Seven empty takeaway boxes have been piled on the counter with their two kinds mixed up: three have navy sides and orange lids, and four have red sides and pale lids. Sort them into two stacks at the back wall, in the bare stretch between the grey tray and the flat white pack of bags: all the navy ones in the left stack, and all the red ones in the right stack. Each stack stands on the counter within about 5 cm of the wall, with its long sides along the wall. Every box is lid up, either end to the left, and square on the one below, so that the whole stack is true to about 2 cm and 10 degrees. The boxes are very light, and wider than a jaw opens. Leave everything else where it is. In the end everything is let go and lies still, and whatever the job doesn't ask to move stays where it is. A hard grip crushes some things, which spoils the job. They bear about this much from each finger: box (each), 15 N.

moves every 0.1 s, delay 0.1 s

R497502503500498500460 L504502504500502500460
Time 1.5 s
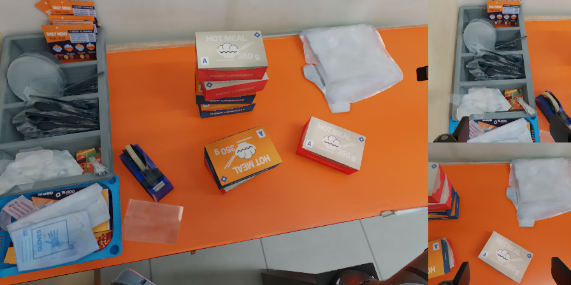C567 R601587321493588547598498519087 L421588289493588546599500516087

R494504505500496499460 L508504508500505501460
R491506508499493499460 L512506512499507501460
R490508510499492498490 L514508515499509501490
R489509511499491498460 L515508517499510501460
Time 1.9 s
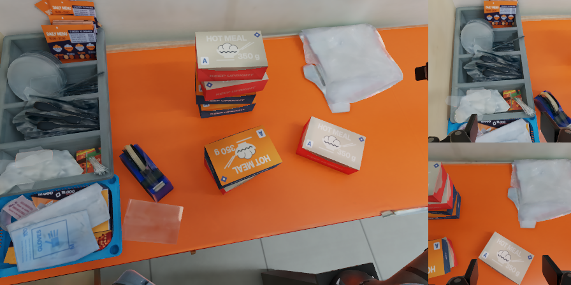C567 R599587322492588546597497522056 L423589291494588546599500512055

R489509511499491498460 L516509517499510501460
R490508509499492498460 L513507514500509501460
R490508509499492498460 L513508514500509501460
R490508510499492498466 L513508515500509501468
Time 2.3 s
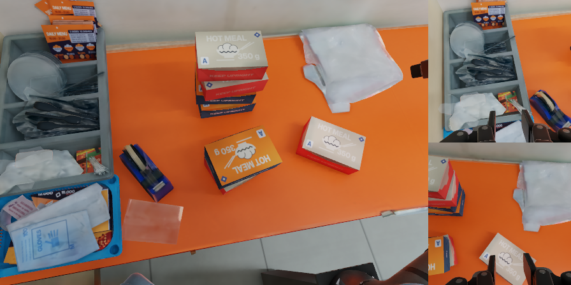C567 R597589324490589545596496528026 L426591294496589546600501505024

R489508510499492498482 L515508516499509501483
R489509511499491498492 L516508517499510501492
R488509511499491498493 L516509517499510502493
R488509512499491498500 L516509518499510502500
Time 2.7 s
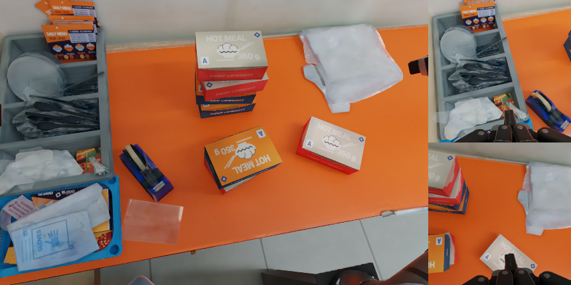C567 R594591327489589543593495536000 L430593298500589546600502497000

R490507510499493499500 L513507515500509502500
R490507510500493499500 L513507514499509501500
R490507510500492499500 L514507514499509501500
R490507510500492499500 L515508515499509501500
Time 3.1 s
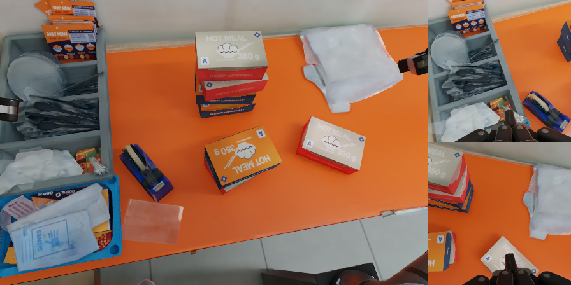C567 R592593329487590542591494541000 L433594301502589546599503490000

R489508511499491498500 L515508517500510501500
R489509511499491498500 L516507518500510502500
R488509511499491498500 L516508518500510502500
R490506510499492499500 L513506515500509501500
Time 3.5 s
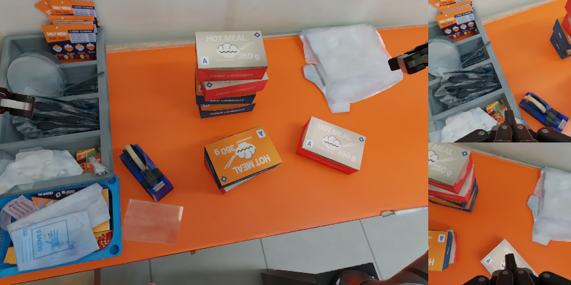C567 R589595331485590541588493547000 L436596305504589545598504482000

R490506510499492499500 L513506514499509501500
R490506510499492499500 L513506515499509501500
R489506511500492498500 L515507516499509501500
R489507511500491498500 L515507517500510501500
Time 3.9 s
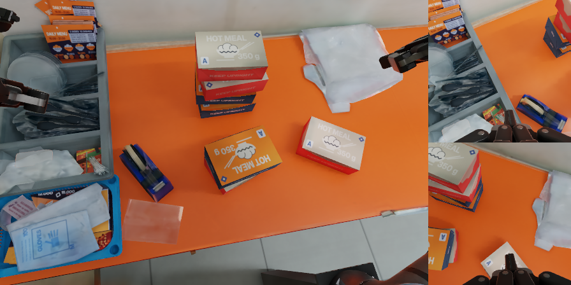C567 R587597334484591538584492554000 L440598309507590544596505474000

R488507512500491498500 L516508517500510502500
R488508512499490498500 L516508518500510502500
R490506510499492499500 L513506515500509501500
R490506510499492499500 L513506515500509501500
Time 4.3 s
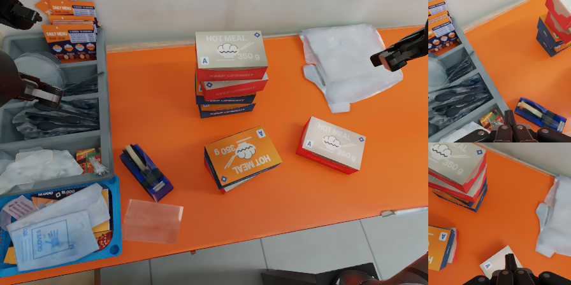C567 R584599337482591537579491560000 L444600313510590543594506466000

R490506510499492499500 L513506515499509501500
R489507510500492498500 L515506516499509501500
R489507511500491498500 L516507517499510502500
R488508511500491498500 L516507517500510502500
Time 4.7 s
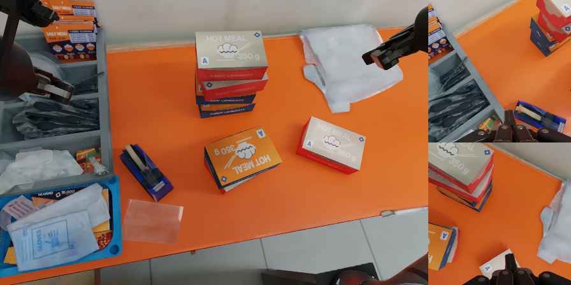C567 R582601339481592535575490565000 L447602316512590541591506460000

R487508512499491498500 L516508517500510502500
R489506510499492499500 L513506514500508501500
R489506510499492499500 L513506515500509501500
R489506510499492499500 L514506515500509501500
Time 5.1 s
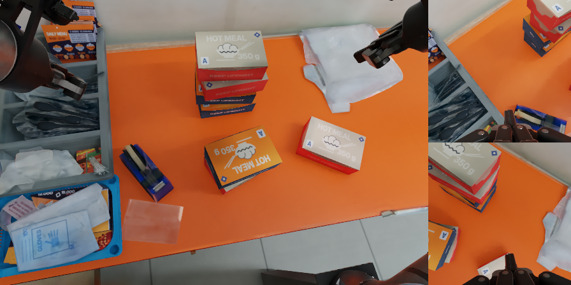C567 R579603341480592533571490570000 L450604320514591540588507453000

R489507510500492498500 L515507516500510501500
R489507511500491498500 L516507517499510501500
R488508511500491498500 L516507518499510501500
R487508512499491498500 L516507518499510502500
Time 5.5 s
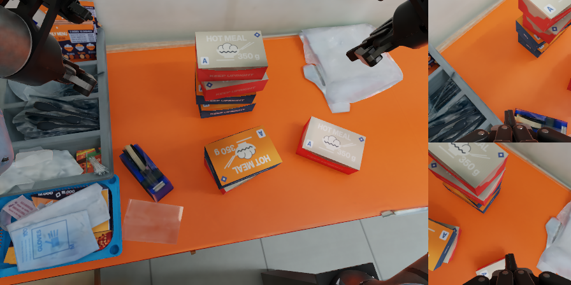C567 R577604343480593531566489575000 L453605323516591538584507447000

R489506510499492499500 L513506515500508501500
R489506510499492499500 L513506515500509502500
R489507510499492499500 L514507515500509501500
R489507510500492498500 L515507516500510501500
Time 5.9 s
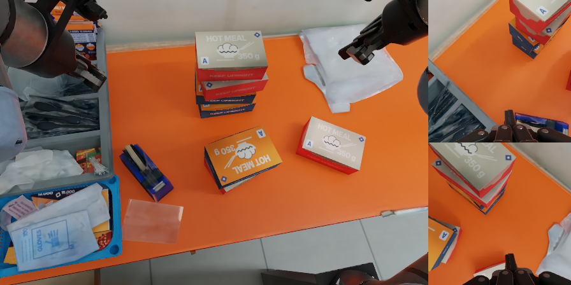C567 R574606346478593529560489580000 L457607327518591536579508440000

R489508511500491498500 L516508517499510501500
R488508511500491498500 L516508517499510501500
R487508512499490498500 L517508518499510502500
R489506510499492499500 L514506514500508501500
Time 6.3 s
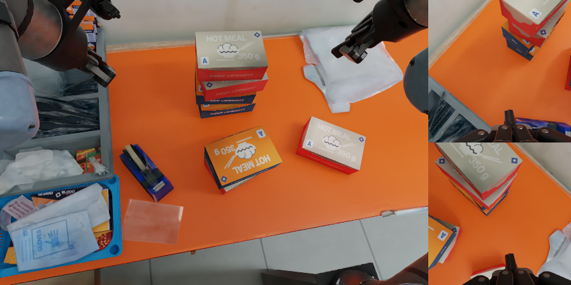C567 R572608348478594527554488584000 L461609331520592534574508433000

R489506510499492499500 L513506515500509502500
R489507510499492499500 L513506515500509501500
R489507510499492498500 L514507516500510501500
R489508511499491498500 L515507517500510501500
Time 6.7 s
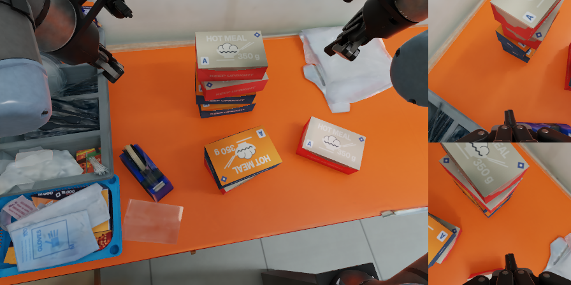C567 R569610351477594525548489587000 L464611334522592532569509428000

R488508511499491498500 L516508517500510501500
R487508511499490498500 L517508518499510502500
R489507509499492499500 L514506515499508501500
R489507509499492499500 L514506515499509501500
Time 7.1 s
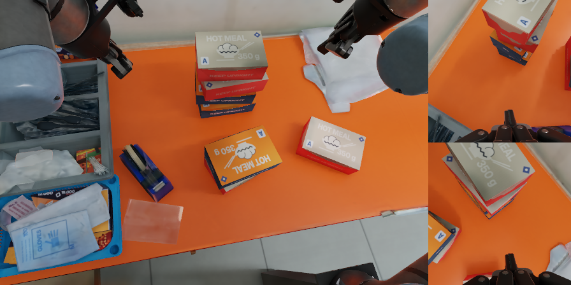C567 R567612353477595523542488590000 L467613338523592530564509423000

R489507509500492499500 L514507515499509501500
R489508510500492498500 L515507515500510501500
R488508511500491498500 L516508516500510501500
R488508512499491498500 L516508517500510501500
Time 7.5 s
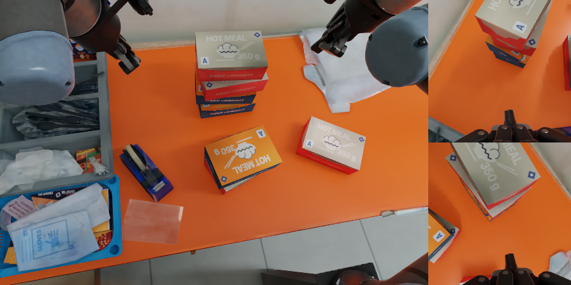C567 R564614355477595520535488593000 L471615342525593528557509418000

R487508512499491498500 L517508517500510502500
R490507509499492498500 L514506515500508501500
R489507509499492498500 L514507515499509501500
R489507509499492499500 L514507515499509501500
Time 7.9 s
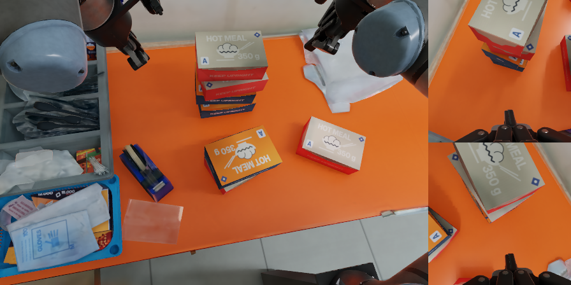C567 R562615358477596518529488595000 L474616345526593526551510415000

R488507510499491499500 L514508515499510501500
R488508511499491499500 L515508516499510502500
R488508511499491498500 L516508517499510502500
R488509511499491498500 L516508517499510502500
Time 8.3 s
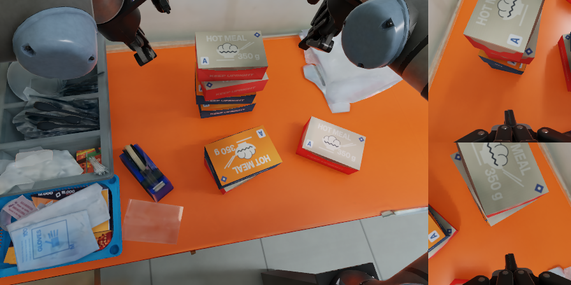C567 R559617360477596516521489597000 L478618349527594523543509410000

R490507509499492498500 L514507514500508501500
R489507509499492498500 L514507514500509501500
R489507510499492498500 L514507514500509501500
R488508510499491498500 L515508516499509501500
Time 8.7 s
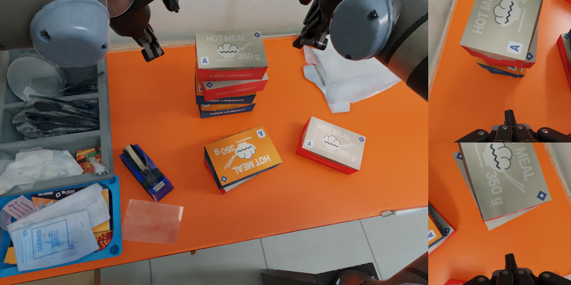C567 R557619363478597514515489598000 L481620353527594520536510407000

R488508511500491498500 L516508516499510501500
R488508510500491499500 L515508516499510501500
R489507510500492499500 L515508516499509501500
R489507509499492499500 L514507514500509501500
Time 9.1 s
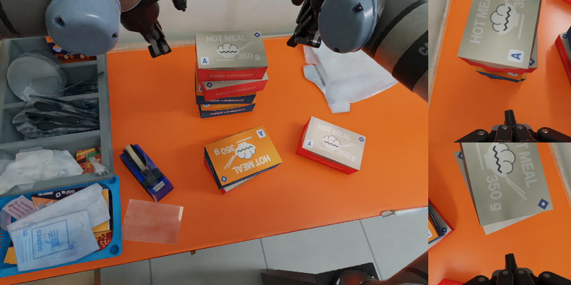C567 R554621365478597512507490599000 L485622356528594517529509405000

R490506509499493499500 L513506513500508501500
R491506508499493499500 L511506512500507501500
R492506507499494499500 L510505511500506501500
R492505506499494499500 L509505510499506501500
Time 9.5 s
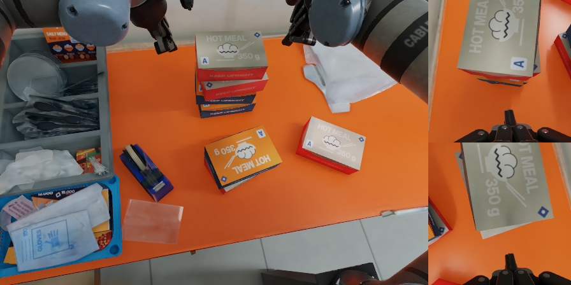C567 R552623367479597510502490600000 L488623359528595516523509403000

R493505506500495499500 L509504509499505501500
R493504505500496499500 L508504508499505501500
R494503505500496499500 L507504507500505501500
R495503504500496499500 L506504507500504500500
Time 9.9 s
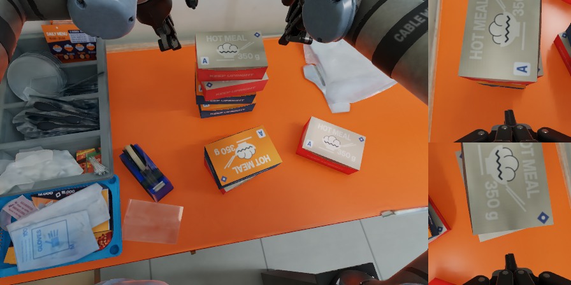C567 R551624368479597509498490600000 L490624361528595514519509402000

R495503504500497499500 L506503506500504500500
R496503504500497499500 L505503506500503500500
R496503503 L505502505
R496502503499497500500 L505502505500503500500
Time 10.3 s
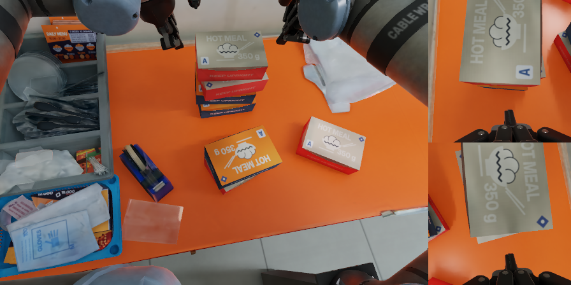C567 R550624369479598508495490599000 L491625363528595513516509402000

R497502503 L504502504
R497502503 L504502504
R497502503500498500500 L504502503500502500500
R498502503 L504502503
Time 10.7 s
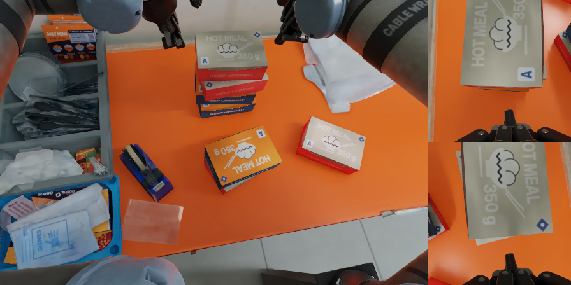C567 R549625370479598507493491599000 L492625364528595512514509401000

R498501502 L504502503500502501500
R498501502500498499500 L504502503
R498501503 L503501503500502501500
R497501503 L503501504
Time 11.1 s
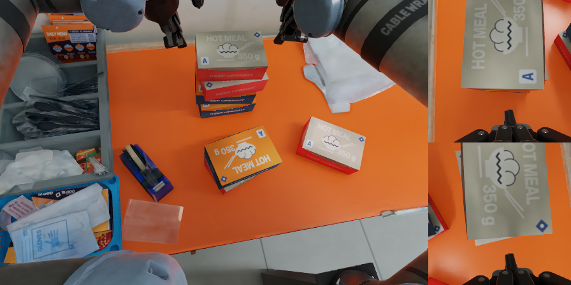C567 R549625370480598507492491599000 L492626364528595512513509401000

R497502502 L503501504499502500500
R497502502500498500500 L503502504
R497501502 L503502503499502500500
R498501502 L503501502
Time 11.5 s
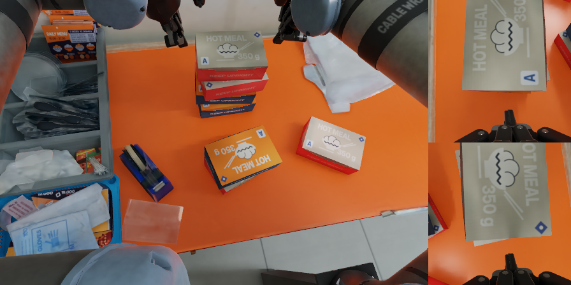C567 R548626371480598507491491599000 L493626365528595511511508401000

R498500501 L502501501
hold
hold
hold
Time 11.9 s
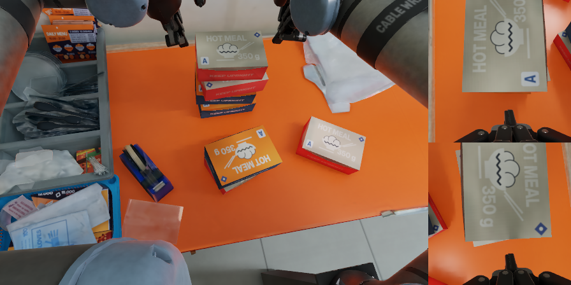C567 R548626371480598507490491599000 L493626365528595511510508401000

R499506501 L502506501
R499512502 L502512502
R499517502 L503516502
R500520501 L503520502
R500520501 L503520502
R500519501 L503519502
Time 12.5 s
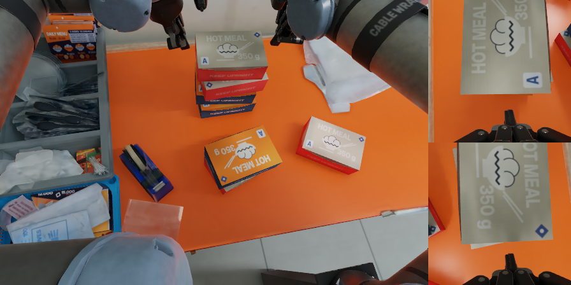C567 R548629372480598507490491599000 L494630366528595511510508401000

R501518501 L502518501
R501517501 L502516501
R501515501 L502515501
R501514501 L501513501
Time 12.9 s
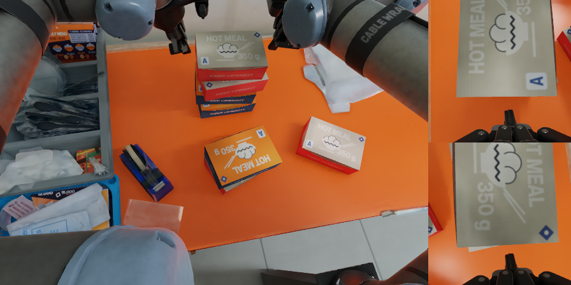C567 R547633372480598507490491599000 L495633366528595511510508401000

R501511501 L501511501
R501510500 L501510500
R501510500 L501509500
R501509499 L501509500
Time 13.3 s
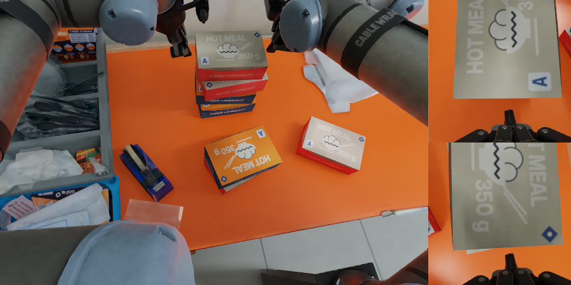C567 R547635372480598507490491599000 L495636366528595511510508401000

R501509499 L500508500
R501507499 L500507500
R500507499 L501506500
R499506499 L501505500
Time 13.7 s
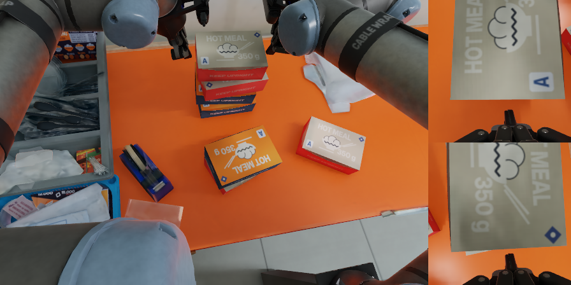C567 R547637372480598507490491599000 L495638367528595511510508401000

R499505499 L502505500
R498505499 L502505500
R498505499 L503505500
R498505499 L503504500
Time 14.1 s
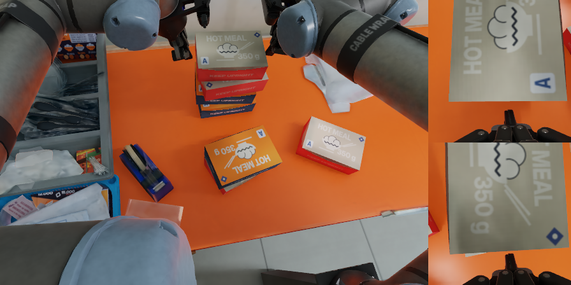C567 R547638372480598507490491599000 L496639367528595511510508401000

R499504499 L502503500
R498503499 L502502500
R498502499 L502502500
R497501499 L503501500
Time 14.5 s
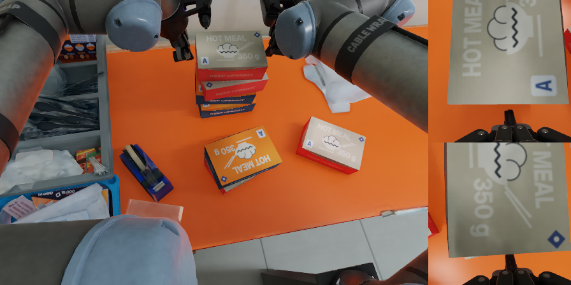C567 R546639372479598507490491599000 L496639367528595511510508401000

R497501499 L503501500
R497500499 L504500500
R497500499 L504500500
R497500499 L504499500
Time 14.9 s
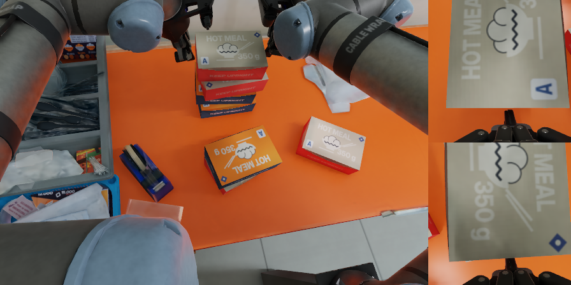C567 R545639372479598507490491599000 L497640367528595510510508401000

R498500499 L502499500
hold
hold
hold
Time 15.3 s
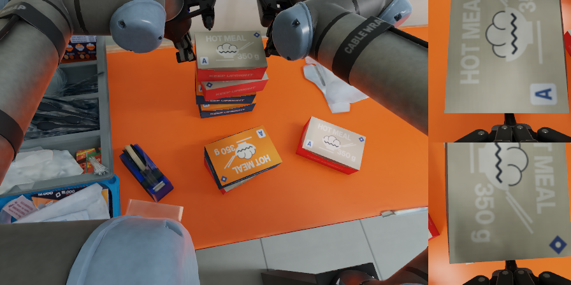C567 R545639372480598507490491599000 L498640367528595511510508401000

hold
hold
R499500500 L501499501
R498500500 L502499500
R498500500 L502499500
L502500500
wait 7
R499495500 L501495500
R499490500 L501490500
R501482503 L503482503
R504475506500499500500 L505475505
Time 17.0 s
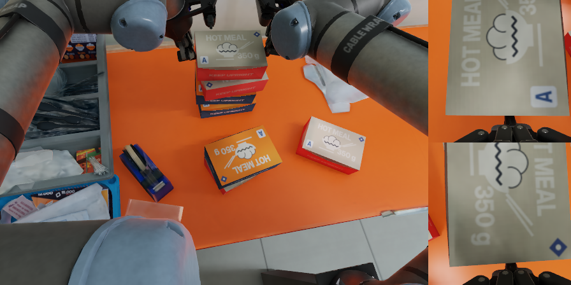C567 R544638372480598507490491599000 L498639367528595510510508401000

R504478505 L504478505
R504483504 L504483504
R503489502 L503490502
R502493501 L502495501
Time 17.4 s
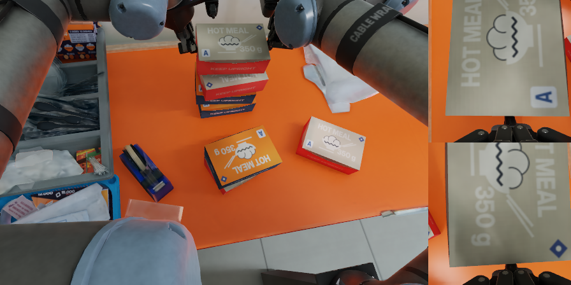C567 R545634373480598506489491599000 L499634368528595511510508401000

R501496501 L501498500
R501497501
R500498500
R500498500
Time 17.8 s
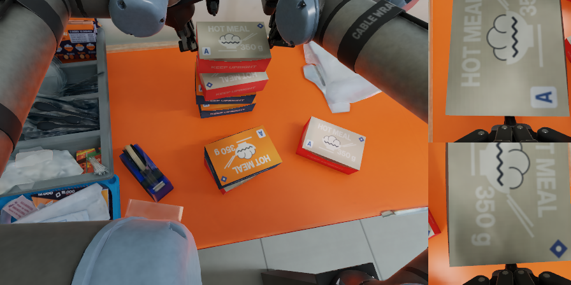C567 R545633373480598506489491599000 L499633368528595511510508401000

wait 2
R504499505 L504500504
R507499510 L507500509500499500500
R511499515 L511500513
R513500518500499500500 L513500516
R514501520 L514501517
R514501520 L515501518500499500500
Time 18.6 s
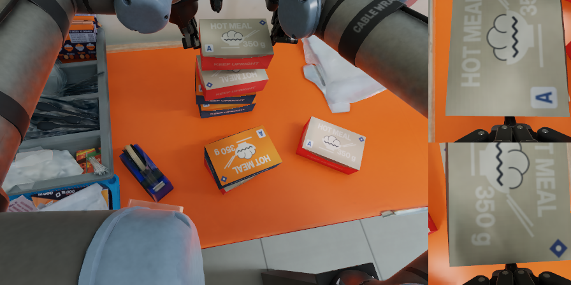C567 R547633377480598506489491599000 L502633372528595511511508401000

R514501521 L515501518
R514501521500499500500 L515501518
R512500517 L512500514
R512500517 L512500514500499500500
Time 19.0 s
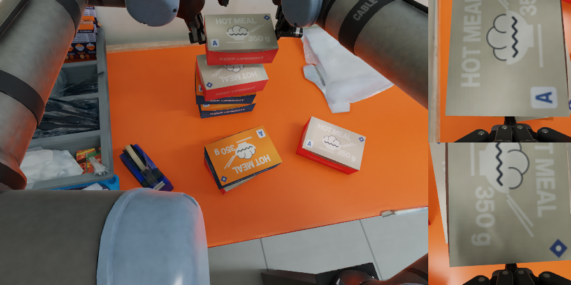C567 R550633381480598506488491599000 L505633376528595511512508401000

R512501517 L513500515
R513501518500499500500 L514501516
R514501519 L514501517500498500500
R514501520 L515501518
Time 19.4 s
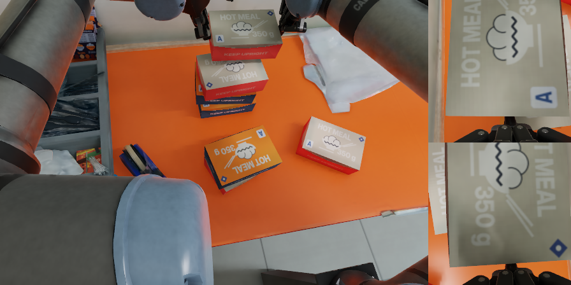C567 R553633385480598506487491599000 L508633379528595512513508401000

R514501520500498500500 L515501518
R515501521 L515501518
R515501521 L515501518
R512501517 L513501515
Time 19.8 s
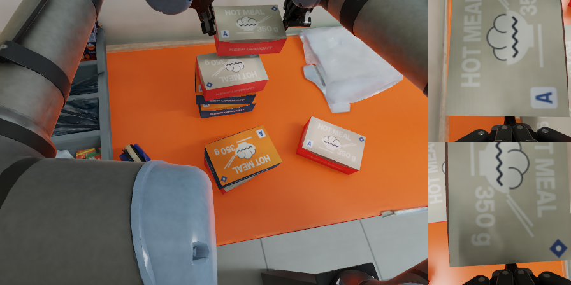C567 R556633390480598506486491599000 L511634384528595512514508401000

R512501517 L513501515500499500500
R512501517 L513501515
R513501518500499500500 L513501516
R514501519 L514500517
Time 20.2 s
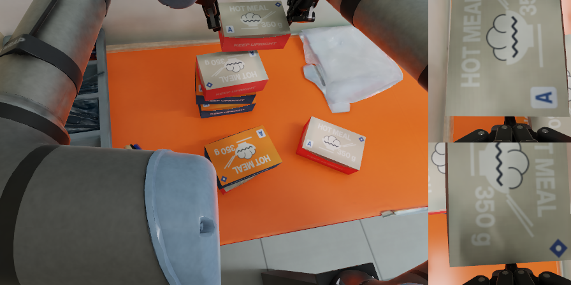C567 R559633394480598506486491599000 L514634388528595512514509401000

R514501520 L515500518500499500500
R514501520500498500500 L515500518
R514501520 L515501518
R514501520 L515501518500498500500
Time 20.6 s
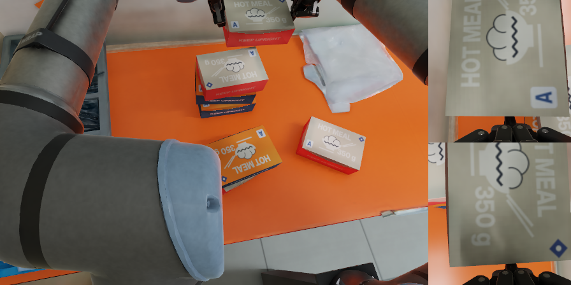C567 R563634400480598506484491598000 L518634392527595513515509402000

R512500516 L513501515
R512501517 L513501515
R512501517 L513501515
R513502518499499500500 L514502516
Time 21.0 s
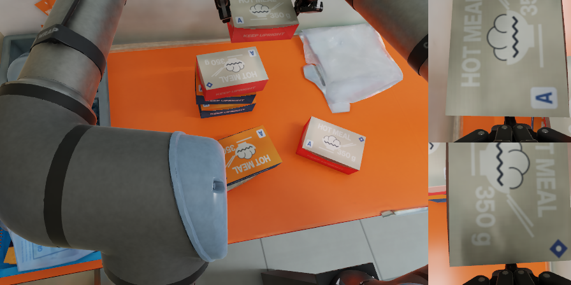C567 R566634404480598506484491598000 L521634396527595513517509402000

R514502519 L514502517
R514502520 L515502517500499500500
R514502520500499501500 L515502518
R513502519 L514502517
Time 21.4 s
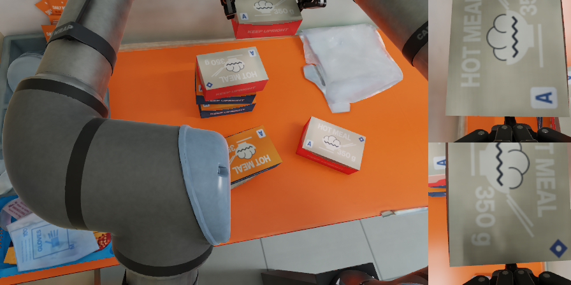C567 R569634409480598505483492598000 L524635401527595513517509402000

R513506518 L513506516
R512510516500499500500 L513510514
R511513515 L512513513500499500500
R509517512 L510517510
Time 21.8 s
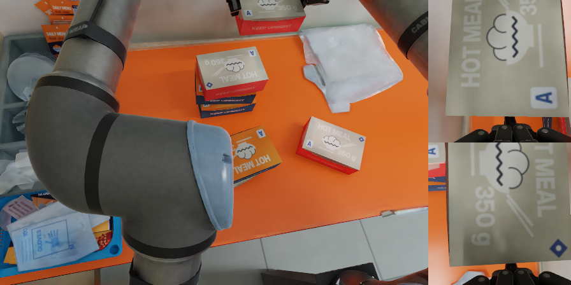C567 R572636413480598505482491598000 L527636404527595513518509402000

R507520510 L508519508
R506522508 L507521507
R505523507 L506522506
R505524506 L505523506
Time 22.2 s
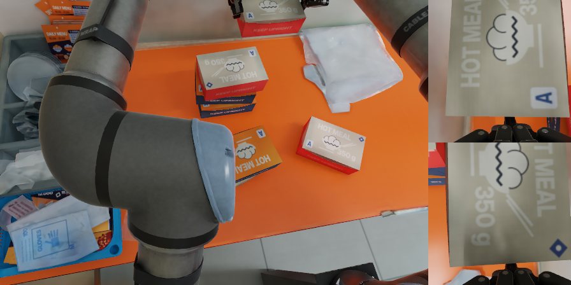C567 R573640415480598505482491598000 L528640406527595514518509402000

R505525506 L505525505
R505525506 L505525505
R505525506500499500500 L505525505
R504520504 L504520503
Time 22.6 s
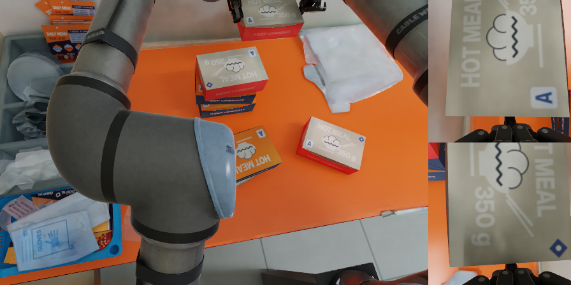C567 R574645417480598505482491598000 L529646408527595514519509402000

R504521504 L504520503
R504521504 L504520503
R504523504 L504522504499499500500
R504524504 L505524504
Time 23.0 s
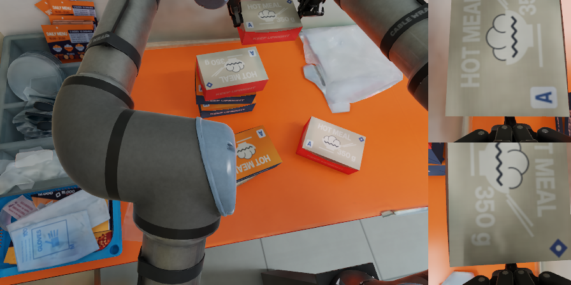C567 R575650418480598505481491598000 L530651409527595514519509402000

R504525505 L505525504
R504525505 L505524504
R504525505 L505524505
R504525505 L505524505
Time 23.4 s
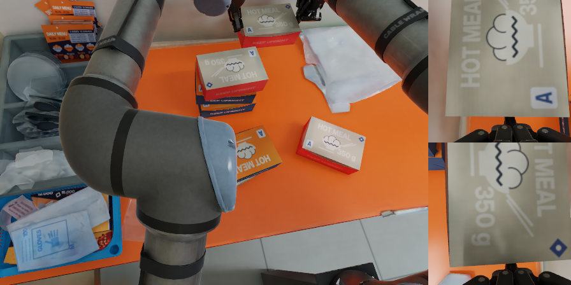C567 R576655419480598505481491598000 L531656410527595513519508402000

R503521504 L504520503
R503521504 L504520503
R503521504 L504521503
R504523504 L504522504
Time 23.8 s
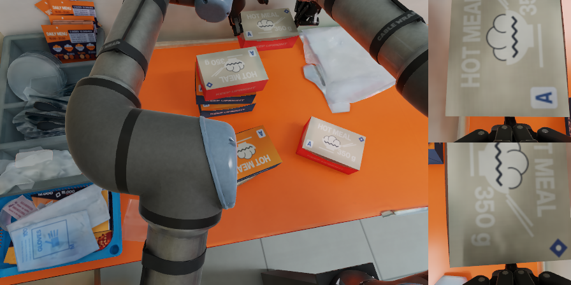C567 R577661420480598505481491598000 L532661411527595513519508402000

R504524504 L505524504
R504525504500499500500 L505524504
R504525504 L505525504
R504525504 L505524504
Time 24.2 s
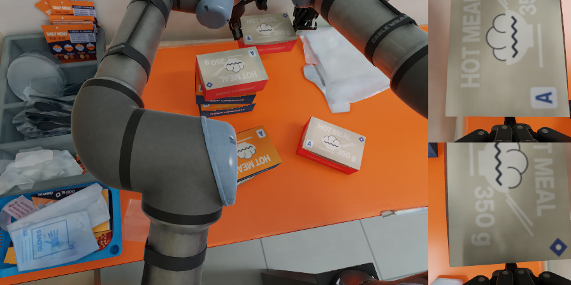C567 R578667421480598505481491598000 L533668412527595513519508402000

R504524504 L505523505
R504521504 L504519504
R503519503 L504518503
R502518502 L503517502
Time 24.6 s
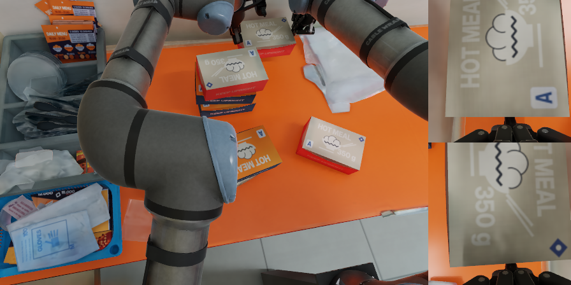C567 R578671422480598505480491598000 L534672413527595513519508402000

R502518501 L503516502
R502517501 L502515501
R501516501 L502515501
R501515500 L502514500
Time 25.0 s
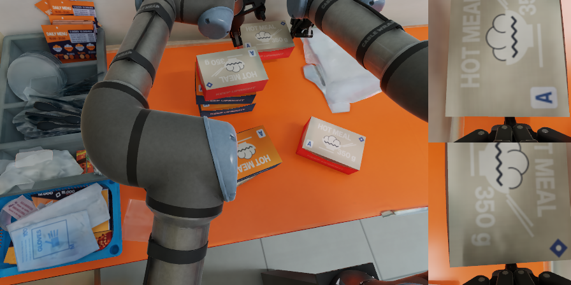C567 R579675423480598505480491598000 L534676414527595513519508402000

R501514500 L502513500
R501512500 L502512500
R501511500 L502511500
R501510500 L502510500
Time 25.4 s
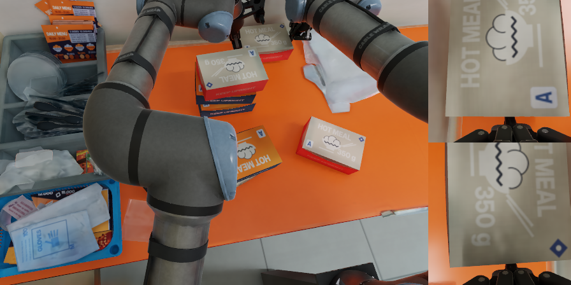C567 R579678423480598505480491598000 L534679414527595513519508402000

R501509500 L502509500
R501509500 L501508500
R501508500 L501507500
R501507500 L501507500
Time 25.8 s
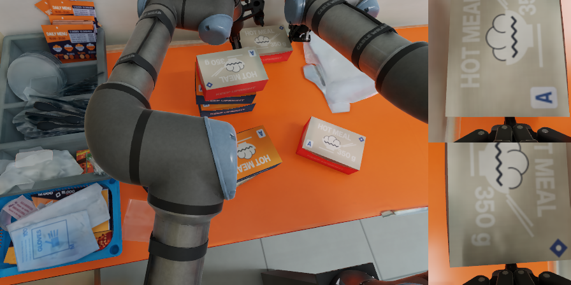C567 R579680424480598505480491598000 L534681414527595513519508402000

R501507499 L501506499
R501506499 L501506499
R501506499 L501505499
R501506499 L502505499
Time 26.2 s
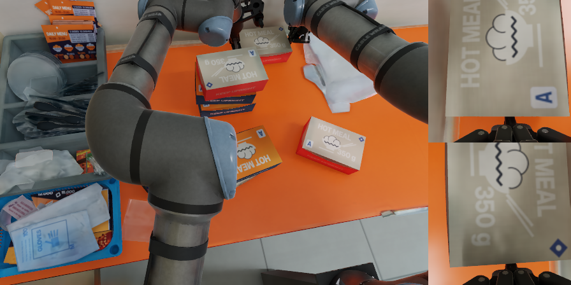C567 R579682424480598505480491598000 L534682414527595513519508402000

R501506500 L502505500
R501506500 L501505500
R501505500 L501505500
R501505500 L501505500
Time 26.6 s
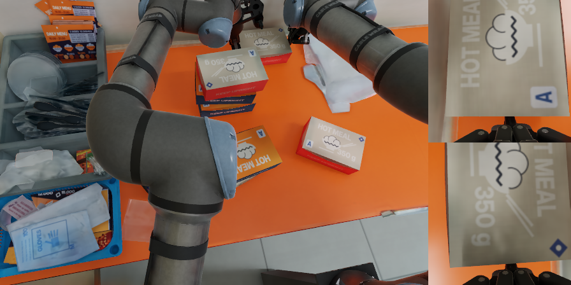C567 R579683424480598505480491598000 L534683414527595513519508402000

R500505500 L501504500500499500500
R500505500 L501504500
R500505499 L501504500
R501504499 L501503499
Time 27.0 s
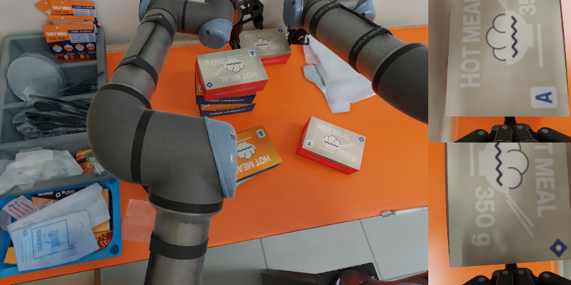C567 R579683424480598505480491598000 L534684414527595513520508402000

R501503499 L501502499
R501502499 L501502499
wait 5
R503501500 L498501499
R506501500 L495501498
R510500501 L492499497
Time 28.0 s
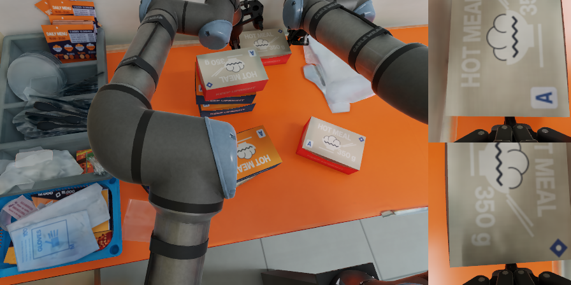C567 R579684424480598505480491598000 L534685414527595514520508402000

R513498502 L488497497
R513489502 L487486498
R513481502 L487478499
R510471502 L490468499
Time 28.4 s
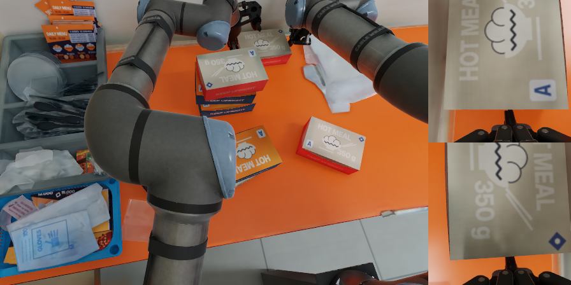C567 R581683424480598505480491598000 L533685413527595513520508402000

R507462501 L493462499
R505468501 L495468500
R504476501 L497475501
R503485501 L497484501
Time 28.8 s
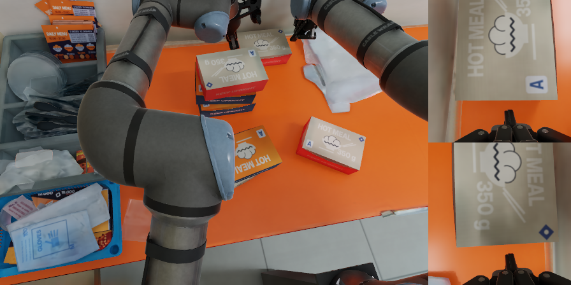C567 R583676424480598504480491598000 L532677413527595513520508402000

R503491500 L497490501
R502495500 L497493501
R502496500 L498495501
R502497500 L498497500
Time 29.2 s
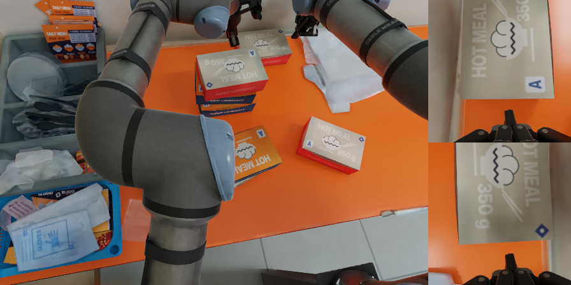C567 R583674424480598505480491598000 L531675413527595513520508402000

R502499500
hold
L500502500
L500503500
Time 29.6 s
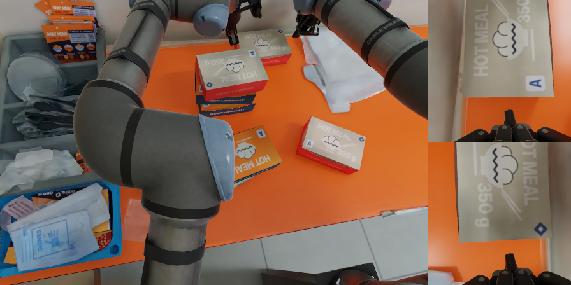C567 R583673424480598505480491598000 L531674413527595513520508402000

L501503500
L501503500
L501503500
L501503499
L501503499
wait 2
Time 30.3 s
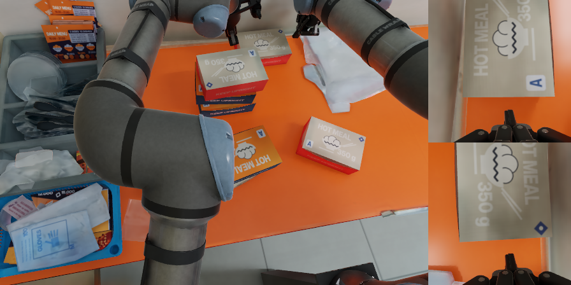C567 R583674424480598505480491598000 L531674413527595514520508402000

hold
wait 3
R494485491500499501500 L494484491501500500500
R488470483501499502500 L488469482502500500500
R483455474502499503500 L482453473503499500500
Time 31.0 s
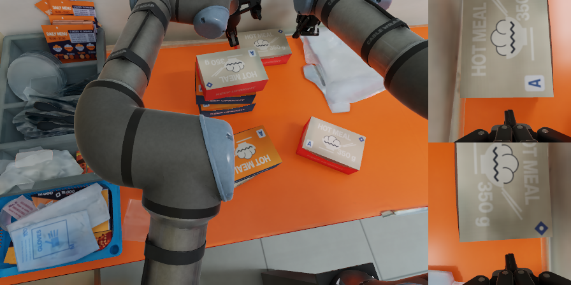C567 R583673424480598505480491598000 L531674412527596513520508402000

R479444469503499503500 L477442468504499500500
R476441464503499503500 L474440463504499501500
R474440461504498503500 L472440459505499501500
R471443457504498503500 L470443455505499501500
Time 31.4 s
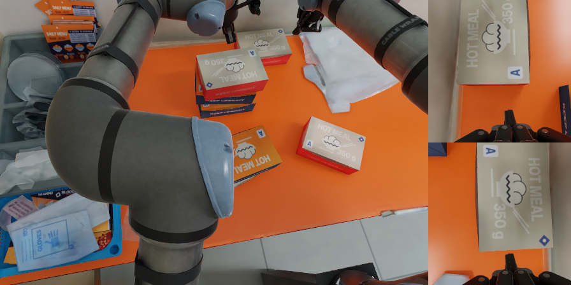C567 R578660416477597506479489597000 L526661404526595516521511403000

R470447454504498504500 L468446452505498501500
R473457459504498503500 L472457458505499501500
R478467466503499503500 L476466465504499501500
R482475472502499503500 L481475472503499501500
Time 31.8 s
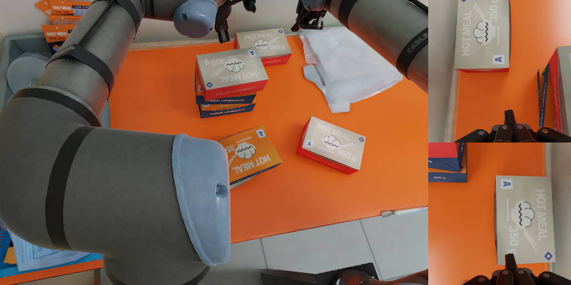C567 R571649406475596509478485596000 L519649393525595520522514403000

R485481477502499502500 L484480477
R487484480 L485483480502499500500
R488485482502499502500 L486485482
R488488482 L486488482503499500500
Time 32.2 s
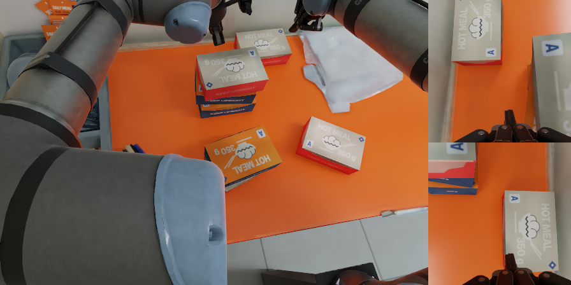C567 R568645401473596510477484596000 L516646388525595521522516404000

R488491482 L486491481
R487493481502500502500 L486493481
R487495480 L486494480503499501500
R486495480502499502500 L486495480
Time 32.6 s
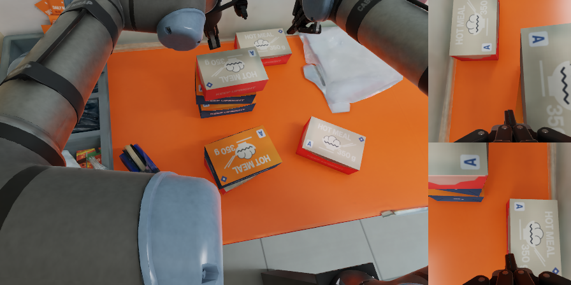C567 R565643396472595511477482596000 L512644383524594523523518404000

R486496480502499502500 L486495480
R486496480502499502500 L485495479
R488496482 L487496482502500500500
R488497482502499502500 L487496482
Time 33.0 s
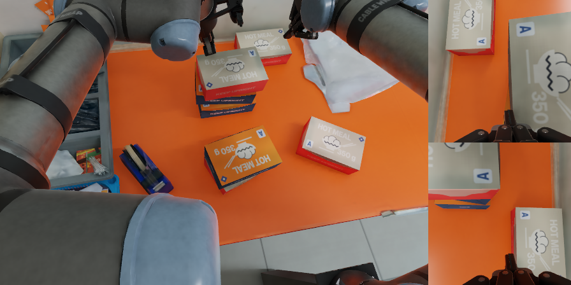C567 R562643392470595512477481595000 L509643378524594524523519405000

R488497482 L487497482503500500500
R488498481 L487497482
R488498481502499502500 L486498481503499501500
R488498481 L486498481
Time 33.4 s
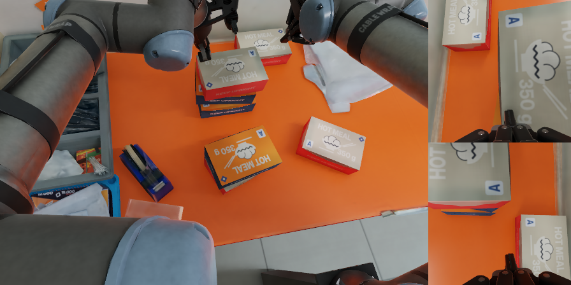C567 R559643387469594513476479595000 L507643374524594526523521405000

R488498482 L487498482
R488498483502500502500 L487498483
R489498484 L488498484502499500500
R490498486 L489498486
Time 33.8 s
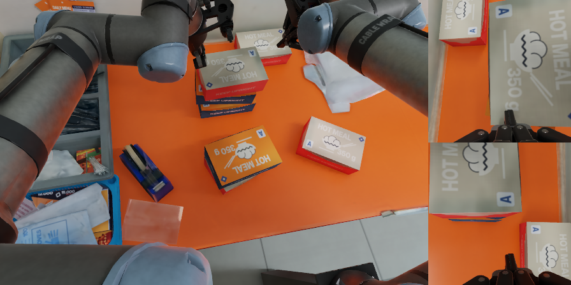C567 R556643383468594514476478594000 L504643369523593527524522405000

R491498487502499501500 L490498487
R493498490 L493498490
R494499491 L493498491
R495499492 L494499492502500500500
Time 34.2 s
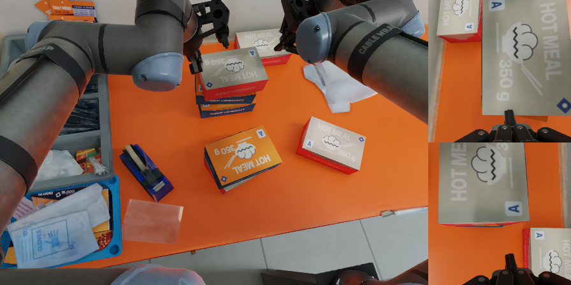C567 R554643380467593515476477594000 L502643367523593528524523406000

R495500492 L494499493
R495500493 L494499493
R496500493501500501500 L494499493
R496500494 L494499494
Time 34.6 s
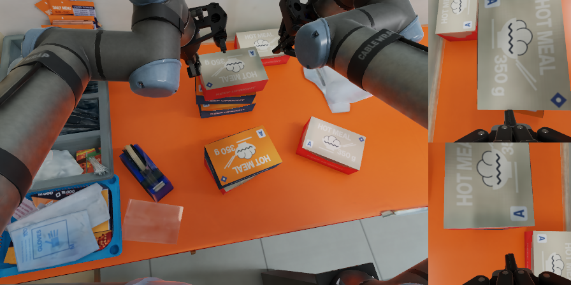C567 R553643379467593515475476594000 L501643365523593529524524406000

R496499494 L495499494
R496499495 L495499495
R496499495 L496499496
R497499495 L496499496501499501500
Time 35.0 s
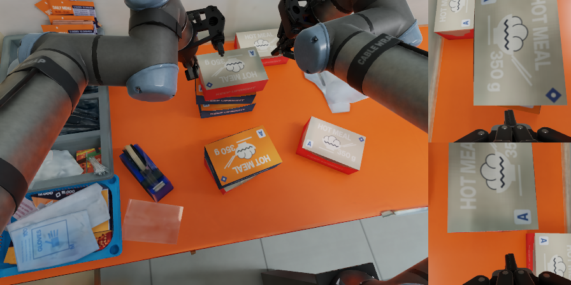C567 R552644377467593515475476594000 L500644363523593529524524406000

R497499496 L496499497
R497499496 L496499497
R498499496 L497499497
R498499496501500501500 L497499497
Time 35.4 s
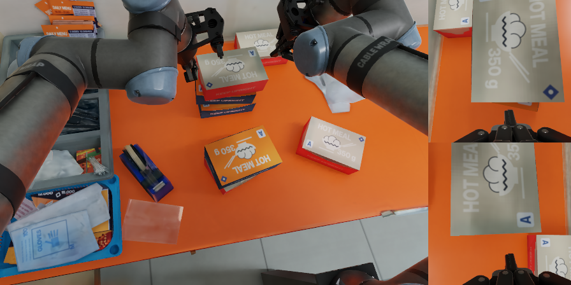C567 R552644376466593515475476594000 L499644362522593530524524406000

R498499496 L497499497
R498499497 L497499497
R497499497 L496499497
R497499497 L496499497
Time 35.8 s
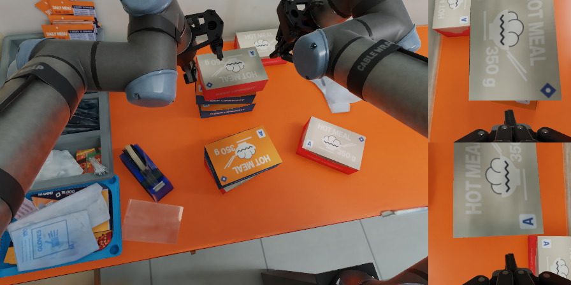C567 R551644376466593516475475594000 L499644361522593530525524406000

R497499496 L496499497
R498499497 L497498497
R498498497 L497498498
R499498498 L498498499
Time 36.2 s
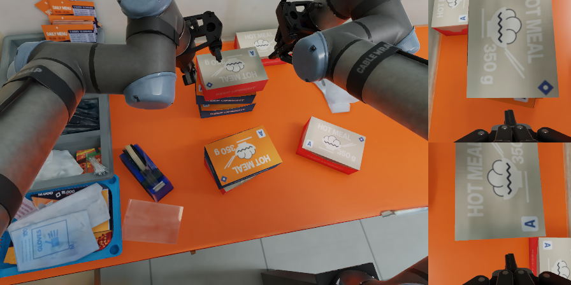C567 R551644375466593516475475594000 L498645360522593530525525406000

R499498499 L498498500
R500498500 L499498500
L499498501
L499498501
L499498501
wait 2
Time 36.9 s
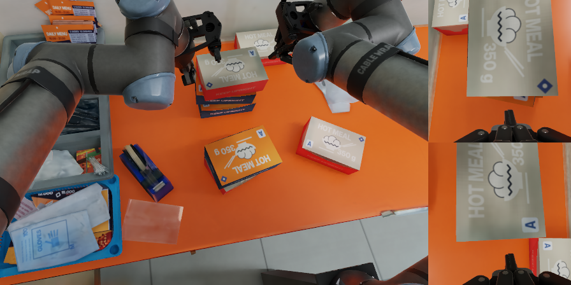C567 R551644375466592516476474594000 L498644361522593530525525406000

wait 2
R499506500 L501505500
R499510500 L501510500
R498515500 L502515500
R498518499 L502519500
R498519499 L502520500
R498518499 L502519499
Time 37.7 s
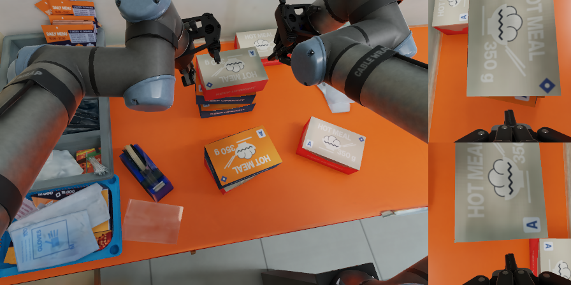C567 R550647375465592517476474594000 L498647361522593531525525406000

R498517499 L502518499
R498515499 L502516499
R498514499 L502515499
R498513499 L502514499
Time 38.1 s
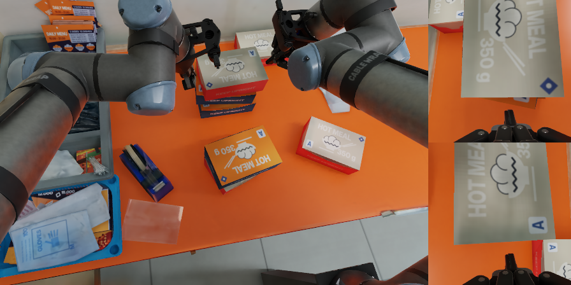C567 R550650375465592517476474594000 L498650361522593531525525406000

R498512500 L502513499
R498510500 L502512499
R498509499 L503510499
R497508499 L504509500
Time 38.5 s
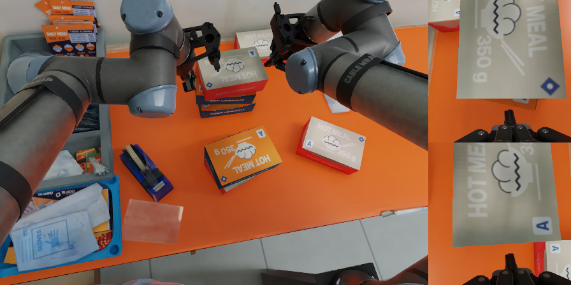C567 R550652375465592517476474594000 L498652361522593531525525406000

R497507498 L504508500
R496507498 L505508500
R496506498 L505507500
R496506499 L504507499
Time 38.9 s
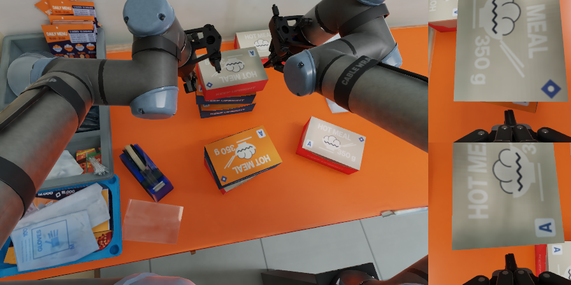C567 R549653374465592517476474594000 L499653361522593531525525406000

R497505499 L504505499
R497504499 L504504499
R497503499 L504504499
R497502498 L504503500
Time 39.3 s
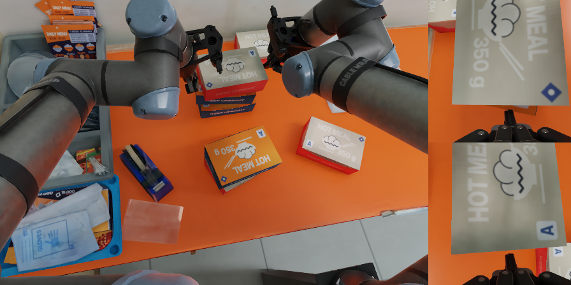C567 R548654374465592517476474594000 L500654361522593531525525406000

R496502498 L504503500
R496502498 L505502500
R496502498 L505502501
R496501498 L505502500
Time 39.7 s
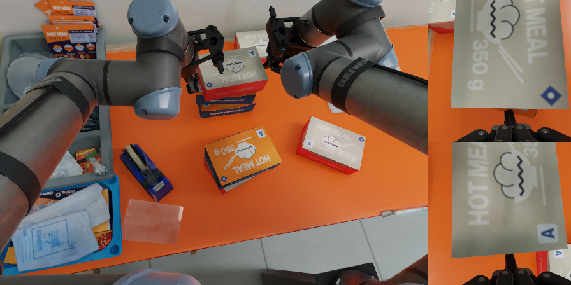C567 R548654374466592516476474594000 L500654362522593531525525406000

R495501498 L505502500
R496501499 L504502500
R497501499 L503502500
R498501499 L502503500
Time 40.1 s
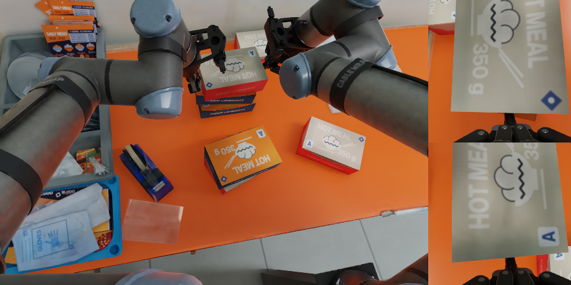C567 R547654374466592516476474594000 L501654362522593531525525406000

R498501499 L502503499
L502503499
L502502499
L502502499
L502501499
hold
R500496500 L501496499
R500491500 L501491499
R502483503 L503483503
R504475506 L505475506
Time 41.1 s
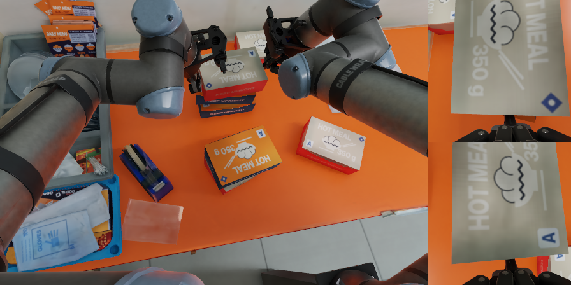C567 R546653374466593516476475594000 L502653362522593530525525406000

R504477506 L504478506
R504483505 L504483505
R502489503 L503489503
R501494502 L502494501
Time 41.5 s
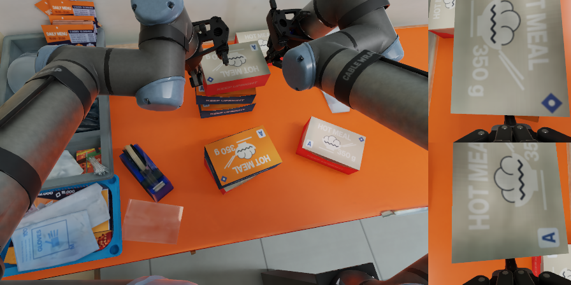C567 R547649375466593516476475594000 L502649363522593530525525406000

R501496501 L502496500
R501497501 L501497500
R501498500 L501498500
R500498500 L501498500
R504498505 L504498505
R507499510 L507499510501501500500
R510499515 L510499515
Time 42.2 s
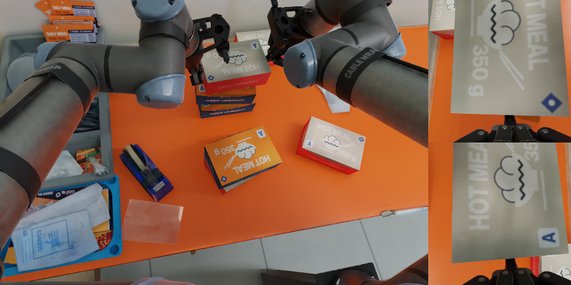C567 R548648376466593516476474594000 L503648364522593531525525406000

R512501518 L512501518
R513501519 L513501520
R513501520 L514501520
R514501520 L514501521
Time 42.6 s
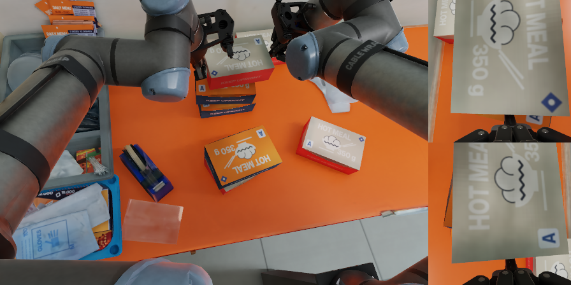C567 R550648379466593516476474594000 L505648368522593531524526406000

R514501520500501501500 L514501521
R511501516 L511501516
R511501516 L511501516
R511501517 L512501516500501500500
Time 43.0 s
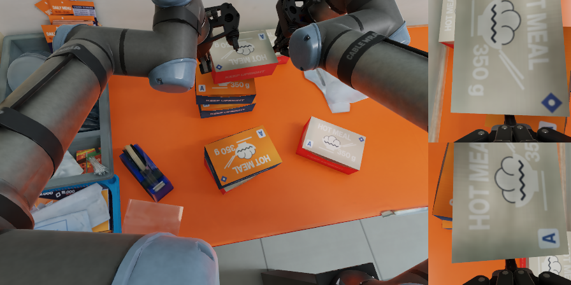C567 R553648384466592517476474594000 L508648372522593531524526406000

R512501518 L513502518
R513501519 L513502519
R514501520 L514502520
R514501520 L514502521
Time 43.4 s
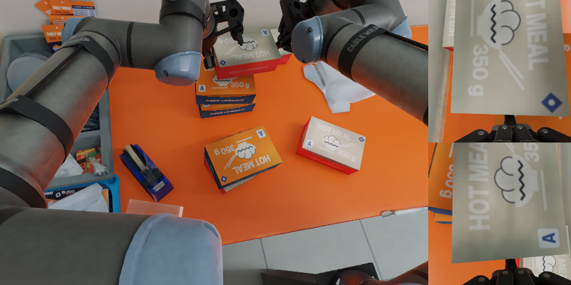C567 R556648388465592517477474594000 L511648377522593531524526406000

R514501521500501500500 L514501521
R514501521 L514501521500501499500
R511501516 L511501516
R511501516 L511501516
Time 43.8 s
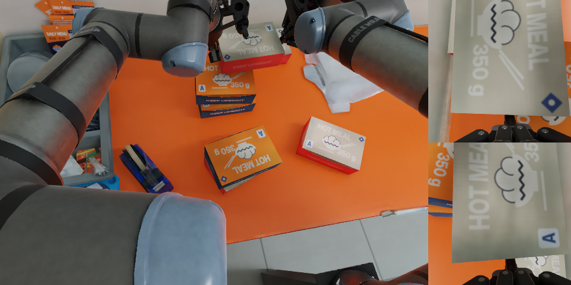C567 R559648393465592517477474594000 L514649382522593531523526406000

R511501516 L512501517
R512501518 L513501518
R513501519 L514501520
R514501520 L514502520500501500500
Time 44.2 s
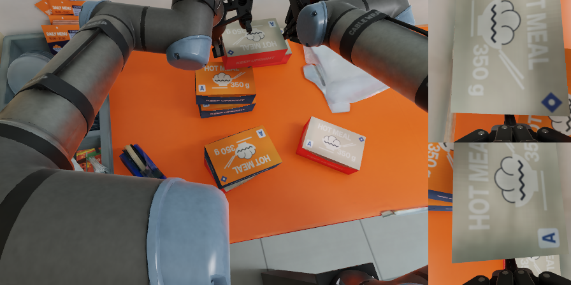C567 R562649397466592517478474594000 L517649386523592531523526406000

R514502520 L514502521
R514502520500501500500 L514502521
R514502520 L514502521
R511501516 L511501516
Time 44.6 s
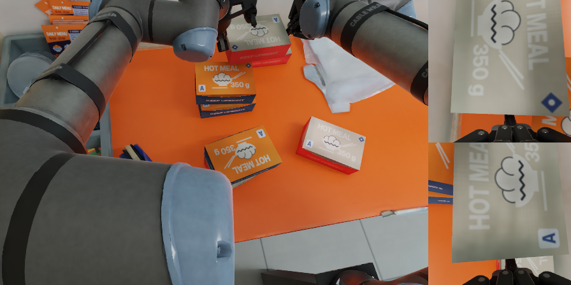C567 R564649401466592518478474594000 L519649391523592531522526406000

R511501516 L512501516
R511501517 L512502516500501500500
R512502518 L513502518
R513502519 L513502519
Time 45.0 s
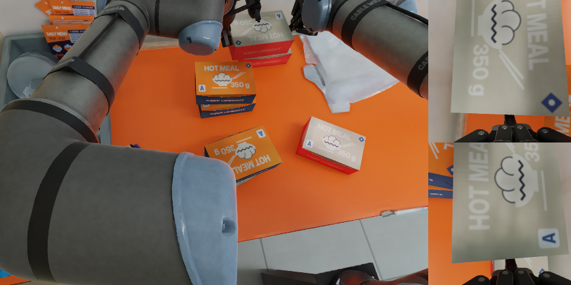C567 R567649405466592518478474594000 L522649395523592531522526406000

R514502520 L514502520
R514502520499501500500 L514502521
R514502520 L514502521500501500500
R514502520 L514503521
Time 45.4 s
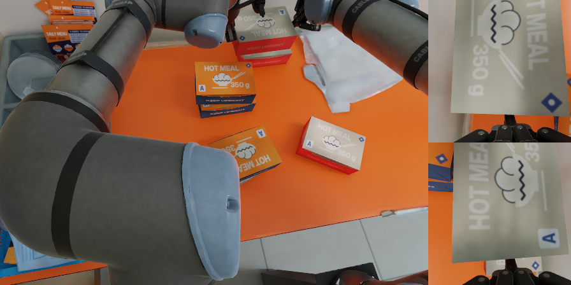C567 R570649411466592518479474594000 L525650401523592531522526406000

R512502516 L512502516
R511505515 L511505515
R511508515 L511508515
R511510516 L511511516
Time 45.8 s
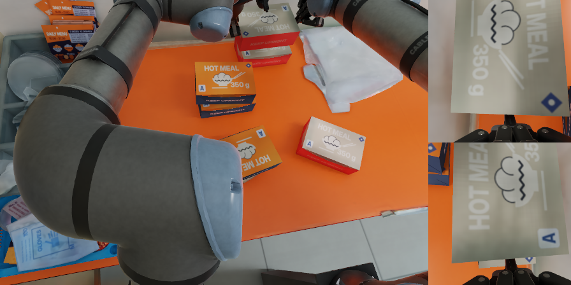C567 R573650414466592518479474594000 L528650404523592531521526406000

R511511515 L511512515
R510514514500501500500 L510514514500501500500
R509516513 L510516513
R509518512 L509519512
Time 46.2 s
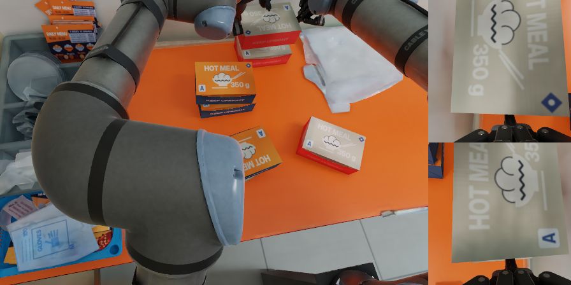C567 R575653418466593518480475595000 L530653408523592530521526406000

R508519512 L509520512
R508519512 L509520511
R508519511 L508519511
R507518510 L508517510
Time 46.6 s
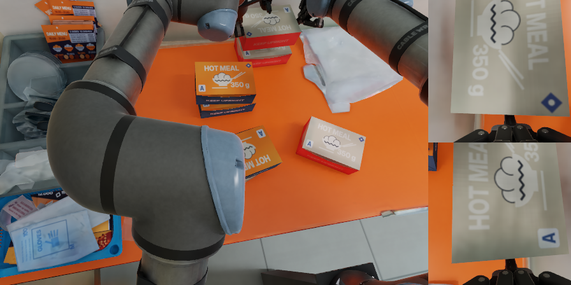C567 R577657421467593518480475595000 L532658411523592530520526406000

R507516509 L507516509
R506515508 L506514508
R505511506 L505511506
R504511505 L504511505
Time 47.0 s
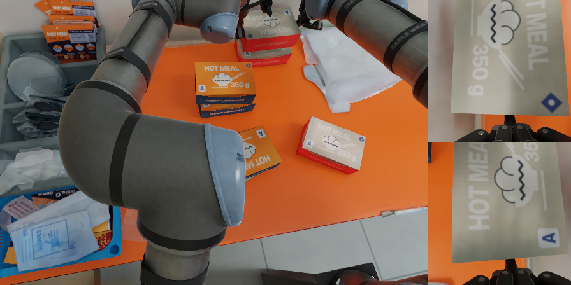C567 R578661423467593518480474595000 L533661413523592530520526406000

R503510504 L503510503
R502510503 L503510503
R502510502 L502510502
R502510502 L502510502
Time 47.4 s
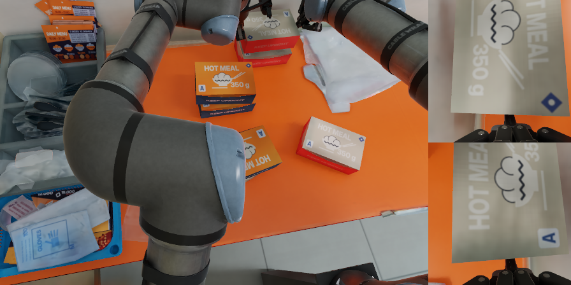C567 R579663424467593518480474595000 L534663414523592530520526406000

R502509501 L502509501
R502509501 L502509501
R502509500 L502508501
R501508500 L502508500
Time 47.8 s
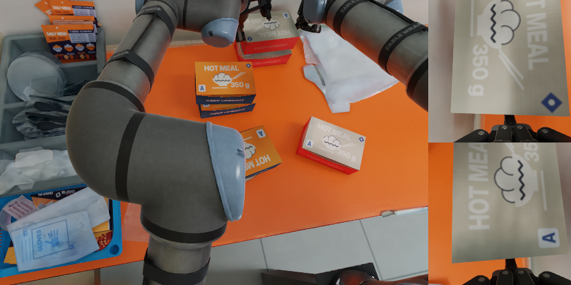C567 R579665424467592518480474595000 L534665415523592530520526406000

R501508500 L502508500
R501507500 L502507500
R501507500 L502507500
R501506500 L502506500
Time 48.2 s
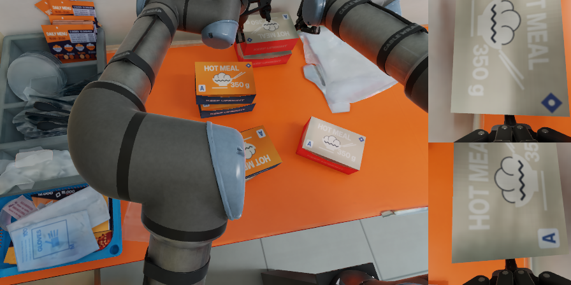C567 R579666424467593518480474595000 L534667415523592530520526406000

R501506500 L502506500
R502506500 L502506500
R502505500 L502505500
R501505500 L501505500
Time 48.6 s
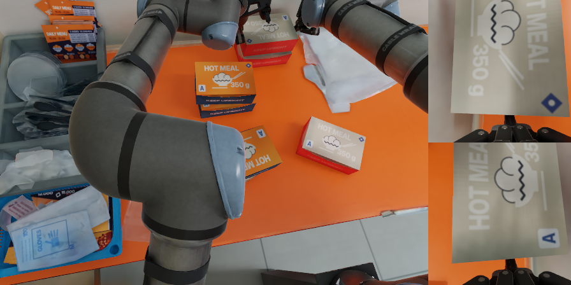C567 R579668424467593518480474595000 L534668415523592530520526406000

R501505500 L501505499
R501505500 L501505499
R501506500 L501505499
R501506500 L501506499
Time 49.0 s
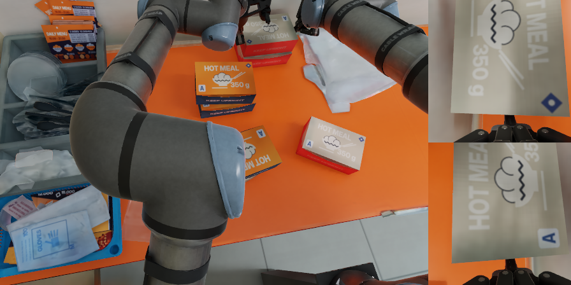C567 R579668425467593518480474595000 L534669415523592530520526406000

R501505499 L501505499
R501504499 L501504499
R501503499 L501504499
R501503499 L501503499
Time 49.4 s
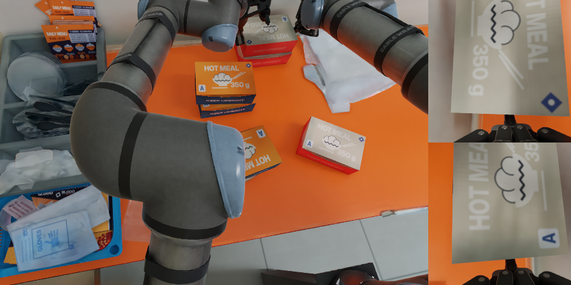C567 R579669424467592518480474595000 L534669415523592531520526406000

R501502499 L501503499
R501502499 L501503499
R501502499 L501503499
R501502499 L501503499
R503502500 L499503498
R506502501 L496503498
R509500501 L493501497
R512499502 L490499497
R512490502 L489488498
R512482502 L489478499
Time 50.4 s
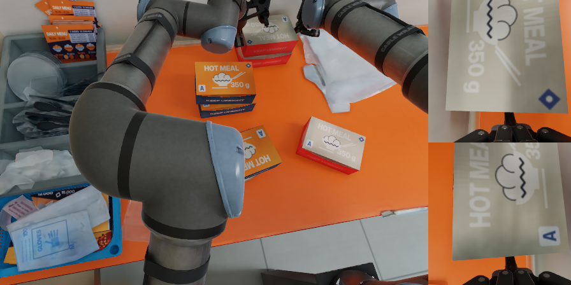C567 R581669425466592518480474595000 L533670414523592530520526405000

R509472502 L491469499
R507463501 L494462499
R505468501 L496468500
R504476501 L497476500
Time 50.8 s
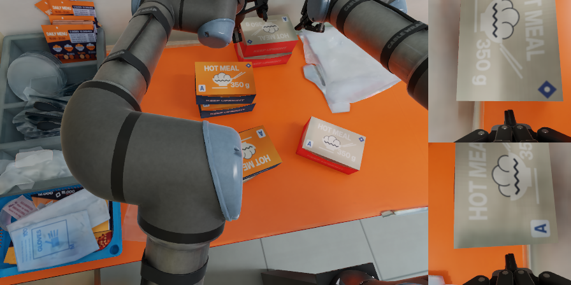C567 R582664425466593518480475595000 L532665414523592530520526405000

R503485500 L498485500
R503491500 L498491501
R503495500 L498494501
R503497500 L498496501
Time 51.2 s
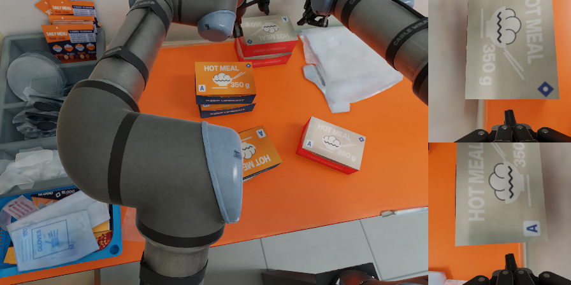C567 R583660425466593518480475595000 L531660414523592530520526405000

R502498501 L498497501
R502499501 L498498500
hold
hold
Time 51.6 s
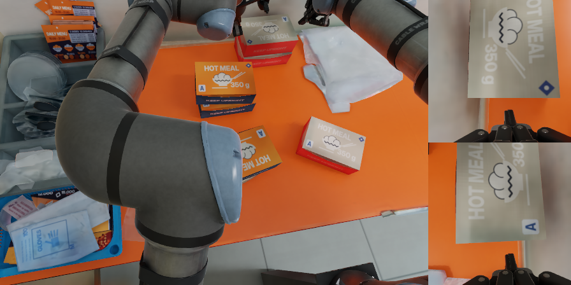C567 R583659425466592518480474595000 L531659414523592530520526406000

hold
L501502499
L501502500
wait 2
R496490486 L498490485
R492479472500499500500 L494480470
R491478467 L493478464499499500500
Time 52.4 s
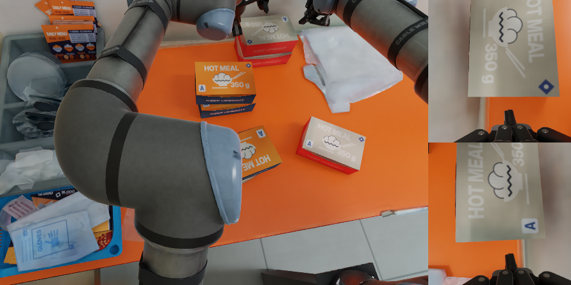C567 R583658424466593518480475595000 L530659413523592530520526405000

R491478467 L493479465
R492484471 L493484468
R493488474500499500500 L493488472
R495491479 L494491478
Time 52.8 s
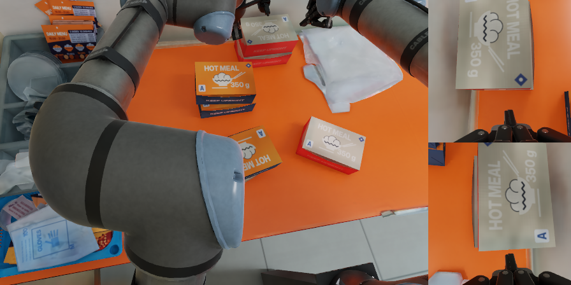C567 R581654416466592518479474594000 L529654404523593530521525405000

R495494480 L494494479500498500500
R495496480500498500500 L494496479
R494498479 L494498478
R494499478 L494499477
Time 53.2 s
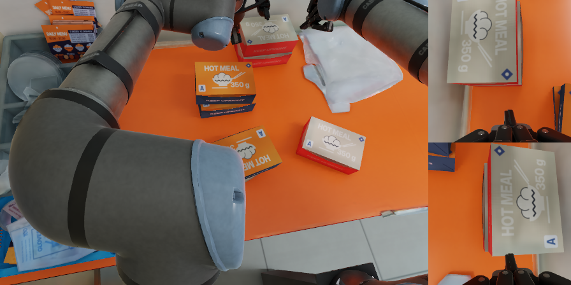C567 R580652411466592517478475594000 L528653399523593530522525406000

R494500478 L494500476
R494500478 L494500476500499500500
R494500477500499500500 L494500476
R494500477 L493500476500498500500
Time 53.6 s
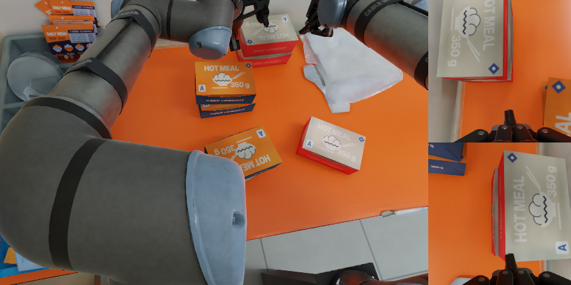C567 R579653406466592517477475594000 L527653393523593530522525406000

R495500482 L494500481
R495500482501499500500 L494500481
R495500482 L495500480
R494500480501498500500 L494500479
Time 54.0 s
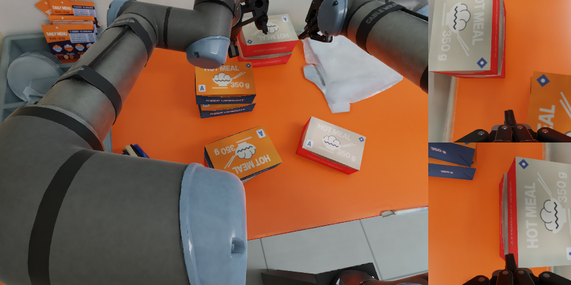C567 R578653402466592517477474594000 L526653388523593530523525406000

R494500478 L494500477501499500500
R494501478 L494500476
R494501477 L494500476501498500500
R494501477 L494500476
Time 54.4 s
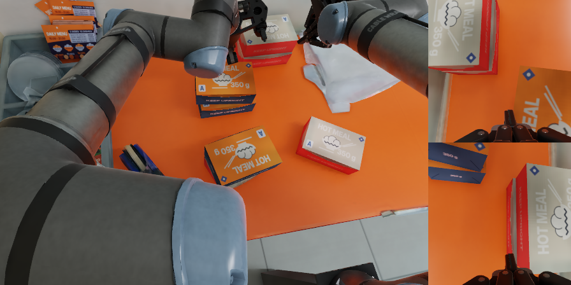C567 R576653397465592517476474593000 L524653383522592531524525406000

R494501477500499500500 L494501476
R495500482 L495500481
R495500482 L495500480
R495500481500499500500 L495500480500499500500
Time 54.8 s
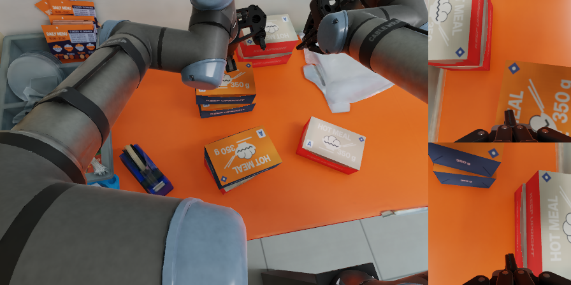C567 R575653392465592516475474593000 L523654378522592531525526407000

R495500480 L494500478
R494501478500498500500 L494501477500498500500
R494501478 L494501477
R494501477 L494501476
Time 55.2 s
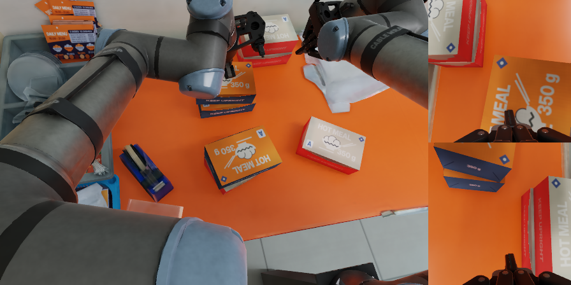C567 R574654388465592516474474593000 L522654373522592531526526407000

R494501477 L494501476
R494500477 L494501476500498500500
R495500482 L494500481
R495500482500499500500 L494500481
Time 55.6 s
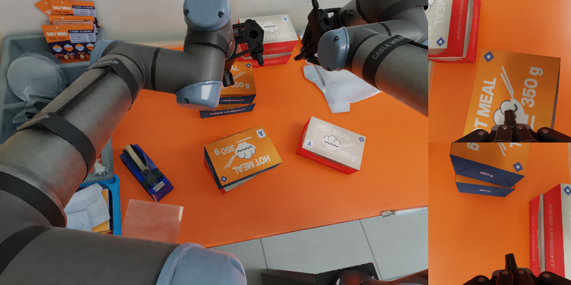C567 R573654382465592516473474593000 L521654366522592532527526407000

R495500481 L494500480
R495501480 L494500479
R495501478500498500500 L494501477
R494501478 L494501476500499500500
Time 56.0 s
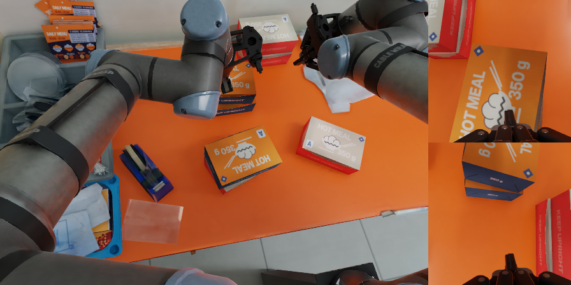C567 R572654378465592515473474593000 L520654362521592532528526407000

R494501477 L494501476
R494501477 L494501476500498500500
R494501477 L494501476
R495500482 L495500481
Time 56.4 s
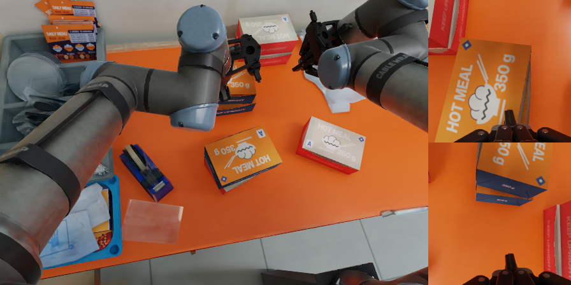C567 R570654373464592515472474592000 L519655357521592532528526408000

R495500482500499500500 L495500481
R495500482 L495500480
R495501480 L495501479500499500500
R495501479500498500500 L494501477
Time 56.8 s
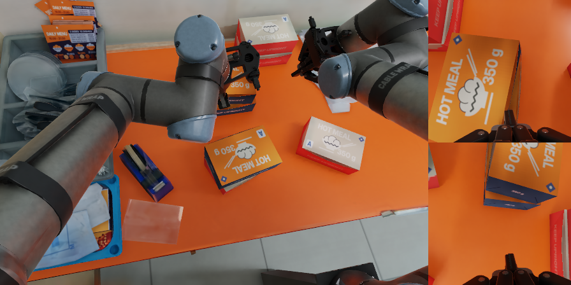C567 R569655369464592515471474592000 L518655352521592532529526408000

R495501478 L494501476500498500500
R494501477 L494501476
R494501477 L494501476
R494501477 L494501476
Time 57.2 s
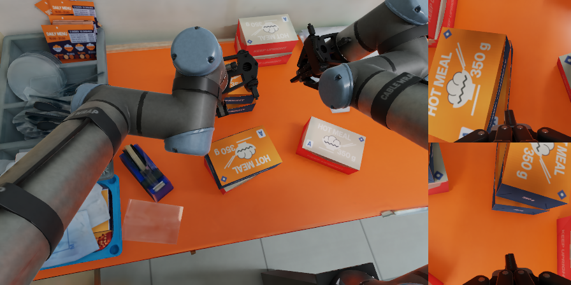C567 R568655363464592514470474592000 L517655345521592532530526408000

R495501481 L495501481
R496501481500499500500 L495500480500499501500
R496501481 L495500480
R495501480500498500500 L495501478500498501500
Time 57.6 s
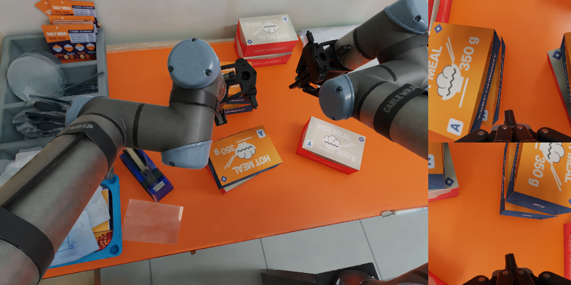C567 R567655358464592514469474592000 L515655340520592533531526408000

R495501479 L495501477
R494501478 L495501476
R494501478 L495501476
R494501477500499499500 L495501476500499500500
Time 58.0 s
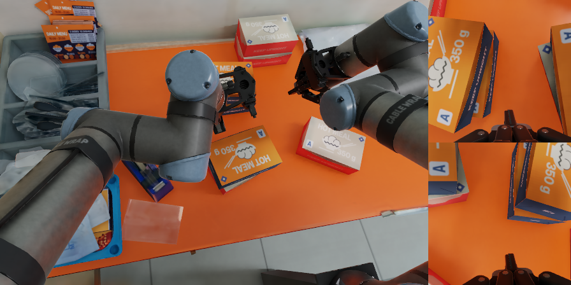C567 R565656353464592513468474591000 L514656335519593533532526409000

R494501477 L495501475
R496501482 L495501480
R496501482501499500500 L495501480500498500500
R496501481 L495501480
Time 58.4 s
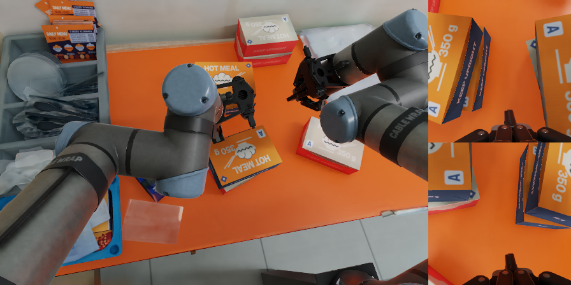C567 R564656348464592513467475591000 L513656329519593533532526409000

R495501480 L495501479
R494501478500498500500 L495501478
R494501478 L494501477
R494501477 L494501476500498500500
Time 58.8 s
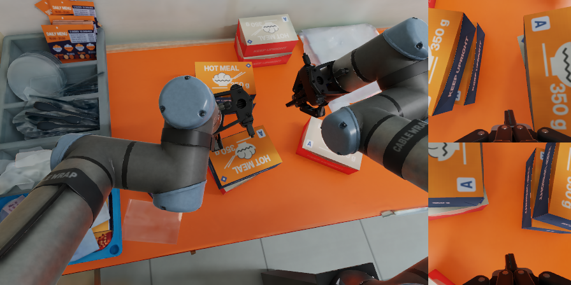C567 R563656344464592513466474591000 L512656324519593533533526409000

R494501477 L494501476
R495501477 L494501476
R496501482 L495501481
R496502482500499500500 L495501481
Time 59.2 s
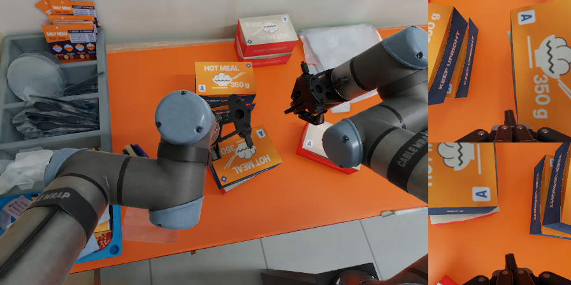C567 R562656339464592512466474590000 L511656319518592533534526410000

R496502482 L495502480
R495502481 L495502479500499500500
R495502480 L495502479
R495502481500499500500 L495502480
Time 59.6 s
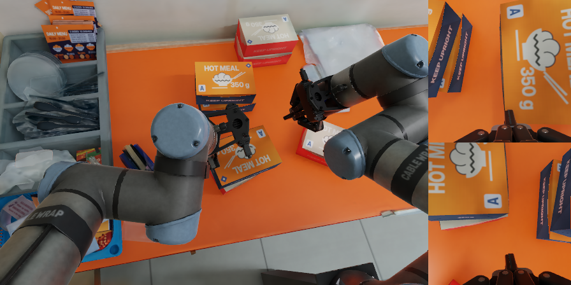C567 R561657335464592512465474590000 L510657315518592533535526410000

R496502482 L495502481
R496502483 L496502483500498500500
R496502485500499500500 L496501484
R497501486 L496501486
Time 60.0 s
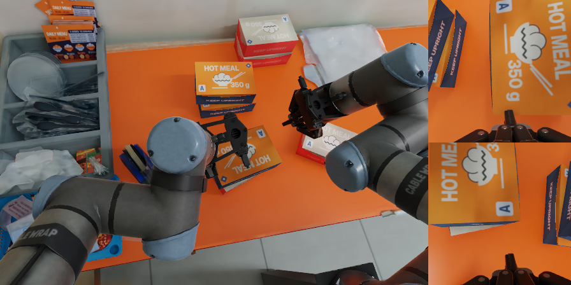C567 R559657330463592512464474590000 L509657309518592534536526410000

R497501487 L497501487
R497501489 L497501488
R498501490 L497501489
R498501491501499500500 L497501491
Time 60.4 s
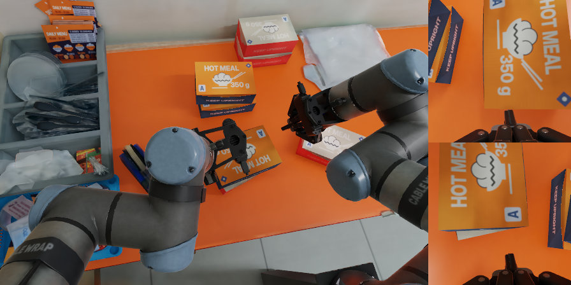C567 R559658327463592512464474590000 L508658306518592534536526410000

R498501492 L497501492
R498502493 L498501493
R499502493 L498501494
R499502494 L498501494
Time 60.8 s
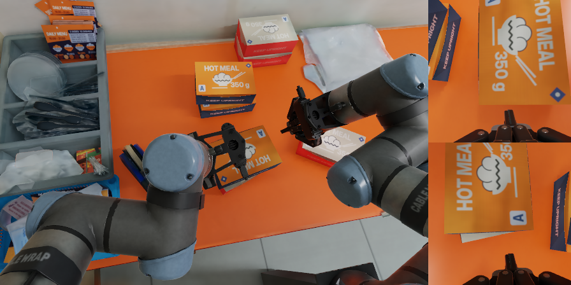C567 R558658326463592512463474589000 L508658304518592534536526411000

R499502494 L498502495
R499501495 L498502495
R499501495 L499502495
R499501496 L499501496
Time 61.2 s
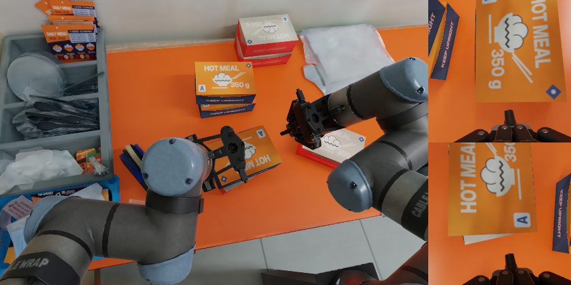C567 R558658325463592512463474589000 L508658303518592534536526411000

R499501496 L499501496
R499501496 L499501496
R499501496 L499501496
R499501496 L499501496
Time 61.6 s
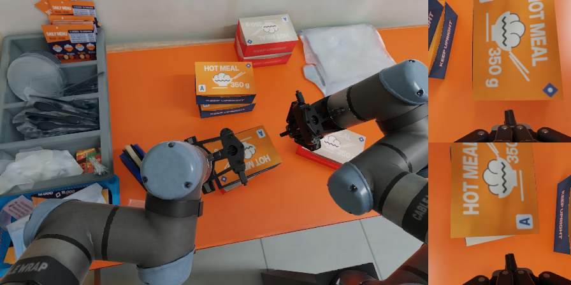C567 R558658324463592512463474589000 L507659302518592534536526411000

R499501496 L499501496
R499501496 L499501496500499500500
R499501496 L499501496
R500501496 L499501497
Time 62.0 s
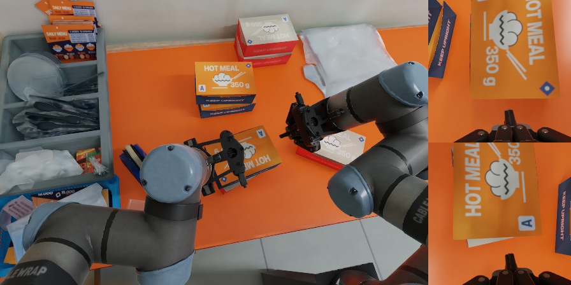C567 R557659323463592512463474589000 L507659301518592534537526411000

R500501497 L499501498
R500501498
hold
hold
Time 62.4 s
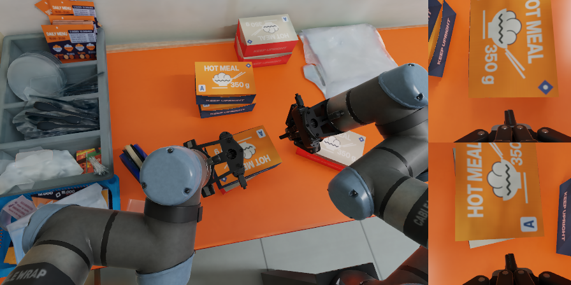C567 R557659322463592512463474589000 L507659301517592534537526411000

hold
R499505499 L500505500
R499510500 L500509500
R498514500 L501514501
R498516500499499500500 L501516501
R498517500 L501517501
R498516500 L501516501
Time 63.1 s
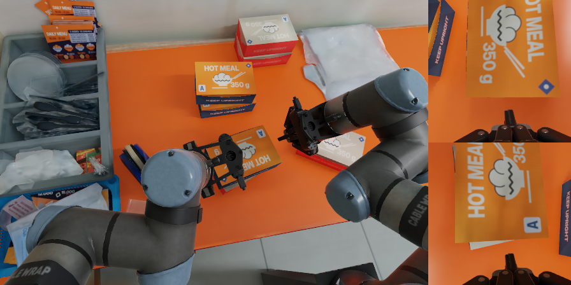C567 R557662322463592512463474589000 L507662301517592534537526411000

R498515500 L501515500
R498513500 L501513500
R498512500 L501512500
R498511499 L501511500
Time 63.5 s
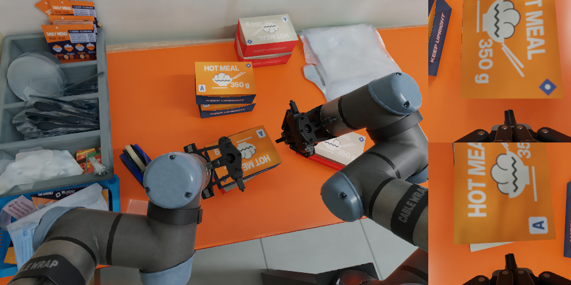C567 R557666322463592511463474589000 L507665301517592534537526411000

R499510499 L501510501
R499509499 L501509501
R499507500 L501508500
R498506500 L502507501
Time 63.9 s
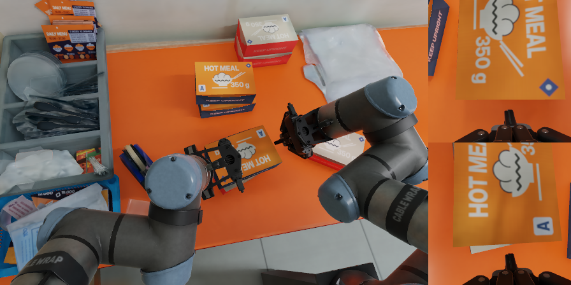C567 R556667322463592511463474589000 L507667301517592534537526411000

R498505500 L503506501
R497505499 L503505501
R497505499 L503504501
R497504499 L503504501
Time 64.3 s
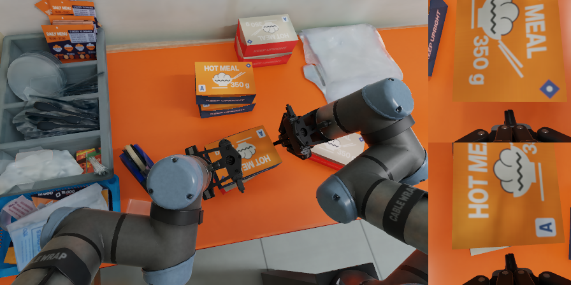C567 R556669322463592511462474589000 L508669301517592534537526411000

R497504499 L503504501
R498503499 L503503501
R498502499 L503502501
R498502499 L503501502
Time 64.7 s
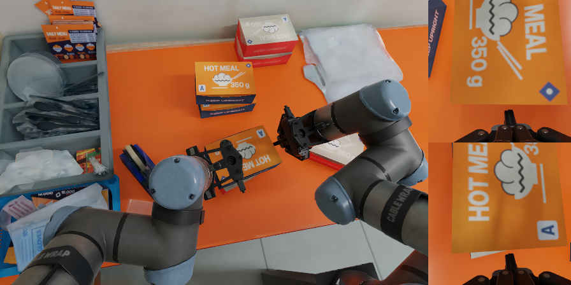C567 R555669321463592511462474589000 L508670301517592534537526411000

R497501499 L504500502
R497501499 L504500503
R496500499 L504499503
R496500498 L504499503
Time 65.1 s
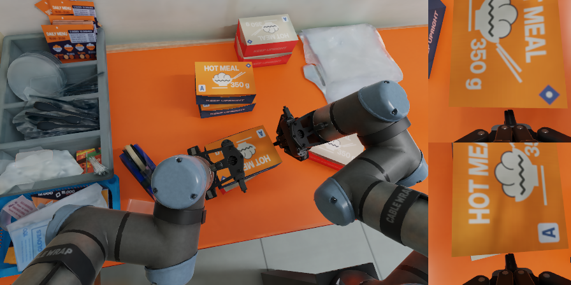C567 R554670321463592511462474589000 L509670302517592534537526411000

R496500498 L504499502
R497500499 L504500502
R498500499 L503500501
L502500501
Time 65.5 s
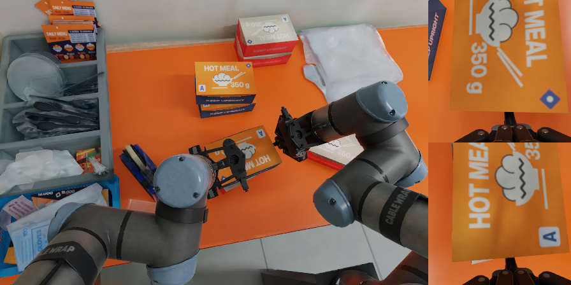C567 R554670321463592511462474589000 L510670302517592534537526411000

hold
hold
hold
R499500500 L501500501
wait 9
R499494500 L501495500
R499489500 L501490500
R498479502 L500479503
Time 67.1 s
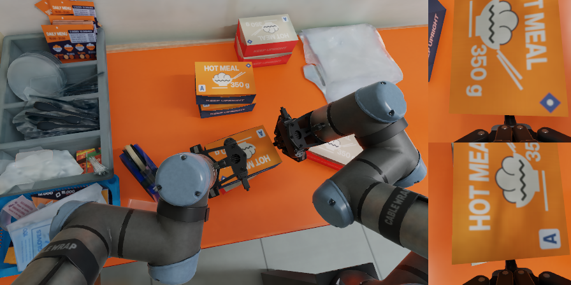C567 R553669321463592511462474589000 L510669302517593534537526411000

R497470505 L498470506
R497474505 L498474506
R498480504 L498480505
R499488502 L499487504
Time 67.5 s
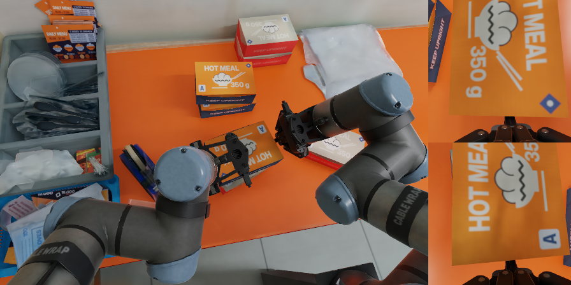C567 R552663322463592511462474589000 L510664303517593534537526411000

R500494501 L499493502
R500497500 L500496502
L500497501
L500498501
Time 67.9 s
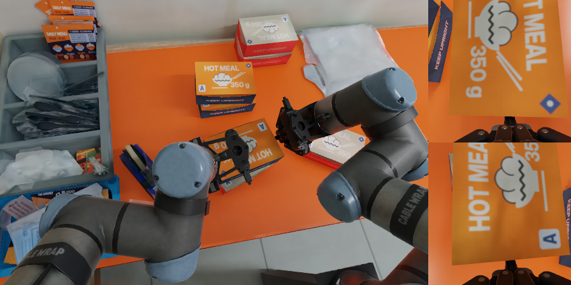C567 R552662322463592511462474589000 L510662304517593534537525411000

hold
R496491509500501500500 L495491511
R491483518 L490483521500501500500
R487475527500502500500 L485475531500502500500
R484471533 L483470537
R483468536500503500500 L481467541500503499500
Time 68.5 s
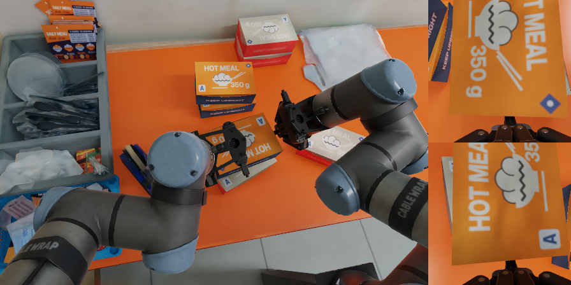C567 R550658326463592512463474589000 L508658309517593533537526410000

R482467537 L480467542
R482467538500503500500 L480467543500503499500
R482467538 L479467543500503500500
R484473534500503500500 L482473538
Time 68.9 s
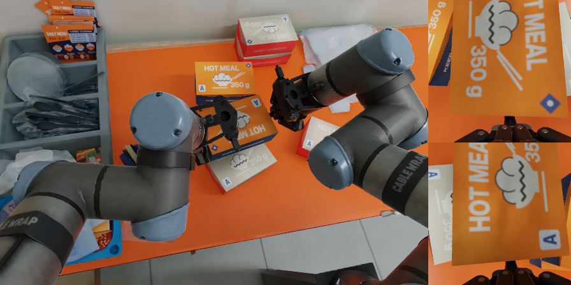C567 R546650335464592513465474590000 L503650319518593533535525410000

R486480529 L484479533
R488486525 L486485529500502500500
R489490522 L488489526
R491493518 L490492521
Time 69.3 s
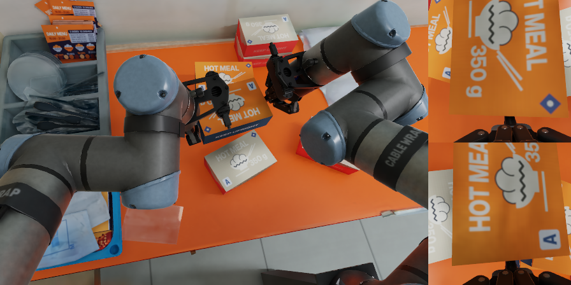C567 R542646342464592513467474591000 L499646326519593533533525409000

R492496517500501500500 L491496520
R492498517 L491498520500502500500
R492500518500502500500 L490500521
R491501519 L490501522
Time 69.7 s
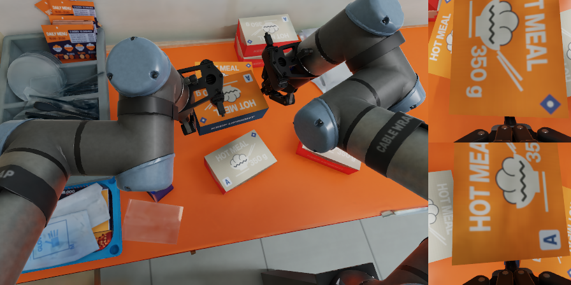C567 R540644347464592514467474591000 L497644331519593532532525409000

R491501520 L489501522
R490501521 L489501523501501500500
R490501521500502500500 L489501523501502499500
R490502521 L489502523
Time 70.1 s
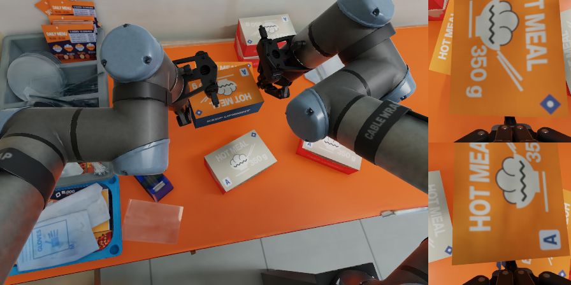C567 R538645351464592514468474591000 L495645336519593532531525408000

R492501517 L491501519
R492502516 L491501519
R492501517 L491501519
R492502518500502500500 L491501521500501500500
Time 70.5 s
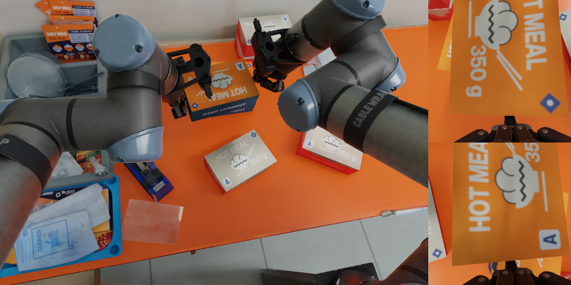C567 R536645355464592514470474592000 L492645340520592532530526408000

R491502519 L490501522
R491502519 L490502522
R491502520 L489502523500502500500
R491502520 L489502523
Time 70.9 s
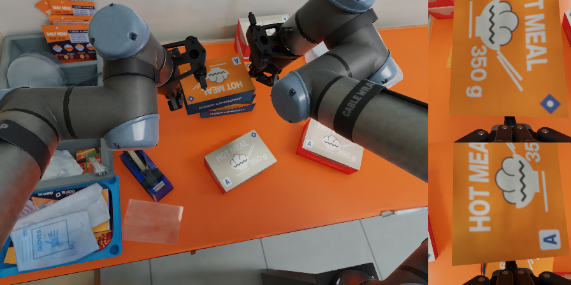C567 R533645360465592515471474592000 L490646345520592532530526408000

R491502520500502500500 L489502523
R493502516 L491502519
R492502516 L491502519
R492502517 L491502519500501500500
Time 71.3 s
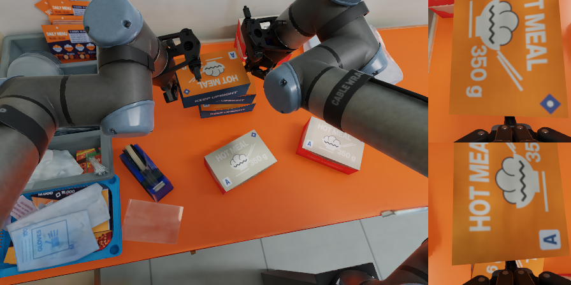C567 R531646364465592515472474592000 L487646351521592532529526408000

R492502518 L491502520
R491502519499501500500 L490502521500502500500
R491502520 L490502522
R491502520499502500500 L489502522
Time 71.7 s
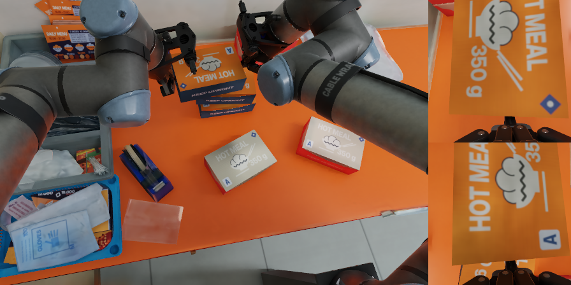C567 R529646368465592516472474592000 L485646355521592532528526407000

R490502520 L489502523
R490502520 L489502523500502500500
R492502516 L491502519
R492502516 L491502519
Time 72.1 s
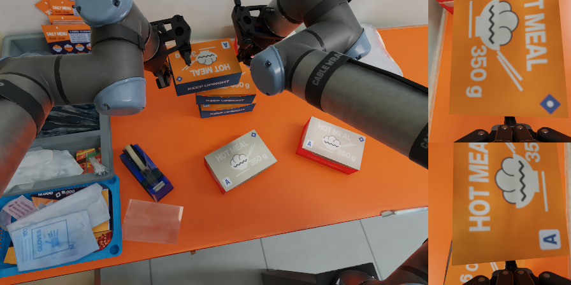C567 R526647374465592516474474593000 L482647361521592532526526407000

R493502517500501500500 L491502519
R492502518 L491502520
R491502519500502500500 L490502521500502500500
R491502520 L490502522
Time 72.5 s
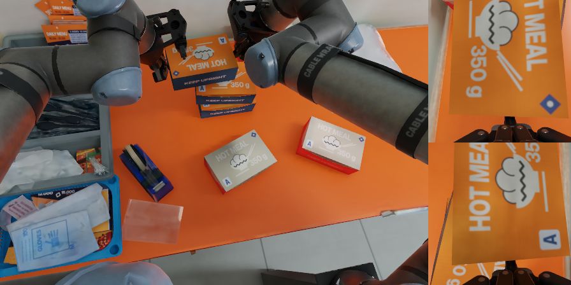C567 R524647378465592516474474593000 L480647366521592532526526407000

R491502520 L489502522
R491502520 L489502523
R490502520500502500500 L489502523500502499500
R492502516 L492502519
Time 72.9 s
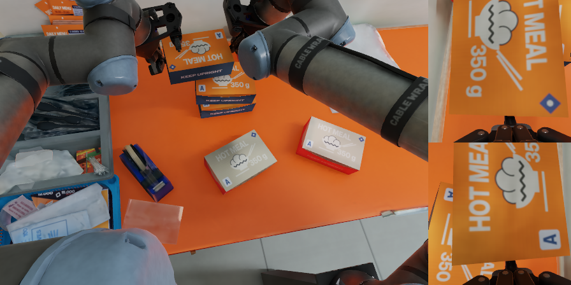C567 R522648383465592516475474593000 L478648371522593531524526407000

R492502516 L492502519
R492502517 L491502519
R492502518 L491502520
R491502519500501500500 L490502521500501500500
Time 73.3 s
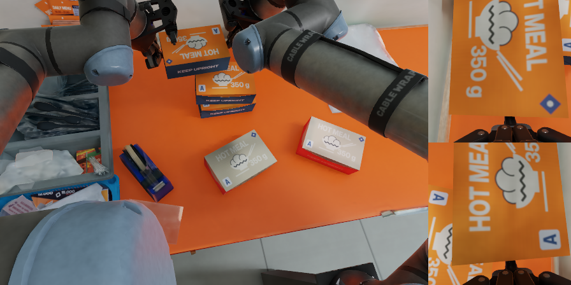C567 R520648387466592517476474594000 L476648375522592531523526406000

R491502520 L490502522
R491502520500502500500 L489502522500502500500
R491502520 L489502523
R491502520 L489502523
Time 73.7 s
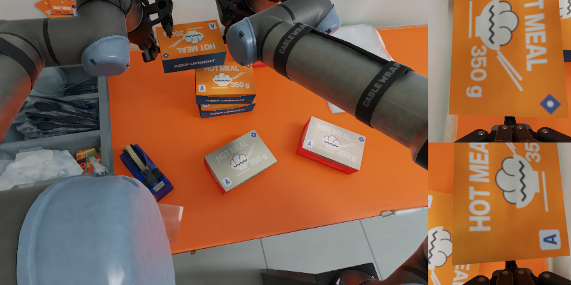C567 R518648391466592517477474594000 L473649381523592531522526406000

R493502516 L491502518
R492502516 L491503518
R492503517500502500500 L491503518500501500500
R492503518 L491504520
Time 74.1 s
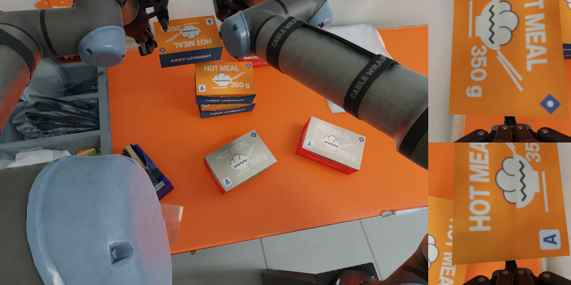C567 R515649395466592518478474594000 L471649385523592531522526406000

R491504519 L490504521500502500500
R491504520 L490504522
R492504516 L492504519
R493507515 L492507517
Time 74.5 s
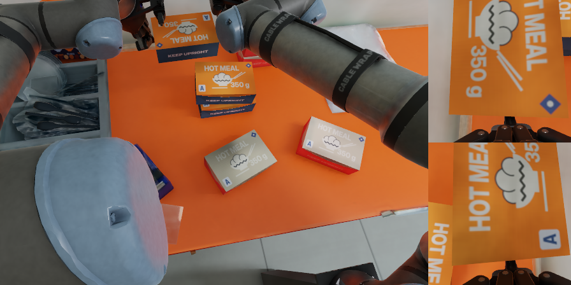C567 R513650399466592518479474594000 L469650389523592530521526406000

R494511514499501500500 L493511516
R494514513 L493514515500501500500
R495518511 L494518513
R496520509 L495520511
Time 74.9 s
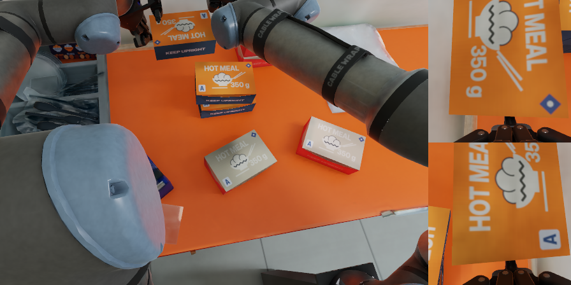C567 R512652403466592518480474594000 L467652393523592530520526405000

R496522508 L496522509
R497523507500501500500 L496523508
R497523507 L496524508
R497524506 L497524507500501500500
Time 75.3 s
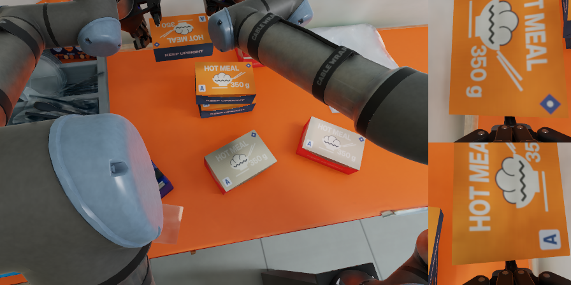C567 R511657405466592518480474595000 L466658396523592530520526405000

R497524506 L497525507
R497525506 L497525507
R498520504 L498520506
R498520504 L497520506
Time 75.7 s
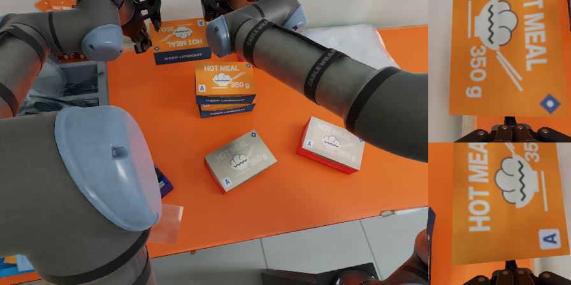C567 R510663407467592518481474595000 L465663397523593530519526405000

R498520504 L497520506
R498522505 L497521506
R498523505 L498523506
R498523505 L498523506
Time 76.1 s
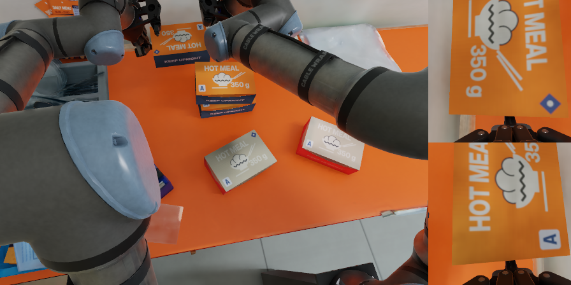C567 R509668407467592518481474595000 L465668399523593530519526405000

R498522505500501500500 L498523506
R498521505 L497521505
R498520505 L498520505500501499500
R498518504 L498518505
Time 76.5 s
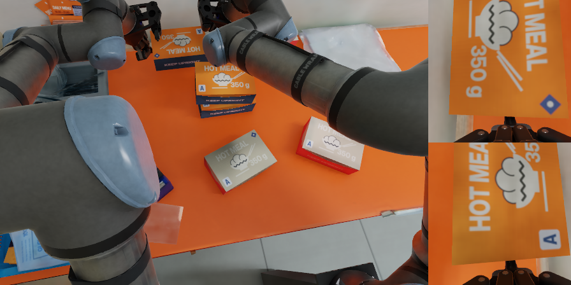C567 R509673409467592518481474595000 L464673400523593530519526405000

R498516504 L498516504
R499514503 L499514503
R499513502 L499513503
R499512501 L500512502
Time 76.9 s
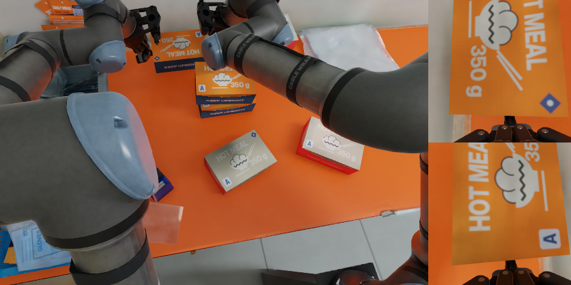C567 R508676409467593519482474595000 L463677401524592529518525405000

R500511501 L500511502
R500510500 L500511501
R500510500 L500510501
R500509500 L500510500
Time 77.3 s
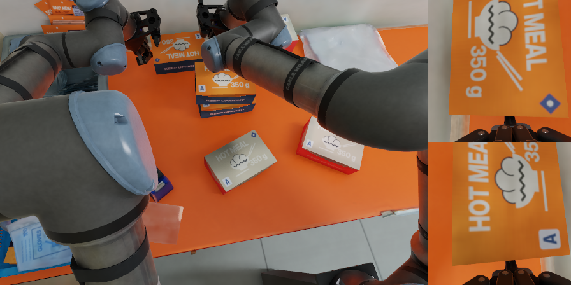C567 R508679410467592519482474595000 L463679401524592530518526405000

R500509500 L500509500
R500508500 L500508500
R500507500 L500508500
R500507499 L500507500
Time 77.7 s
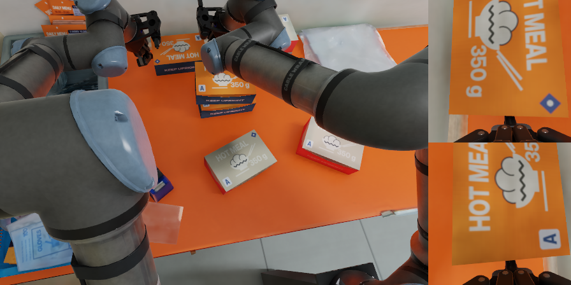C567 R508681410467592519482474595000 L463681401524592530518526405000

R500506499 L500507500
R501506499 L501506500
R500506499 L501506500
R500506499 L501506499
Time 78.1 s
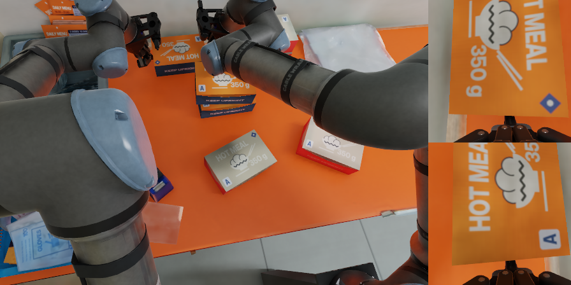C567 R508682410467592519482474595000 L463682401524592530518526405000

R500506499 L500506499
R500506499 L500506499
R500505499 L500506500
R500505500 L500506500
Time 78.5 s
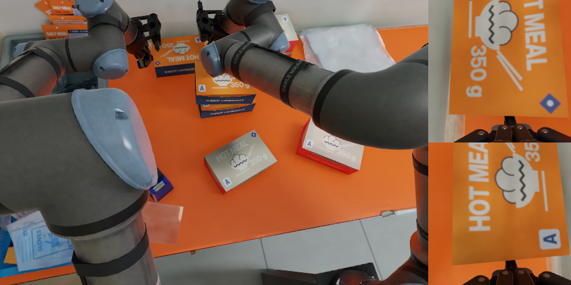C567 R508683410467592519482474595000 L463683401524592530518526405000

R500505500 L500506500
R500505500 L500505500
R500504500 L500504500
R500503500 L500504499
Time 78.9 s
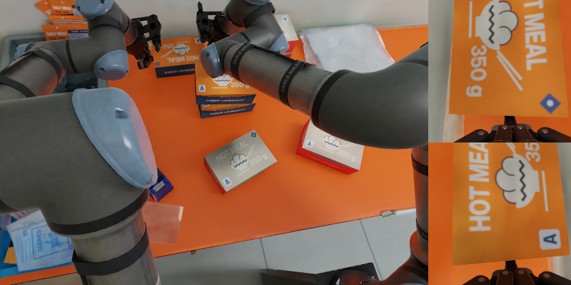C567 R508684410467592519482474595000 L463684401524592530518526405000

L500503499
L500503499
L500503499
L500502499
L500502499
L500502499
R503501500 L498502499
R506501500 L495502498
R509499501 L492501498
R512498501 L489499497
R513489502 L488490497
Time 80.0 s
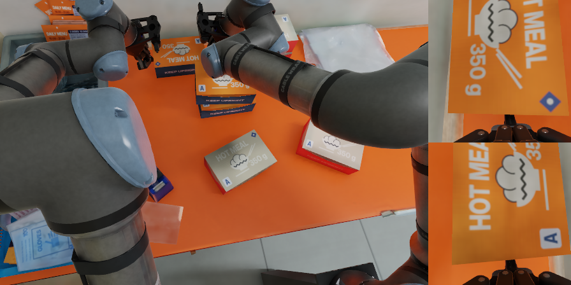C567 R509685410467592518482474595000 L462685401525592530518526405000

R512480502 L488481498
R510470501 L491470499
R507463501 L494462499
R505468501 L496467500
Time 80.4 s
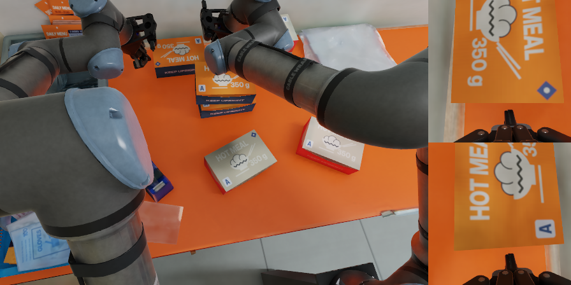C567 R511681410467593518482475595000 L460682400525592529518525405000

R503476501 L497476500
R503485501 L498485501
R502491501 L498491501
R502495501 L498494501
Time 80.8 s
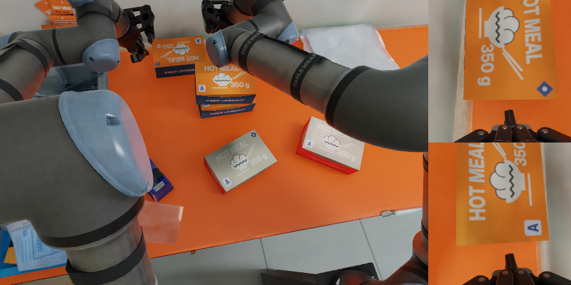C567 R512675410467593518482475595000 L460676400525592529518525405000

R501499501 L498496501
L498497501
R500502500 L499498501
R500503500
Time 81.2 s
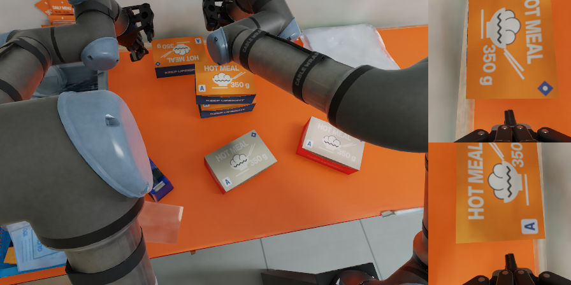C567 R512674411467592519482474595000 L460675400525592529518525405000

R500503500
R500503500
R500503499
R500503499
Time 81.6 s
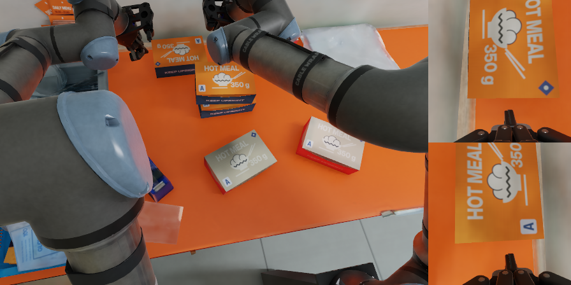C567 R512673411467592519482474595000 L460674401524592530518526405000

R500502499
hold
hold
hold
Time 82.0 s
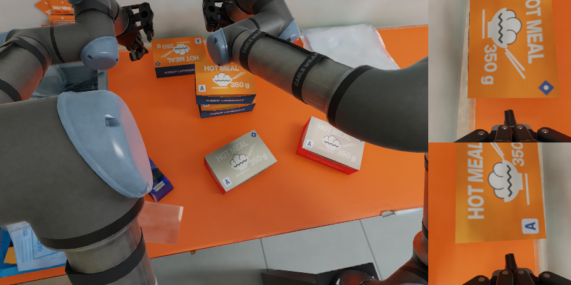C567 R512674411467592519482474595000 L459674401524592530518526405000

hold
R510489489500501500500 L510490490500501500500
R521478478500502500500 L520479481500502500500
R531466467500503500500 L529468472500503500500
R538458462501504501500 L536460466500504500500
R542455458501505501500 L539458463500504500500
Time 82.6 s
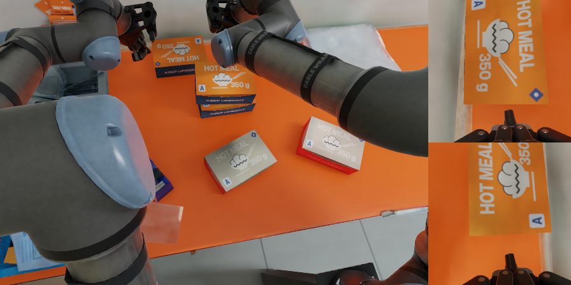C567 R516671406467593518483475595000 L463670397525592529517526405000

R544455456501505501500 L541457461500504500500
R538463461501504500500 L535465466500504500500
R532472468501503500500 L530474471500503500500
R526481474 L524482477
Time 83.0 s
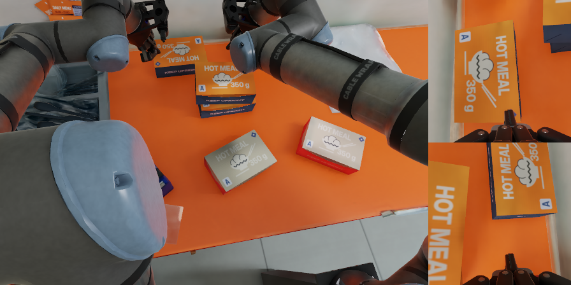C567 R526660395468592520486475596000 L473660388526592529514526404000

R521486479500502500500 L520488480500502500500
R518489483 L517491484
R517492484 L516494485500502500500
R517495484500502500500 L516496485
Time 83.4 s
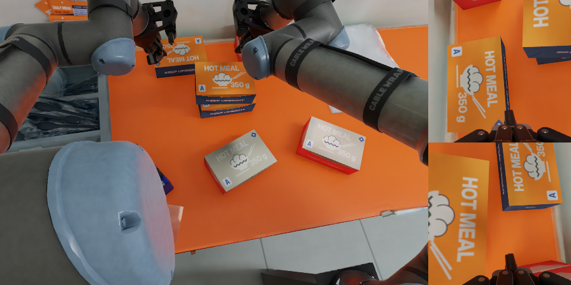C567 R531658390468593520487475596000 L477657384526592528512526404000

R517497484 L516498485
R517497483 L516499484500502500500
R518498483501502500500 L516500484
R518498483 L517500484
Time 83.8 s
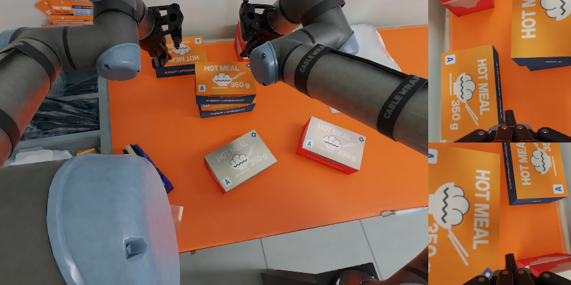C567 R535657386468593520489475596000 L481657380527592528511526404000

R518498483501502500500 L517500484500502500500
R517498483 L516500485
R514498487 L513500488
R513499488501502501500 L512501488
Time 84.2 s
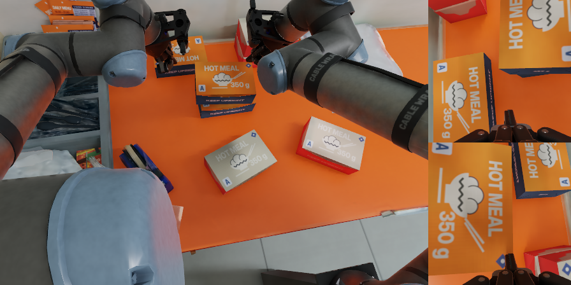C567 R539657382469593521490475596000 L485657377527592527510526404000

R512499489 L512501489500501500500
R512500489 L511502489
R512500489 L511502490500502501500
R511500490500501500500 L510502491
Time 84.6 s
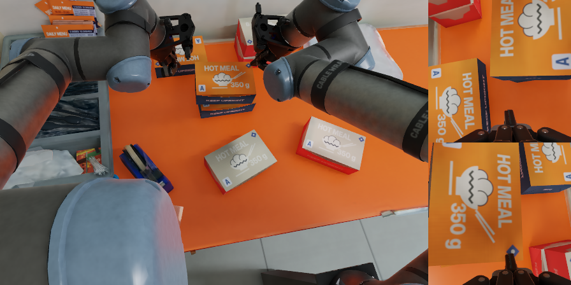C567 R541658379469592522491474596000 L487657374527592527509526404000

R510500491 L510501491
R509500492 L509501492
R508500493500501500500 L508501493
R507500494 L507501493
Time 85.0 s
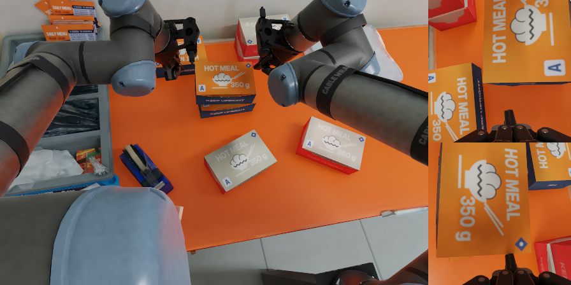C567 R544658376469593521491475596000 L490658372527593527508526404000

R507499494 L506501494
R506499495 L506501494
R506499495 L505501495
R505499496501501500500 L505501495
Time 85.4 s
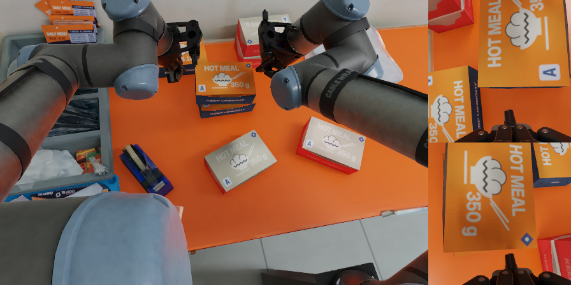C567 R545659375469593521492475596000 L491658371527593527508526404000

R505499497 L504500496500501500500
R504499497 L504500496
R504499498 L504500497
R504498498 L504500497
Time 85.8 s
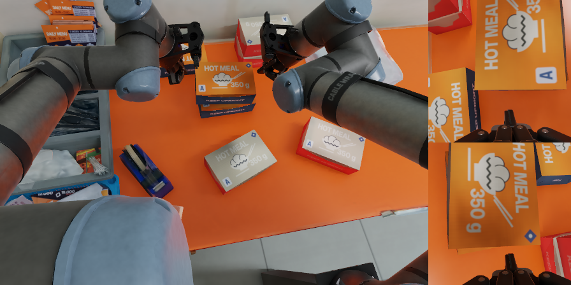C567 R546659374469593522492475596000 L492659370527593527507526404000

R504498498 L504500497
R504498498 L504500497
R504498498 L503500497
R504499498 L503500497
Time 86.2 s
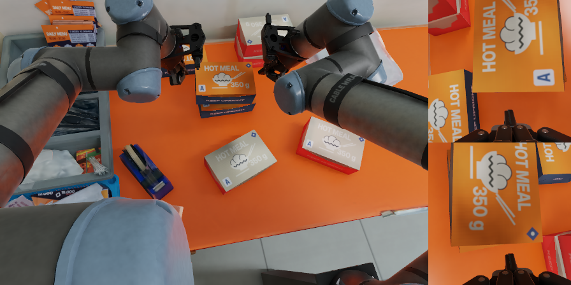C567 R547659373469593522492475596000 L493659369527593526507526404000

R503499498 L503500497
R503499498501501501500 L503500497
R503499498 L503500497
R503499498 L503500497
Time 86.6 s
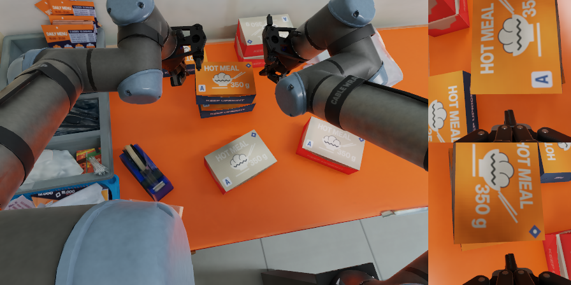C567 R548659372469593522493475596000 L493659369527593526507526404000

R502498499 L502500498
R502498500 L502500498
R501498500
R501498500
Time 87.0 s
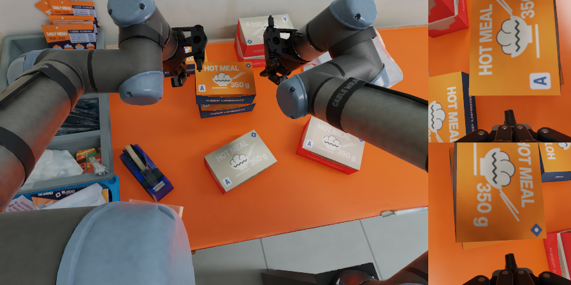C567 R548659372469592523493474596000 L494659368527593526507526404000

R501498500
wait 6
R499506500 L500506500
R498511500 L501511500
R498515500 L501515500
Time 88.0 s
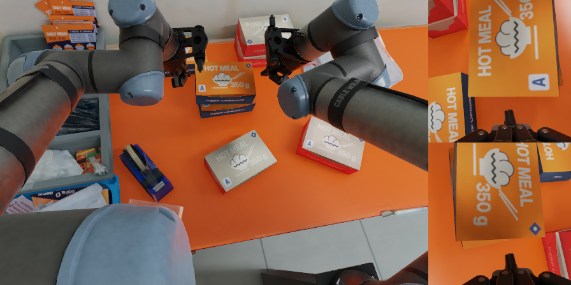C567 R548659372469592523494474596000 L494659368527592527507526404000

R498518500 L501518500
R497518500 L501519500
R497517500 L501518500
R497516500 L501517500
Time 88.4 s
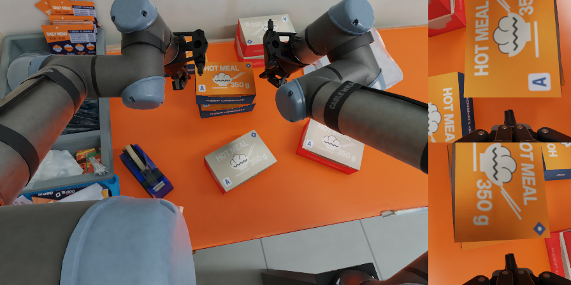C567 R548662372469592523494474596000 L494662368527592527507526404000

R498515499 L502515500
R498514499 L502514500
R498513499 L501513500
R498512499 L501512500
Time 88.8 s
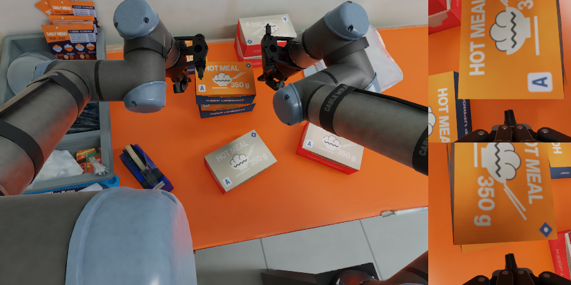C567 R548665372468592523494474596000 L495666368527592527507526404000

R498510500 L501510500
R497508500 L502509500
R497507500 L503508500
R496506499 L504507500
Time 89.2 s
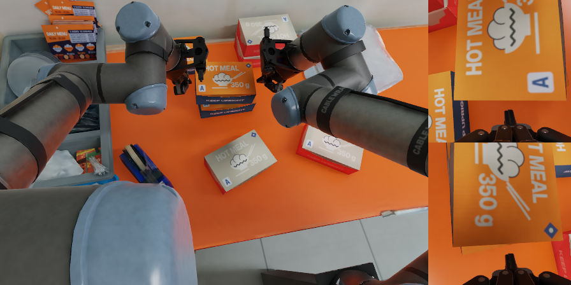C567 R547668372468592523494474596000 L495668368527592527507526404000

R496506499 L504506500
R495505499 L504506500
R496505499 L503505500
R495504499 L503504500
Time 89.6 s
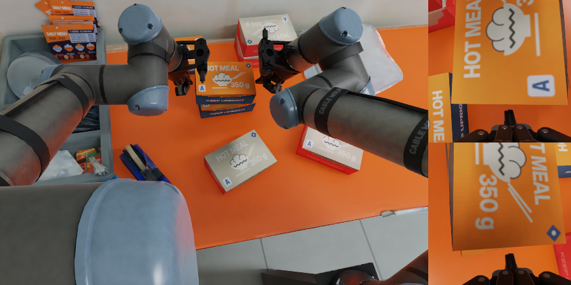C567 R547669372468592523494474596000 L496669368527592527507526404000

R496503499 L504503500
R495502499 L504503500
R495502499 L504502500
R495502500 L504502500
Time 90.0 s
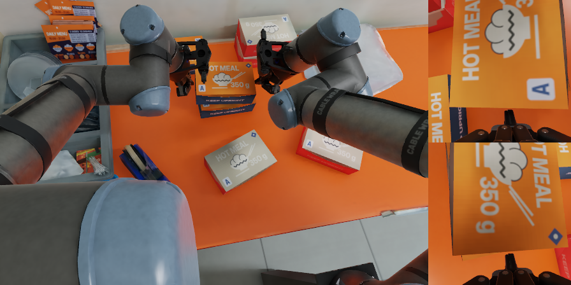C567 R546669372469592523494474596000 L497669368527593527507526404000

R495501500 L504501500
R495501500 L504501501
R495500500 L504501501
R495500500 L504501501
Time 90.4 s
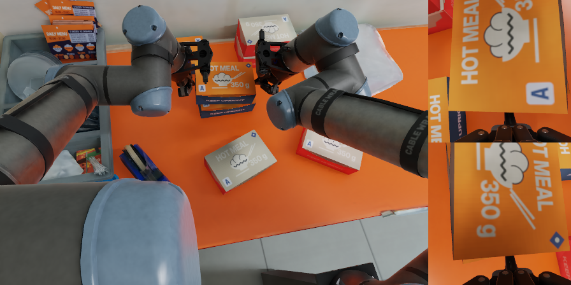C567 R545669372469592523494474596000 L498669368527593527507526404000

R496500500 L503501501
R497501500 L502501501
R497501500 L502501501
R497501500
R498501500
R498501500
R498500500
R498500500
R498495500 L501496500
R499490500 L501491500
R496482503 L499483502
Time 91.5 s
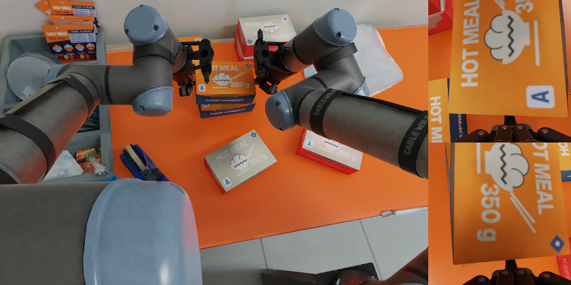C567 R544669372469592523494474596000 L498669368527593527507526404000

R494474506 L496475505
R494477505 L496478505
R495483504 L497483504
R496489502 L498490503
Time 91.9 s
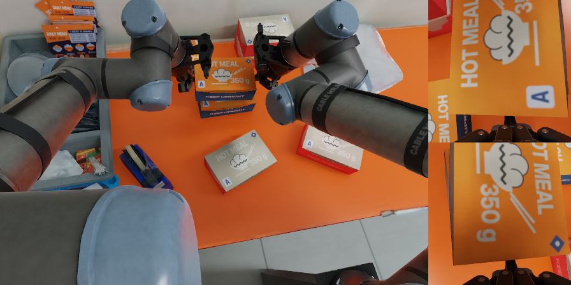C567 R543665373469592523494474596000 L497665369527593526507526404000

R498494501 L500494502
R498496501 L500497501
R498497500 L501498501
R499498500
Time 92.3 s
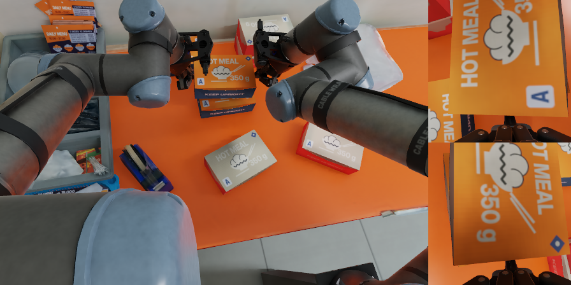C567 R543663373469592523494474596000 L497663370527593526507526404000

R499498500
R491490508500499500500 L493491508
R484482517500498500500 L485483515500499499500
R480482520 L482482518
R479485521 L481484519
R480488520500498500500 L482488518500498499500
R481491519 L483492517
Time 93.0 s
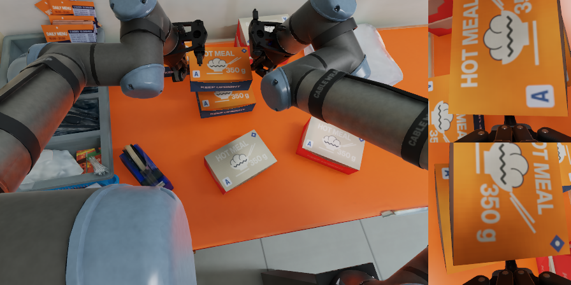C567 R538659378469592523492474596000 L492659374527592527508526404000

R485493515500498500500 L487495513
R485496514 L487498513
R485499514500498500500 L487500513500498500500
R484501515 L486502514
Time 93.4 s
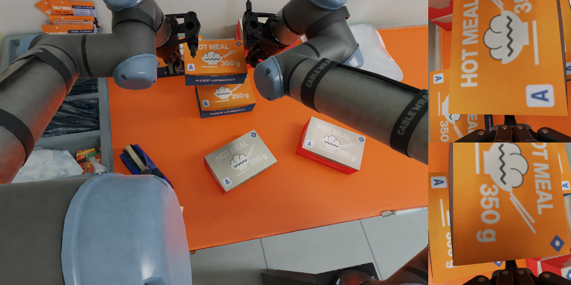C567 R535657382469592522491474596000 L489657377527592527509526404000

R483502516500498500500 L485503515
R482503517 L484504515
R482503517499497500500 L484504515499498500500
R482503518 L484505516
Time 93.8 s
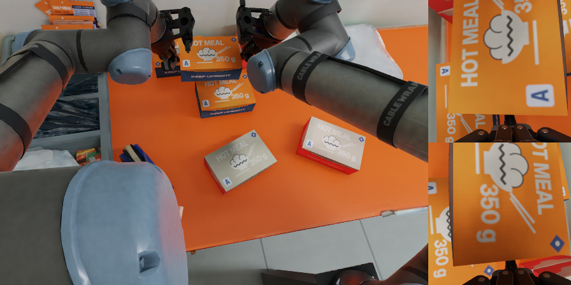C567 R531658386468592522490474596000 L485658381526592528510526404000

R482503518 L484505516
R485502514 L487504513
R485502514 L487504513500499500500
R485502514500498500500 L487504513
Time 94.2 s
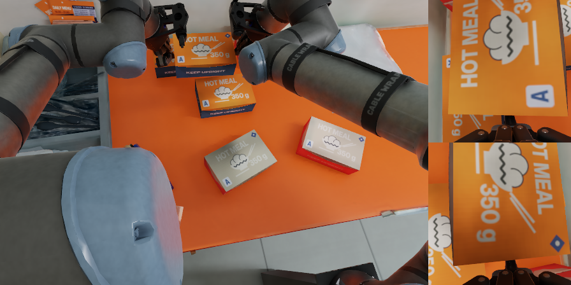C567 R527659390468592521489474596000 L482659384526593528512526404000

R484503515 L486504514500498499500
R483503516 L485505514
R482503517500498500500 L484505515
R482504517 L484505515
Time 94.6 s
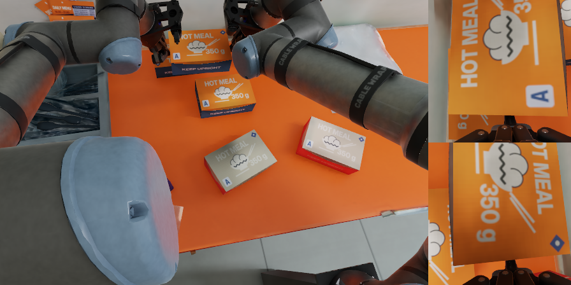C567 R524659394468592521488474596000 L478659387525592528513526404000

R482504517500497500500 L484505516500498500500
R482504517 L484505516
R485503514 L487504513
R485503514 L487504513
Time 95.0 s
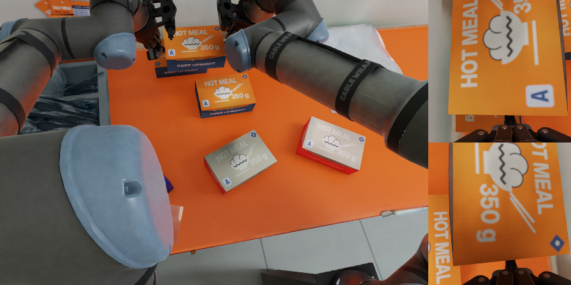C567 R520660398468592520486474596000 L475660390525592529514526404000

R485503514 L487504513
R484503515500498500500 L486505514499498500500
R483504516 L485505515
R482504516 L484505515
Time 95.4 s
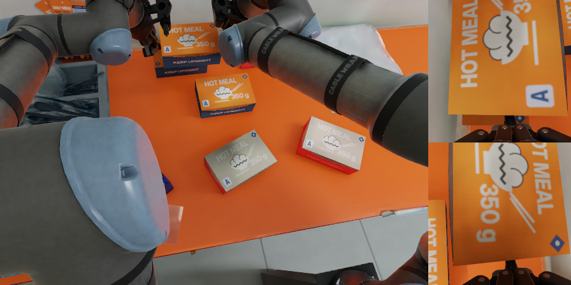C567 R517661402468592520485474595000 L471661394525593529515526405000

R482504516500498500500 L484505515
R483504515 L485505514500498499500
R484503514 L486505513
R486503513500498501500 L488505512
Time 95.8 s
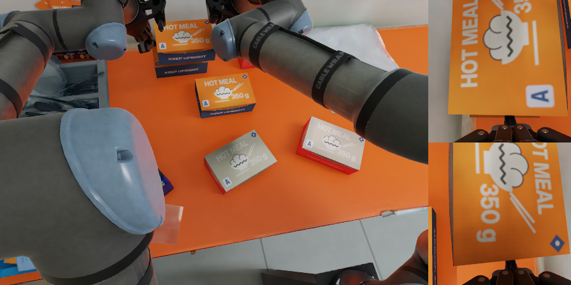C567 R513662406467592520484474595000 L467662397524593529517526405000

R489503510 L491504510
R490504508 L492506508
R492506507 L494507507
R493507506 L495508506
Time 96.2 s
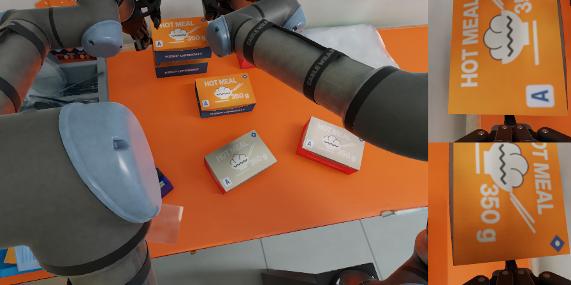C567 R511662408467592519483474595000 L465662399524592529517526405000

R493508506 L495509505
R494508505 L496509505
R494507504 L496509505500499500500
R494506504500499500500 L496508504
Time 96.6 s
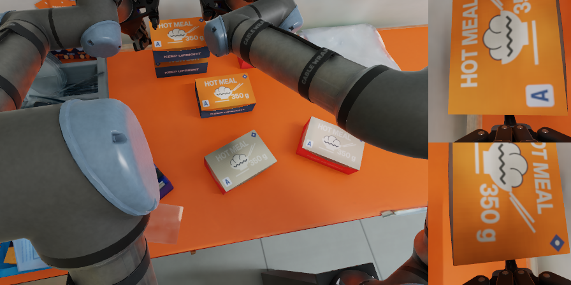C567 R509664410467592519483474595000 L464664401524592529518525405000

R495506503 L497508503
R496506502 L498507502
R497506501 L499507502
R498506500 L500507501
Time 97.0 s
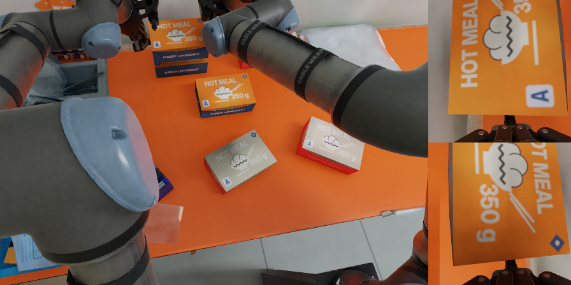C567 R508666410467592519482474595000 L463666401524592530518526405000

R498505500 L500507501
R498505499 L500507500
R499505499 L500507500
R499505499 L500507500
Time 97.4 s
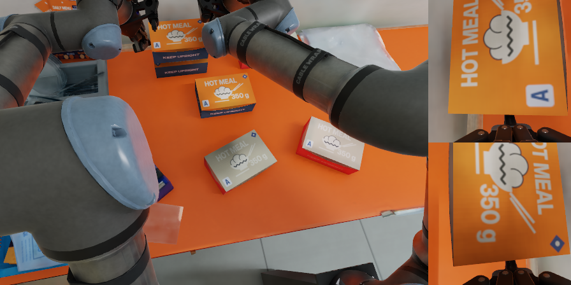C567 R508667411467592519482474595000 L463666402524592530518526405000

R499505499 L500507500
R499505499 L500507500
R499505499 L500507500
R499506499 L500507500
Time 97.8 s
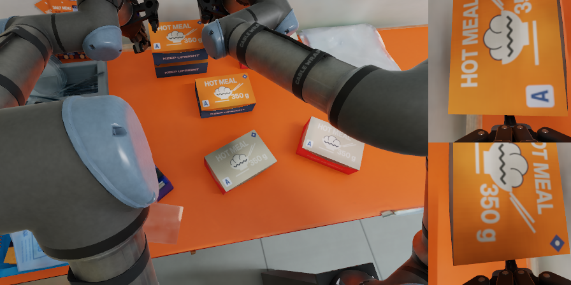C567 R508667411467592519482474595000 L463667402524592530518526405000

R499506499 L501507500
R499506499 L501507500
R499505499 L501506500
R499504499 L501505500
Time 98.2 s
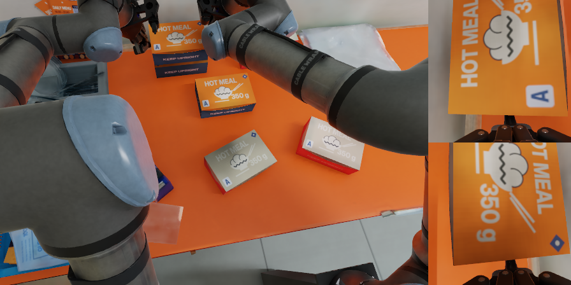C567 R508668411467592519482474595000 L463668402524592530518526405000

R499503499 L501504500
R499502499 L501503499
R499501499 L501503499
R499501499 L501503499
R499501499 L501502500
R499501499 L501502500
R499501499 L501502500
R502501499 L498502499
R504501500 L495502499
R508500500 L492500498
R511498501 L489499498
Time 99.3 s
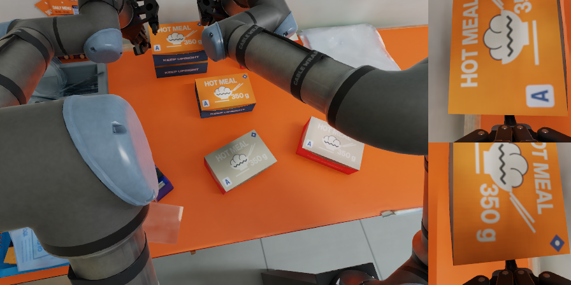C567 R508669411466592519482474595000 L463669402524592530518526405000

R512489502 L488490497
R512479502 L489481498
R509470501 L492471498
R507462501 L494463500
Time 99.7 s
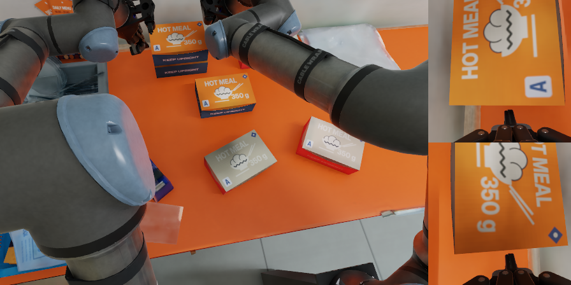C567 R511667411466592519482474595000 L460667401524593529518525405000

R504468501 L496469500
R503476501 L497477500
R502485501 L498486500
R502491501 L498493500
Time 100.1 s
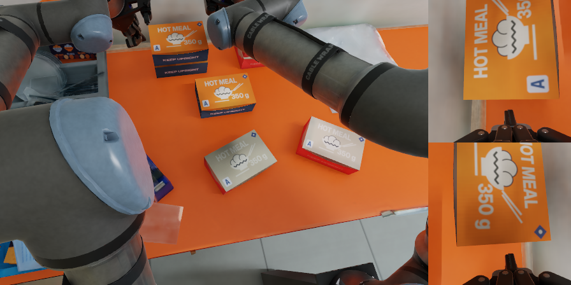C567 R511660411466592519482474595000 L460660401524593529518525405000

R502495501 L499496501
R502497501 L499498501
R502498501
R501499501
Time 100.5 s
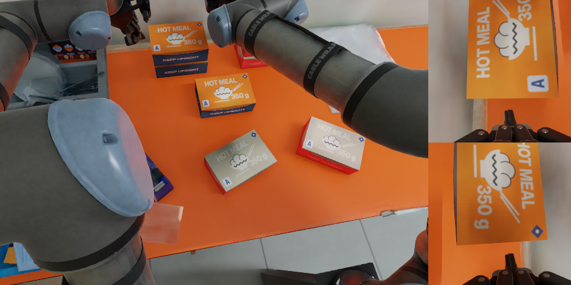C567 R512659411466592519482474595000 L459659401524592529518525405000

R501499500
hold
hold
hold
hold
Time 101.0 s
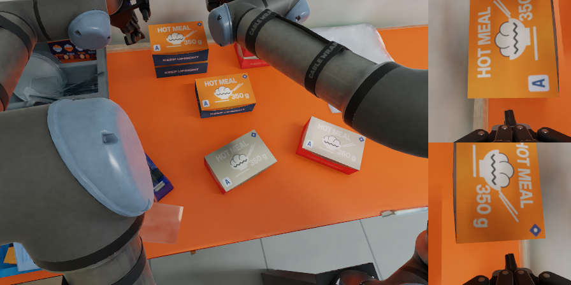C567 R512659411466592519482474595000 L459659401524592530518526405000

hold
R510492490 L511492489
R521483480 L521483478
R525483476 L525483475
R525486476 L526484475
R523491478 L523490477
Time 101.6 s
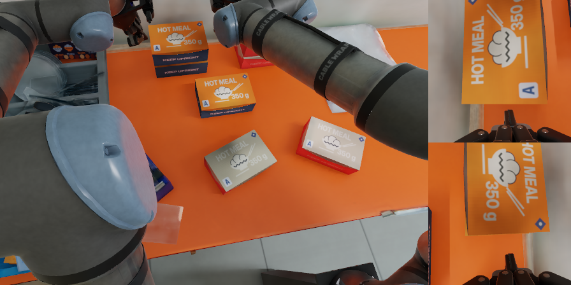C567 R515656408466592519482474595000 L463657397524592529518525405000

R519495482 L519494481
R517500484 L518498482
R517503484 L517501483
R517505484 L517504483
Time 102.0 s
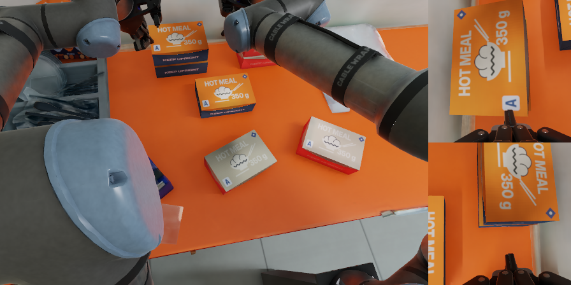C567 R520654403466592519482474595000 L467655393524592529518525405000

R517506484 L517505483
R517507484 L518506483
R517507484 L518506483
R517507484500499500500 L518506482
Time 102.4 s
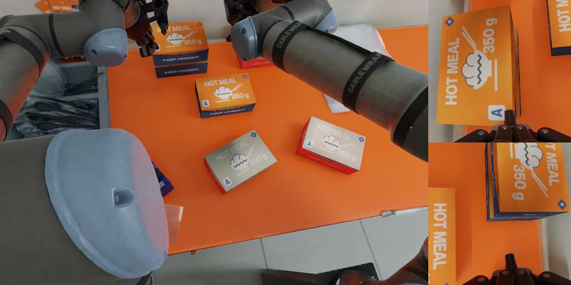C567 R525656398466592519482474595000 L472657388524592529518525405000

R517507484 L518506482
R514506488 L514504486
R513507488 L514505486
R513508488 L514507487
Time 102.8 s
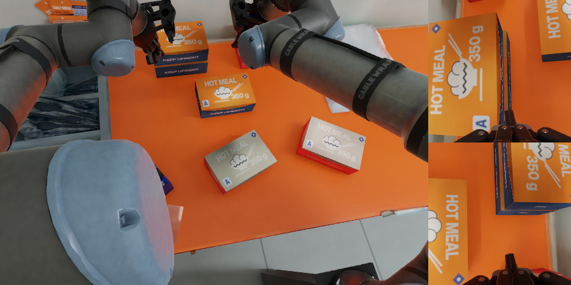C567 R528658395466592519481474595000 L475658385524592529518525405000

R514510487 L515508486
R515511486 L515509485
R516511486 L516510484
R516511485 L516510484
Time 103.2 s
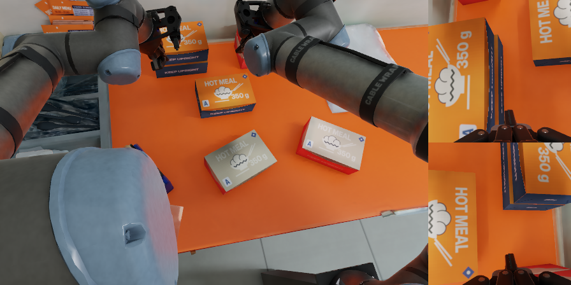C567 R532660391466592518481474595000 L479661381524592529518525405000

R516511485 L516510484
R516511485 L516510484
R513509488 L513508487
R512509488 L513508487
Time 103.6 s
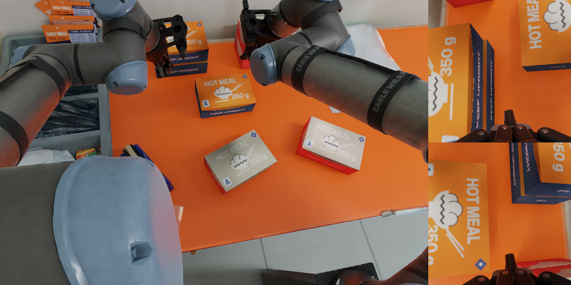C567 R535663388466592518481474595000 L482663378524592529518525405000

R513510488 L513508487
R514511487 L514509486
R515511487 L515510485500499500500
R515512486 L516510485
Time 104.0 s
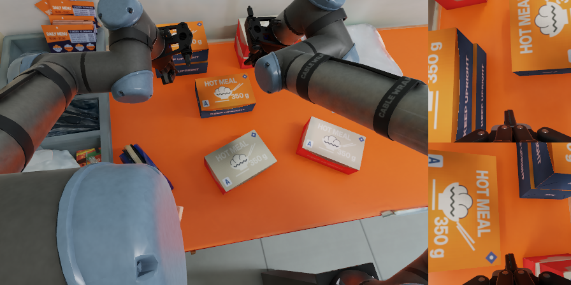C567 R538665385466592518481474595000 L485665375524592529518525405000

R514511487 L516510485
R514511487 L515510486
R513510488 L514509486
R512509489 L512508488
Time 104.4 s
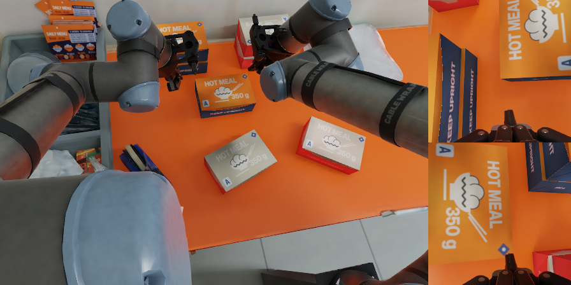C567 R542668382466592518481474595000 L489669371524592530519525405000

R510507491 L510506490
R509507492 L509506491
R508506493 L508505491
R507506493 L508505492
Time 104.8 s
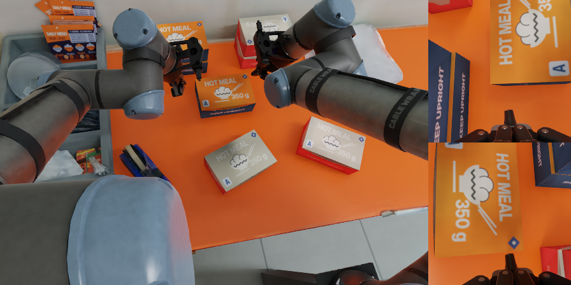C567 R545670379466592518481474595000 L491670369524592530519525405000

R507505494 L508504492
R506505494 L507504493
R506504495 L507503494
R505504495 L506503494
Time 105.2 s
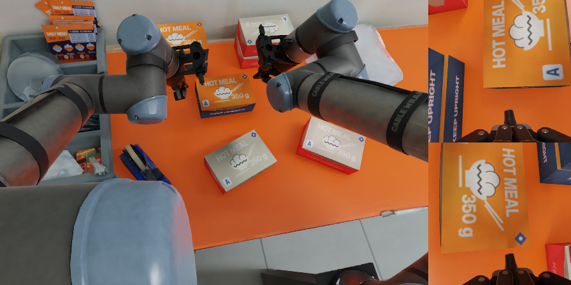C567 R546671378466592518481474595000 L493672367524592530519525405000

R505504496 L506502495
R505503496 L505502495
R504503497 L505502496
R504503497 L504501496
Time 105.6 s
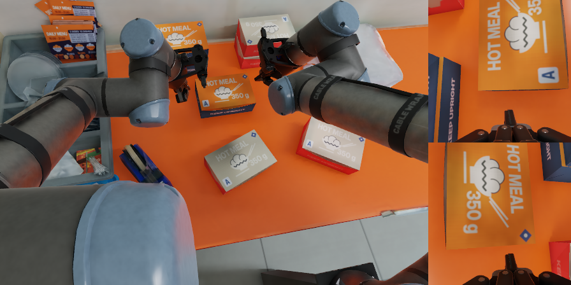C567 R547672377466592518481474595000 L494673366524592530519525405000

R503502497 L504501496
R503502498 L504501497
R503502498 L504501497
R503502498 L503501497
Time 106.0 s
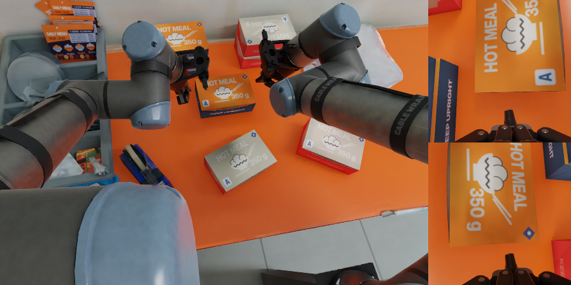C567 R548673376466592518481474595000 L495673365524592530519525405000

R503502498 L503501497
R503502498 L503501497
R503502498 L503501497
R502502498 L503501497
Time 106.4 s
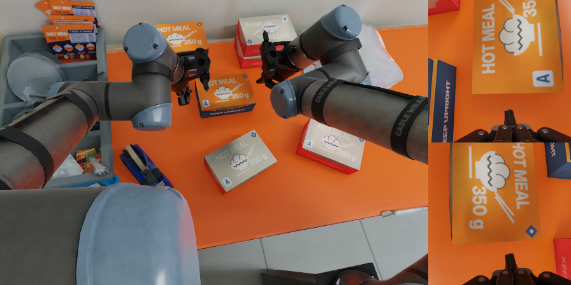C567 R549673375466592518481474595000 L495674364524592530519525405000

R502502498 L503501497
R502502498 L504501497
R502501498 L503500497
L502500498
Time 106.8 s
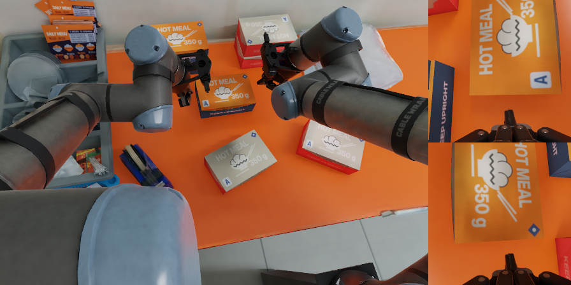C567 R549674375466592518481474595000 L496674364524592530519525405000

L502499499
hold
hold
hold
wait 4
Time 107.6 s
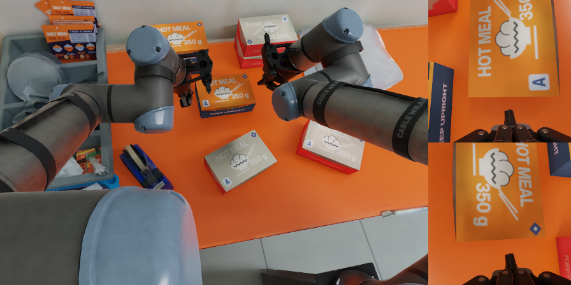C567 R550674374466592519481474595000 L496674364524592530519525405000

hold
R499505500 L500506500
R499510500 L500510500
R498515500 L501515500
R498518500 L501518500
R498519499 L501519500
R497518499 L501518500
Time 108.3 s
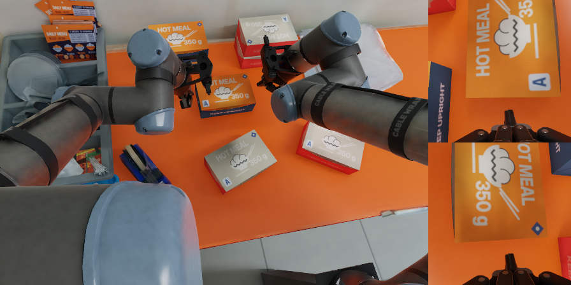C567 R550677375466592519481474595000 L497677364524592530519526405000

R497517499 L501517500
R497515499 L501516500
R498514499 L501514500
R498513499 L501513500
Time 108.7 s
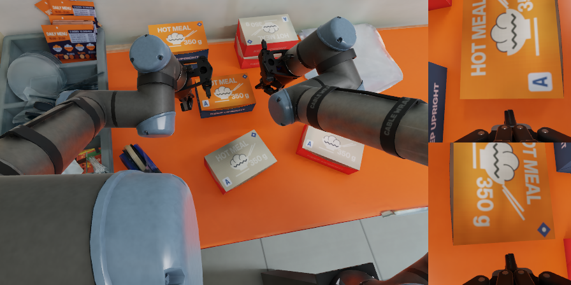C567 R549680375466592519481474595000 L497680364524592530519526405000

R498512499 L501512500
R499510499 L501510499
R498509499 L502509500
R497508499 L503508500
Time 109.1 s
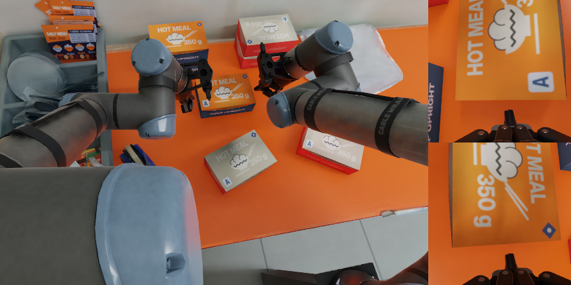C567 R549682375466592519481474595000 L497682364524592530519526405000

R496507499 L503507500
R496506498 L504507500
R496505498 L503506500
R496505498 L503505500
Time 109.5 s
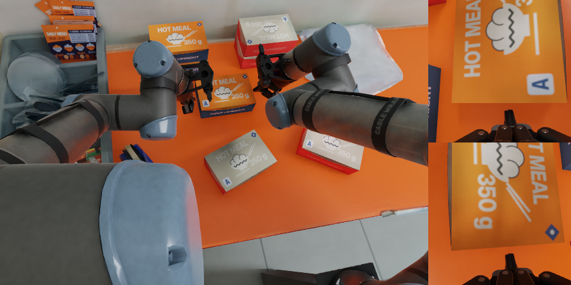C567 R548683375466592519481474595000 L498684364524592530519526405000

R496504498 L503504501
R496504498 L504503501
R495503498 L504502501
R495502499 L504502501
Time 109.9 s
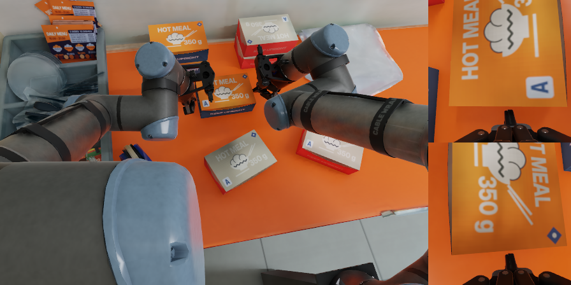C567 R547684374466592519481474595000 L499684364524592530519525405000

R495502499 L504501501
R495502499 L504501501
R495501499 L504501502
R495501499 L504501502
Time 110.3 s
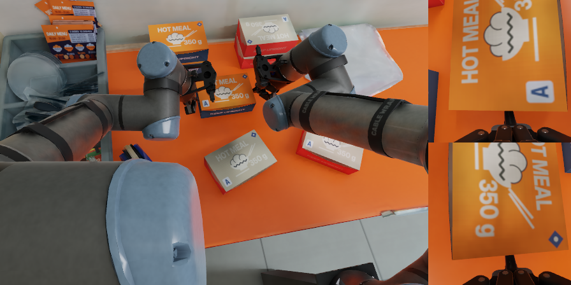C567 R546684374466592519481474595000 L500684364524592530519526405000

R496501499 L504501501
R497501499 L503502501
R497501499 L502502500
R497501499 L502502500
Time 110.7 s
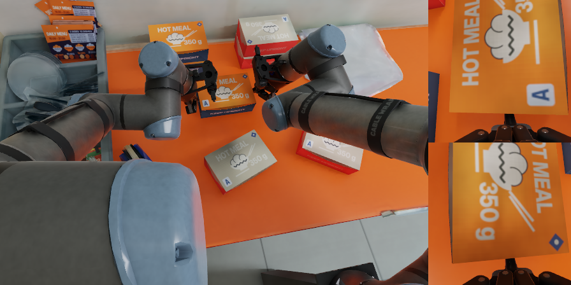C567 R546684374466592519481474595000 L500684364524592530519526405000

R497501499 L502502500
R497501499 L501502500
R498501499 L501502500
R498501499
R498501499
R498496499 L501496500
R498491499 L501491500
R497479500 L500480501
R496468502 L499469503
R496471502 L499472503
R496478502 L499479503
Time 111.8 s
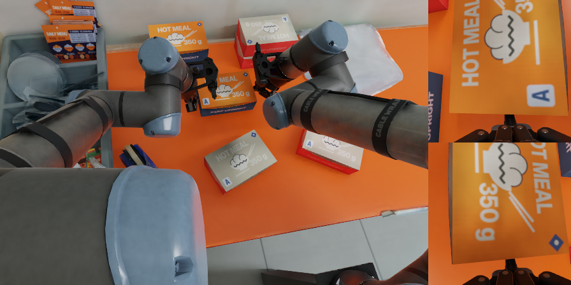C567 R546680374466592519481474595000 L500681364524593529519525405000

R496486501 L499487502
R497493500 L500493501
R497496500 L500496501
R497498500 L500498501
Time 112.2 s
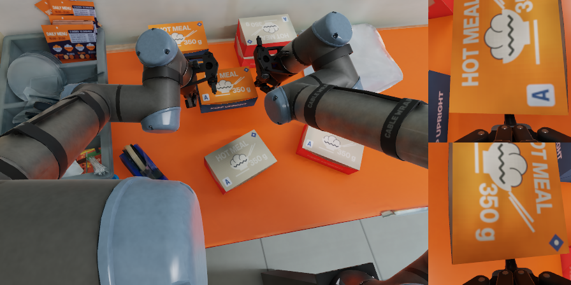C567 R545676374466592519481474595000 L500677365524593529519525405000

R497499500
R497499500
R497499500
R493487504 L496486505
R488474508 L492474509
R484462512 L487462514
R482454515 L485454517
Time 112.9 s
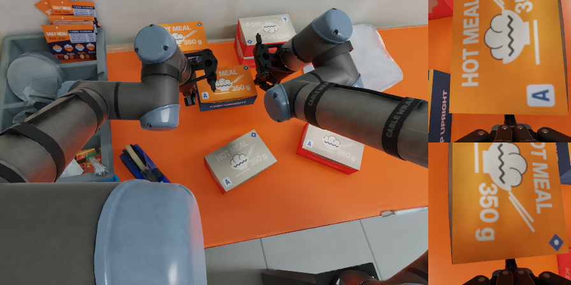C567 R544674375466592519481474595000 L499674366523593529519525405000

R480450516 L483450518
R479448517 L483448519
R478448518 L482448519
R478448519 L481448520
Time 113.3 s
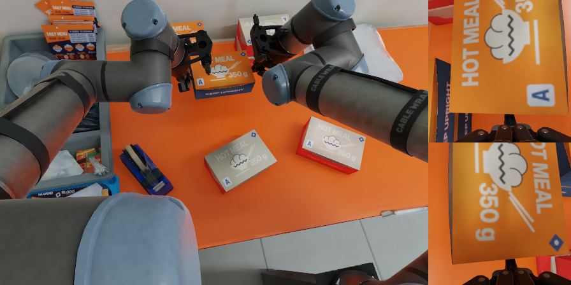C567 R540661380466592519481474595000 L494661370523593529519525405000

R478458518 L481458519
R479468517 L482468519
R480476516 L483477518
R483485513 L486484515
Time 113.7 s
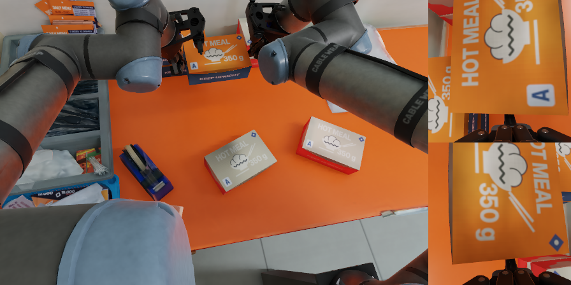C567 R536652384466592519481474595000 L490652374523593530519525405000

R483491513 L486490515
R483495513 L486495515
R482498514 L485498516
R481499515 L484499517
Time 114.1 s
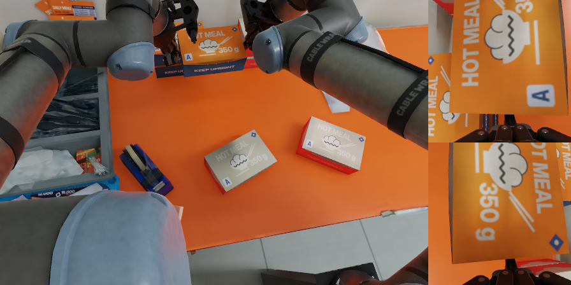C567 R532649387466592519481474595000 L487649378524593530519526405000

R480500516 L483500518
R480500516 L483500518
R480500517 L483500518
R479500517 L483500518
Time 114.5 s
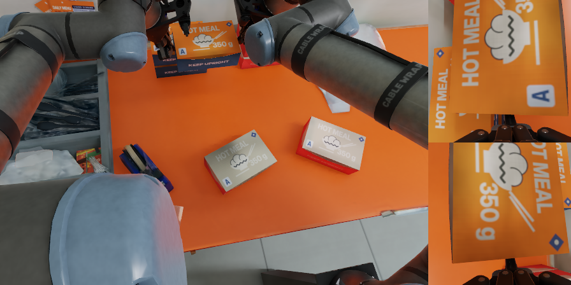C567 R528649391466592519481474595000 L483649382523593530519526405000

R483500513 L486500515
R483500513 L486501515
R483500513 L486501515
R482500514 L485501516
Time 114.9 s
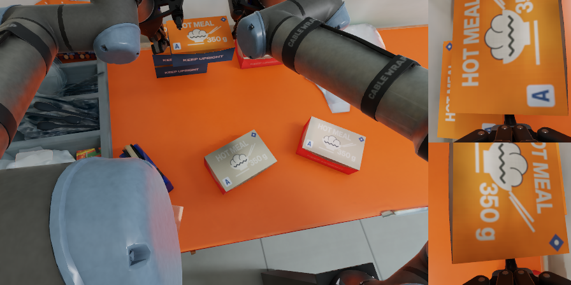C567 R525648395466592519481474595000 L479648386524593530519526405000

R481500515 L484500517
R480500516 L483500518
R479500516 L483500518
R479500516 L483500518
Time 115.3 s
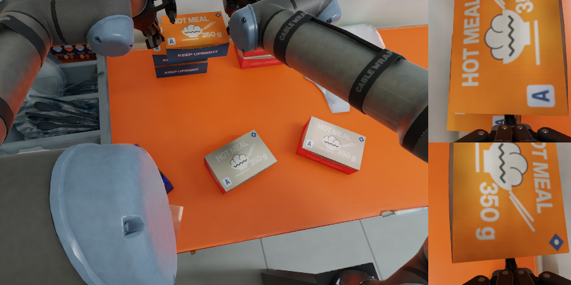C567 R520648399466592519481474595000 L475648390523593530519526405000

R479500516 L483501518
R483500513 L486501515
R483501513 L486501515
R483501513 L486502514
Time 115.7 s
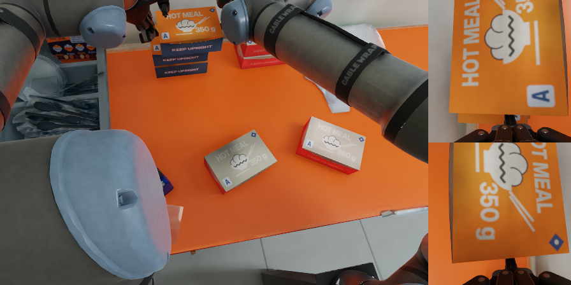C567 R517648403466592519481474595000 L471648393523593530519526405000

R483501513 L486502515500501500500
R483502512 L486502514
R484502512 L487502514
R485502511 L488502513
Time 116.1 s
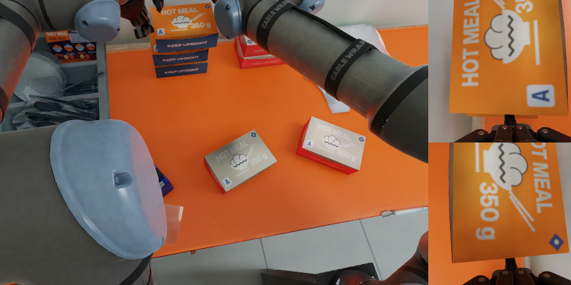C567 R513648406466592519481474595000 L467648397523593530519526405000

R486502510 L490502512
R487504508 L491504510
R489506506 L493506508
R490507505 L494508507
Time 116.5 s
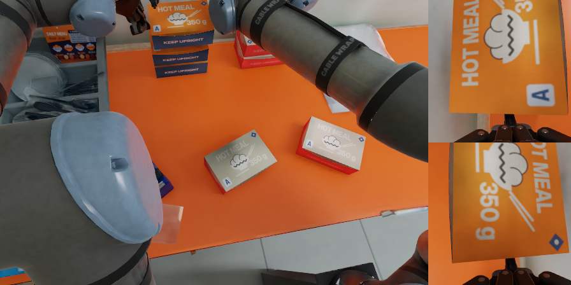C567 R510648409466592519481474595000 L465648400523593530519526405000

R491508504 L495509506
R492508503 L496509505
R493508503 L497508505
R494507502 L497507504
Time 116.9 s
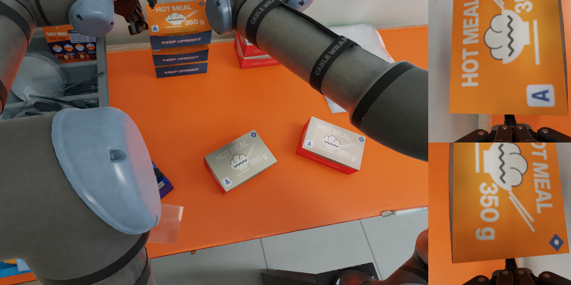C567 R509649410466592519481474595000 L464650401523593530519526405000

R494507502 L498507504
R495507501 L499507503
R496506500 L499507502
R496506499 L500507501
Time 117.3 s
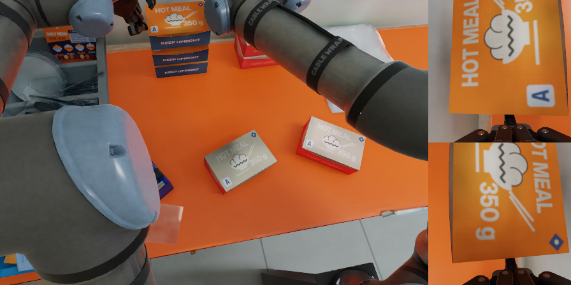C567 R509651411466592519481474595000 L463651402523593530519526405000

R496506499 L500506501
R497506499 L501507500
R497507498 L501507500
R497507498 L501507500
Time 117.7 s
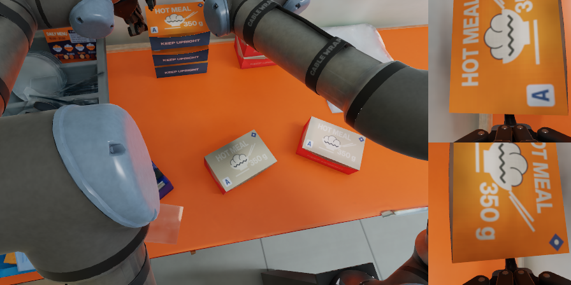C567 R509651411466592519481474595000 L463652402523593530519526405000

R497507498 L501507500
R497507498 L501507500
R497507499 L501507500
R497507499 L501507500
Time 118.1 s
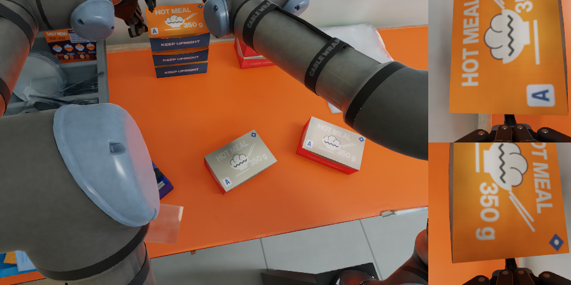C567 R509652411466592519481474595000 L463653402523593530519526405000

R497507499 L501507500
R497506498 L501506500
R497505498 L501505500
R497504498 L501505501
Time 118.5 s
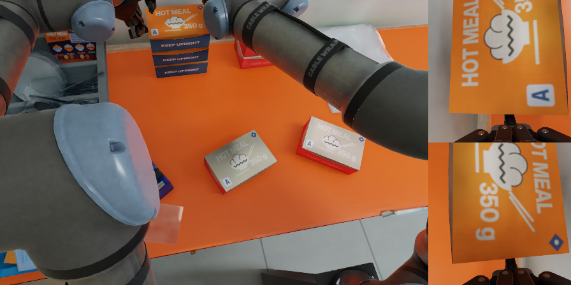C567 R509653411466592519481474595000 L463654402523593530519526405000

R497503498 L501504501
R497503498 L501504501
R497502499 L501503500
R497502499 L501503500
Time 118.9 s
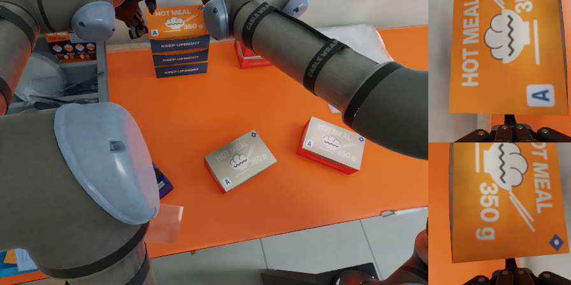C567 R509654411466592519481474595000 L463654402523593530518526405000

R497502499 L501502500
R497502499 L501502500
R500502499 L498502500
R502502500 L495502499
R506500500 L492501499
R509499501 L489499498
R511490502 L488491498
R510481502 L489482498
R507471501 L492472498
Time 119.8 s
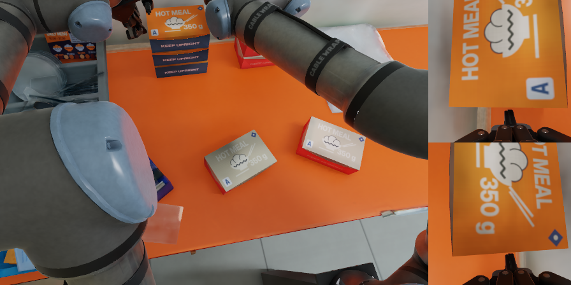C567 R510654411466592519481474595000 L461654401524593529518525405000

R504463501 L494463500
R502469500 L496469500
R501477500 L497478500
R501486500 L498487500
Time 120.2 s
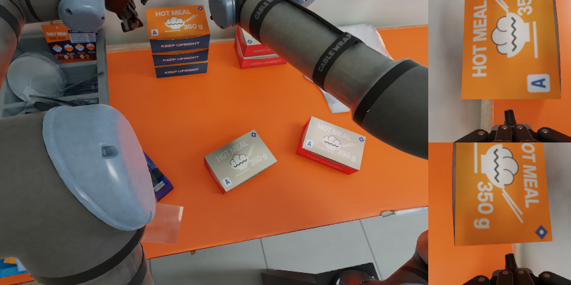C567 R511647411466592519481474595000 L460647401524593529518525405000

R501493500 L498493500
R500496500 L498496501
R500498500 L498498501
L499499501
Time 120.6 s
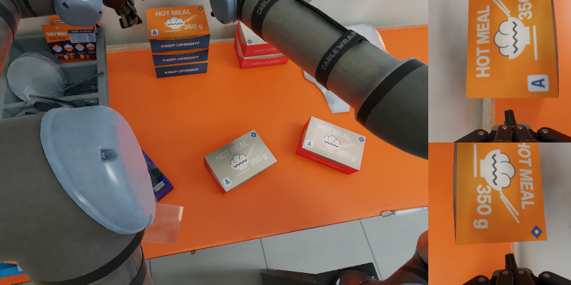C567 R512644411466592519481474595000 L460644401524593529518525405000

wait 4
R502499496 L503500495
R505498491 L505499489
R507498487 L508498484500499500500
R509498484500499500500 L510497480
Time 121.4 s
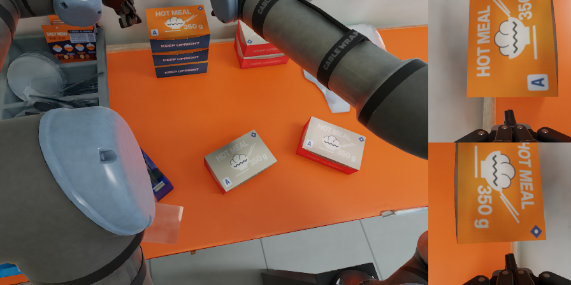C567 R512643410466592519481474595000 L459644400524592530518526405000

R509498483500498500500 L511496478500498500500
R510497482 L512496477
R510497482500497500500 L512496477500497500500
R510497482 L512497477
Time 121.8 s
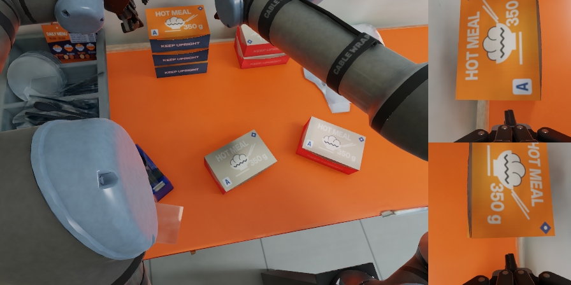C567 R514643407466592518480474594000 L462643395523592530520526405000

R508498485 L510498482
R508500485 L510499481
R508502485500498500500 L510501481500498500500
R509503484 L511502480
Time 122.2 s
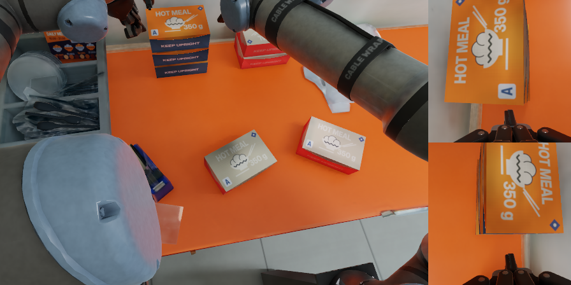C567 R516642402466592518479474594000 L464642390523592531522526406000

R510504483500497500500 L511503478499498500500
R510504482 L512504477499498500500
R511504482 L512504477499498500500
R510504482500498500500 L512504478500498500500
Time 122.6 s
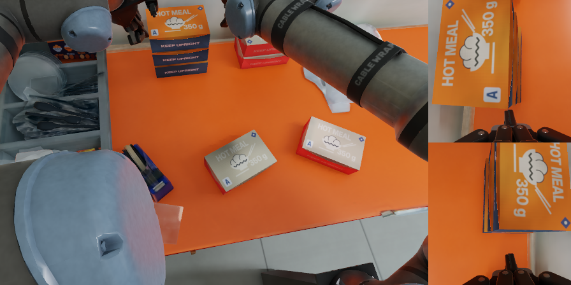C567 R518642399465592517477474594000 L466643386522592531523526406000

R510505483 L512505478500498500500
R510506483500498500500 L511506478
R510508483500497500500 L511507478500497500500
R510508482 L511507478
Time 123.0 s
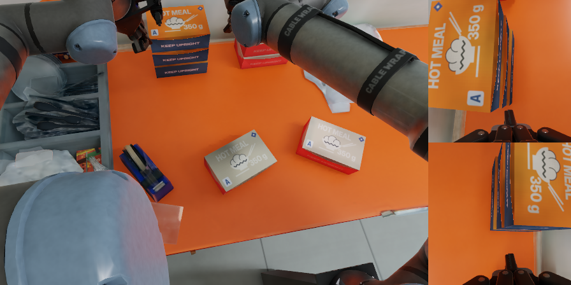C567 R521643394465592517475474593000 L469644380522592531525526407000

R510509482 L512508478
R510509482500498500500 L512508478500498500500
R510509482500498500500 L512508477
R510509482 L512508477500498500500
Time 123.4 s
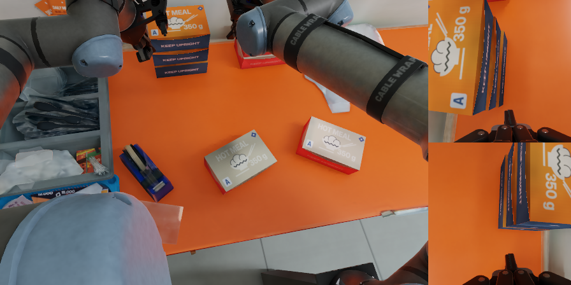C567 R523645391465592516474474593000 L471645376521592532527526407000

R508507486 L509507482
R508507486500498500500 L509507482
R508507486 L510507482500498500500
R509508485500498500500 L510507481
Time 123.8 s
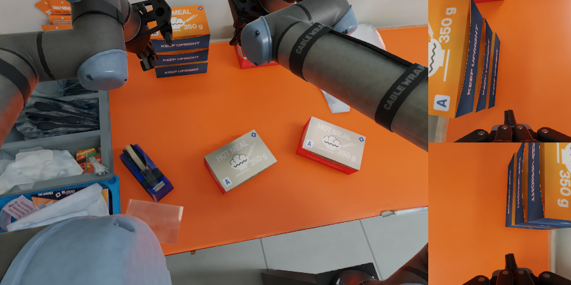C567 R525647386464592515472474592000 L473647371521592532528526408000

R509509484500498500500 L511508479500497500500
R509509483500497500500 L511508478
R509509483 L512508478
R510509482 L512508478499498500500
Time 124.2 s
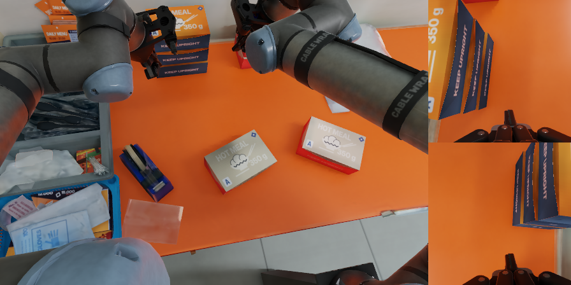C567 R527648383464592515471474592000 L476649367520592533530526408000

R510509482499498500500 L512509478
R508507486 L509507482499498500500
R508507486500498500500 L509507482
R508507486 L509507481500498500500
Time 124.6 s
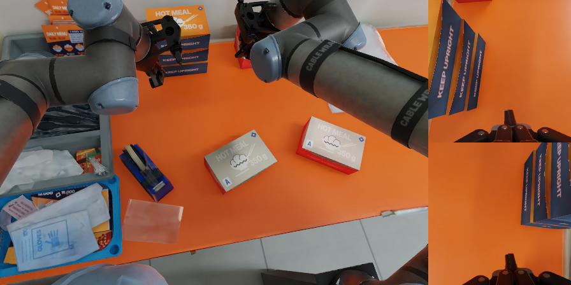C567 R529650379464592514469474591000 L478650362520592532531525408000

R509508484500498499500 L510508480
R509509483 L511508479500498500500
R509509483500498500500 L512508478
R509509482500498500500 L512508478500498500500
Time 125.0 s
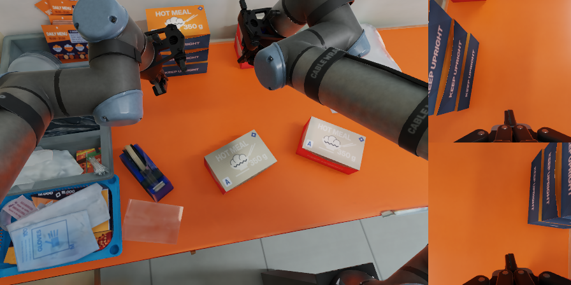C567 R531652376464592514468474591000 L480652358520592533532526409000

R509509482500497500500 L512508478500498500500
R509509482 L511509478500497500500
R508508486 L509507482
R508508486 L509507482
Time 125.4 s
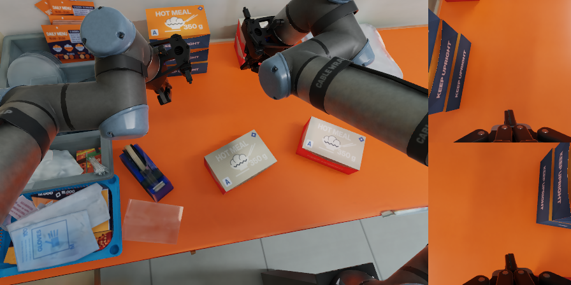C567 R533654371464592513466474590000 L483654352519592533534526410000

R508508486500498500500 L510507481
R509508484 L510508480500498500500
R509508483 L511508479
R509508483500498500500 L511509478
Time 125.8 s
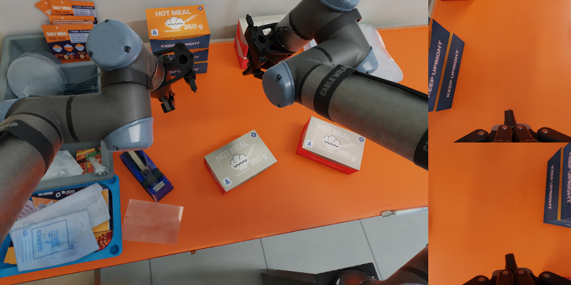C567 R535655368463592512464474590000 L485655348518592534536526410000

R510509482 L511509478500498501500
R510509482500497500500 L512509478
R510509482 L512508478500498500500
R508507486 L509507482
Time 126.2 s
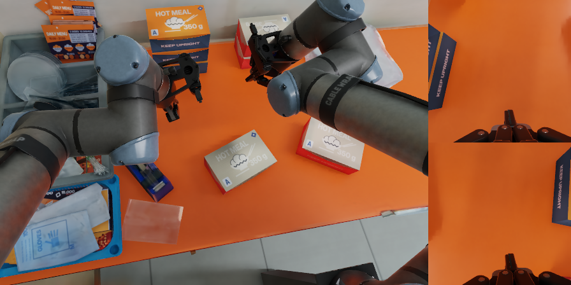C567 R537657364463592512463474589000 L487657343517592534537526411000

R508507486 L509507482499498500500
R508508486500498500500 L509507481
R508508484 L510508480499498500500
R509509483500498500500 L511508479
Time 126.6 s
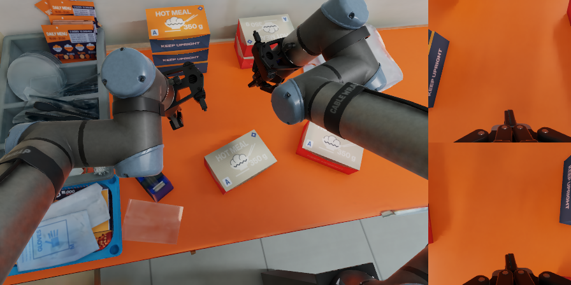C567 R539659360463592511462474589000 L489659339517592534538526411000

R509509483500498500500 L511508478500497500500
R509509482500497500500 L512508478
R509509482 L512508477
R510509482 L512509477500498500500
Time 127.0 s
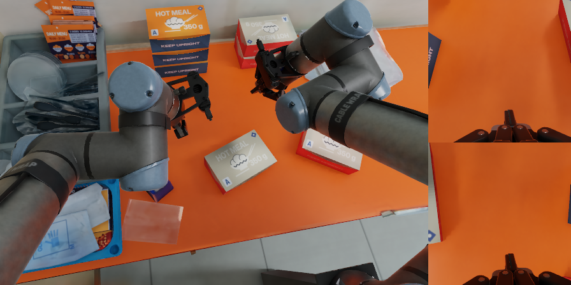C567 R541660357463592511460474588000 L492660334517592534540526412000

R508507486 L509507482
R508507486500498500500 L509507482
R508507486 L509507482500498500500
R508508484 L510508480
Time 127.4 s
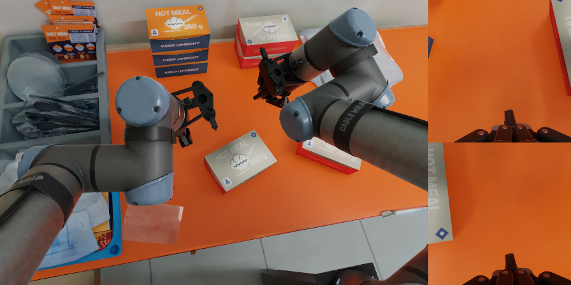C567 R543662353463592510459474587000 L494662329516592535541526413000

R509509483499498500500 L511508479500498500500
R509509482 L511509478500498500500
R510509482499497500500 L511509478500498500500
R510509482 L511509478500497500500
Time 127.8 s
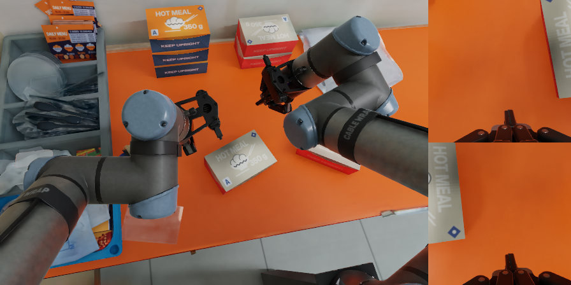C567 R545664349462592509457474587000 L497664325516592535543526413000

R510509482 L511509477
R508507486 L509507482
R508507486500498500500 L509507482
R508507485 L509507481499498501500
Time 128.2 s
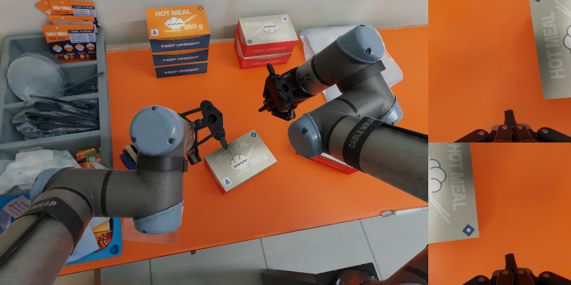C567 R547666345462592508456474586000 L499666320515592536545526414000

R508508484500498500500 L510507480
R509509483 L511508479499498500500
R509509483500498500500 L511508478
R509509482500498500500 L511509478500498500500
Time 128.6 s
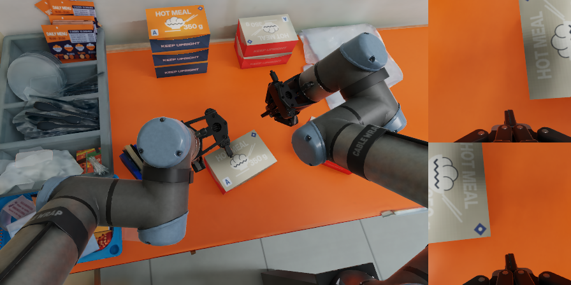C567 R549667341462592508455474585000 L501667316514593535546525415000

R509509482500497500500 L511509477
R509509482 L511508478500498500500
R508507485 L509507482
R507507486 L509506483500498500500
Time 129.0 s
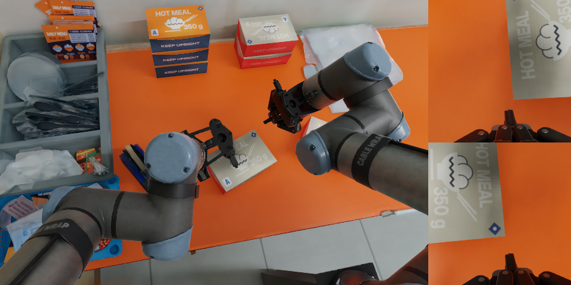C567 R551669338462592507453474584000 L503669311514592536547526415000

R507506487500498500500 L508506484
R507506488 L508506484
R506506488 L507506485500498500500
R506506489 L507506486
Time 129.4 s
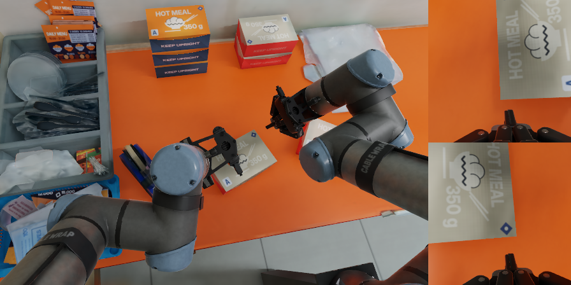C567 R552670335462592507452474584000 L505670308513592536548526416000

R505506490 L506505487
R505505491500499499500 L506505488
R504505491 L505504489
R504504492 L505504490
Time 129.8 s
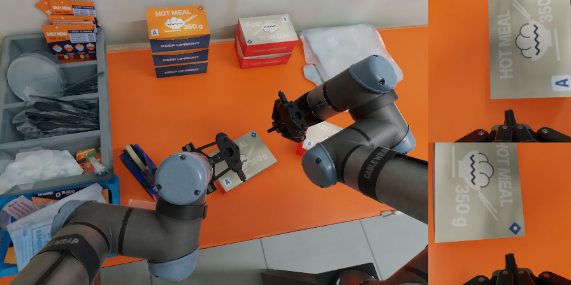C567 R554671332462592506451474583000 L507671304513592536549526417000

R503504493 L504504491500499500500
R503504493 L504504491
R503504494500499500500 L504503492
R503503494 L503503493
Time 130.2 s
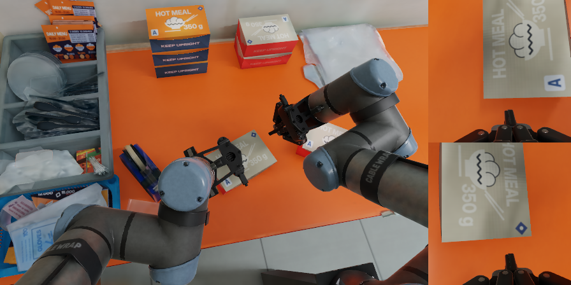C567 R554672331462592506451474583000 L508672303513592536550526417000

R502503495 L503503493
R502503495 L503502494
R502503496 L503502494
R502503496 L502502495
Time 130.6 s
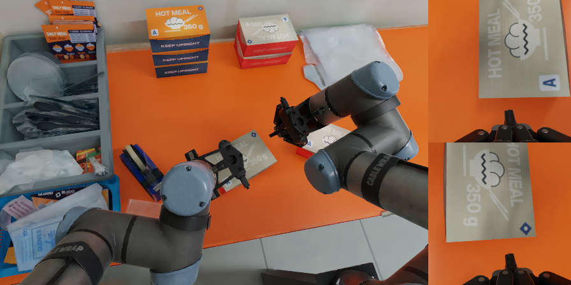C567 R555673330462592506450474583000 L508673302513592536550526417000

R502502496 L502502495
R502502496 L502502495500499501500
R502502496500499500500 L502502495
R502502496 L502502495
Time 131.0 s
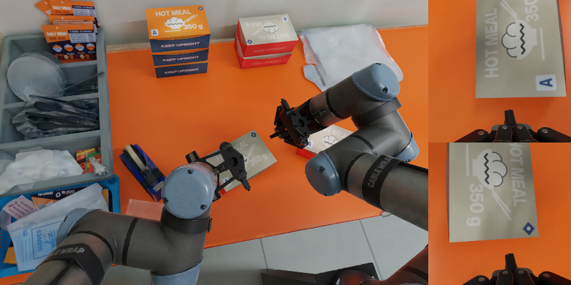C567 R555673329462592506450474583000 L509673301512592536550526417000

R502502496 L502502495
R502502496 L502503495
R502502497 L502503495
R502502497 L502502495
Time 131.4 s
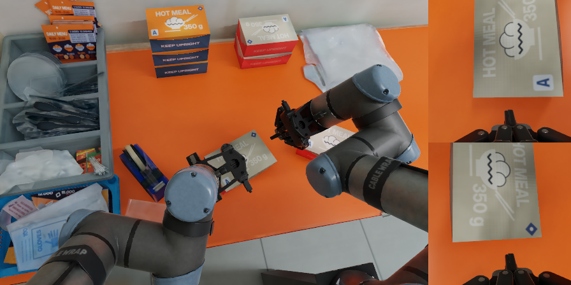C567 R556673328462592506450474582000 L509673300512592537550526418000

R501502498 L502502496
R501502498 L501502497
R501502498 L501501498
R501502499 L501501498
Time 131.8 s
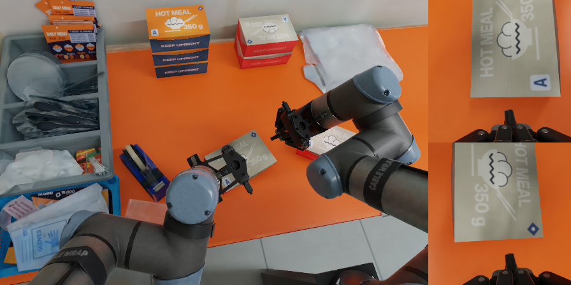C567 R556673328462592506450474582000 L510673299512592537550526418000

L500501498
L500501498
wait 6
R499504500 L501505501
R498509499 L501510501
R498513499 L501515501
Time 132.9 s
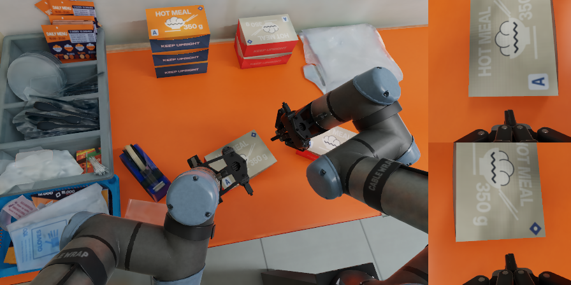C567 R556674328462592506450474582000 L510674299512592537550526418000

R498516499 L501517501
R497516498 L501517501
R498516499 L501516501
R498515499 L501515501
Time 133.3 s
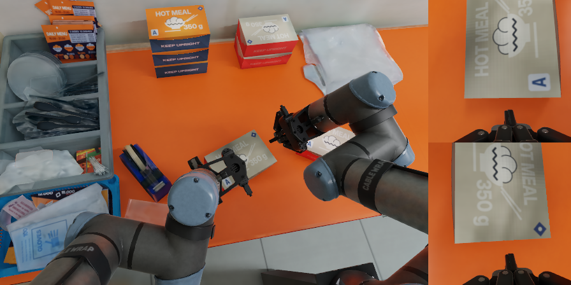C567 R556678328462592506450474582000 L510677299512592537550526418000

R498513499 L501514500
R498512499 L501513500
R498511499 L501512500
R498510499 L501511500
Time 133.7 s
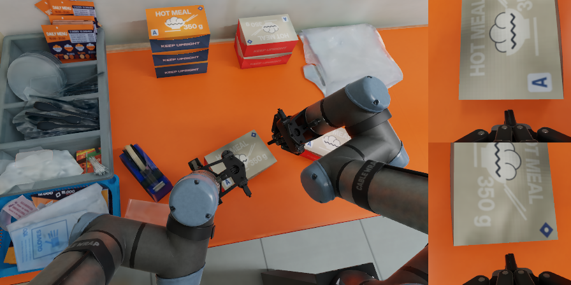C567 R555681327462592506450474582000 L510681299512592537550526418000

R499508499 L500509500
R498507499 L501508501
R497506498 L502507501
R497505498 L503506502
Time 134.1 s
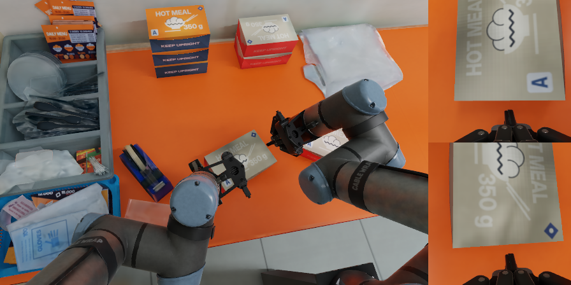C567 R555683327462592506450474582000 L510683299512592537550526418000

R496504497 L503505502
R496504498 L503504502
R497503498 L503503503
R497502498 L503502503
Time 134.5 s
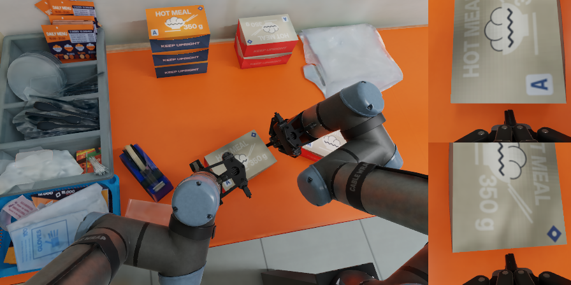C567 R554684327462592506450474582000 L511684299512592536550526418000

R496501498 L504502503
R496501497 L504501503
R496500497 L504501503
R496500497 L504500503
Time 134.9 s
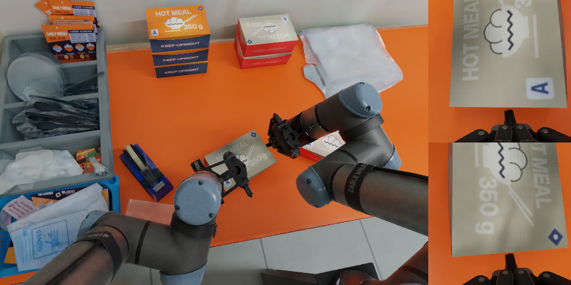C567 R554684326462592506450474582000 L512684300512592536550526418000

R496500497 L504500503
R496499498 L504500503
R496499498 L503500502
R496499498 L503500502
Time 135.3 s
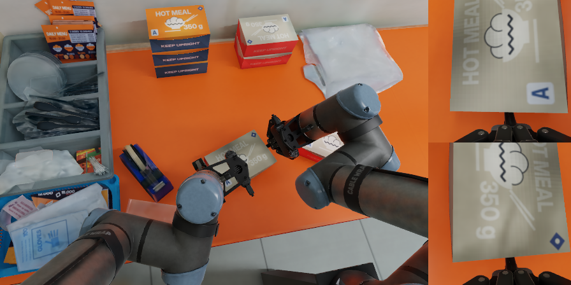C567 R553684326462592506450474582000 L513684301512592537550526418000

R497499499 L502500501
R498499499
hold
hold
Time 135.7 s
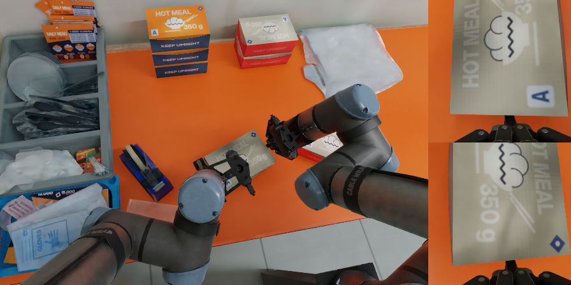C567 R552684325462592506450474582000 L513684301511592536550526418000

hold
hold
hold
hold
L501500501
R499500500
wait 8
R499495499 L500495500
R499490500 L500490500
R500480502 L501479503
R501471505 L501469506
R501474505 L501473506
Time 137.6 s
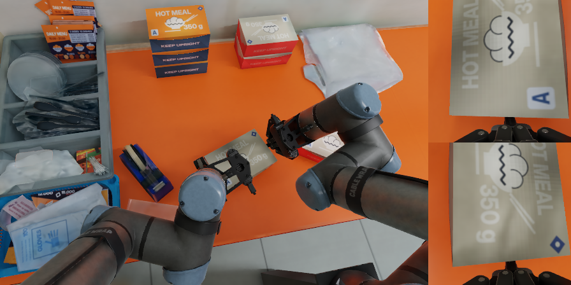C567 R552681325462592506450474582000 L513682301511593536550526418000

R501480505 L501479506
R501488503 L501487504
R500494502 L501492503
R500497501 L500496502
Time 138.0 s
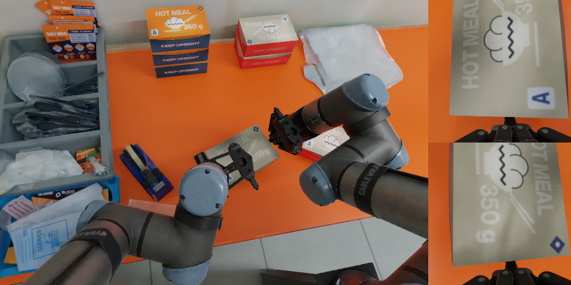C567 R552677326462592506450474582000 L514677302511593536550526418000

L500497501
L500498501
L500498501
R502491510500501500500 L502490512500501499500
R505483520500502500500 L504482523500502499500
R508475529500503500500 L506474534500503499500
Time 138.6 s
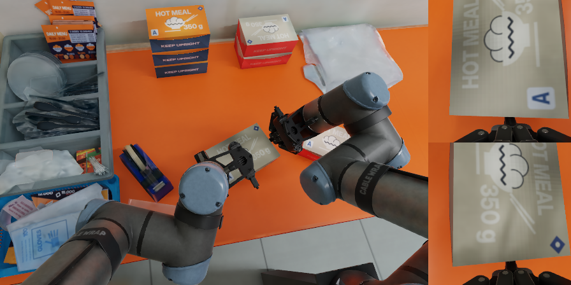C567 R553676328462592506450474583000 L514676304512593536550526417000

R510470536500504500500 L508469541500504499500
R511468539500504501500 L508467545500504500500
R511467540500504501500 L509466546500504500500
R511466541500504501500 L509466547500504500500
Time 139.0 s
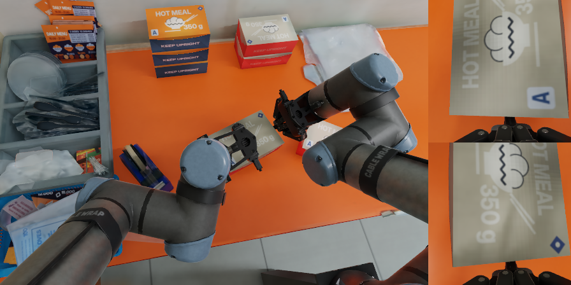C567 R555670335463593507452474584000 L515670312513593535548525416000

R511466541499504500500 L509466547500505500500
R511467541499504500500 L509466547500505500500
R511467541499504500500 L509466547501505500500
R511467540499504500500 L509466547501504499500
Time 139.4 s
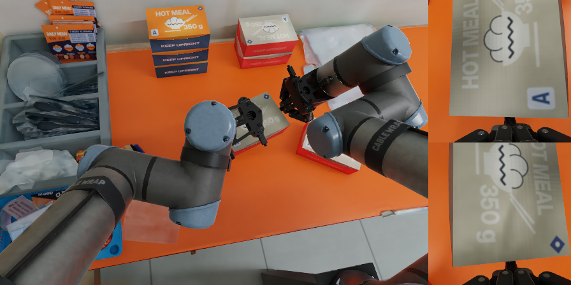C567 R558661346463592509456474586000 L518661325514593535544525414000

R511467540500504500500 L508466547501504499500
R511467539500504501500 L508466546500504499500
R511468539500504501500 L508466546500504500500
R511468540500504501500 L509467546500504500500
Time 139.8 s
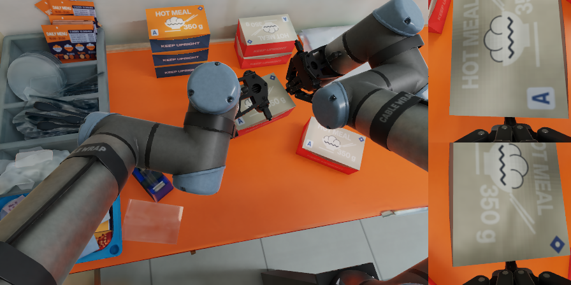C567 R560654354463592510458474587000 L519654334515593535542526413000

R511469541500504500500 L509468547500504500500
R510475536499503500500 L508475542500504500500
R509482531 L507481537500504500500
R508488527499502500500 L506487531500503499500
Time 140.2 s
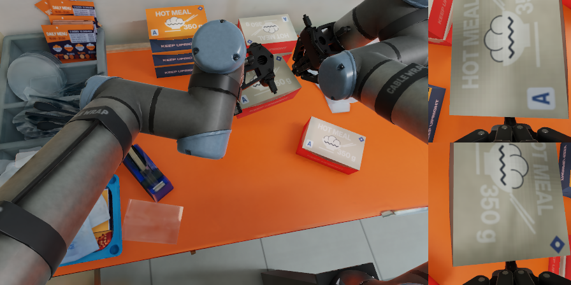C567 R563646365463592511461474588000 L521646346516593534539526411000

R507492524 L506491528
R505495520500502500500 L505494523500502499500
R505497519 L504496522
R505499519500502500500 L504498522500502500500
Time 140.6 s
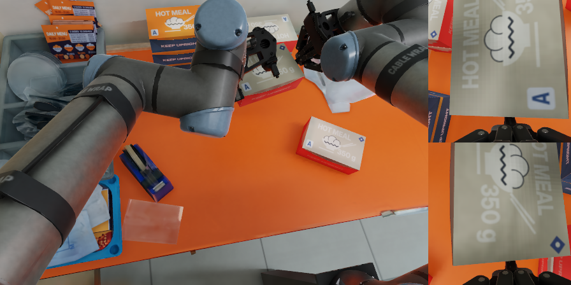C567 R565644370464592511462474589000 L523645352517593534537525411000

R505501520 L505499523
R505502521500502500500 L505500524500503500500
R506502521500502501500 L505500525
R506502521500502501500 L505501525
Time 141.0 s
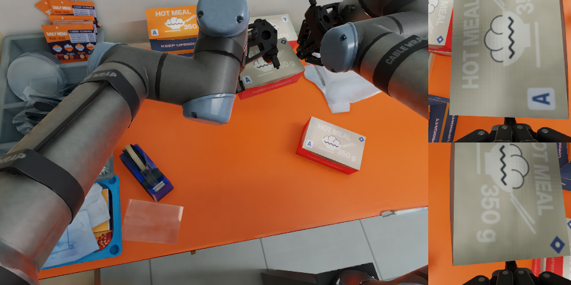C567 R566644375464592512464474590000 L524644358517593533536525410000

R506502521499502501500 L505501525501503500500
R505502521499502500500 L505501525
R504502517 L504501520
R504502517499502500500 L504500520500502499500
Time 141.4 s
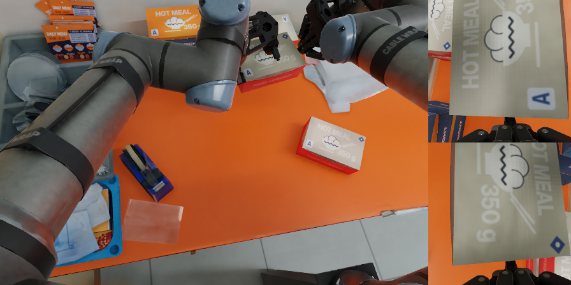C567 R567644380464592513466474590000 L525645364518593533534526410000

R504502518 L504500520
R505502519500502500500 L505500522500502499500
R505502520 L505501523
R506503521500502500500 L505501524500503500500
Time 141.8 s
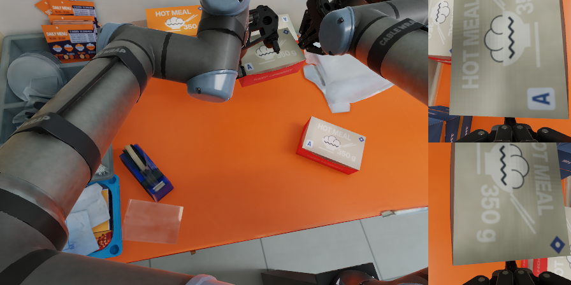C567 R568644384464592513467474591000 L526645369519593533533526409000

R506503521500503500500 L505501524
R506503521 L505501524
R506503521 L505501525500503500500
R504502517 L504501520
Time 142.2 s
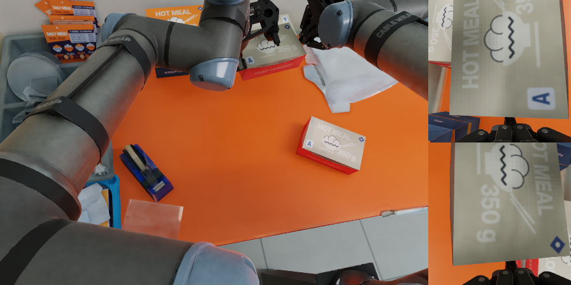C567 R570645388465592514469474591000 L527645374519593532531526409000

R504502517499502500500 L504501520
R505502518 L504501520
R505502519499502501500 L505501521500502499500
R505502520 L505501523
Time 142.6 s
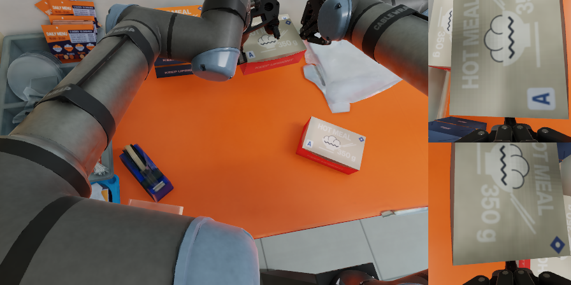C567 R571645393465592515470474592000 L528646379519593532530526408000

R506503521500502501500 L505501524500503499500
R505503521500502500500 L505501524
R505503521500502500500 L505501525
R506503521500503500500 L505501525500502500500
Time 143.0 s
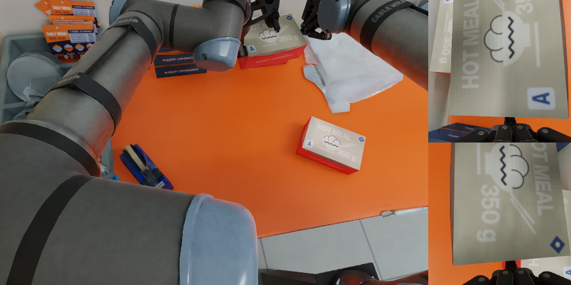C567 R572645398465592515472474592000 L529646385521593532528525407000

R505502517 L504500520
R505502517 L504500520500502500500
R505502517 L505501520
R505503519499502500500 L505501521500503500500
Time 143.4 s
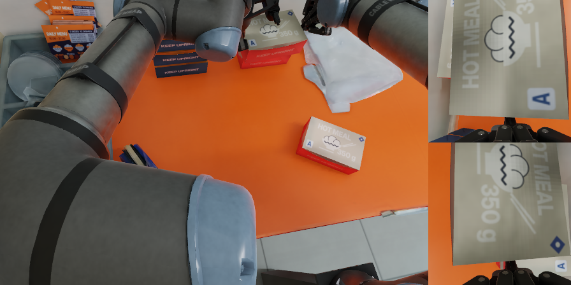C567 R573646403465592516473474593000 L530646390521593531527525407000

R505503520 L505501523
R505503521 L505501524
R506503521499502500500 L505501524500503499500
R506503521500502500500 L505501524
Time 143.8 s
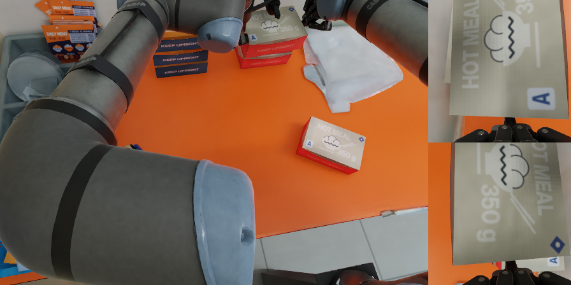C567 R575646407465592516475474593000 L531647395521593531525525407000

R506503521500503500500 L505501524
R505502517 L504501520
R505503517 L504501520500502500500
R505503518 L504502520
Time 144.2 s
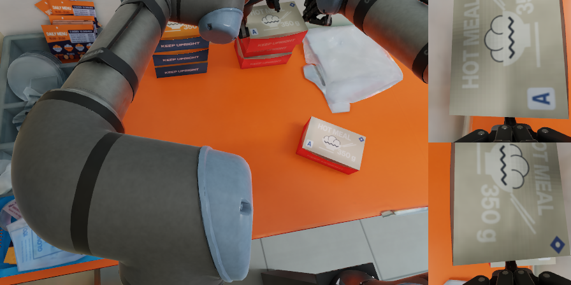C567 R576646412466592517477474594000 L532647401522593530524525406000

R505504519499502500500 L505502522500502500500
R505504520 L505502522500503500500
R505504519499502500500 L505502522
R505504518 L505502521
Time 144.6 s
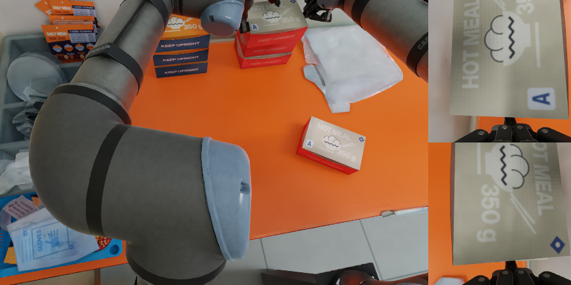C567 R577647416466592517478474594000 L533647406522593530522525406000

R505503517500502500500 L505502520
R504503516 L504502518500502500500
R504503513 L504502515
R503505511 L503504513
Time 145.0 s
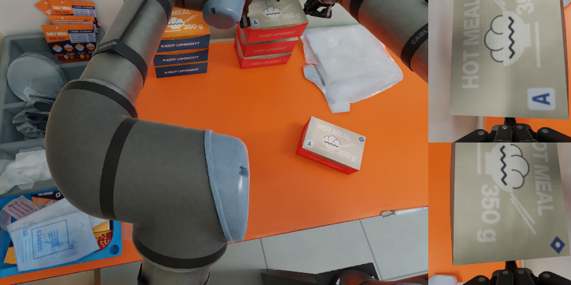C567 R578647420466592518479474594000 L534648410523593530521525406000

R503507509500501501500 L503505510
R502508508 L502506509
R502509507 L502507508
R501508507 L502507507
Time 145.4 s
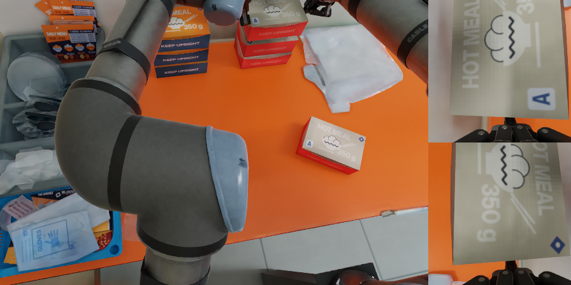C567 R579648422466592518480474594000 L534649413523593530520525405000

R501508506 L502507506500501499500
R501507505499501500500 L502506505
R501507504 L501506504
R500507503 L501506502
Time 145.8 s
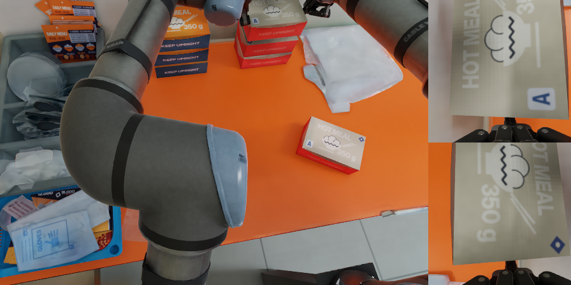C567 R579650424466592518480474594000 L535651414523593529520525405000

R501507501 L501505501
R500507501 L501505501
R500506500 L501505501
R500507500 L501506500
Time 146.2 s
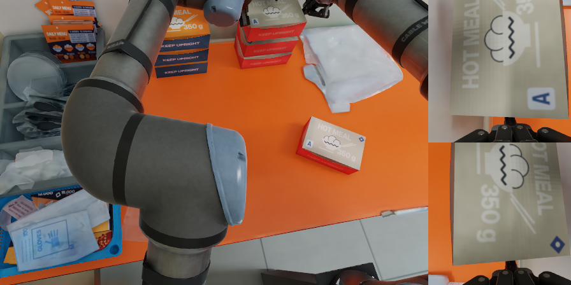C567 R579651424466592518481474595000 L535652415523593529520525405000

R500507500 L500506500
R500507500 L500505500
R500507500 L500505500
R500507500 L500505500
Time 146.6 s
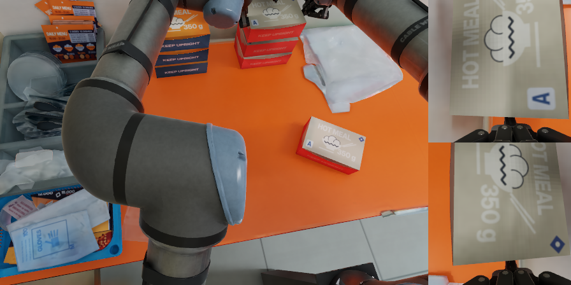C567 R579652424466592518481474595000 L535653415524593529520525405000

R500507500 L500505500
R500507500 L500505500
R500507500 L500505500
R500506500 L501505500
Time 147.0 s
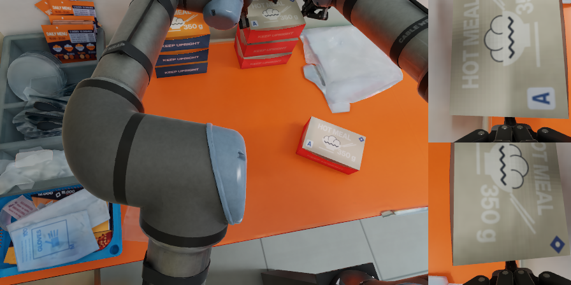C567 R579653424466592518481474595000 L535654415524593529520525405000

R500505500 L500504500
R500504499 L500503500
R500504499 L500503500
R500503499 L500502499
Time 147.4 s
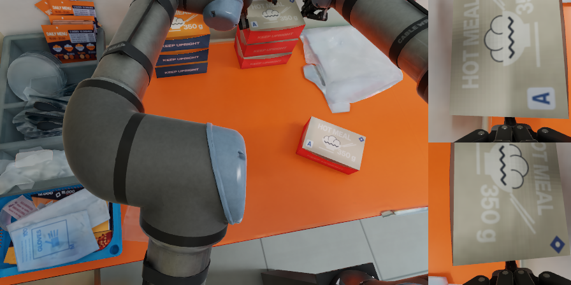C567 R579654424466592518481474595000 L535654415524593529520525405000

R500503500 L501502499
R500502500
R500502500
R500502500
R500502500
R503502500 L498501499
R506502501 L495501499
R509501502 L491499498
R512499502 L488496498
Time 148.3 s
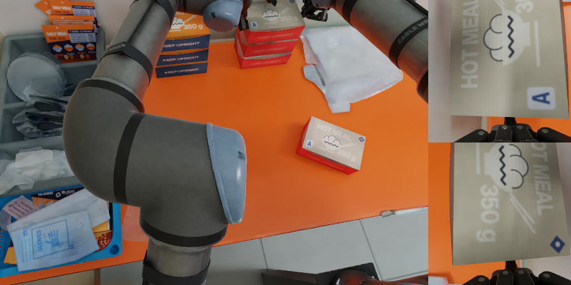C567 R579654424466592518481474595000 L535655415524593529519525405000

R513491503 L487486498
R512482503 L488478498
R509473502 L491469499
R507465501 L493462499
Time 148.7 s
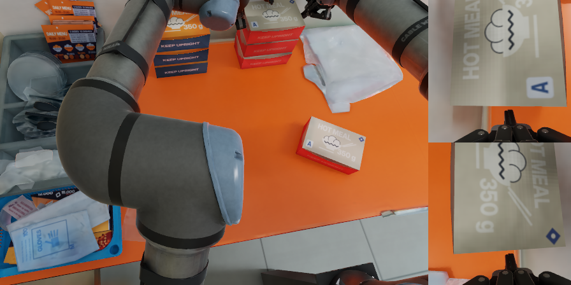C567 R582652425466592518481475595000 L532653414524593529519525405000

R505469501 L495467500
R504477501 L497475500
R503486500 L497484500
R502493500 L498490500
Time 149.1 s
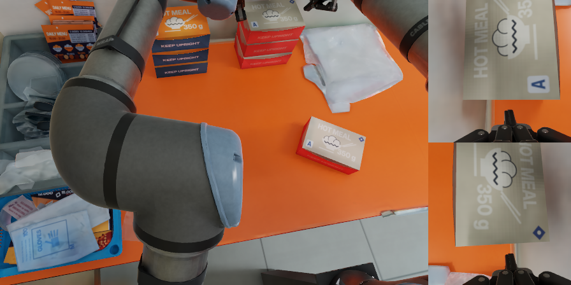C567 R582645425466592518481475595000 L531646414524593529519525405000

R502496500 L498494500
R502498500 L498496501
R502498501 L499498501
R502499501
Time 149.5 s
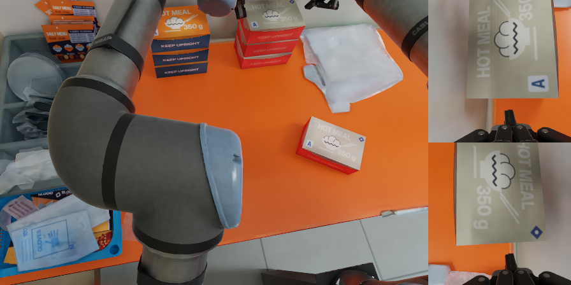C567 R583644425466592518481475595000 L531644414524593529519525405000

hold
hold
hold
hold
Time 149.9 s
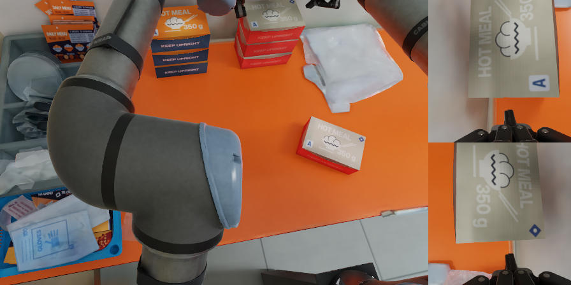C567 R583644425466592518481475595000 L531644414524593529519525405000

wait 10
R502497495 L502497496500501500500
R504494490500501500500 L504494493
R506491485500502500500 L505491489501502500500
R508487483501503500500 L507486487501503500500
R509486481501503500500 L507484487501503500500
R511486481501504500500 L508484486501504500500
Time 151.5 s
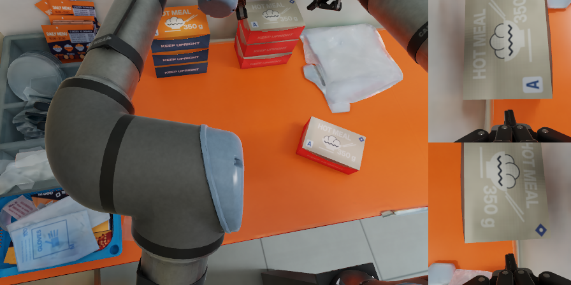C567 R584643421467592518482475595000 L532643412524593529518525405000

R509487484501503500500 L507486489501503500500
R510490483500503500500 L507489488500503500500
R510493482500503500500 L508492487500503500500
R511495480500503500500 L508494486500503500500
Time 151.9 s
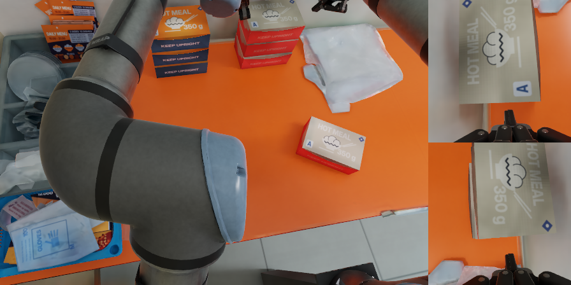C567 R586640418467592519484475595000 L534641409525593529516525405000

R512496479500504500500 L509495484500504500500
R510496483500503500500 L507495487501503500500
R510498483501503500500 L508497487501503500500
R510500482501503500500 L508498487501503500500
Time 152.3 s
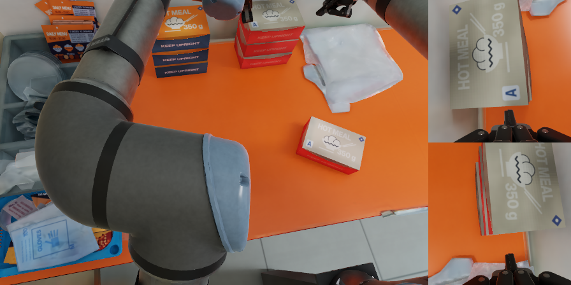C567 R588640413467592520487475596000 L535641406525593528513525404000

R510502481501503500500 L508500486501503500500
R511503479500504500500 L509501485501503500500
R511503479500504500500 L509502485500504500500
R512504478500504500500 L509502485500504500500
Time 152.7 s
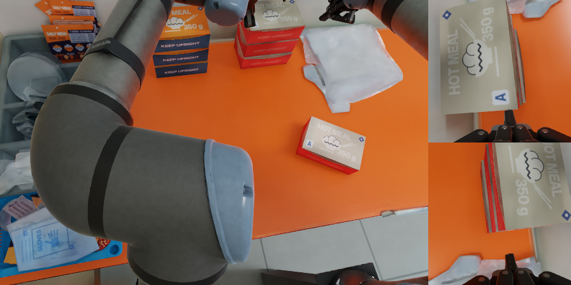C567 R590641408468592521489475596000 L538642402526593527511525404000

R512504478500504500500 L509502485500504500500
R512504478500504500500 L509502485501504500500
R510502483501503500500 L508501488
R509503483 L508501487
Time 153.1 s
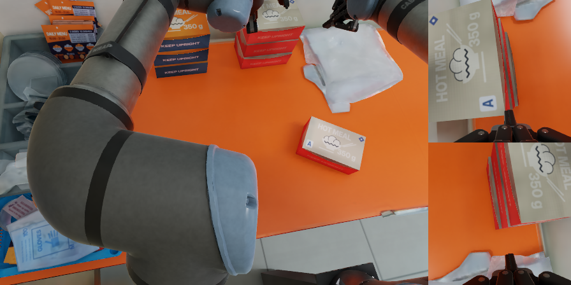C567 R593642403469592522492475596000 L540643399527593526508525403000

R509503483501503500500 L508502487501503500500
R510504481500503500500 L508502486
R511505480500504500500 L509503486500503500500
R511505479500504500500 L509503485500503500500
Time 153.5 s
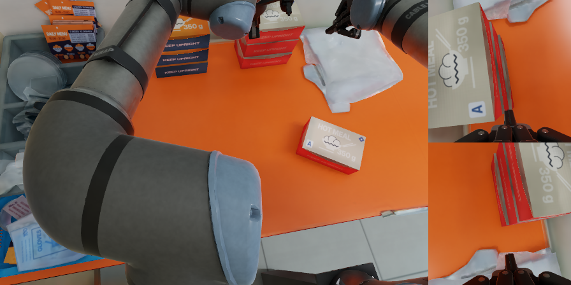C567 R594643399469592522494474596000 L541644396527593526506525403000

R511505479500504500500 L509504485500504500500
R511505478500504500500 L510504485500504500500
R511506478500504500500 L510504485501504500500
R509504483 L508502488501503499500
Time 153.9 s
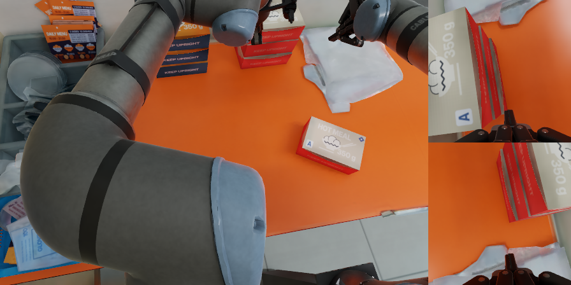C567 R597645393470592523497475597000 L544646392528593525503525403000

R509504483 L507502488
R509504483501503500500 L507503488501503499500
R510505482501503500500 L508503487501503500500
R511506480501503500500 L509504486500504500500
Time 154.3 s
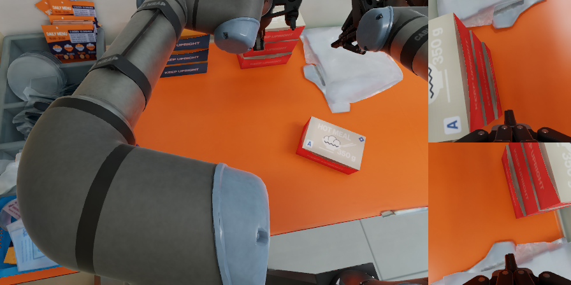C567 R599647389470592524499475597000 L545648389529593524501525403000

R511506479501503500500 L510504485500504500500
R511506479500504500500 L510505485500504500500
R511506479500504500500 L510505485501503500500
R511506479500504499500 L510505485501503500500
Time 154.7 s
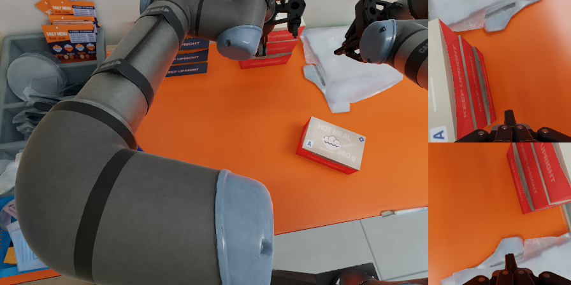C567 R601648385471592525502474597000 L547649386529593523498525403000

R509505483500503499500 L508503488
R509505482500503500500 L508503488501503500500
R509505482500503500500 L508503488500503500500
R510506481501503500500 L508504487500503500500
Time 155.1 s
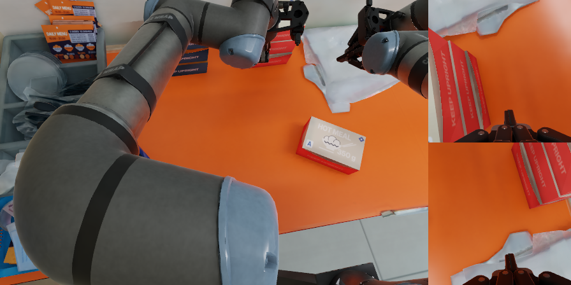C567 R603650380472593525504475597000 L550651382530593523496525403000

R510506480501503500500 L509504486500504500500
R510506479501504500500 L509504485501504500500
R510506479500504500500 L510504485501504500500
R511506478500504500500 L510505485501504500500
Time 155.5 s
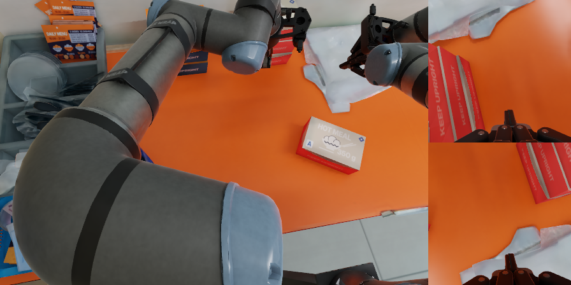C567 R605652376472592526506474596000 L551653379530593522493525403000

R511507478500504500500 L510505485501503500500
R509505482 L508503488
R509505483 L508503487500503499500
R509505483500503500500 L508503487500503499500
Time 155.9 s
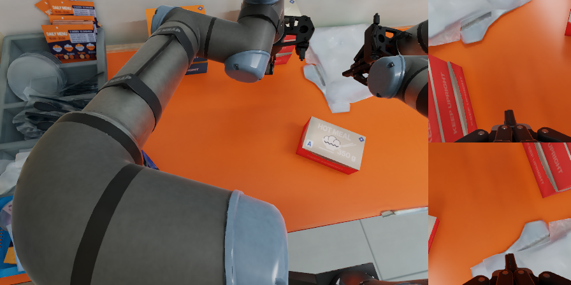C567 R607654370473592527509475596000 L554655376531593521491525404000

R509506481500503500500 L509504486500503499500
R510506480501504500500 L509504486500503500500
R510507479501504500500 L510505485501504500500
R510507479501504500500 L510505485501504500500
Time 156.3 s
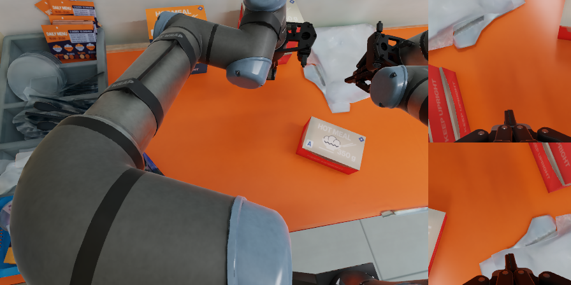C567 R609656366473592527511475596000 L556656372532593520489525404000

R510507479500504500500 L510505485501504500500
R511507478500504500500 L510505485501504500500
R509505483 L508503488
R509505482 L508503488
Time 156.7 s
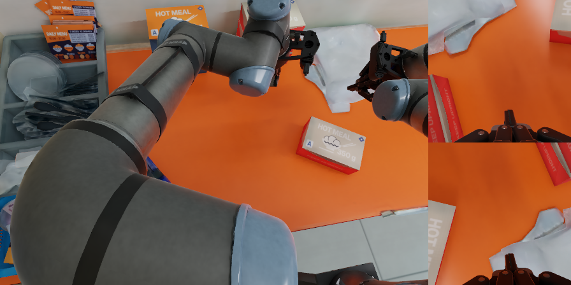C567 R611658360474592528515475596000 L558659368532593519485525404000

R509505482500503500500 L508503488500503500500
R509506481500503500500 L509504487500503500500
R510506480500503500500 L510504486500503500500
R510507479501504499500 L510505485501504500500
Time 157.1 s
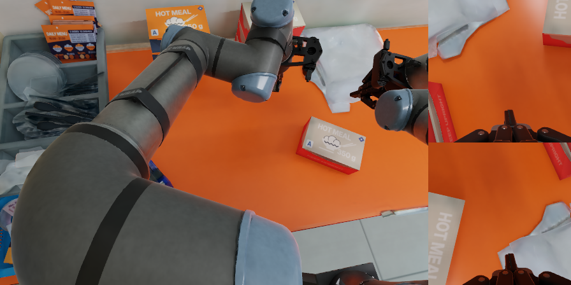C567 R613659357475592529516475595000 L560660366533593519483525405000

R510507479501504499500 L510505485501504499500
R510507479501504499500 L510505485501504499500
R510507479500504500500 L510505485501504499500
R508505483 L508503488
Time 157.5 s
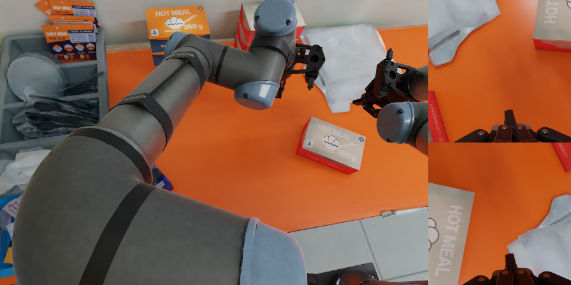C567 R615661352476592530519474595000 L562662362533593518481525405000

R508505483 L509503488
R508505482500503500500 L509503488500503500500
R509506481501503500500 L510504487
R509506480501504500500 L510505486500503500500
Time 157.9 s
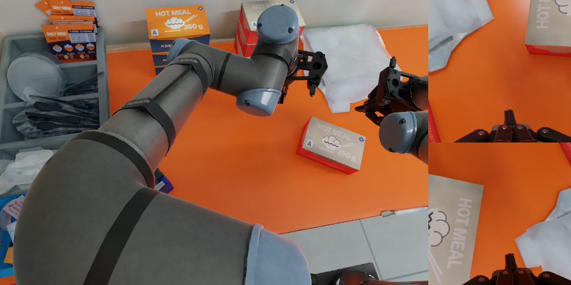C567 R617663347477593530521475594000 L564664359534592517478525406000

R510507479501504500500 L510505485500503500500
R510507479500504500500 L510505485501504500500
R510507478500504500500 L510505485501504500500
R510507478500504500500 L511505485501504500500
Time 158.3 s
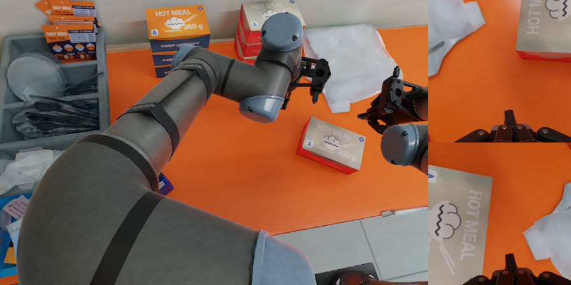C567 R619665342478592531524474594000 L567666355534593516476525406000

R508505483 L509503488501503500500
R508505483 L509503488
R508506483500503500500 L509504488500503500500
R509506481 L509504487500503500500
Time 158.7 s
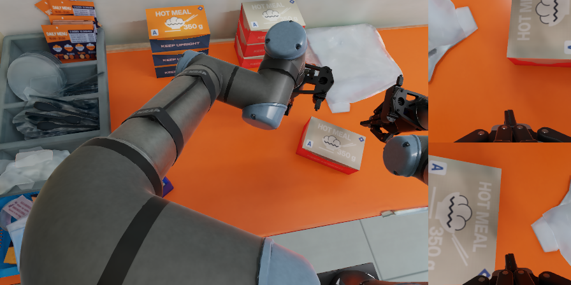C567 R621667337478592531527475593000 L569667352535593515473525407000

R509507480500503500500 L510505486500504500500
R510507479501504500500 L510505485500504500500
R510507479501504500500 L511505485501504499500
R509507479501504500500 L510505485501503499500
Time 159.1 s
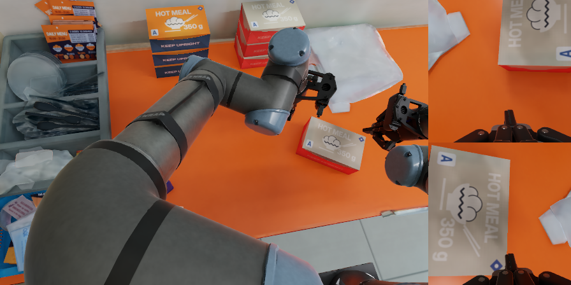C567 R623669332479592532529475592000 L571669348535593514471525408000

R509506480500503500500 L510505486501503499500
R508506483500503500500 L509504488
R507505484 L508503489500503500500
R507505486500503500500 L507502490
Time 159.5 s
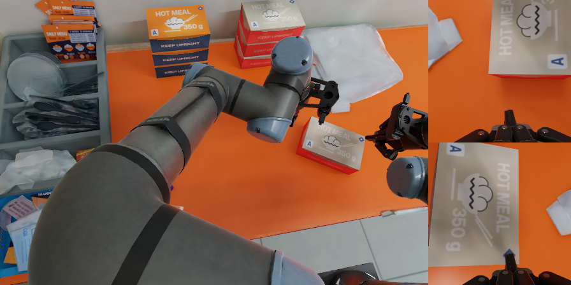C567 R624670328480592533531475592000 L573671345536593513469525408000

R506504487 L507502491
R506504488 L506502491500502500500
R506503489 L506502492
R505503490500502499500 L505502493
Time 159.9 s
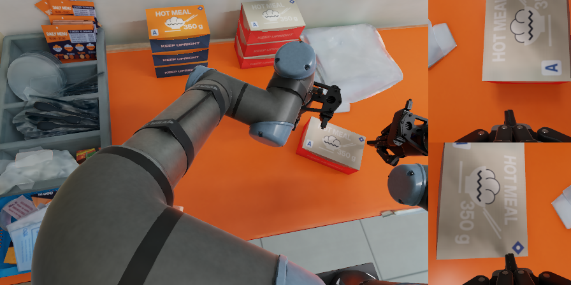C567 R626672324480592533533475591000 L575672343536593512467525409000

R505502491 L505501494501502500500
R504502492 L505501494
R504502492 L504501495
R504502493501502500500 L504501495
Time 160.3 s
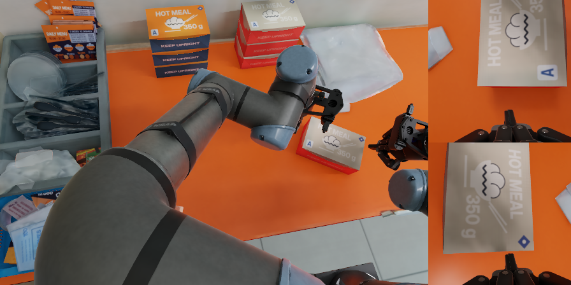C567 R627672322481593533534475591000 L576673341536593512466525409000

R504501494 L503500496
R503501495 L503500497500501500500
R503501495 L502500497
R502501496 L502500497
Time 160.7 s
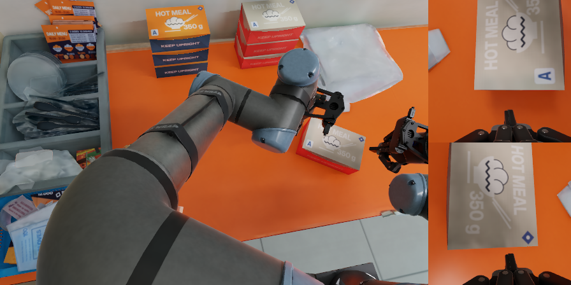C567 R627673321482592533535474590000 L577673340536593512465525410000

R502501496 L502500497
R502500496 L502500497500501500500
R502500496 L502500497
R502500496 L502500497
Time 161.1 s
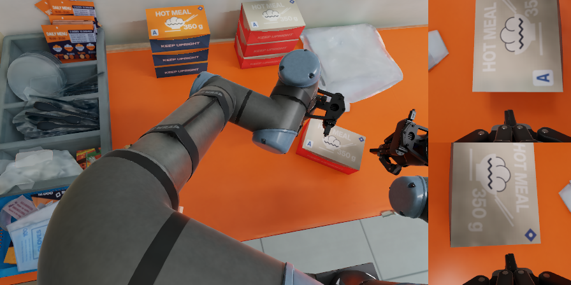C567 R628673320482592534535474590000 L577674340536593512465525410000

R502500497500501500500 L502500498
R502500497 L502500498501501499500
R502500497 L502500498
R502501497 L502500498
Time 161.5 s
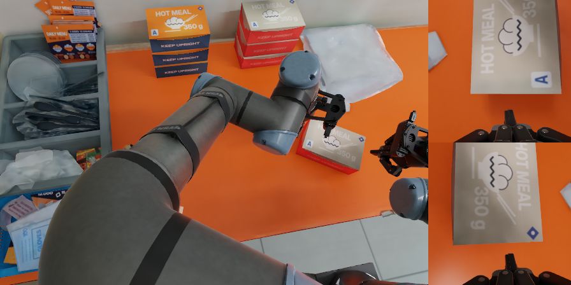C567 R628674319482592534535474590000 L578674339536593512465525410000

R503501496 L503500497
R502500497 L502499498
R502500498 L502499499
L501498499
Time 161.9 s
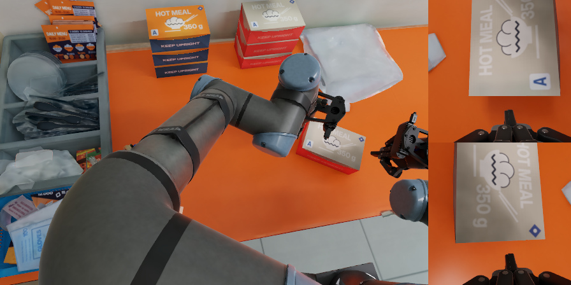C567 R628674318482592533536475590000 L578674338536592512464526410000

L501498500
hold
hold
hold
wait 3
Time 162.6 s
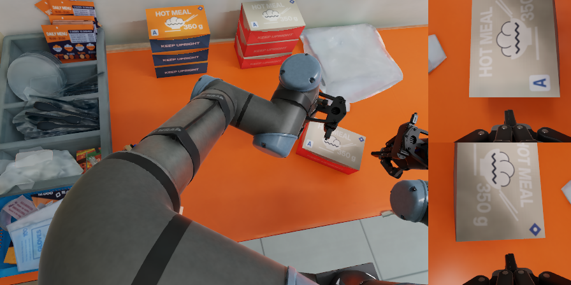C567 R629674318482592534536474590000 L578674338537592512464526410000

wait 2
R499505500 L500506500
R499510501 L500510500
R498515500 L501515500500501501500
R498517500 L501519499
R497517500 L501520498
R497516500 L501519498
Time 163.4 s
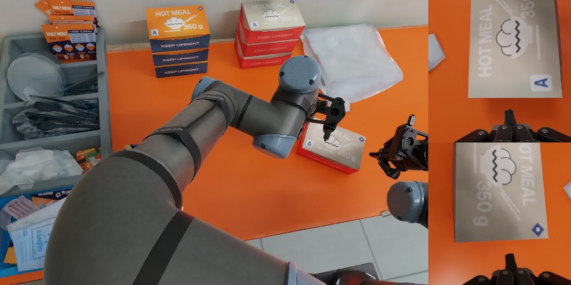C567 R628677318482592534536474590000 L579677338536592512464526411000

R498515500 L500518498
R498514500 L500516498
R498513500 L500515498
R498512500 L500514499
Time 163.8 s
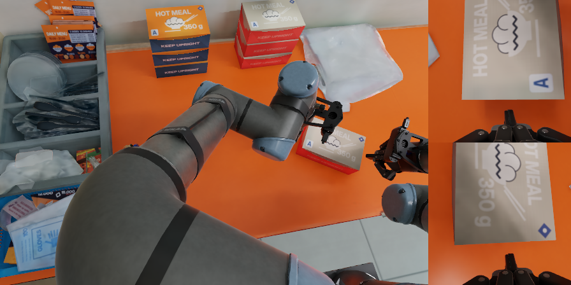C567 R628680318482592534536474590000 L579680338536592512463526411000

R498511500 L500513499
R498509500 L500512499
R498508501 L501511498
R497507501 L502509498
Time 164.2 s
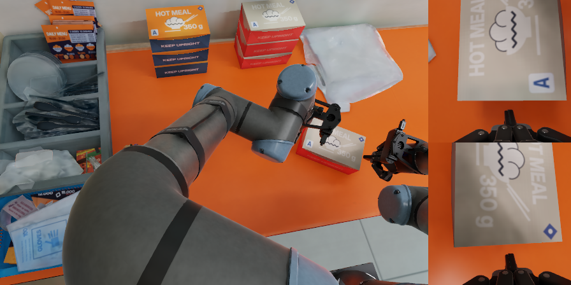C567 R628682318482592534536474590000 L579682338536592512463526411000

R497506501 L502508497
R496505501 L503508497
R496505501 L503507497
R496504501 L503507498
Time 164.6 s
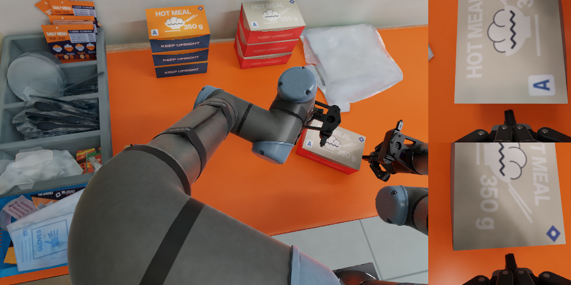C567 R627684319482592534536474590000 L580683338536592512463526411000

R496503501 L503506498
R496502501 L503505498
R496501501 L503503498
R496501501 L503502498
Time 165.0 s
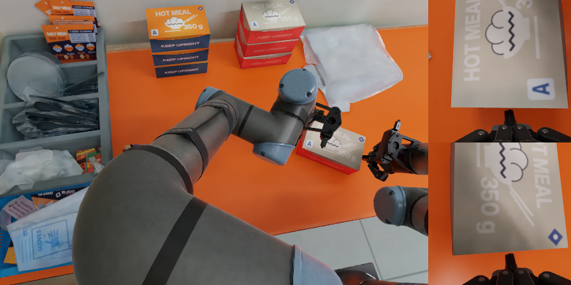C567 R626684319482592534536474590000 L580684337536592512463526411000

R496501501 L503502498
R496501501 L503502498
R496501501 L504502498
R496500501 L504502498
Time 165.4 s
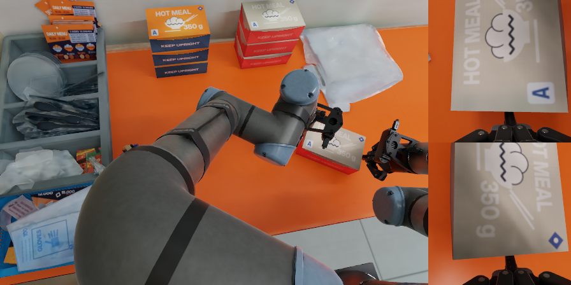C567 R625684319482592534536474590000 L581684337536592512463526411000

R496500501 L503502499
R497500501 L502502499
R497500501 L502502499
R498500500 L501502499
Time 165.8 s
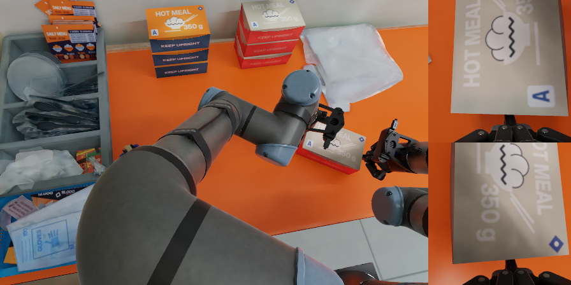C567 R625684320482592534536474590000 L582684337536592512463526411000

L501503499
L500503499
L500502499
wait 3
R500496500 L500496499
R500491500 L500491499
R498480503 L499481502
R497471507 L497470505500499499500
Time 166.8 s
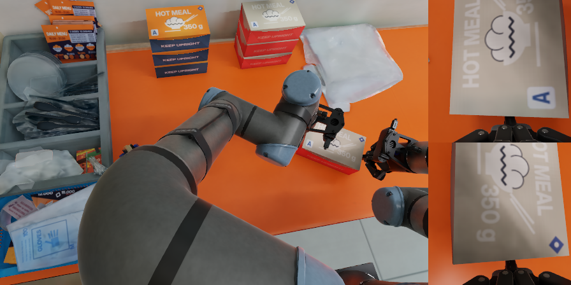C567 R624683319482592534536474590000 L582684337536593512463525411000

R497474507 L497472505
R497480506 L498478504
R498488504 L498486503
R499494502 L499491502
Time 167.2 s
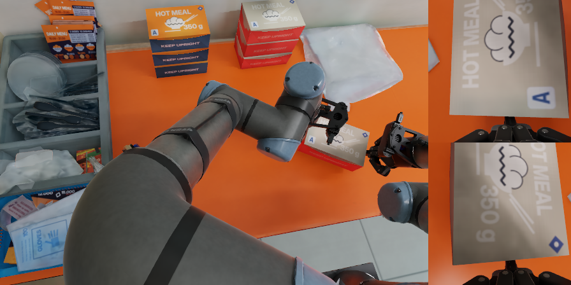C567 R624677321482592534536474590000 L581678337536593512464525410000

R499497502 L500494501
R499498501 L500496501
L500496501
L500497501
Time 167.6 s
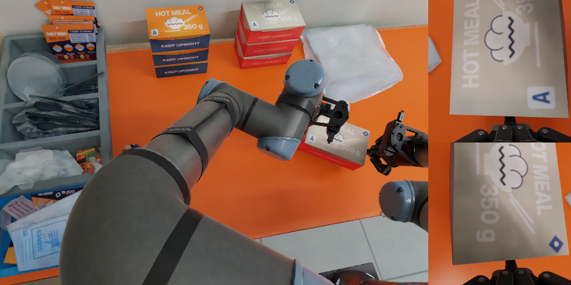C567 R624677321482592534536474590000 L581678338536593512464525410000

L500497501
R495492512500498500500 L495490509500498500500
R491485523500496500500 L489482517500496500500
R487478533500494500500 L484476525500495500500
R484473540500493500500 L481471530500494500500
R482471544500493500500 L479469533500493500500
R481470545500492500500 L478467534500493500500
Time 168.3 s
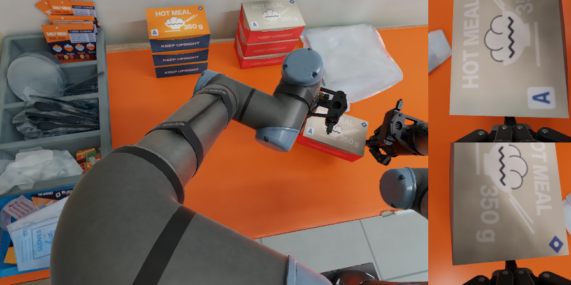C567 R621672327481592533532474591000 L578673343535593513467525409000

R480470546500492500500 L477467535500492500500
R480469546500492500500 L477466535500492500500
R480469546500492501500 L477466535501492500500
R480469546500492501500 L477466535501492500500
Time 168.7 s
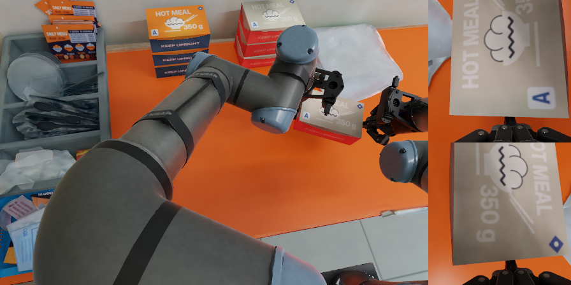C567 R617664340479593532526474593000 L572665352534593515474525407000

R480469546500492501500 L478467535501493499500
R480470546500492500500 L478467535500493499500
R480470546500493500500 L478467535500493499500
R480470546500493500500 L478467534500493500500
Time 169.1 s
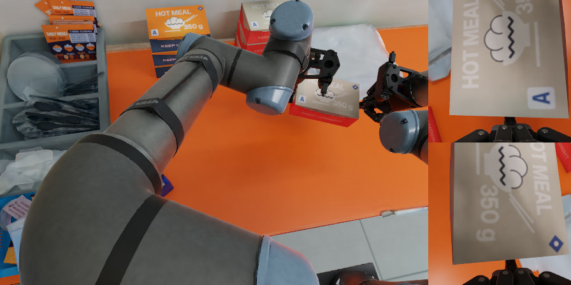C567 R612657351477592530520474595000 L567658360533593517480525405000

R480471545500493500500 L478468534500492500500
R480471545500492500500 L479469533500492500500
R479471545500492500500 L479470533500492500500
R479471545500492500500 L479470533500493500500
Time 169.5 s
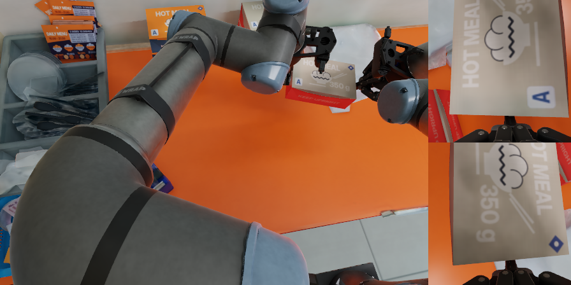C567 R608651360475592529515474595000 L563651367532593519485525404000

R479471545500492500500 L479470534500493500500
R479471544500493501500 L479471534500493500500
R479471544500493501500 L479471533500493500500
R479471544500493501500 L479471533500493500500
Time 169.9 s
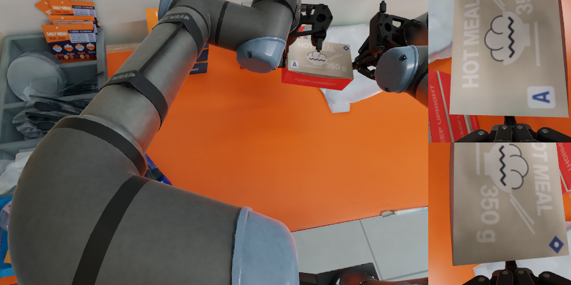C567 R603643372473592527509474596000 L558643376531593521491525404000

R482476539500493500500 L481476529500494500500
R484481534500494500500 L484480525500494500500
R486485529500495500500 L486485521500495500500
R487489525500495500500 L488488519500496500500
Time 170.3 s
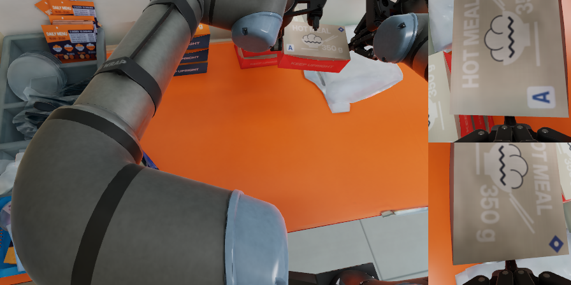C567 R599637381472592526504474596000 L553638383530593523496525403000

R488490523500496500500 L489490518500496500500
R490492520500496500500 L490492515500497500500
R490494520500496500500 L490494515500497500500
R490496520500496501500 L490495515500497500500
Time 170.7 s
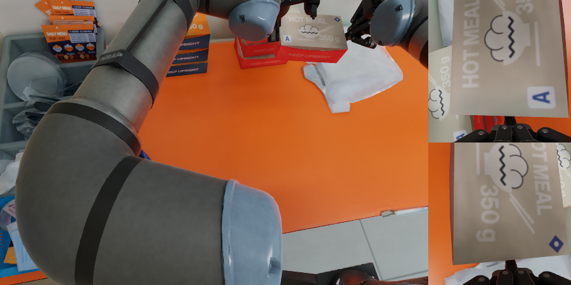C567 R597635386471592525501474597000 L551635387529593524499525403000

R489498521500496501500 L490497516500496500500
R489499522500496501500 L489497517500496500500
R489499523500496500500 L489498517500496500500
R488499523500496500500 L489498517500496499500
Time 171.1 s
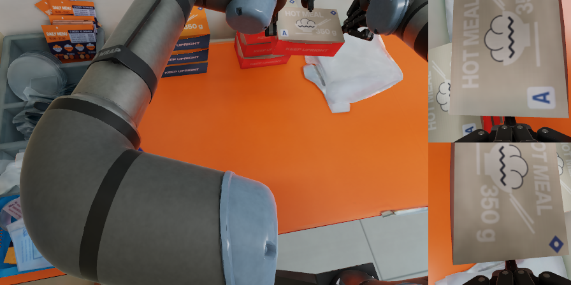C567 R595634391470592525498474597000 L549635390528593524501525403000

R488499523499496500500 L489498518500496499500
R488500523499496500500 L489498518500496500500
R490500519499497500500 L491499514500497500500
R490500519500497500500 L491499514500497500500
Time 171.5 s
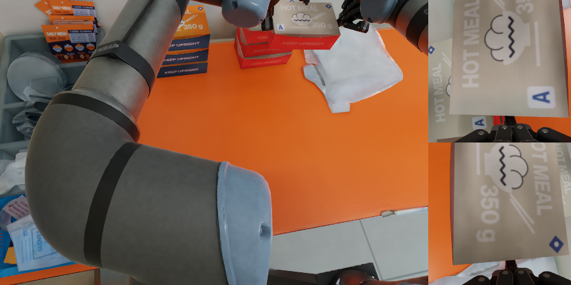C567 R592633397470592523495474597000 L547634394528593525505525403000

R490500519500497500500 L491499514500497500500
R489500521500496500500 L490499515500497500500
R489500522500496500500 L490499516500496500500
R489500523500496500500 L489499517500496500500
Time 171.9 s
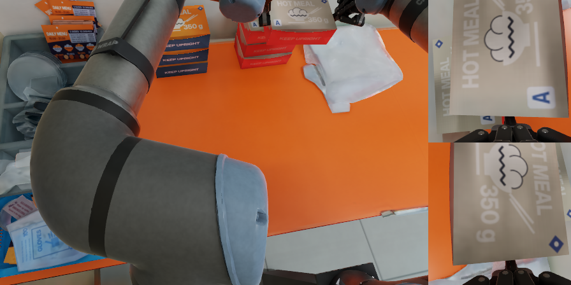C567 R590633401469592523493474596000 L545634397527593526507525403000

R488500523500496500500 L489499518500496500500
R488500523500496501500 L489499518501496500500
R488500523500496501500 L489499518501496500500
R490500518500497501500 L491499514
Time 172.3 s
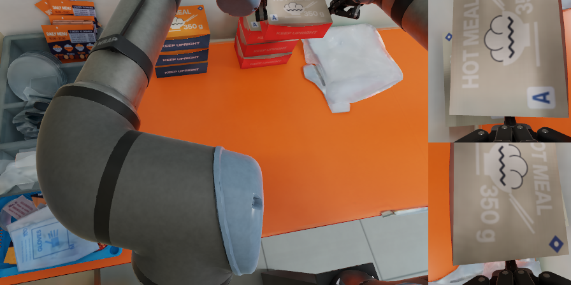C567 R588633407469592522490474596000 L542634402526593527510525404000

R490500518500497500500 L491499514
R490500518500497500500 L491499514500497500500
R490500520500496500500 L490499515500497500500
R489500521500496500500 L490499516500496500500
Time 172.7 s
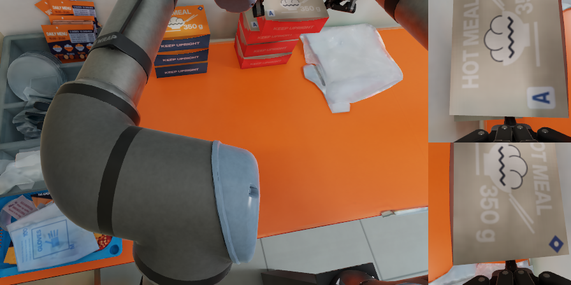C567 R586633411468592521488474596000 L541634405526593528512526404000

R489500522500496500500 L489499517500496500500
R488501522499496500500 L489499517500496500500
R489501521499496500500 L490499516500496500500
R489501520499496500500 L490499515500497500500
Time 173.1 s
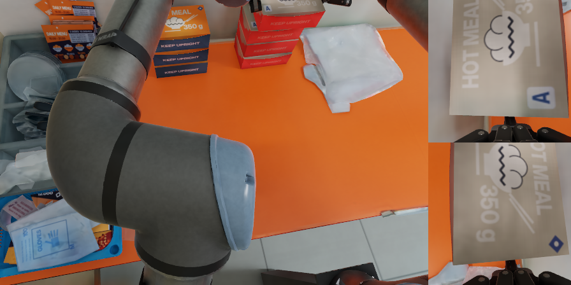C567 R584632416468592520485474595000 L539633408525593529515526405000

R490501518500497500500 L491499514
R492501514 L493499511
R493502512 L493501510500498500500
R494504511500498500500 L494503508
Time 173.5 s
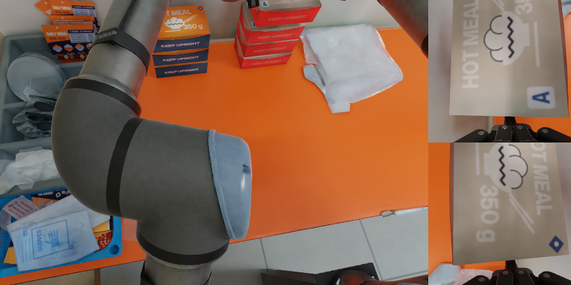C567 R581632420467592519483474595000 L537633412524593529517526405000

R494505510 L494504508
R494506510 L494505508500498500500
R494506509500498501500 L495505507
R495505507 L495504506
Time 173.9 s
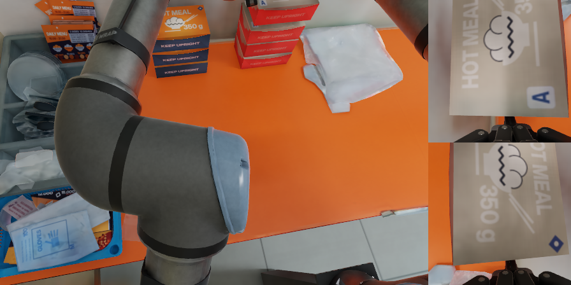C567 R580633422467593519482474595000 L536634413524593530518526405000

R496506505 L496505504
R497507504 L497505503
R498508503 L498506503
R498508503 L498506503
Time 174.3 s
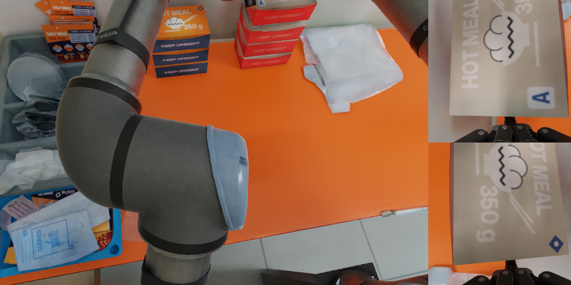C567 R580634424466592519481474595000 L535635414523593530519526405000

R498507503 L498507502
R498507502 L498507502500499500500
R498507502 L498506501
R498507501 L498506501
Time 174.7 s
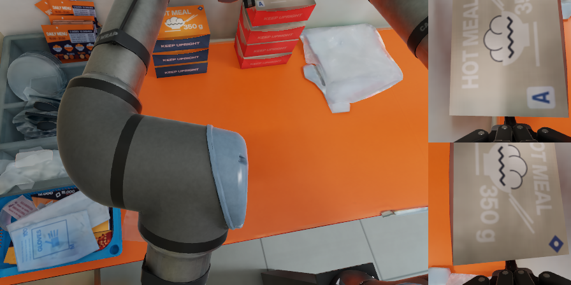C567 R579636424466592519481474595000 L535637415523593530519526405000

R498507501 L498505501
R499507501 L498505501
R499507500 L498505501
R499507500 L499505501
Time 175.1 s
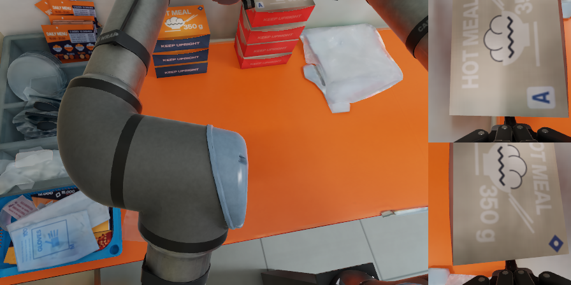C567 R579637425466592519481474595000 L535637415523593530520526405000

R499507500 L499505501
R499506500 L499505501
R499506500 L499505501
R499506500 L499505500
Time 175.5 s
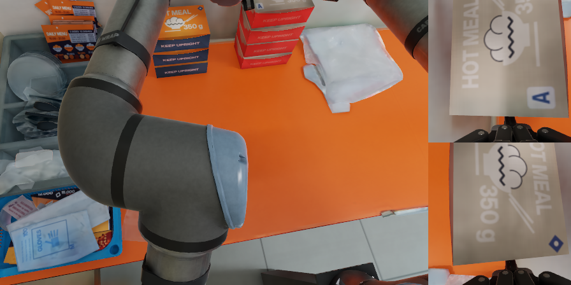C567 R579638425466592519481474595000 L535639415523593530520526405000

R499507500 L498505500
R499506500 L498504500
R499505500 L499503500
R499504500 L499501500
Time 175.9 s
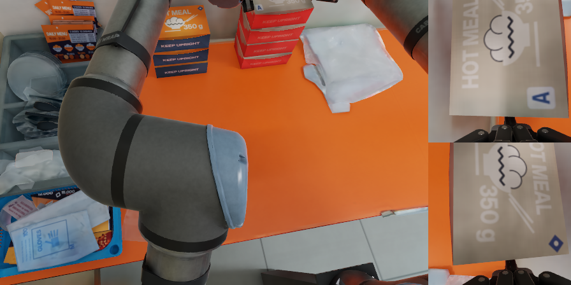C567 R579639425466592519481474595000 L535640415523593530520526405000

R499503500 L499501500
R499503500 L499500500
R499503500
R499503500
R499502500
R499502500
R501502501 L496500500
R504502501 L493500499
R508501502 L490498499
R511499503 L487495498
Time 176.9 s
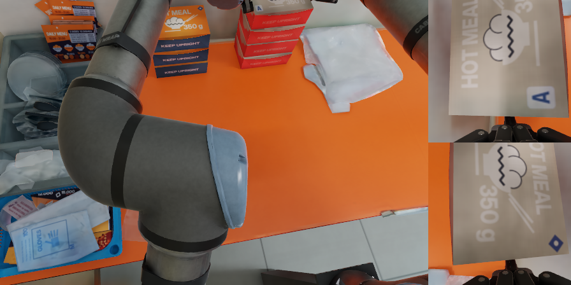C567 R579639425466592519481474595000 L535640415523593530520525405000

R512490503 L487486498
R512482503 L487478499
R509473502 L490469499
R506466501 L493461500
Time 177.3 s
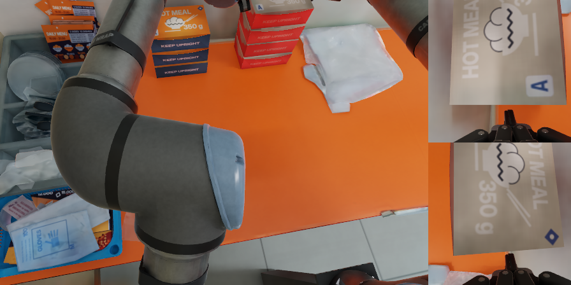C567 R582636425466592518481474595000 L532638414523593529520525405000

R505460493500499500535 L496455492500500499535
R506455485500499500535 L499453485500500499535
R507453472500499500540 L502450472500500500540
R509451462500500500540 L504449463500500500540
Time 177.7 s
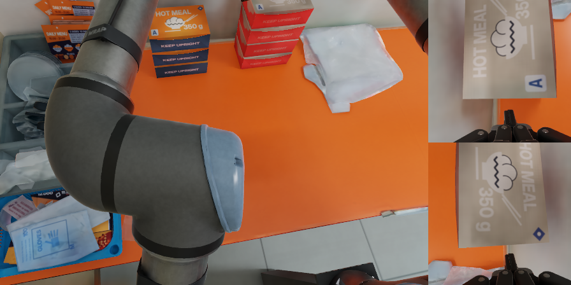C567 R583627423466592518480474594015 L532628412524593529520525405016

R510453457500500500540 L505451457500500500540
R510457454500500500540 L507455454500500500540
R508469464500500500540 L504466464500499500540
R506479475500500500540 L503477475501499500540
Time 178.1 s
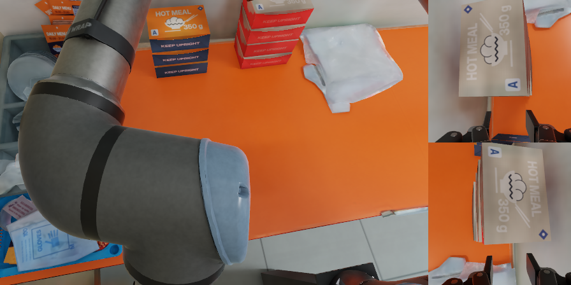C567 R585616413466592518480474594053 L533617402524593529520525405055

R504489486500500500534 L501486485501499500532
R503495493500500500518 L500492492501500500517
R502498497500500500509 L499495496500500500508
R502499499500500500507 L499497498500500500506
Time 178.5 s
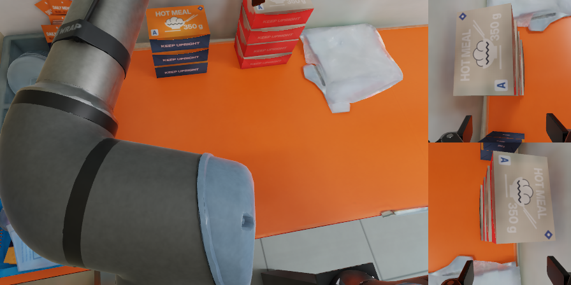C567 R585613410466592518480474594083 L534614399524593530520525405084

L499498499
hold
hold
hold
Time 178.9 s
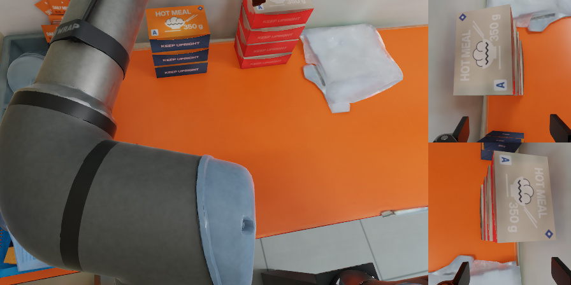C567 R586613410466592518480474594087 L534613398524593530520525405087

hold
hold
hold
hold
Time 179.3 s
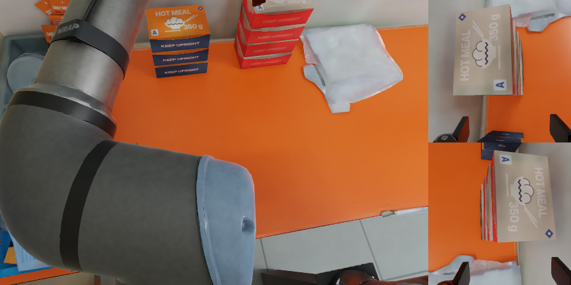C567 R586613410466592518480474594087 L534613398524593530520525405087

hold
hold
hold
hold
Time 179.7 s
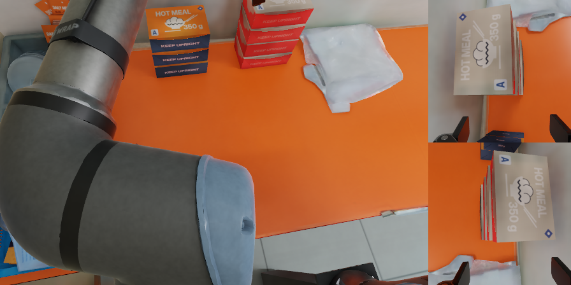C567 R586613410466592518480474594087 L534613398524593530520525405087

hold
hold
hold
hold
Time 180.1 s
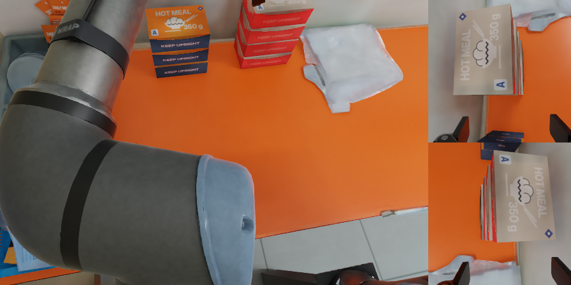C567 R586613410466592518480474594087 L534613398524593530520525405087

hold
hold
hold
hold
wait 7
done
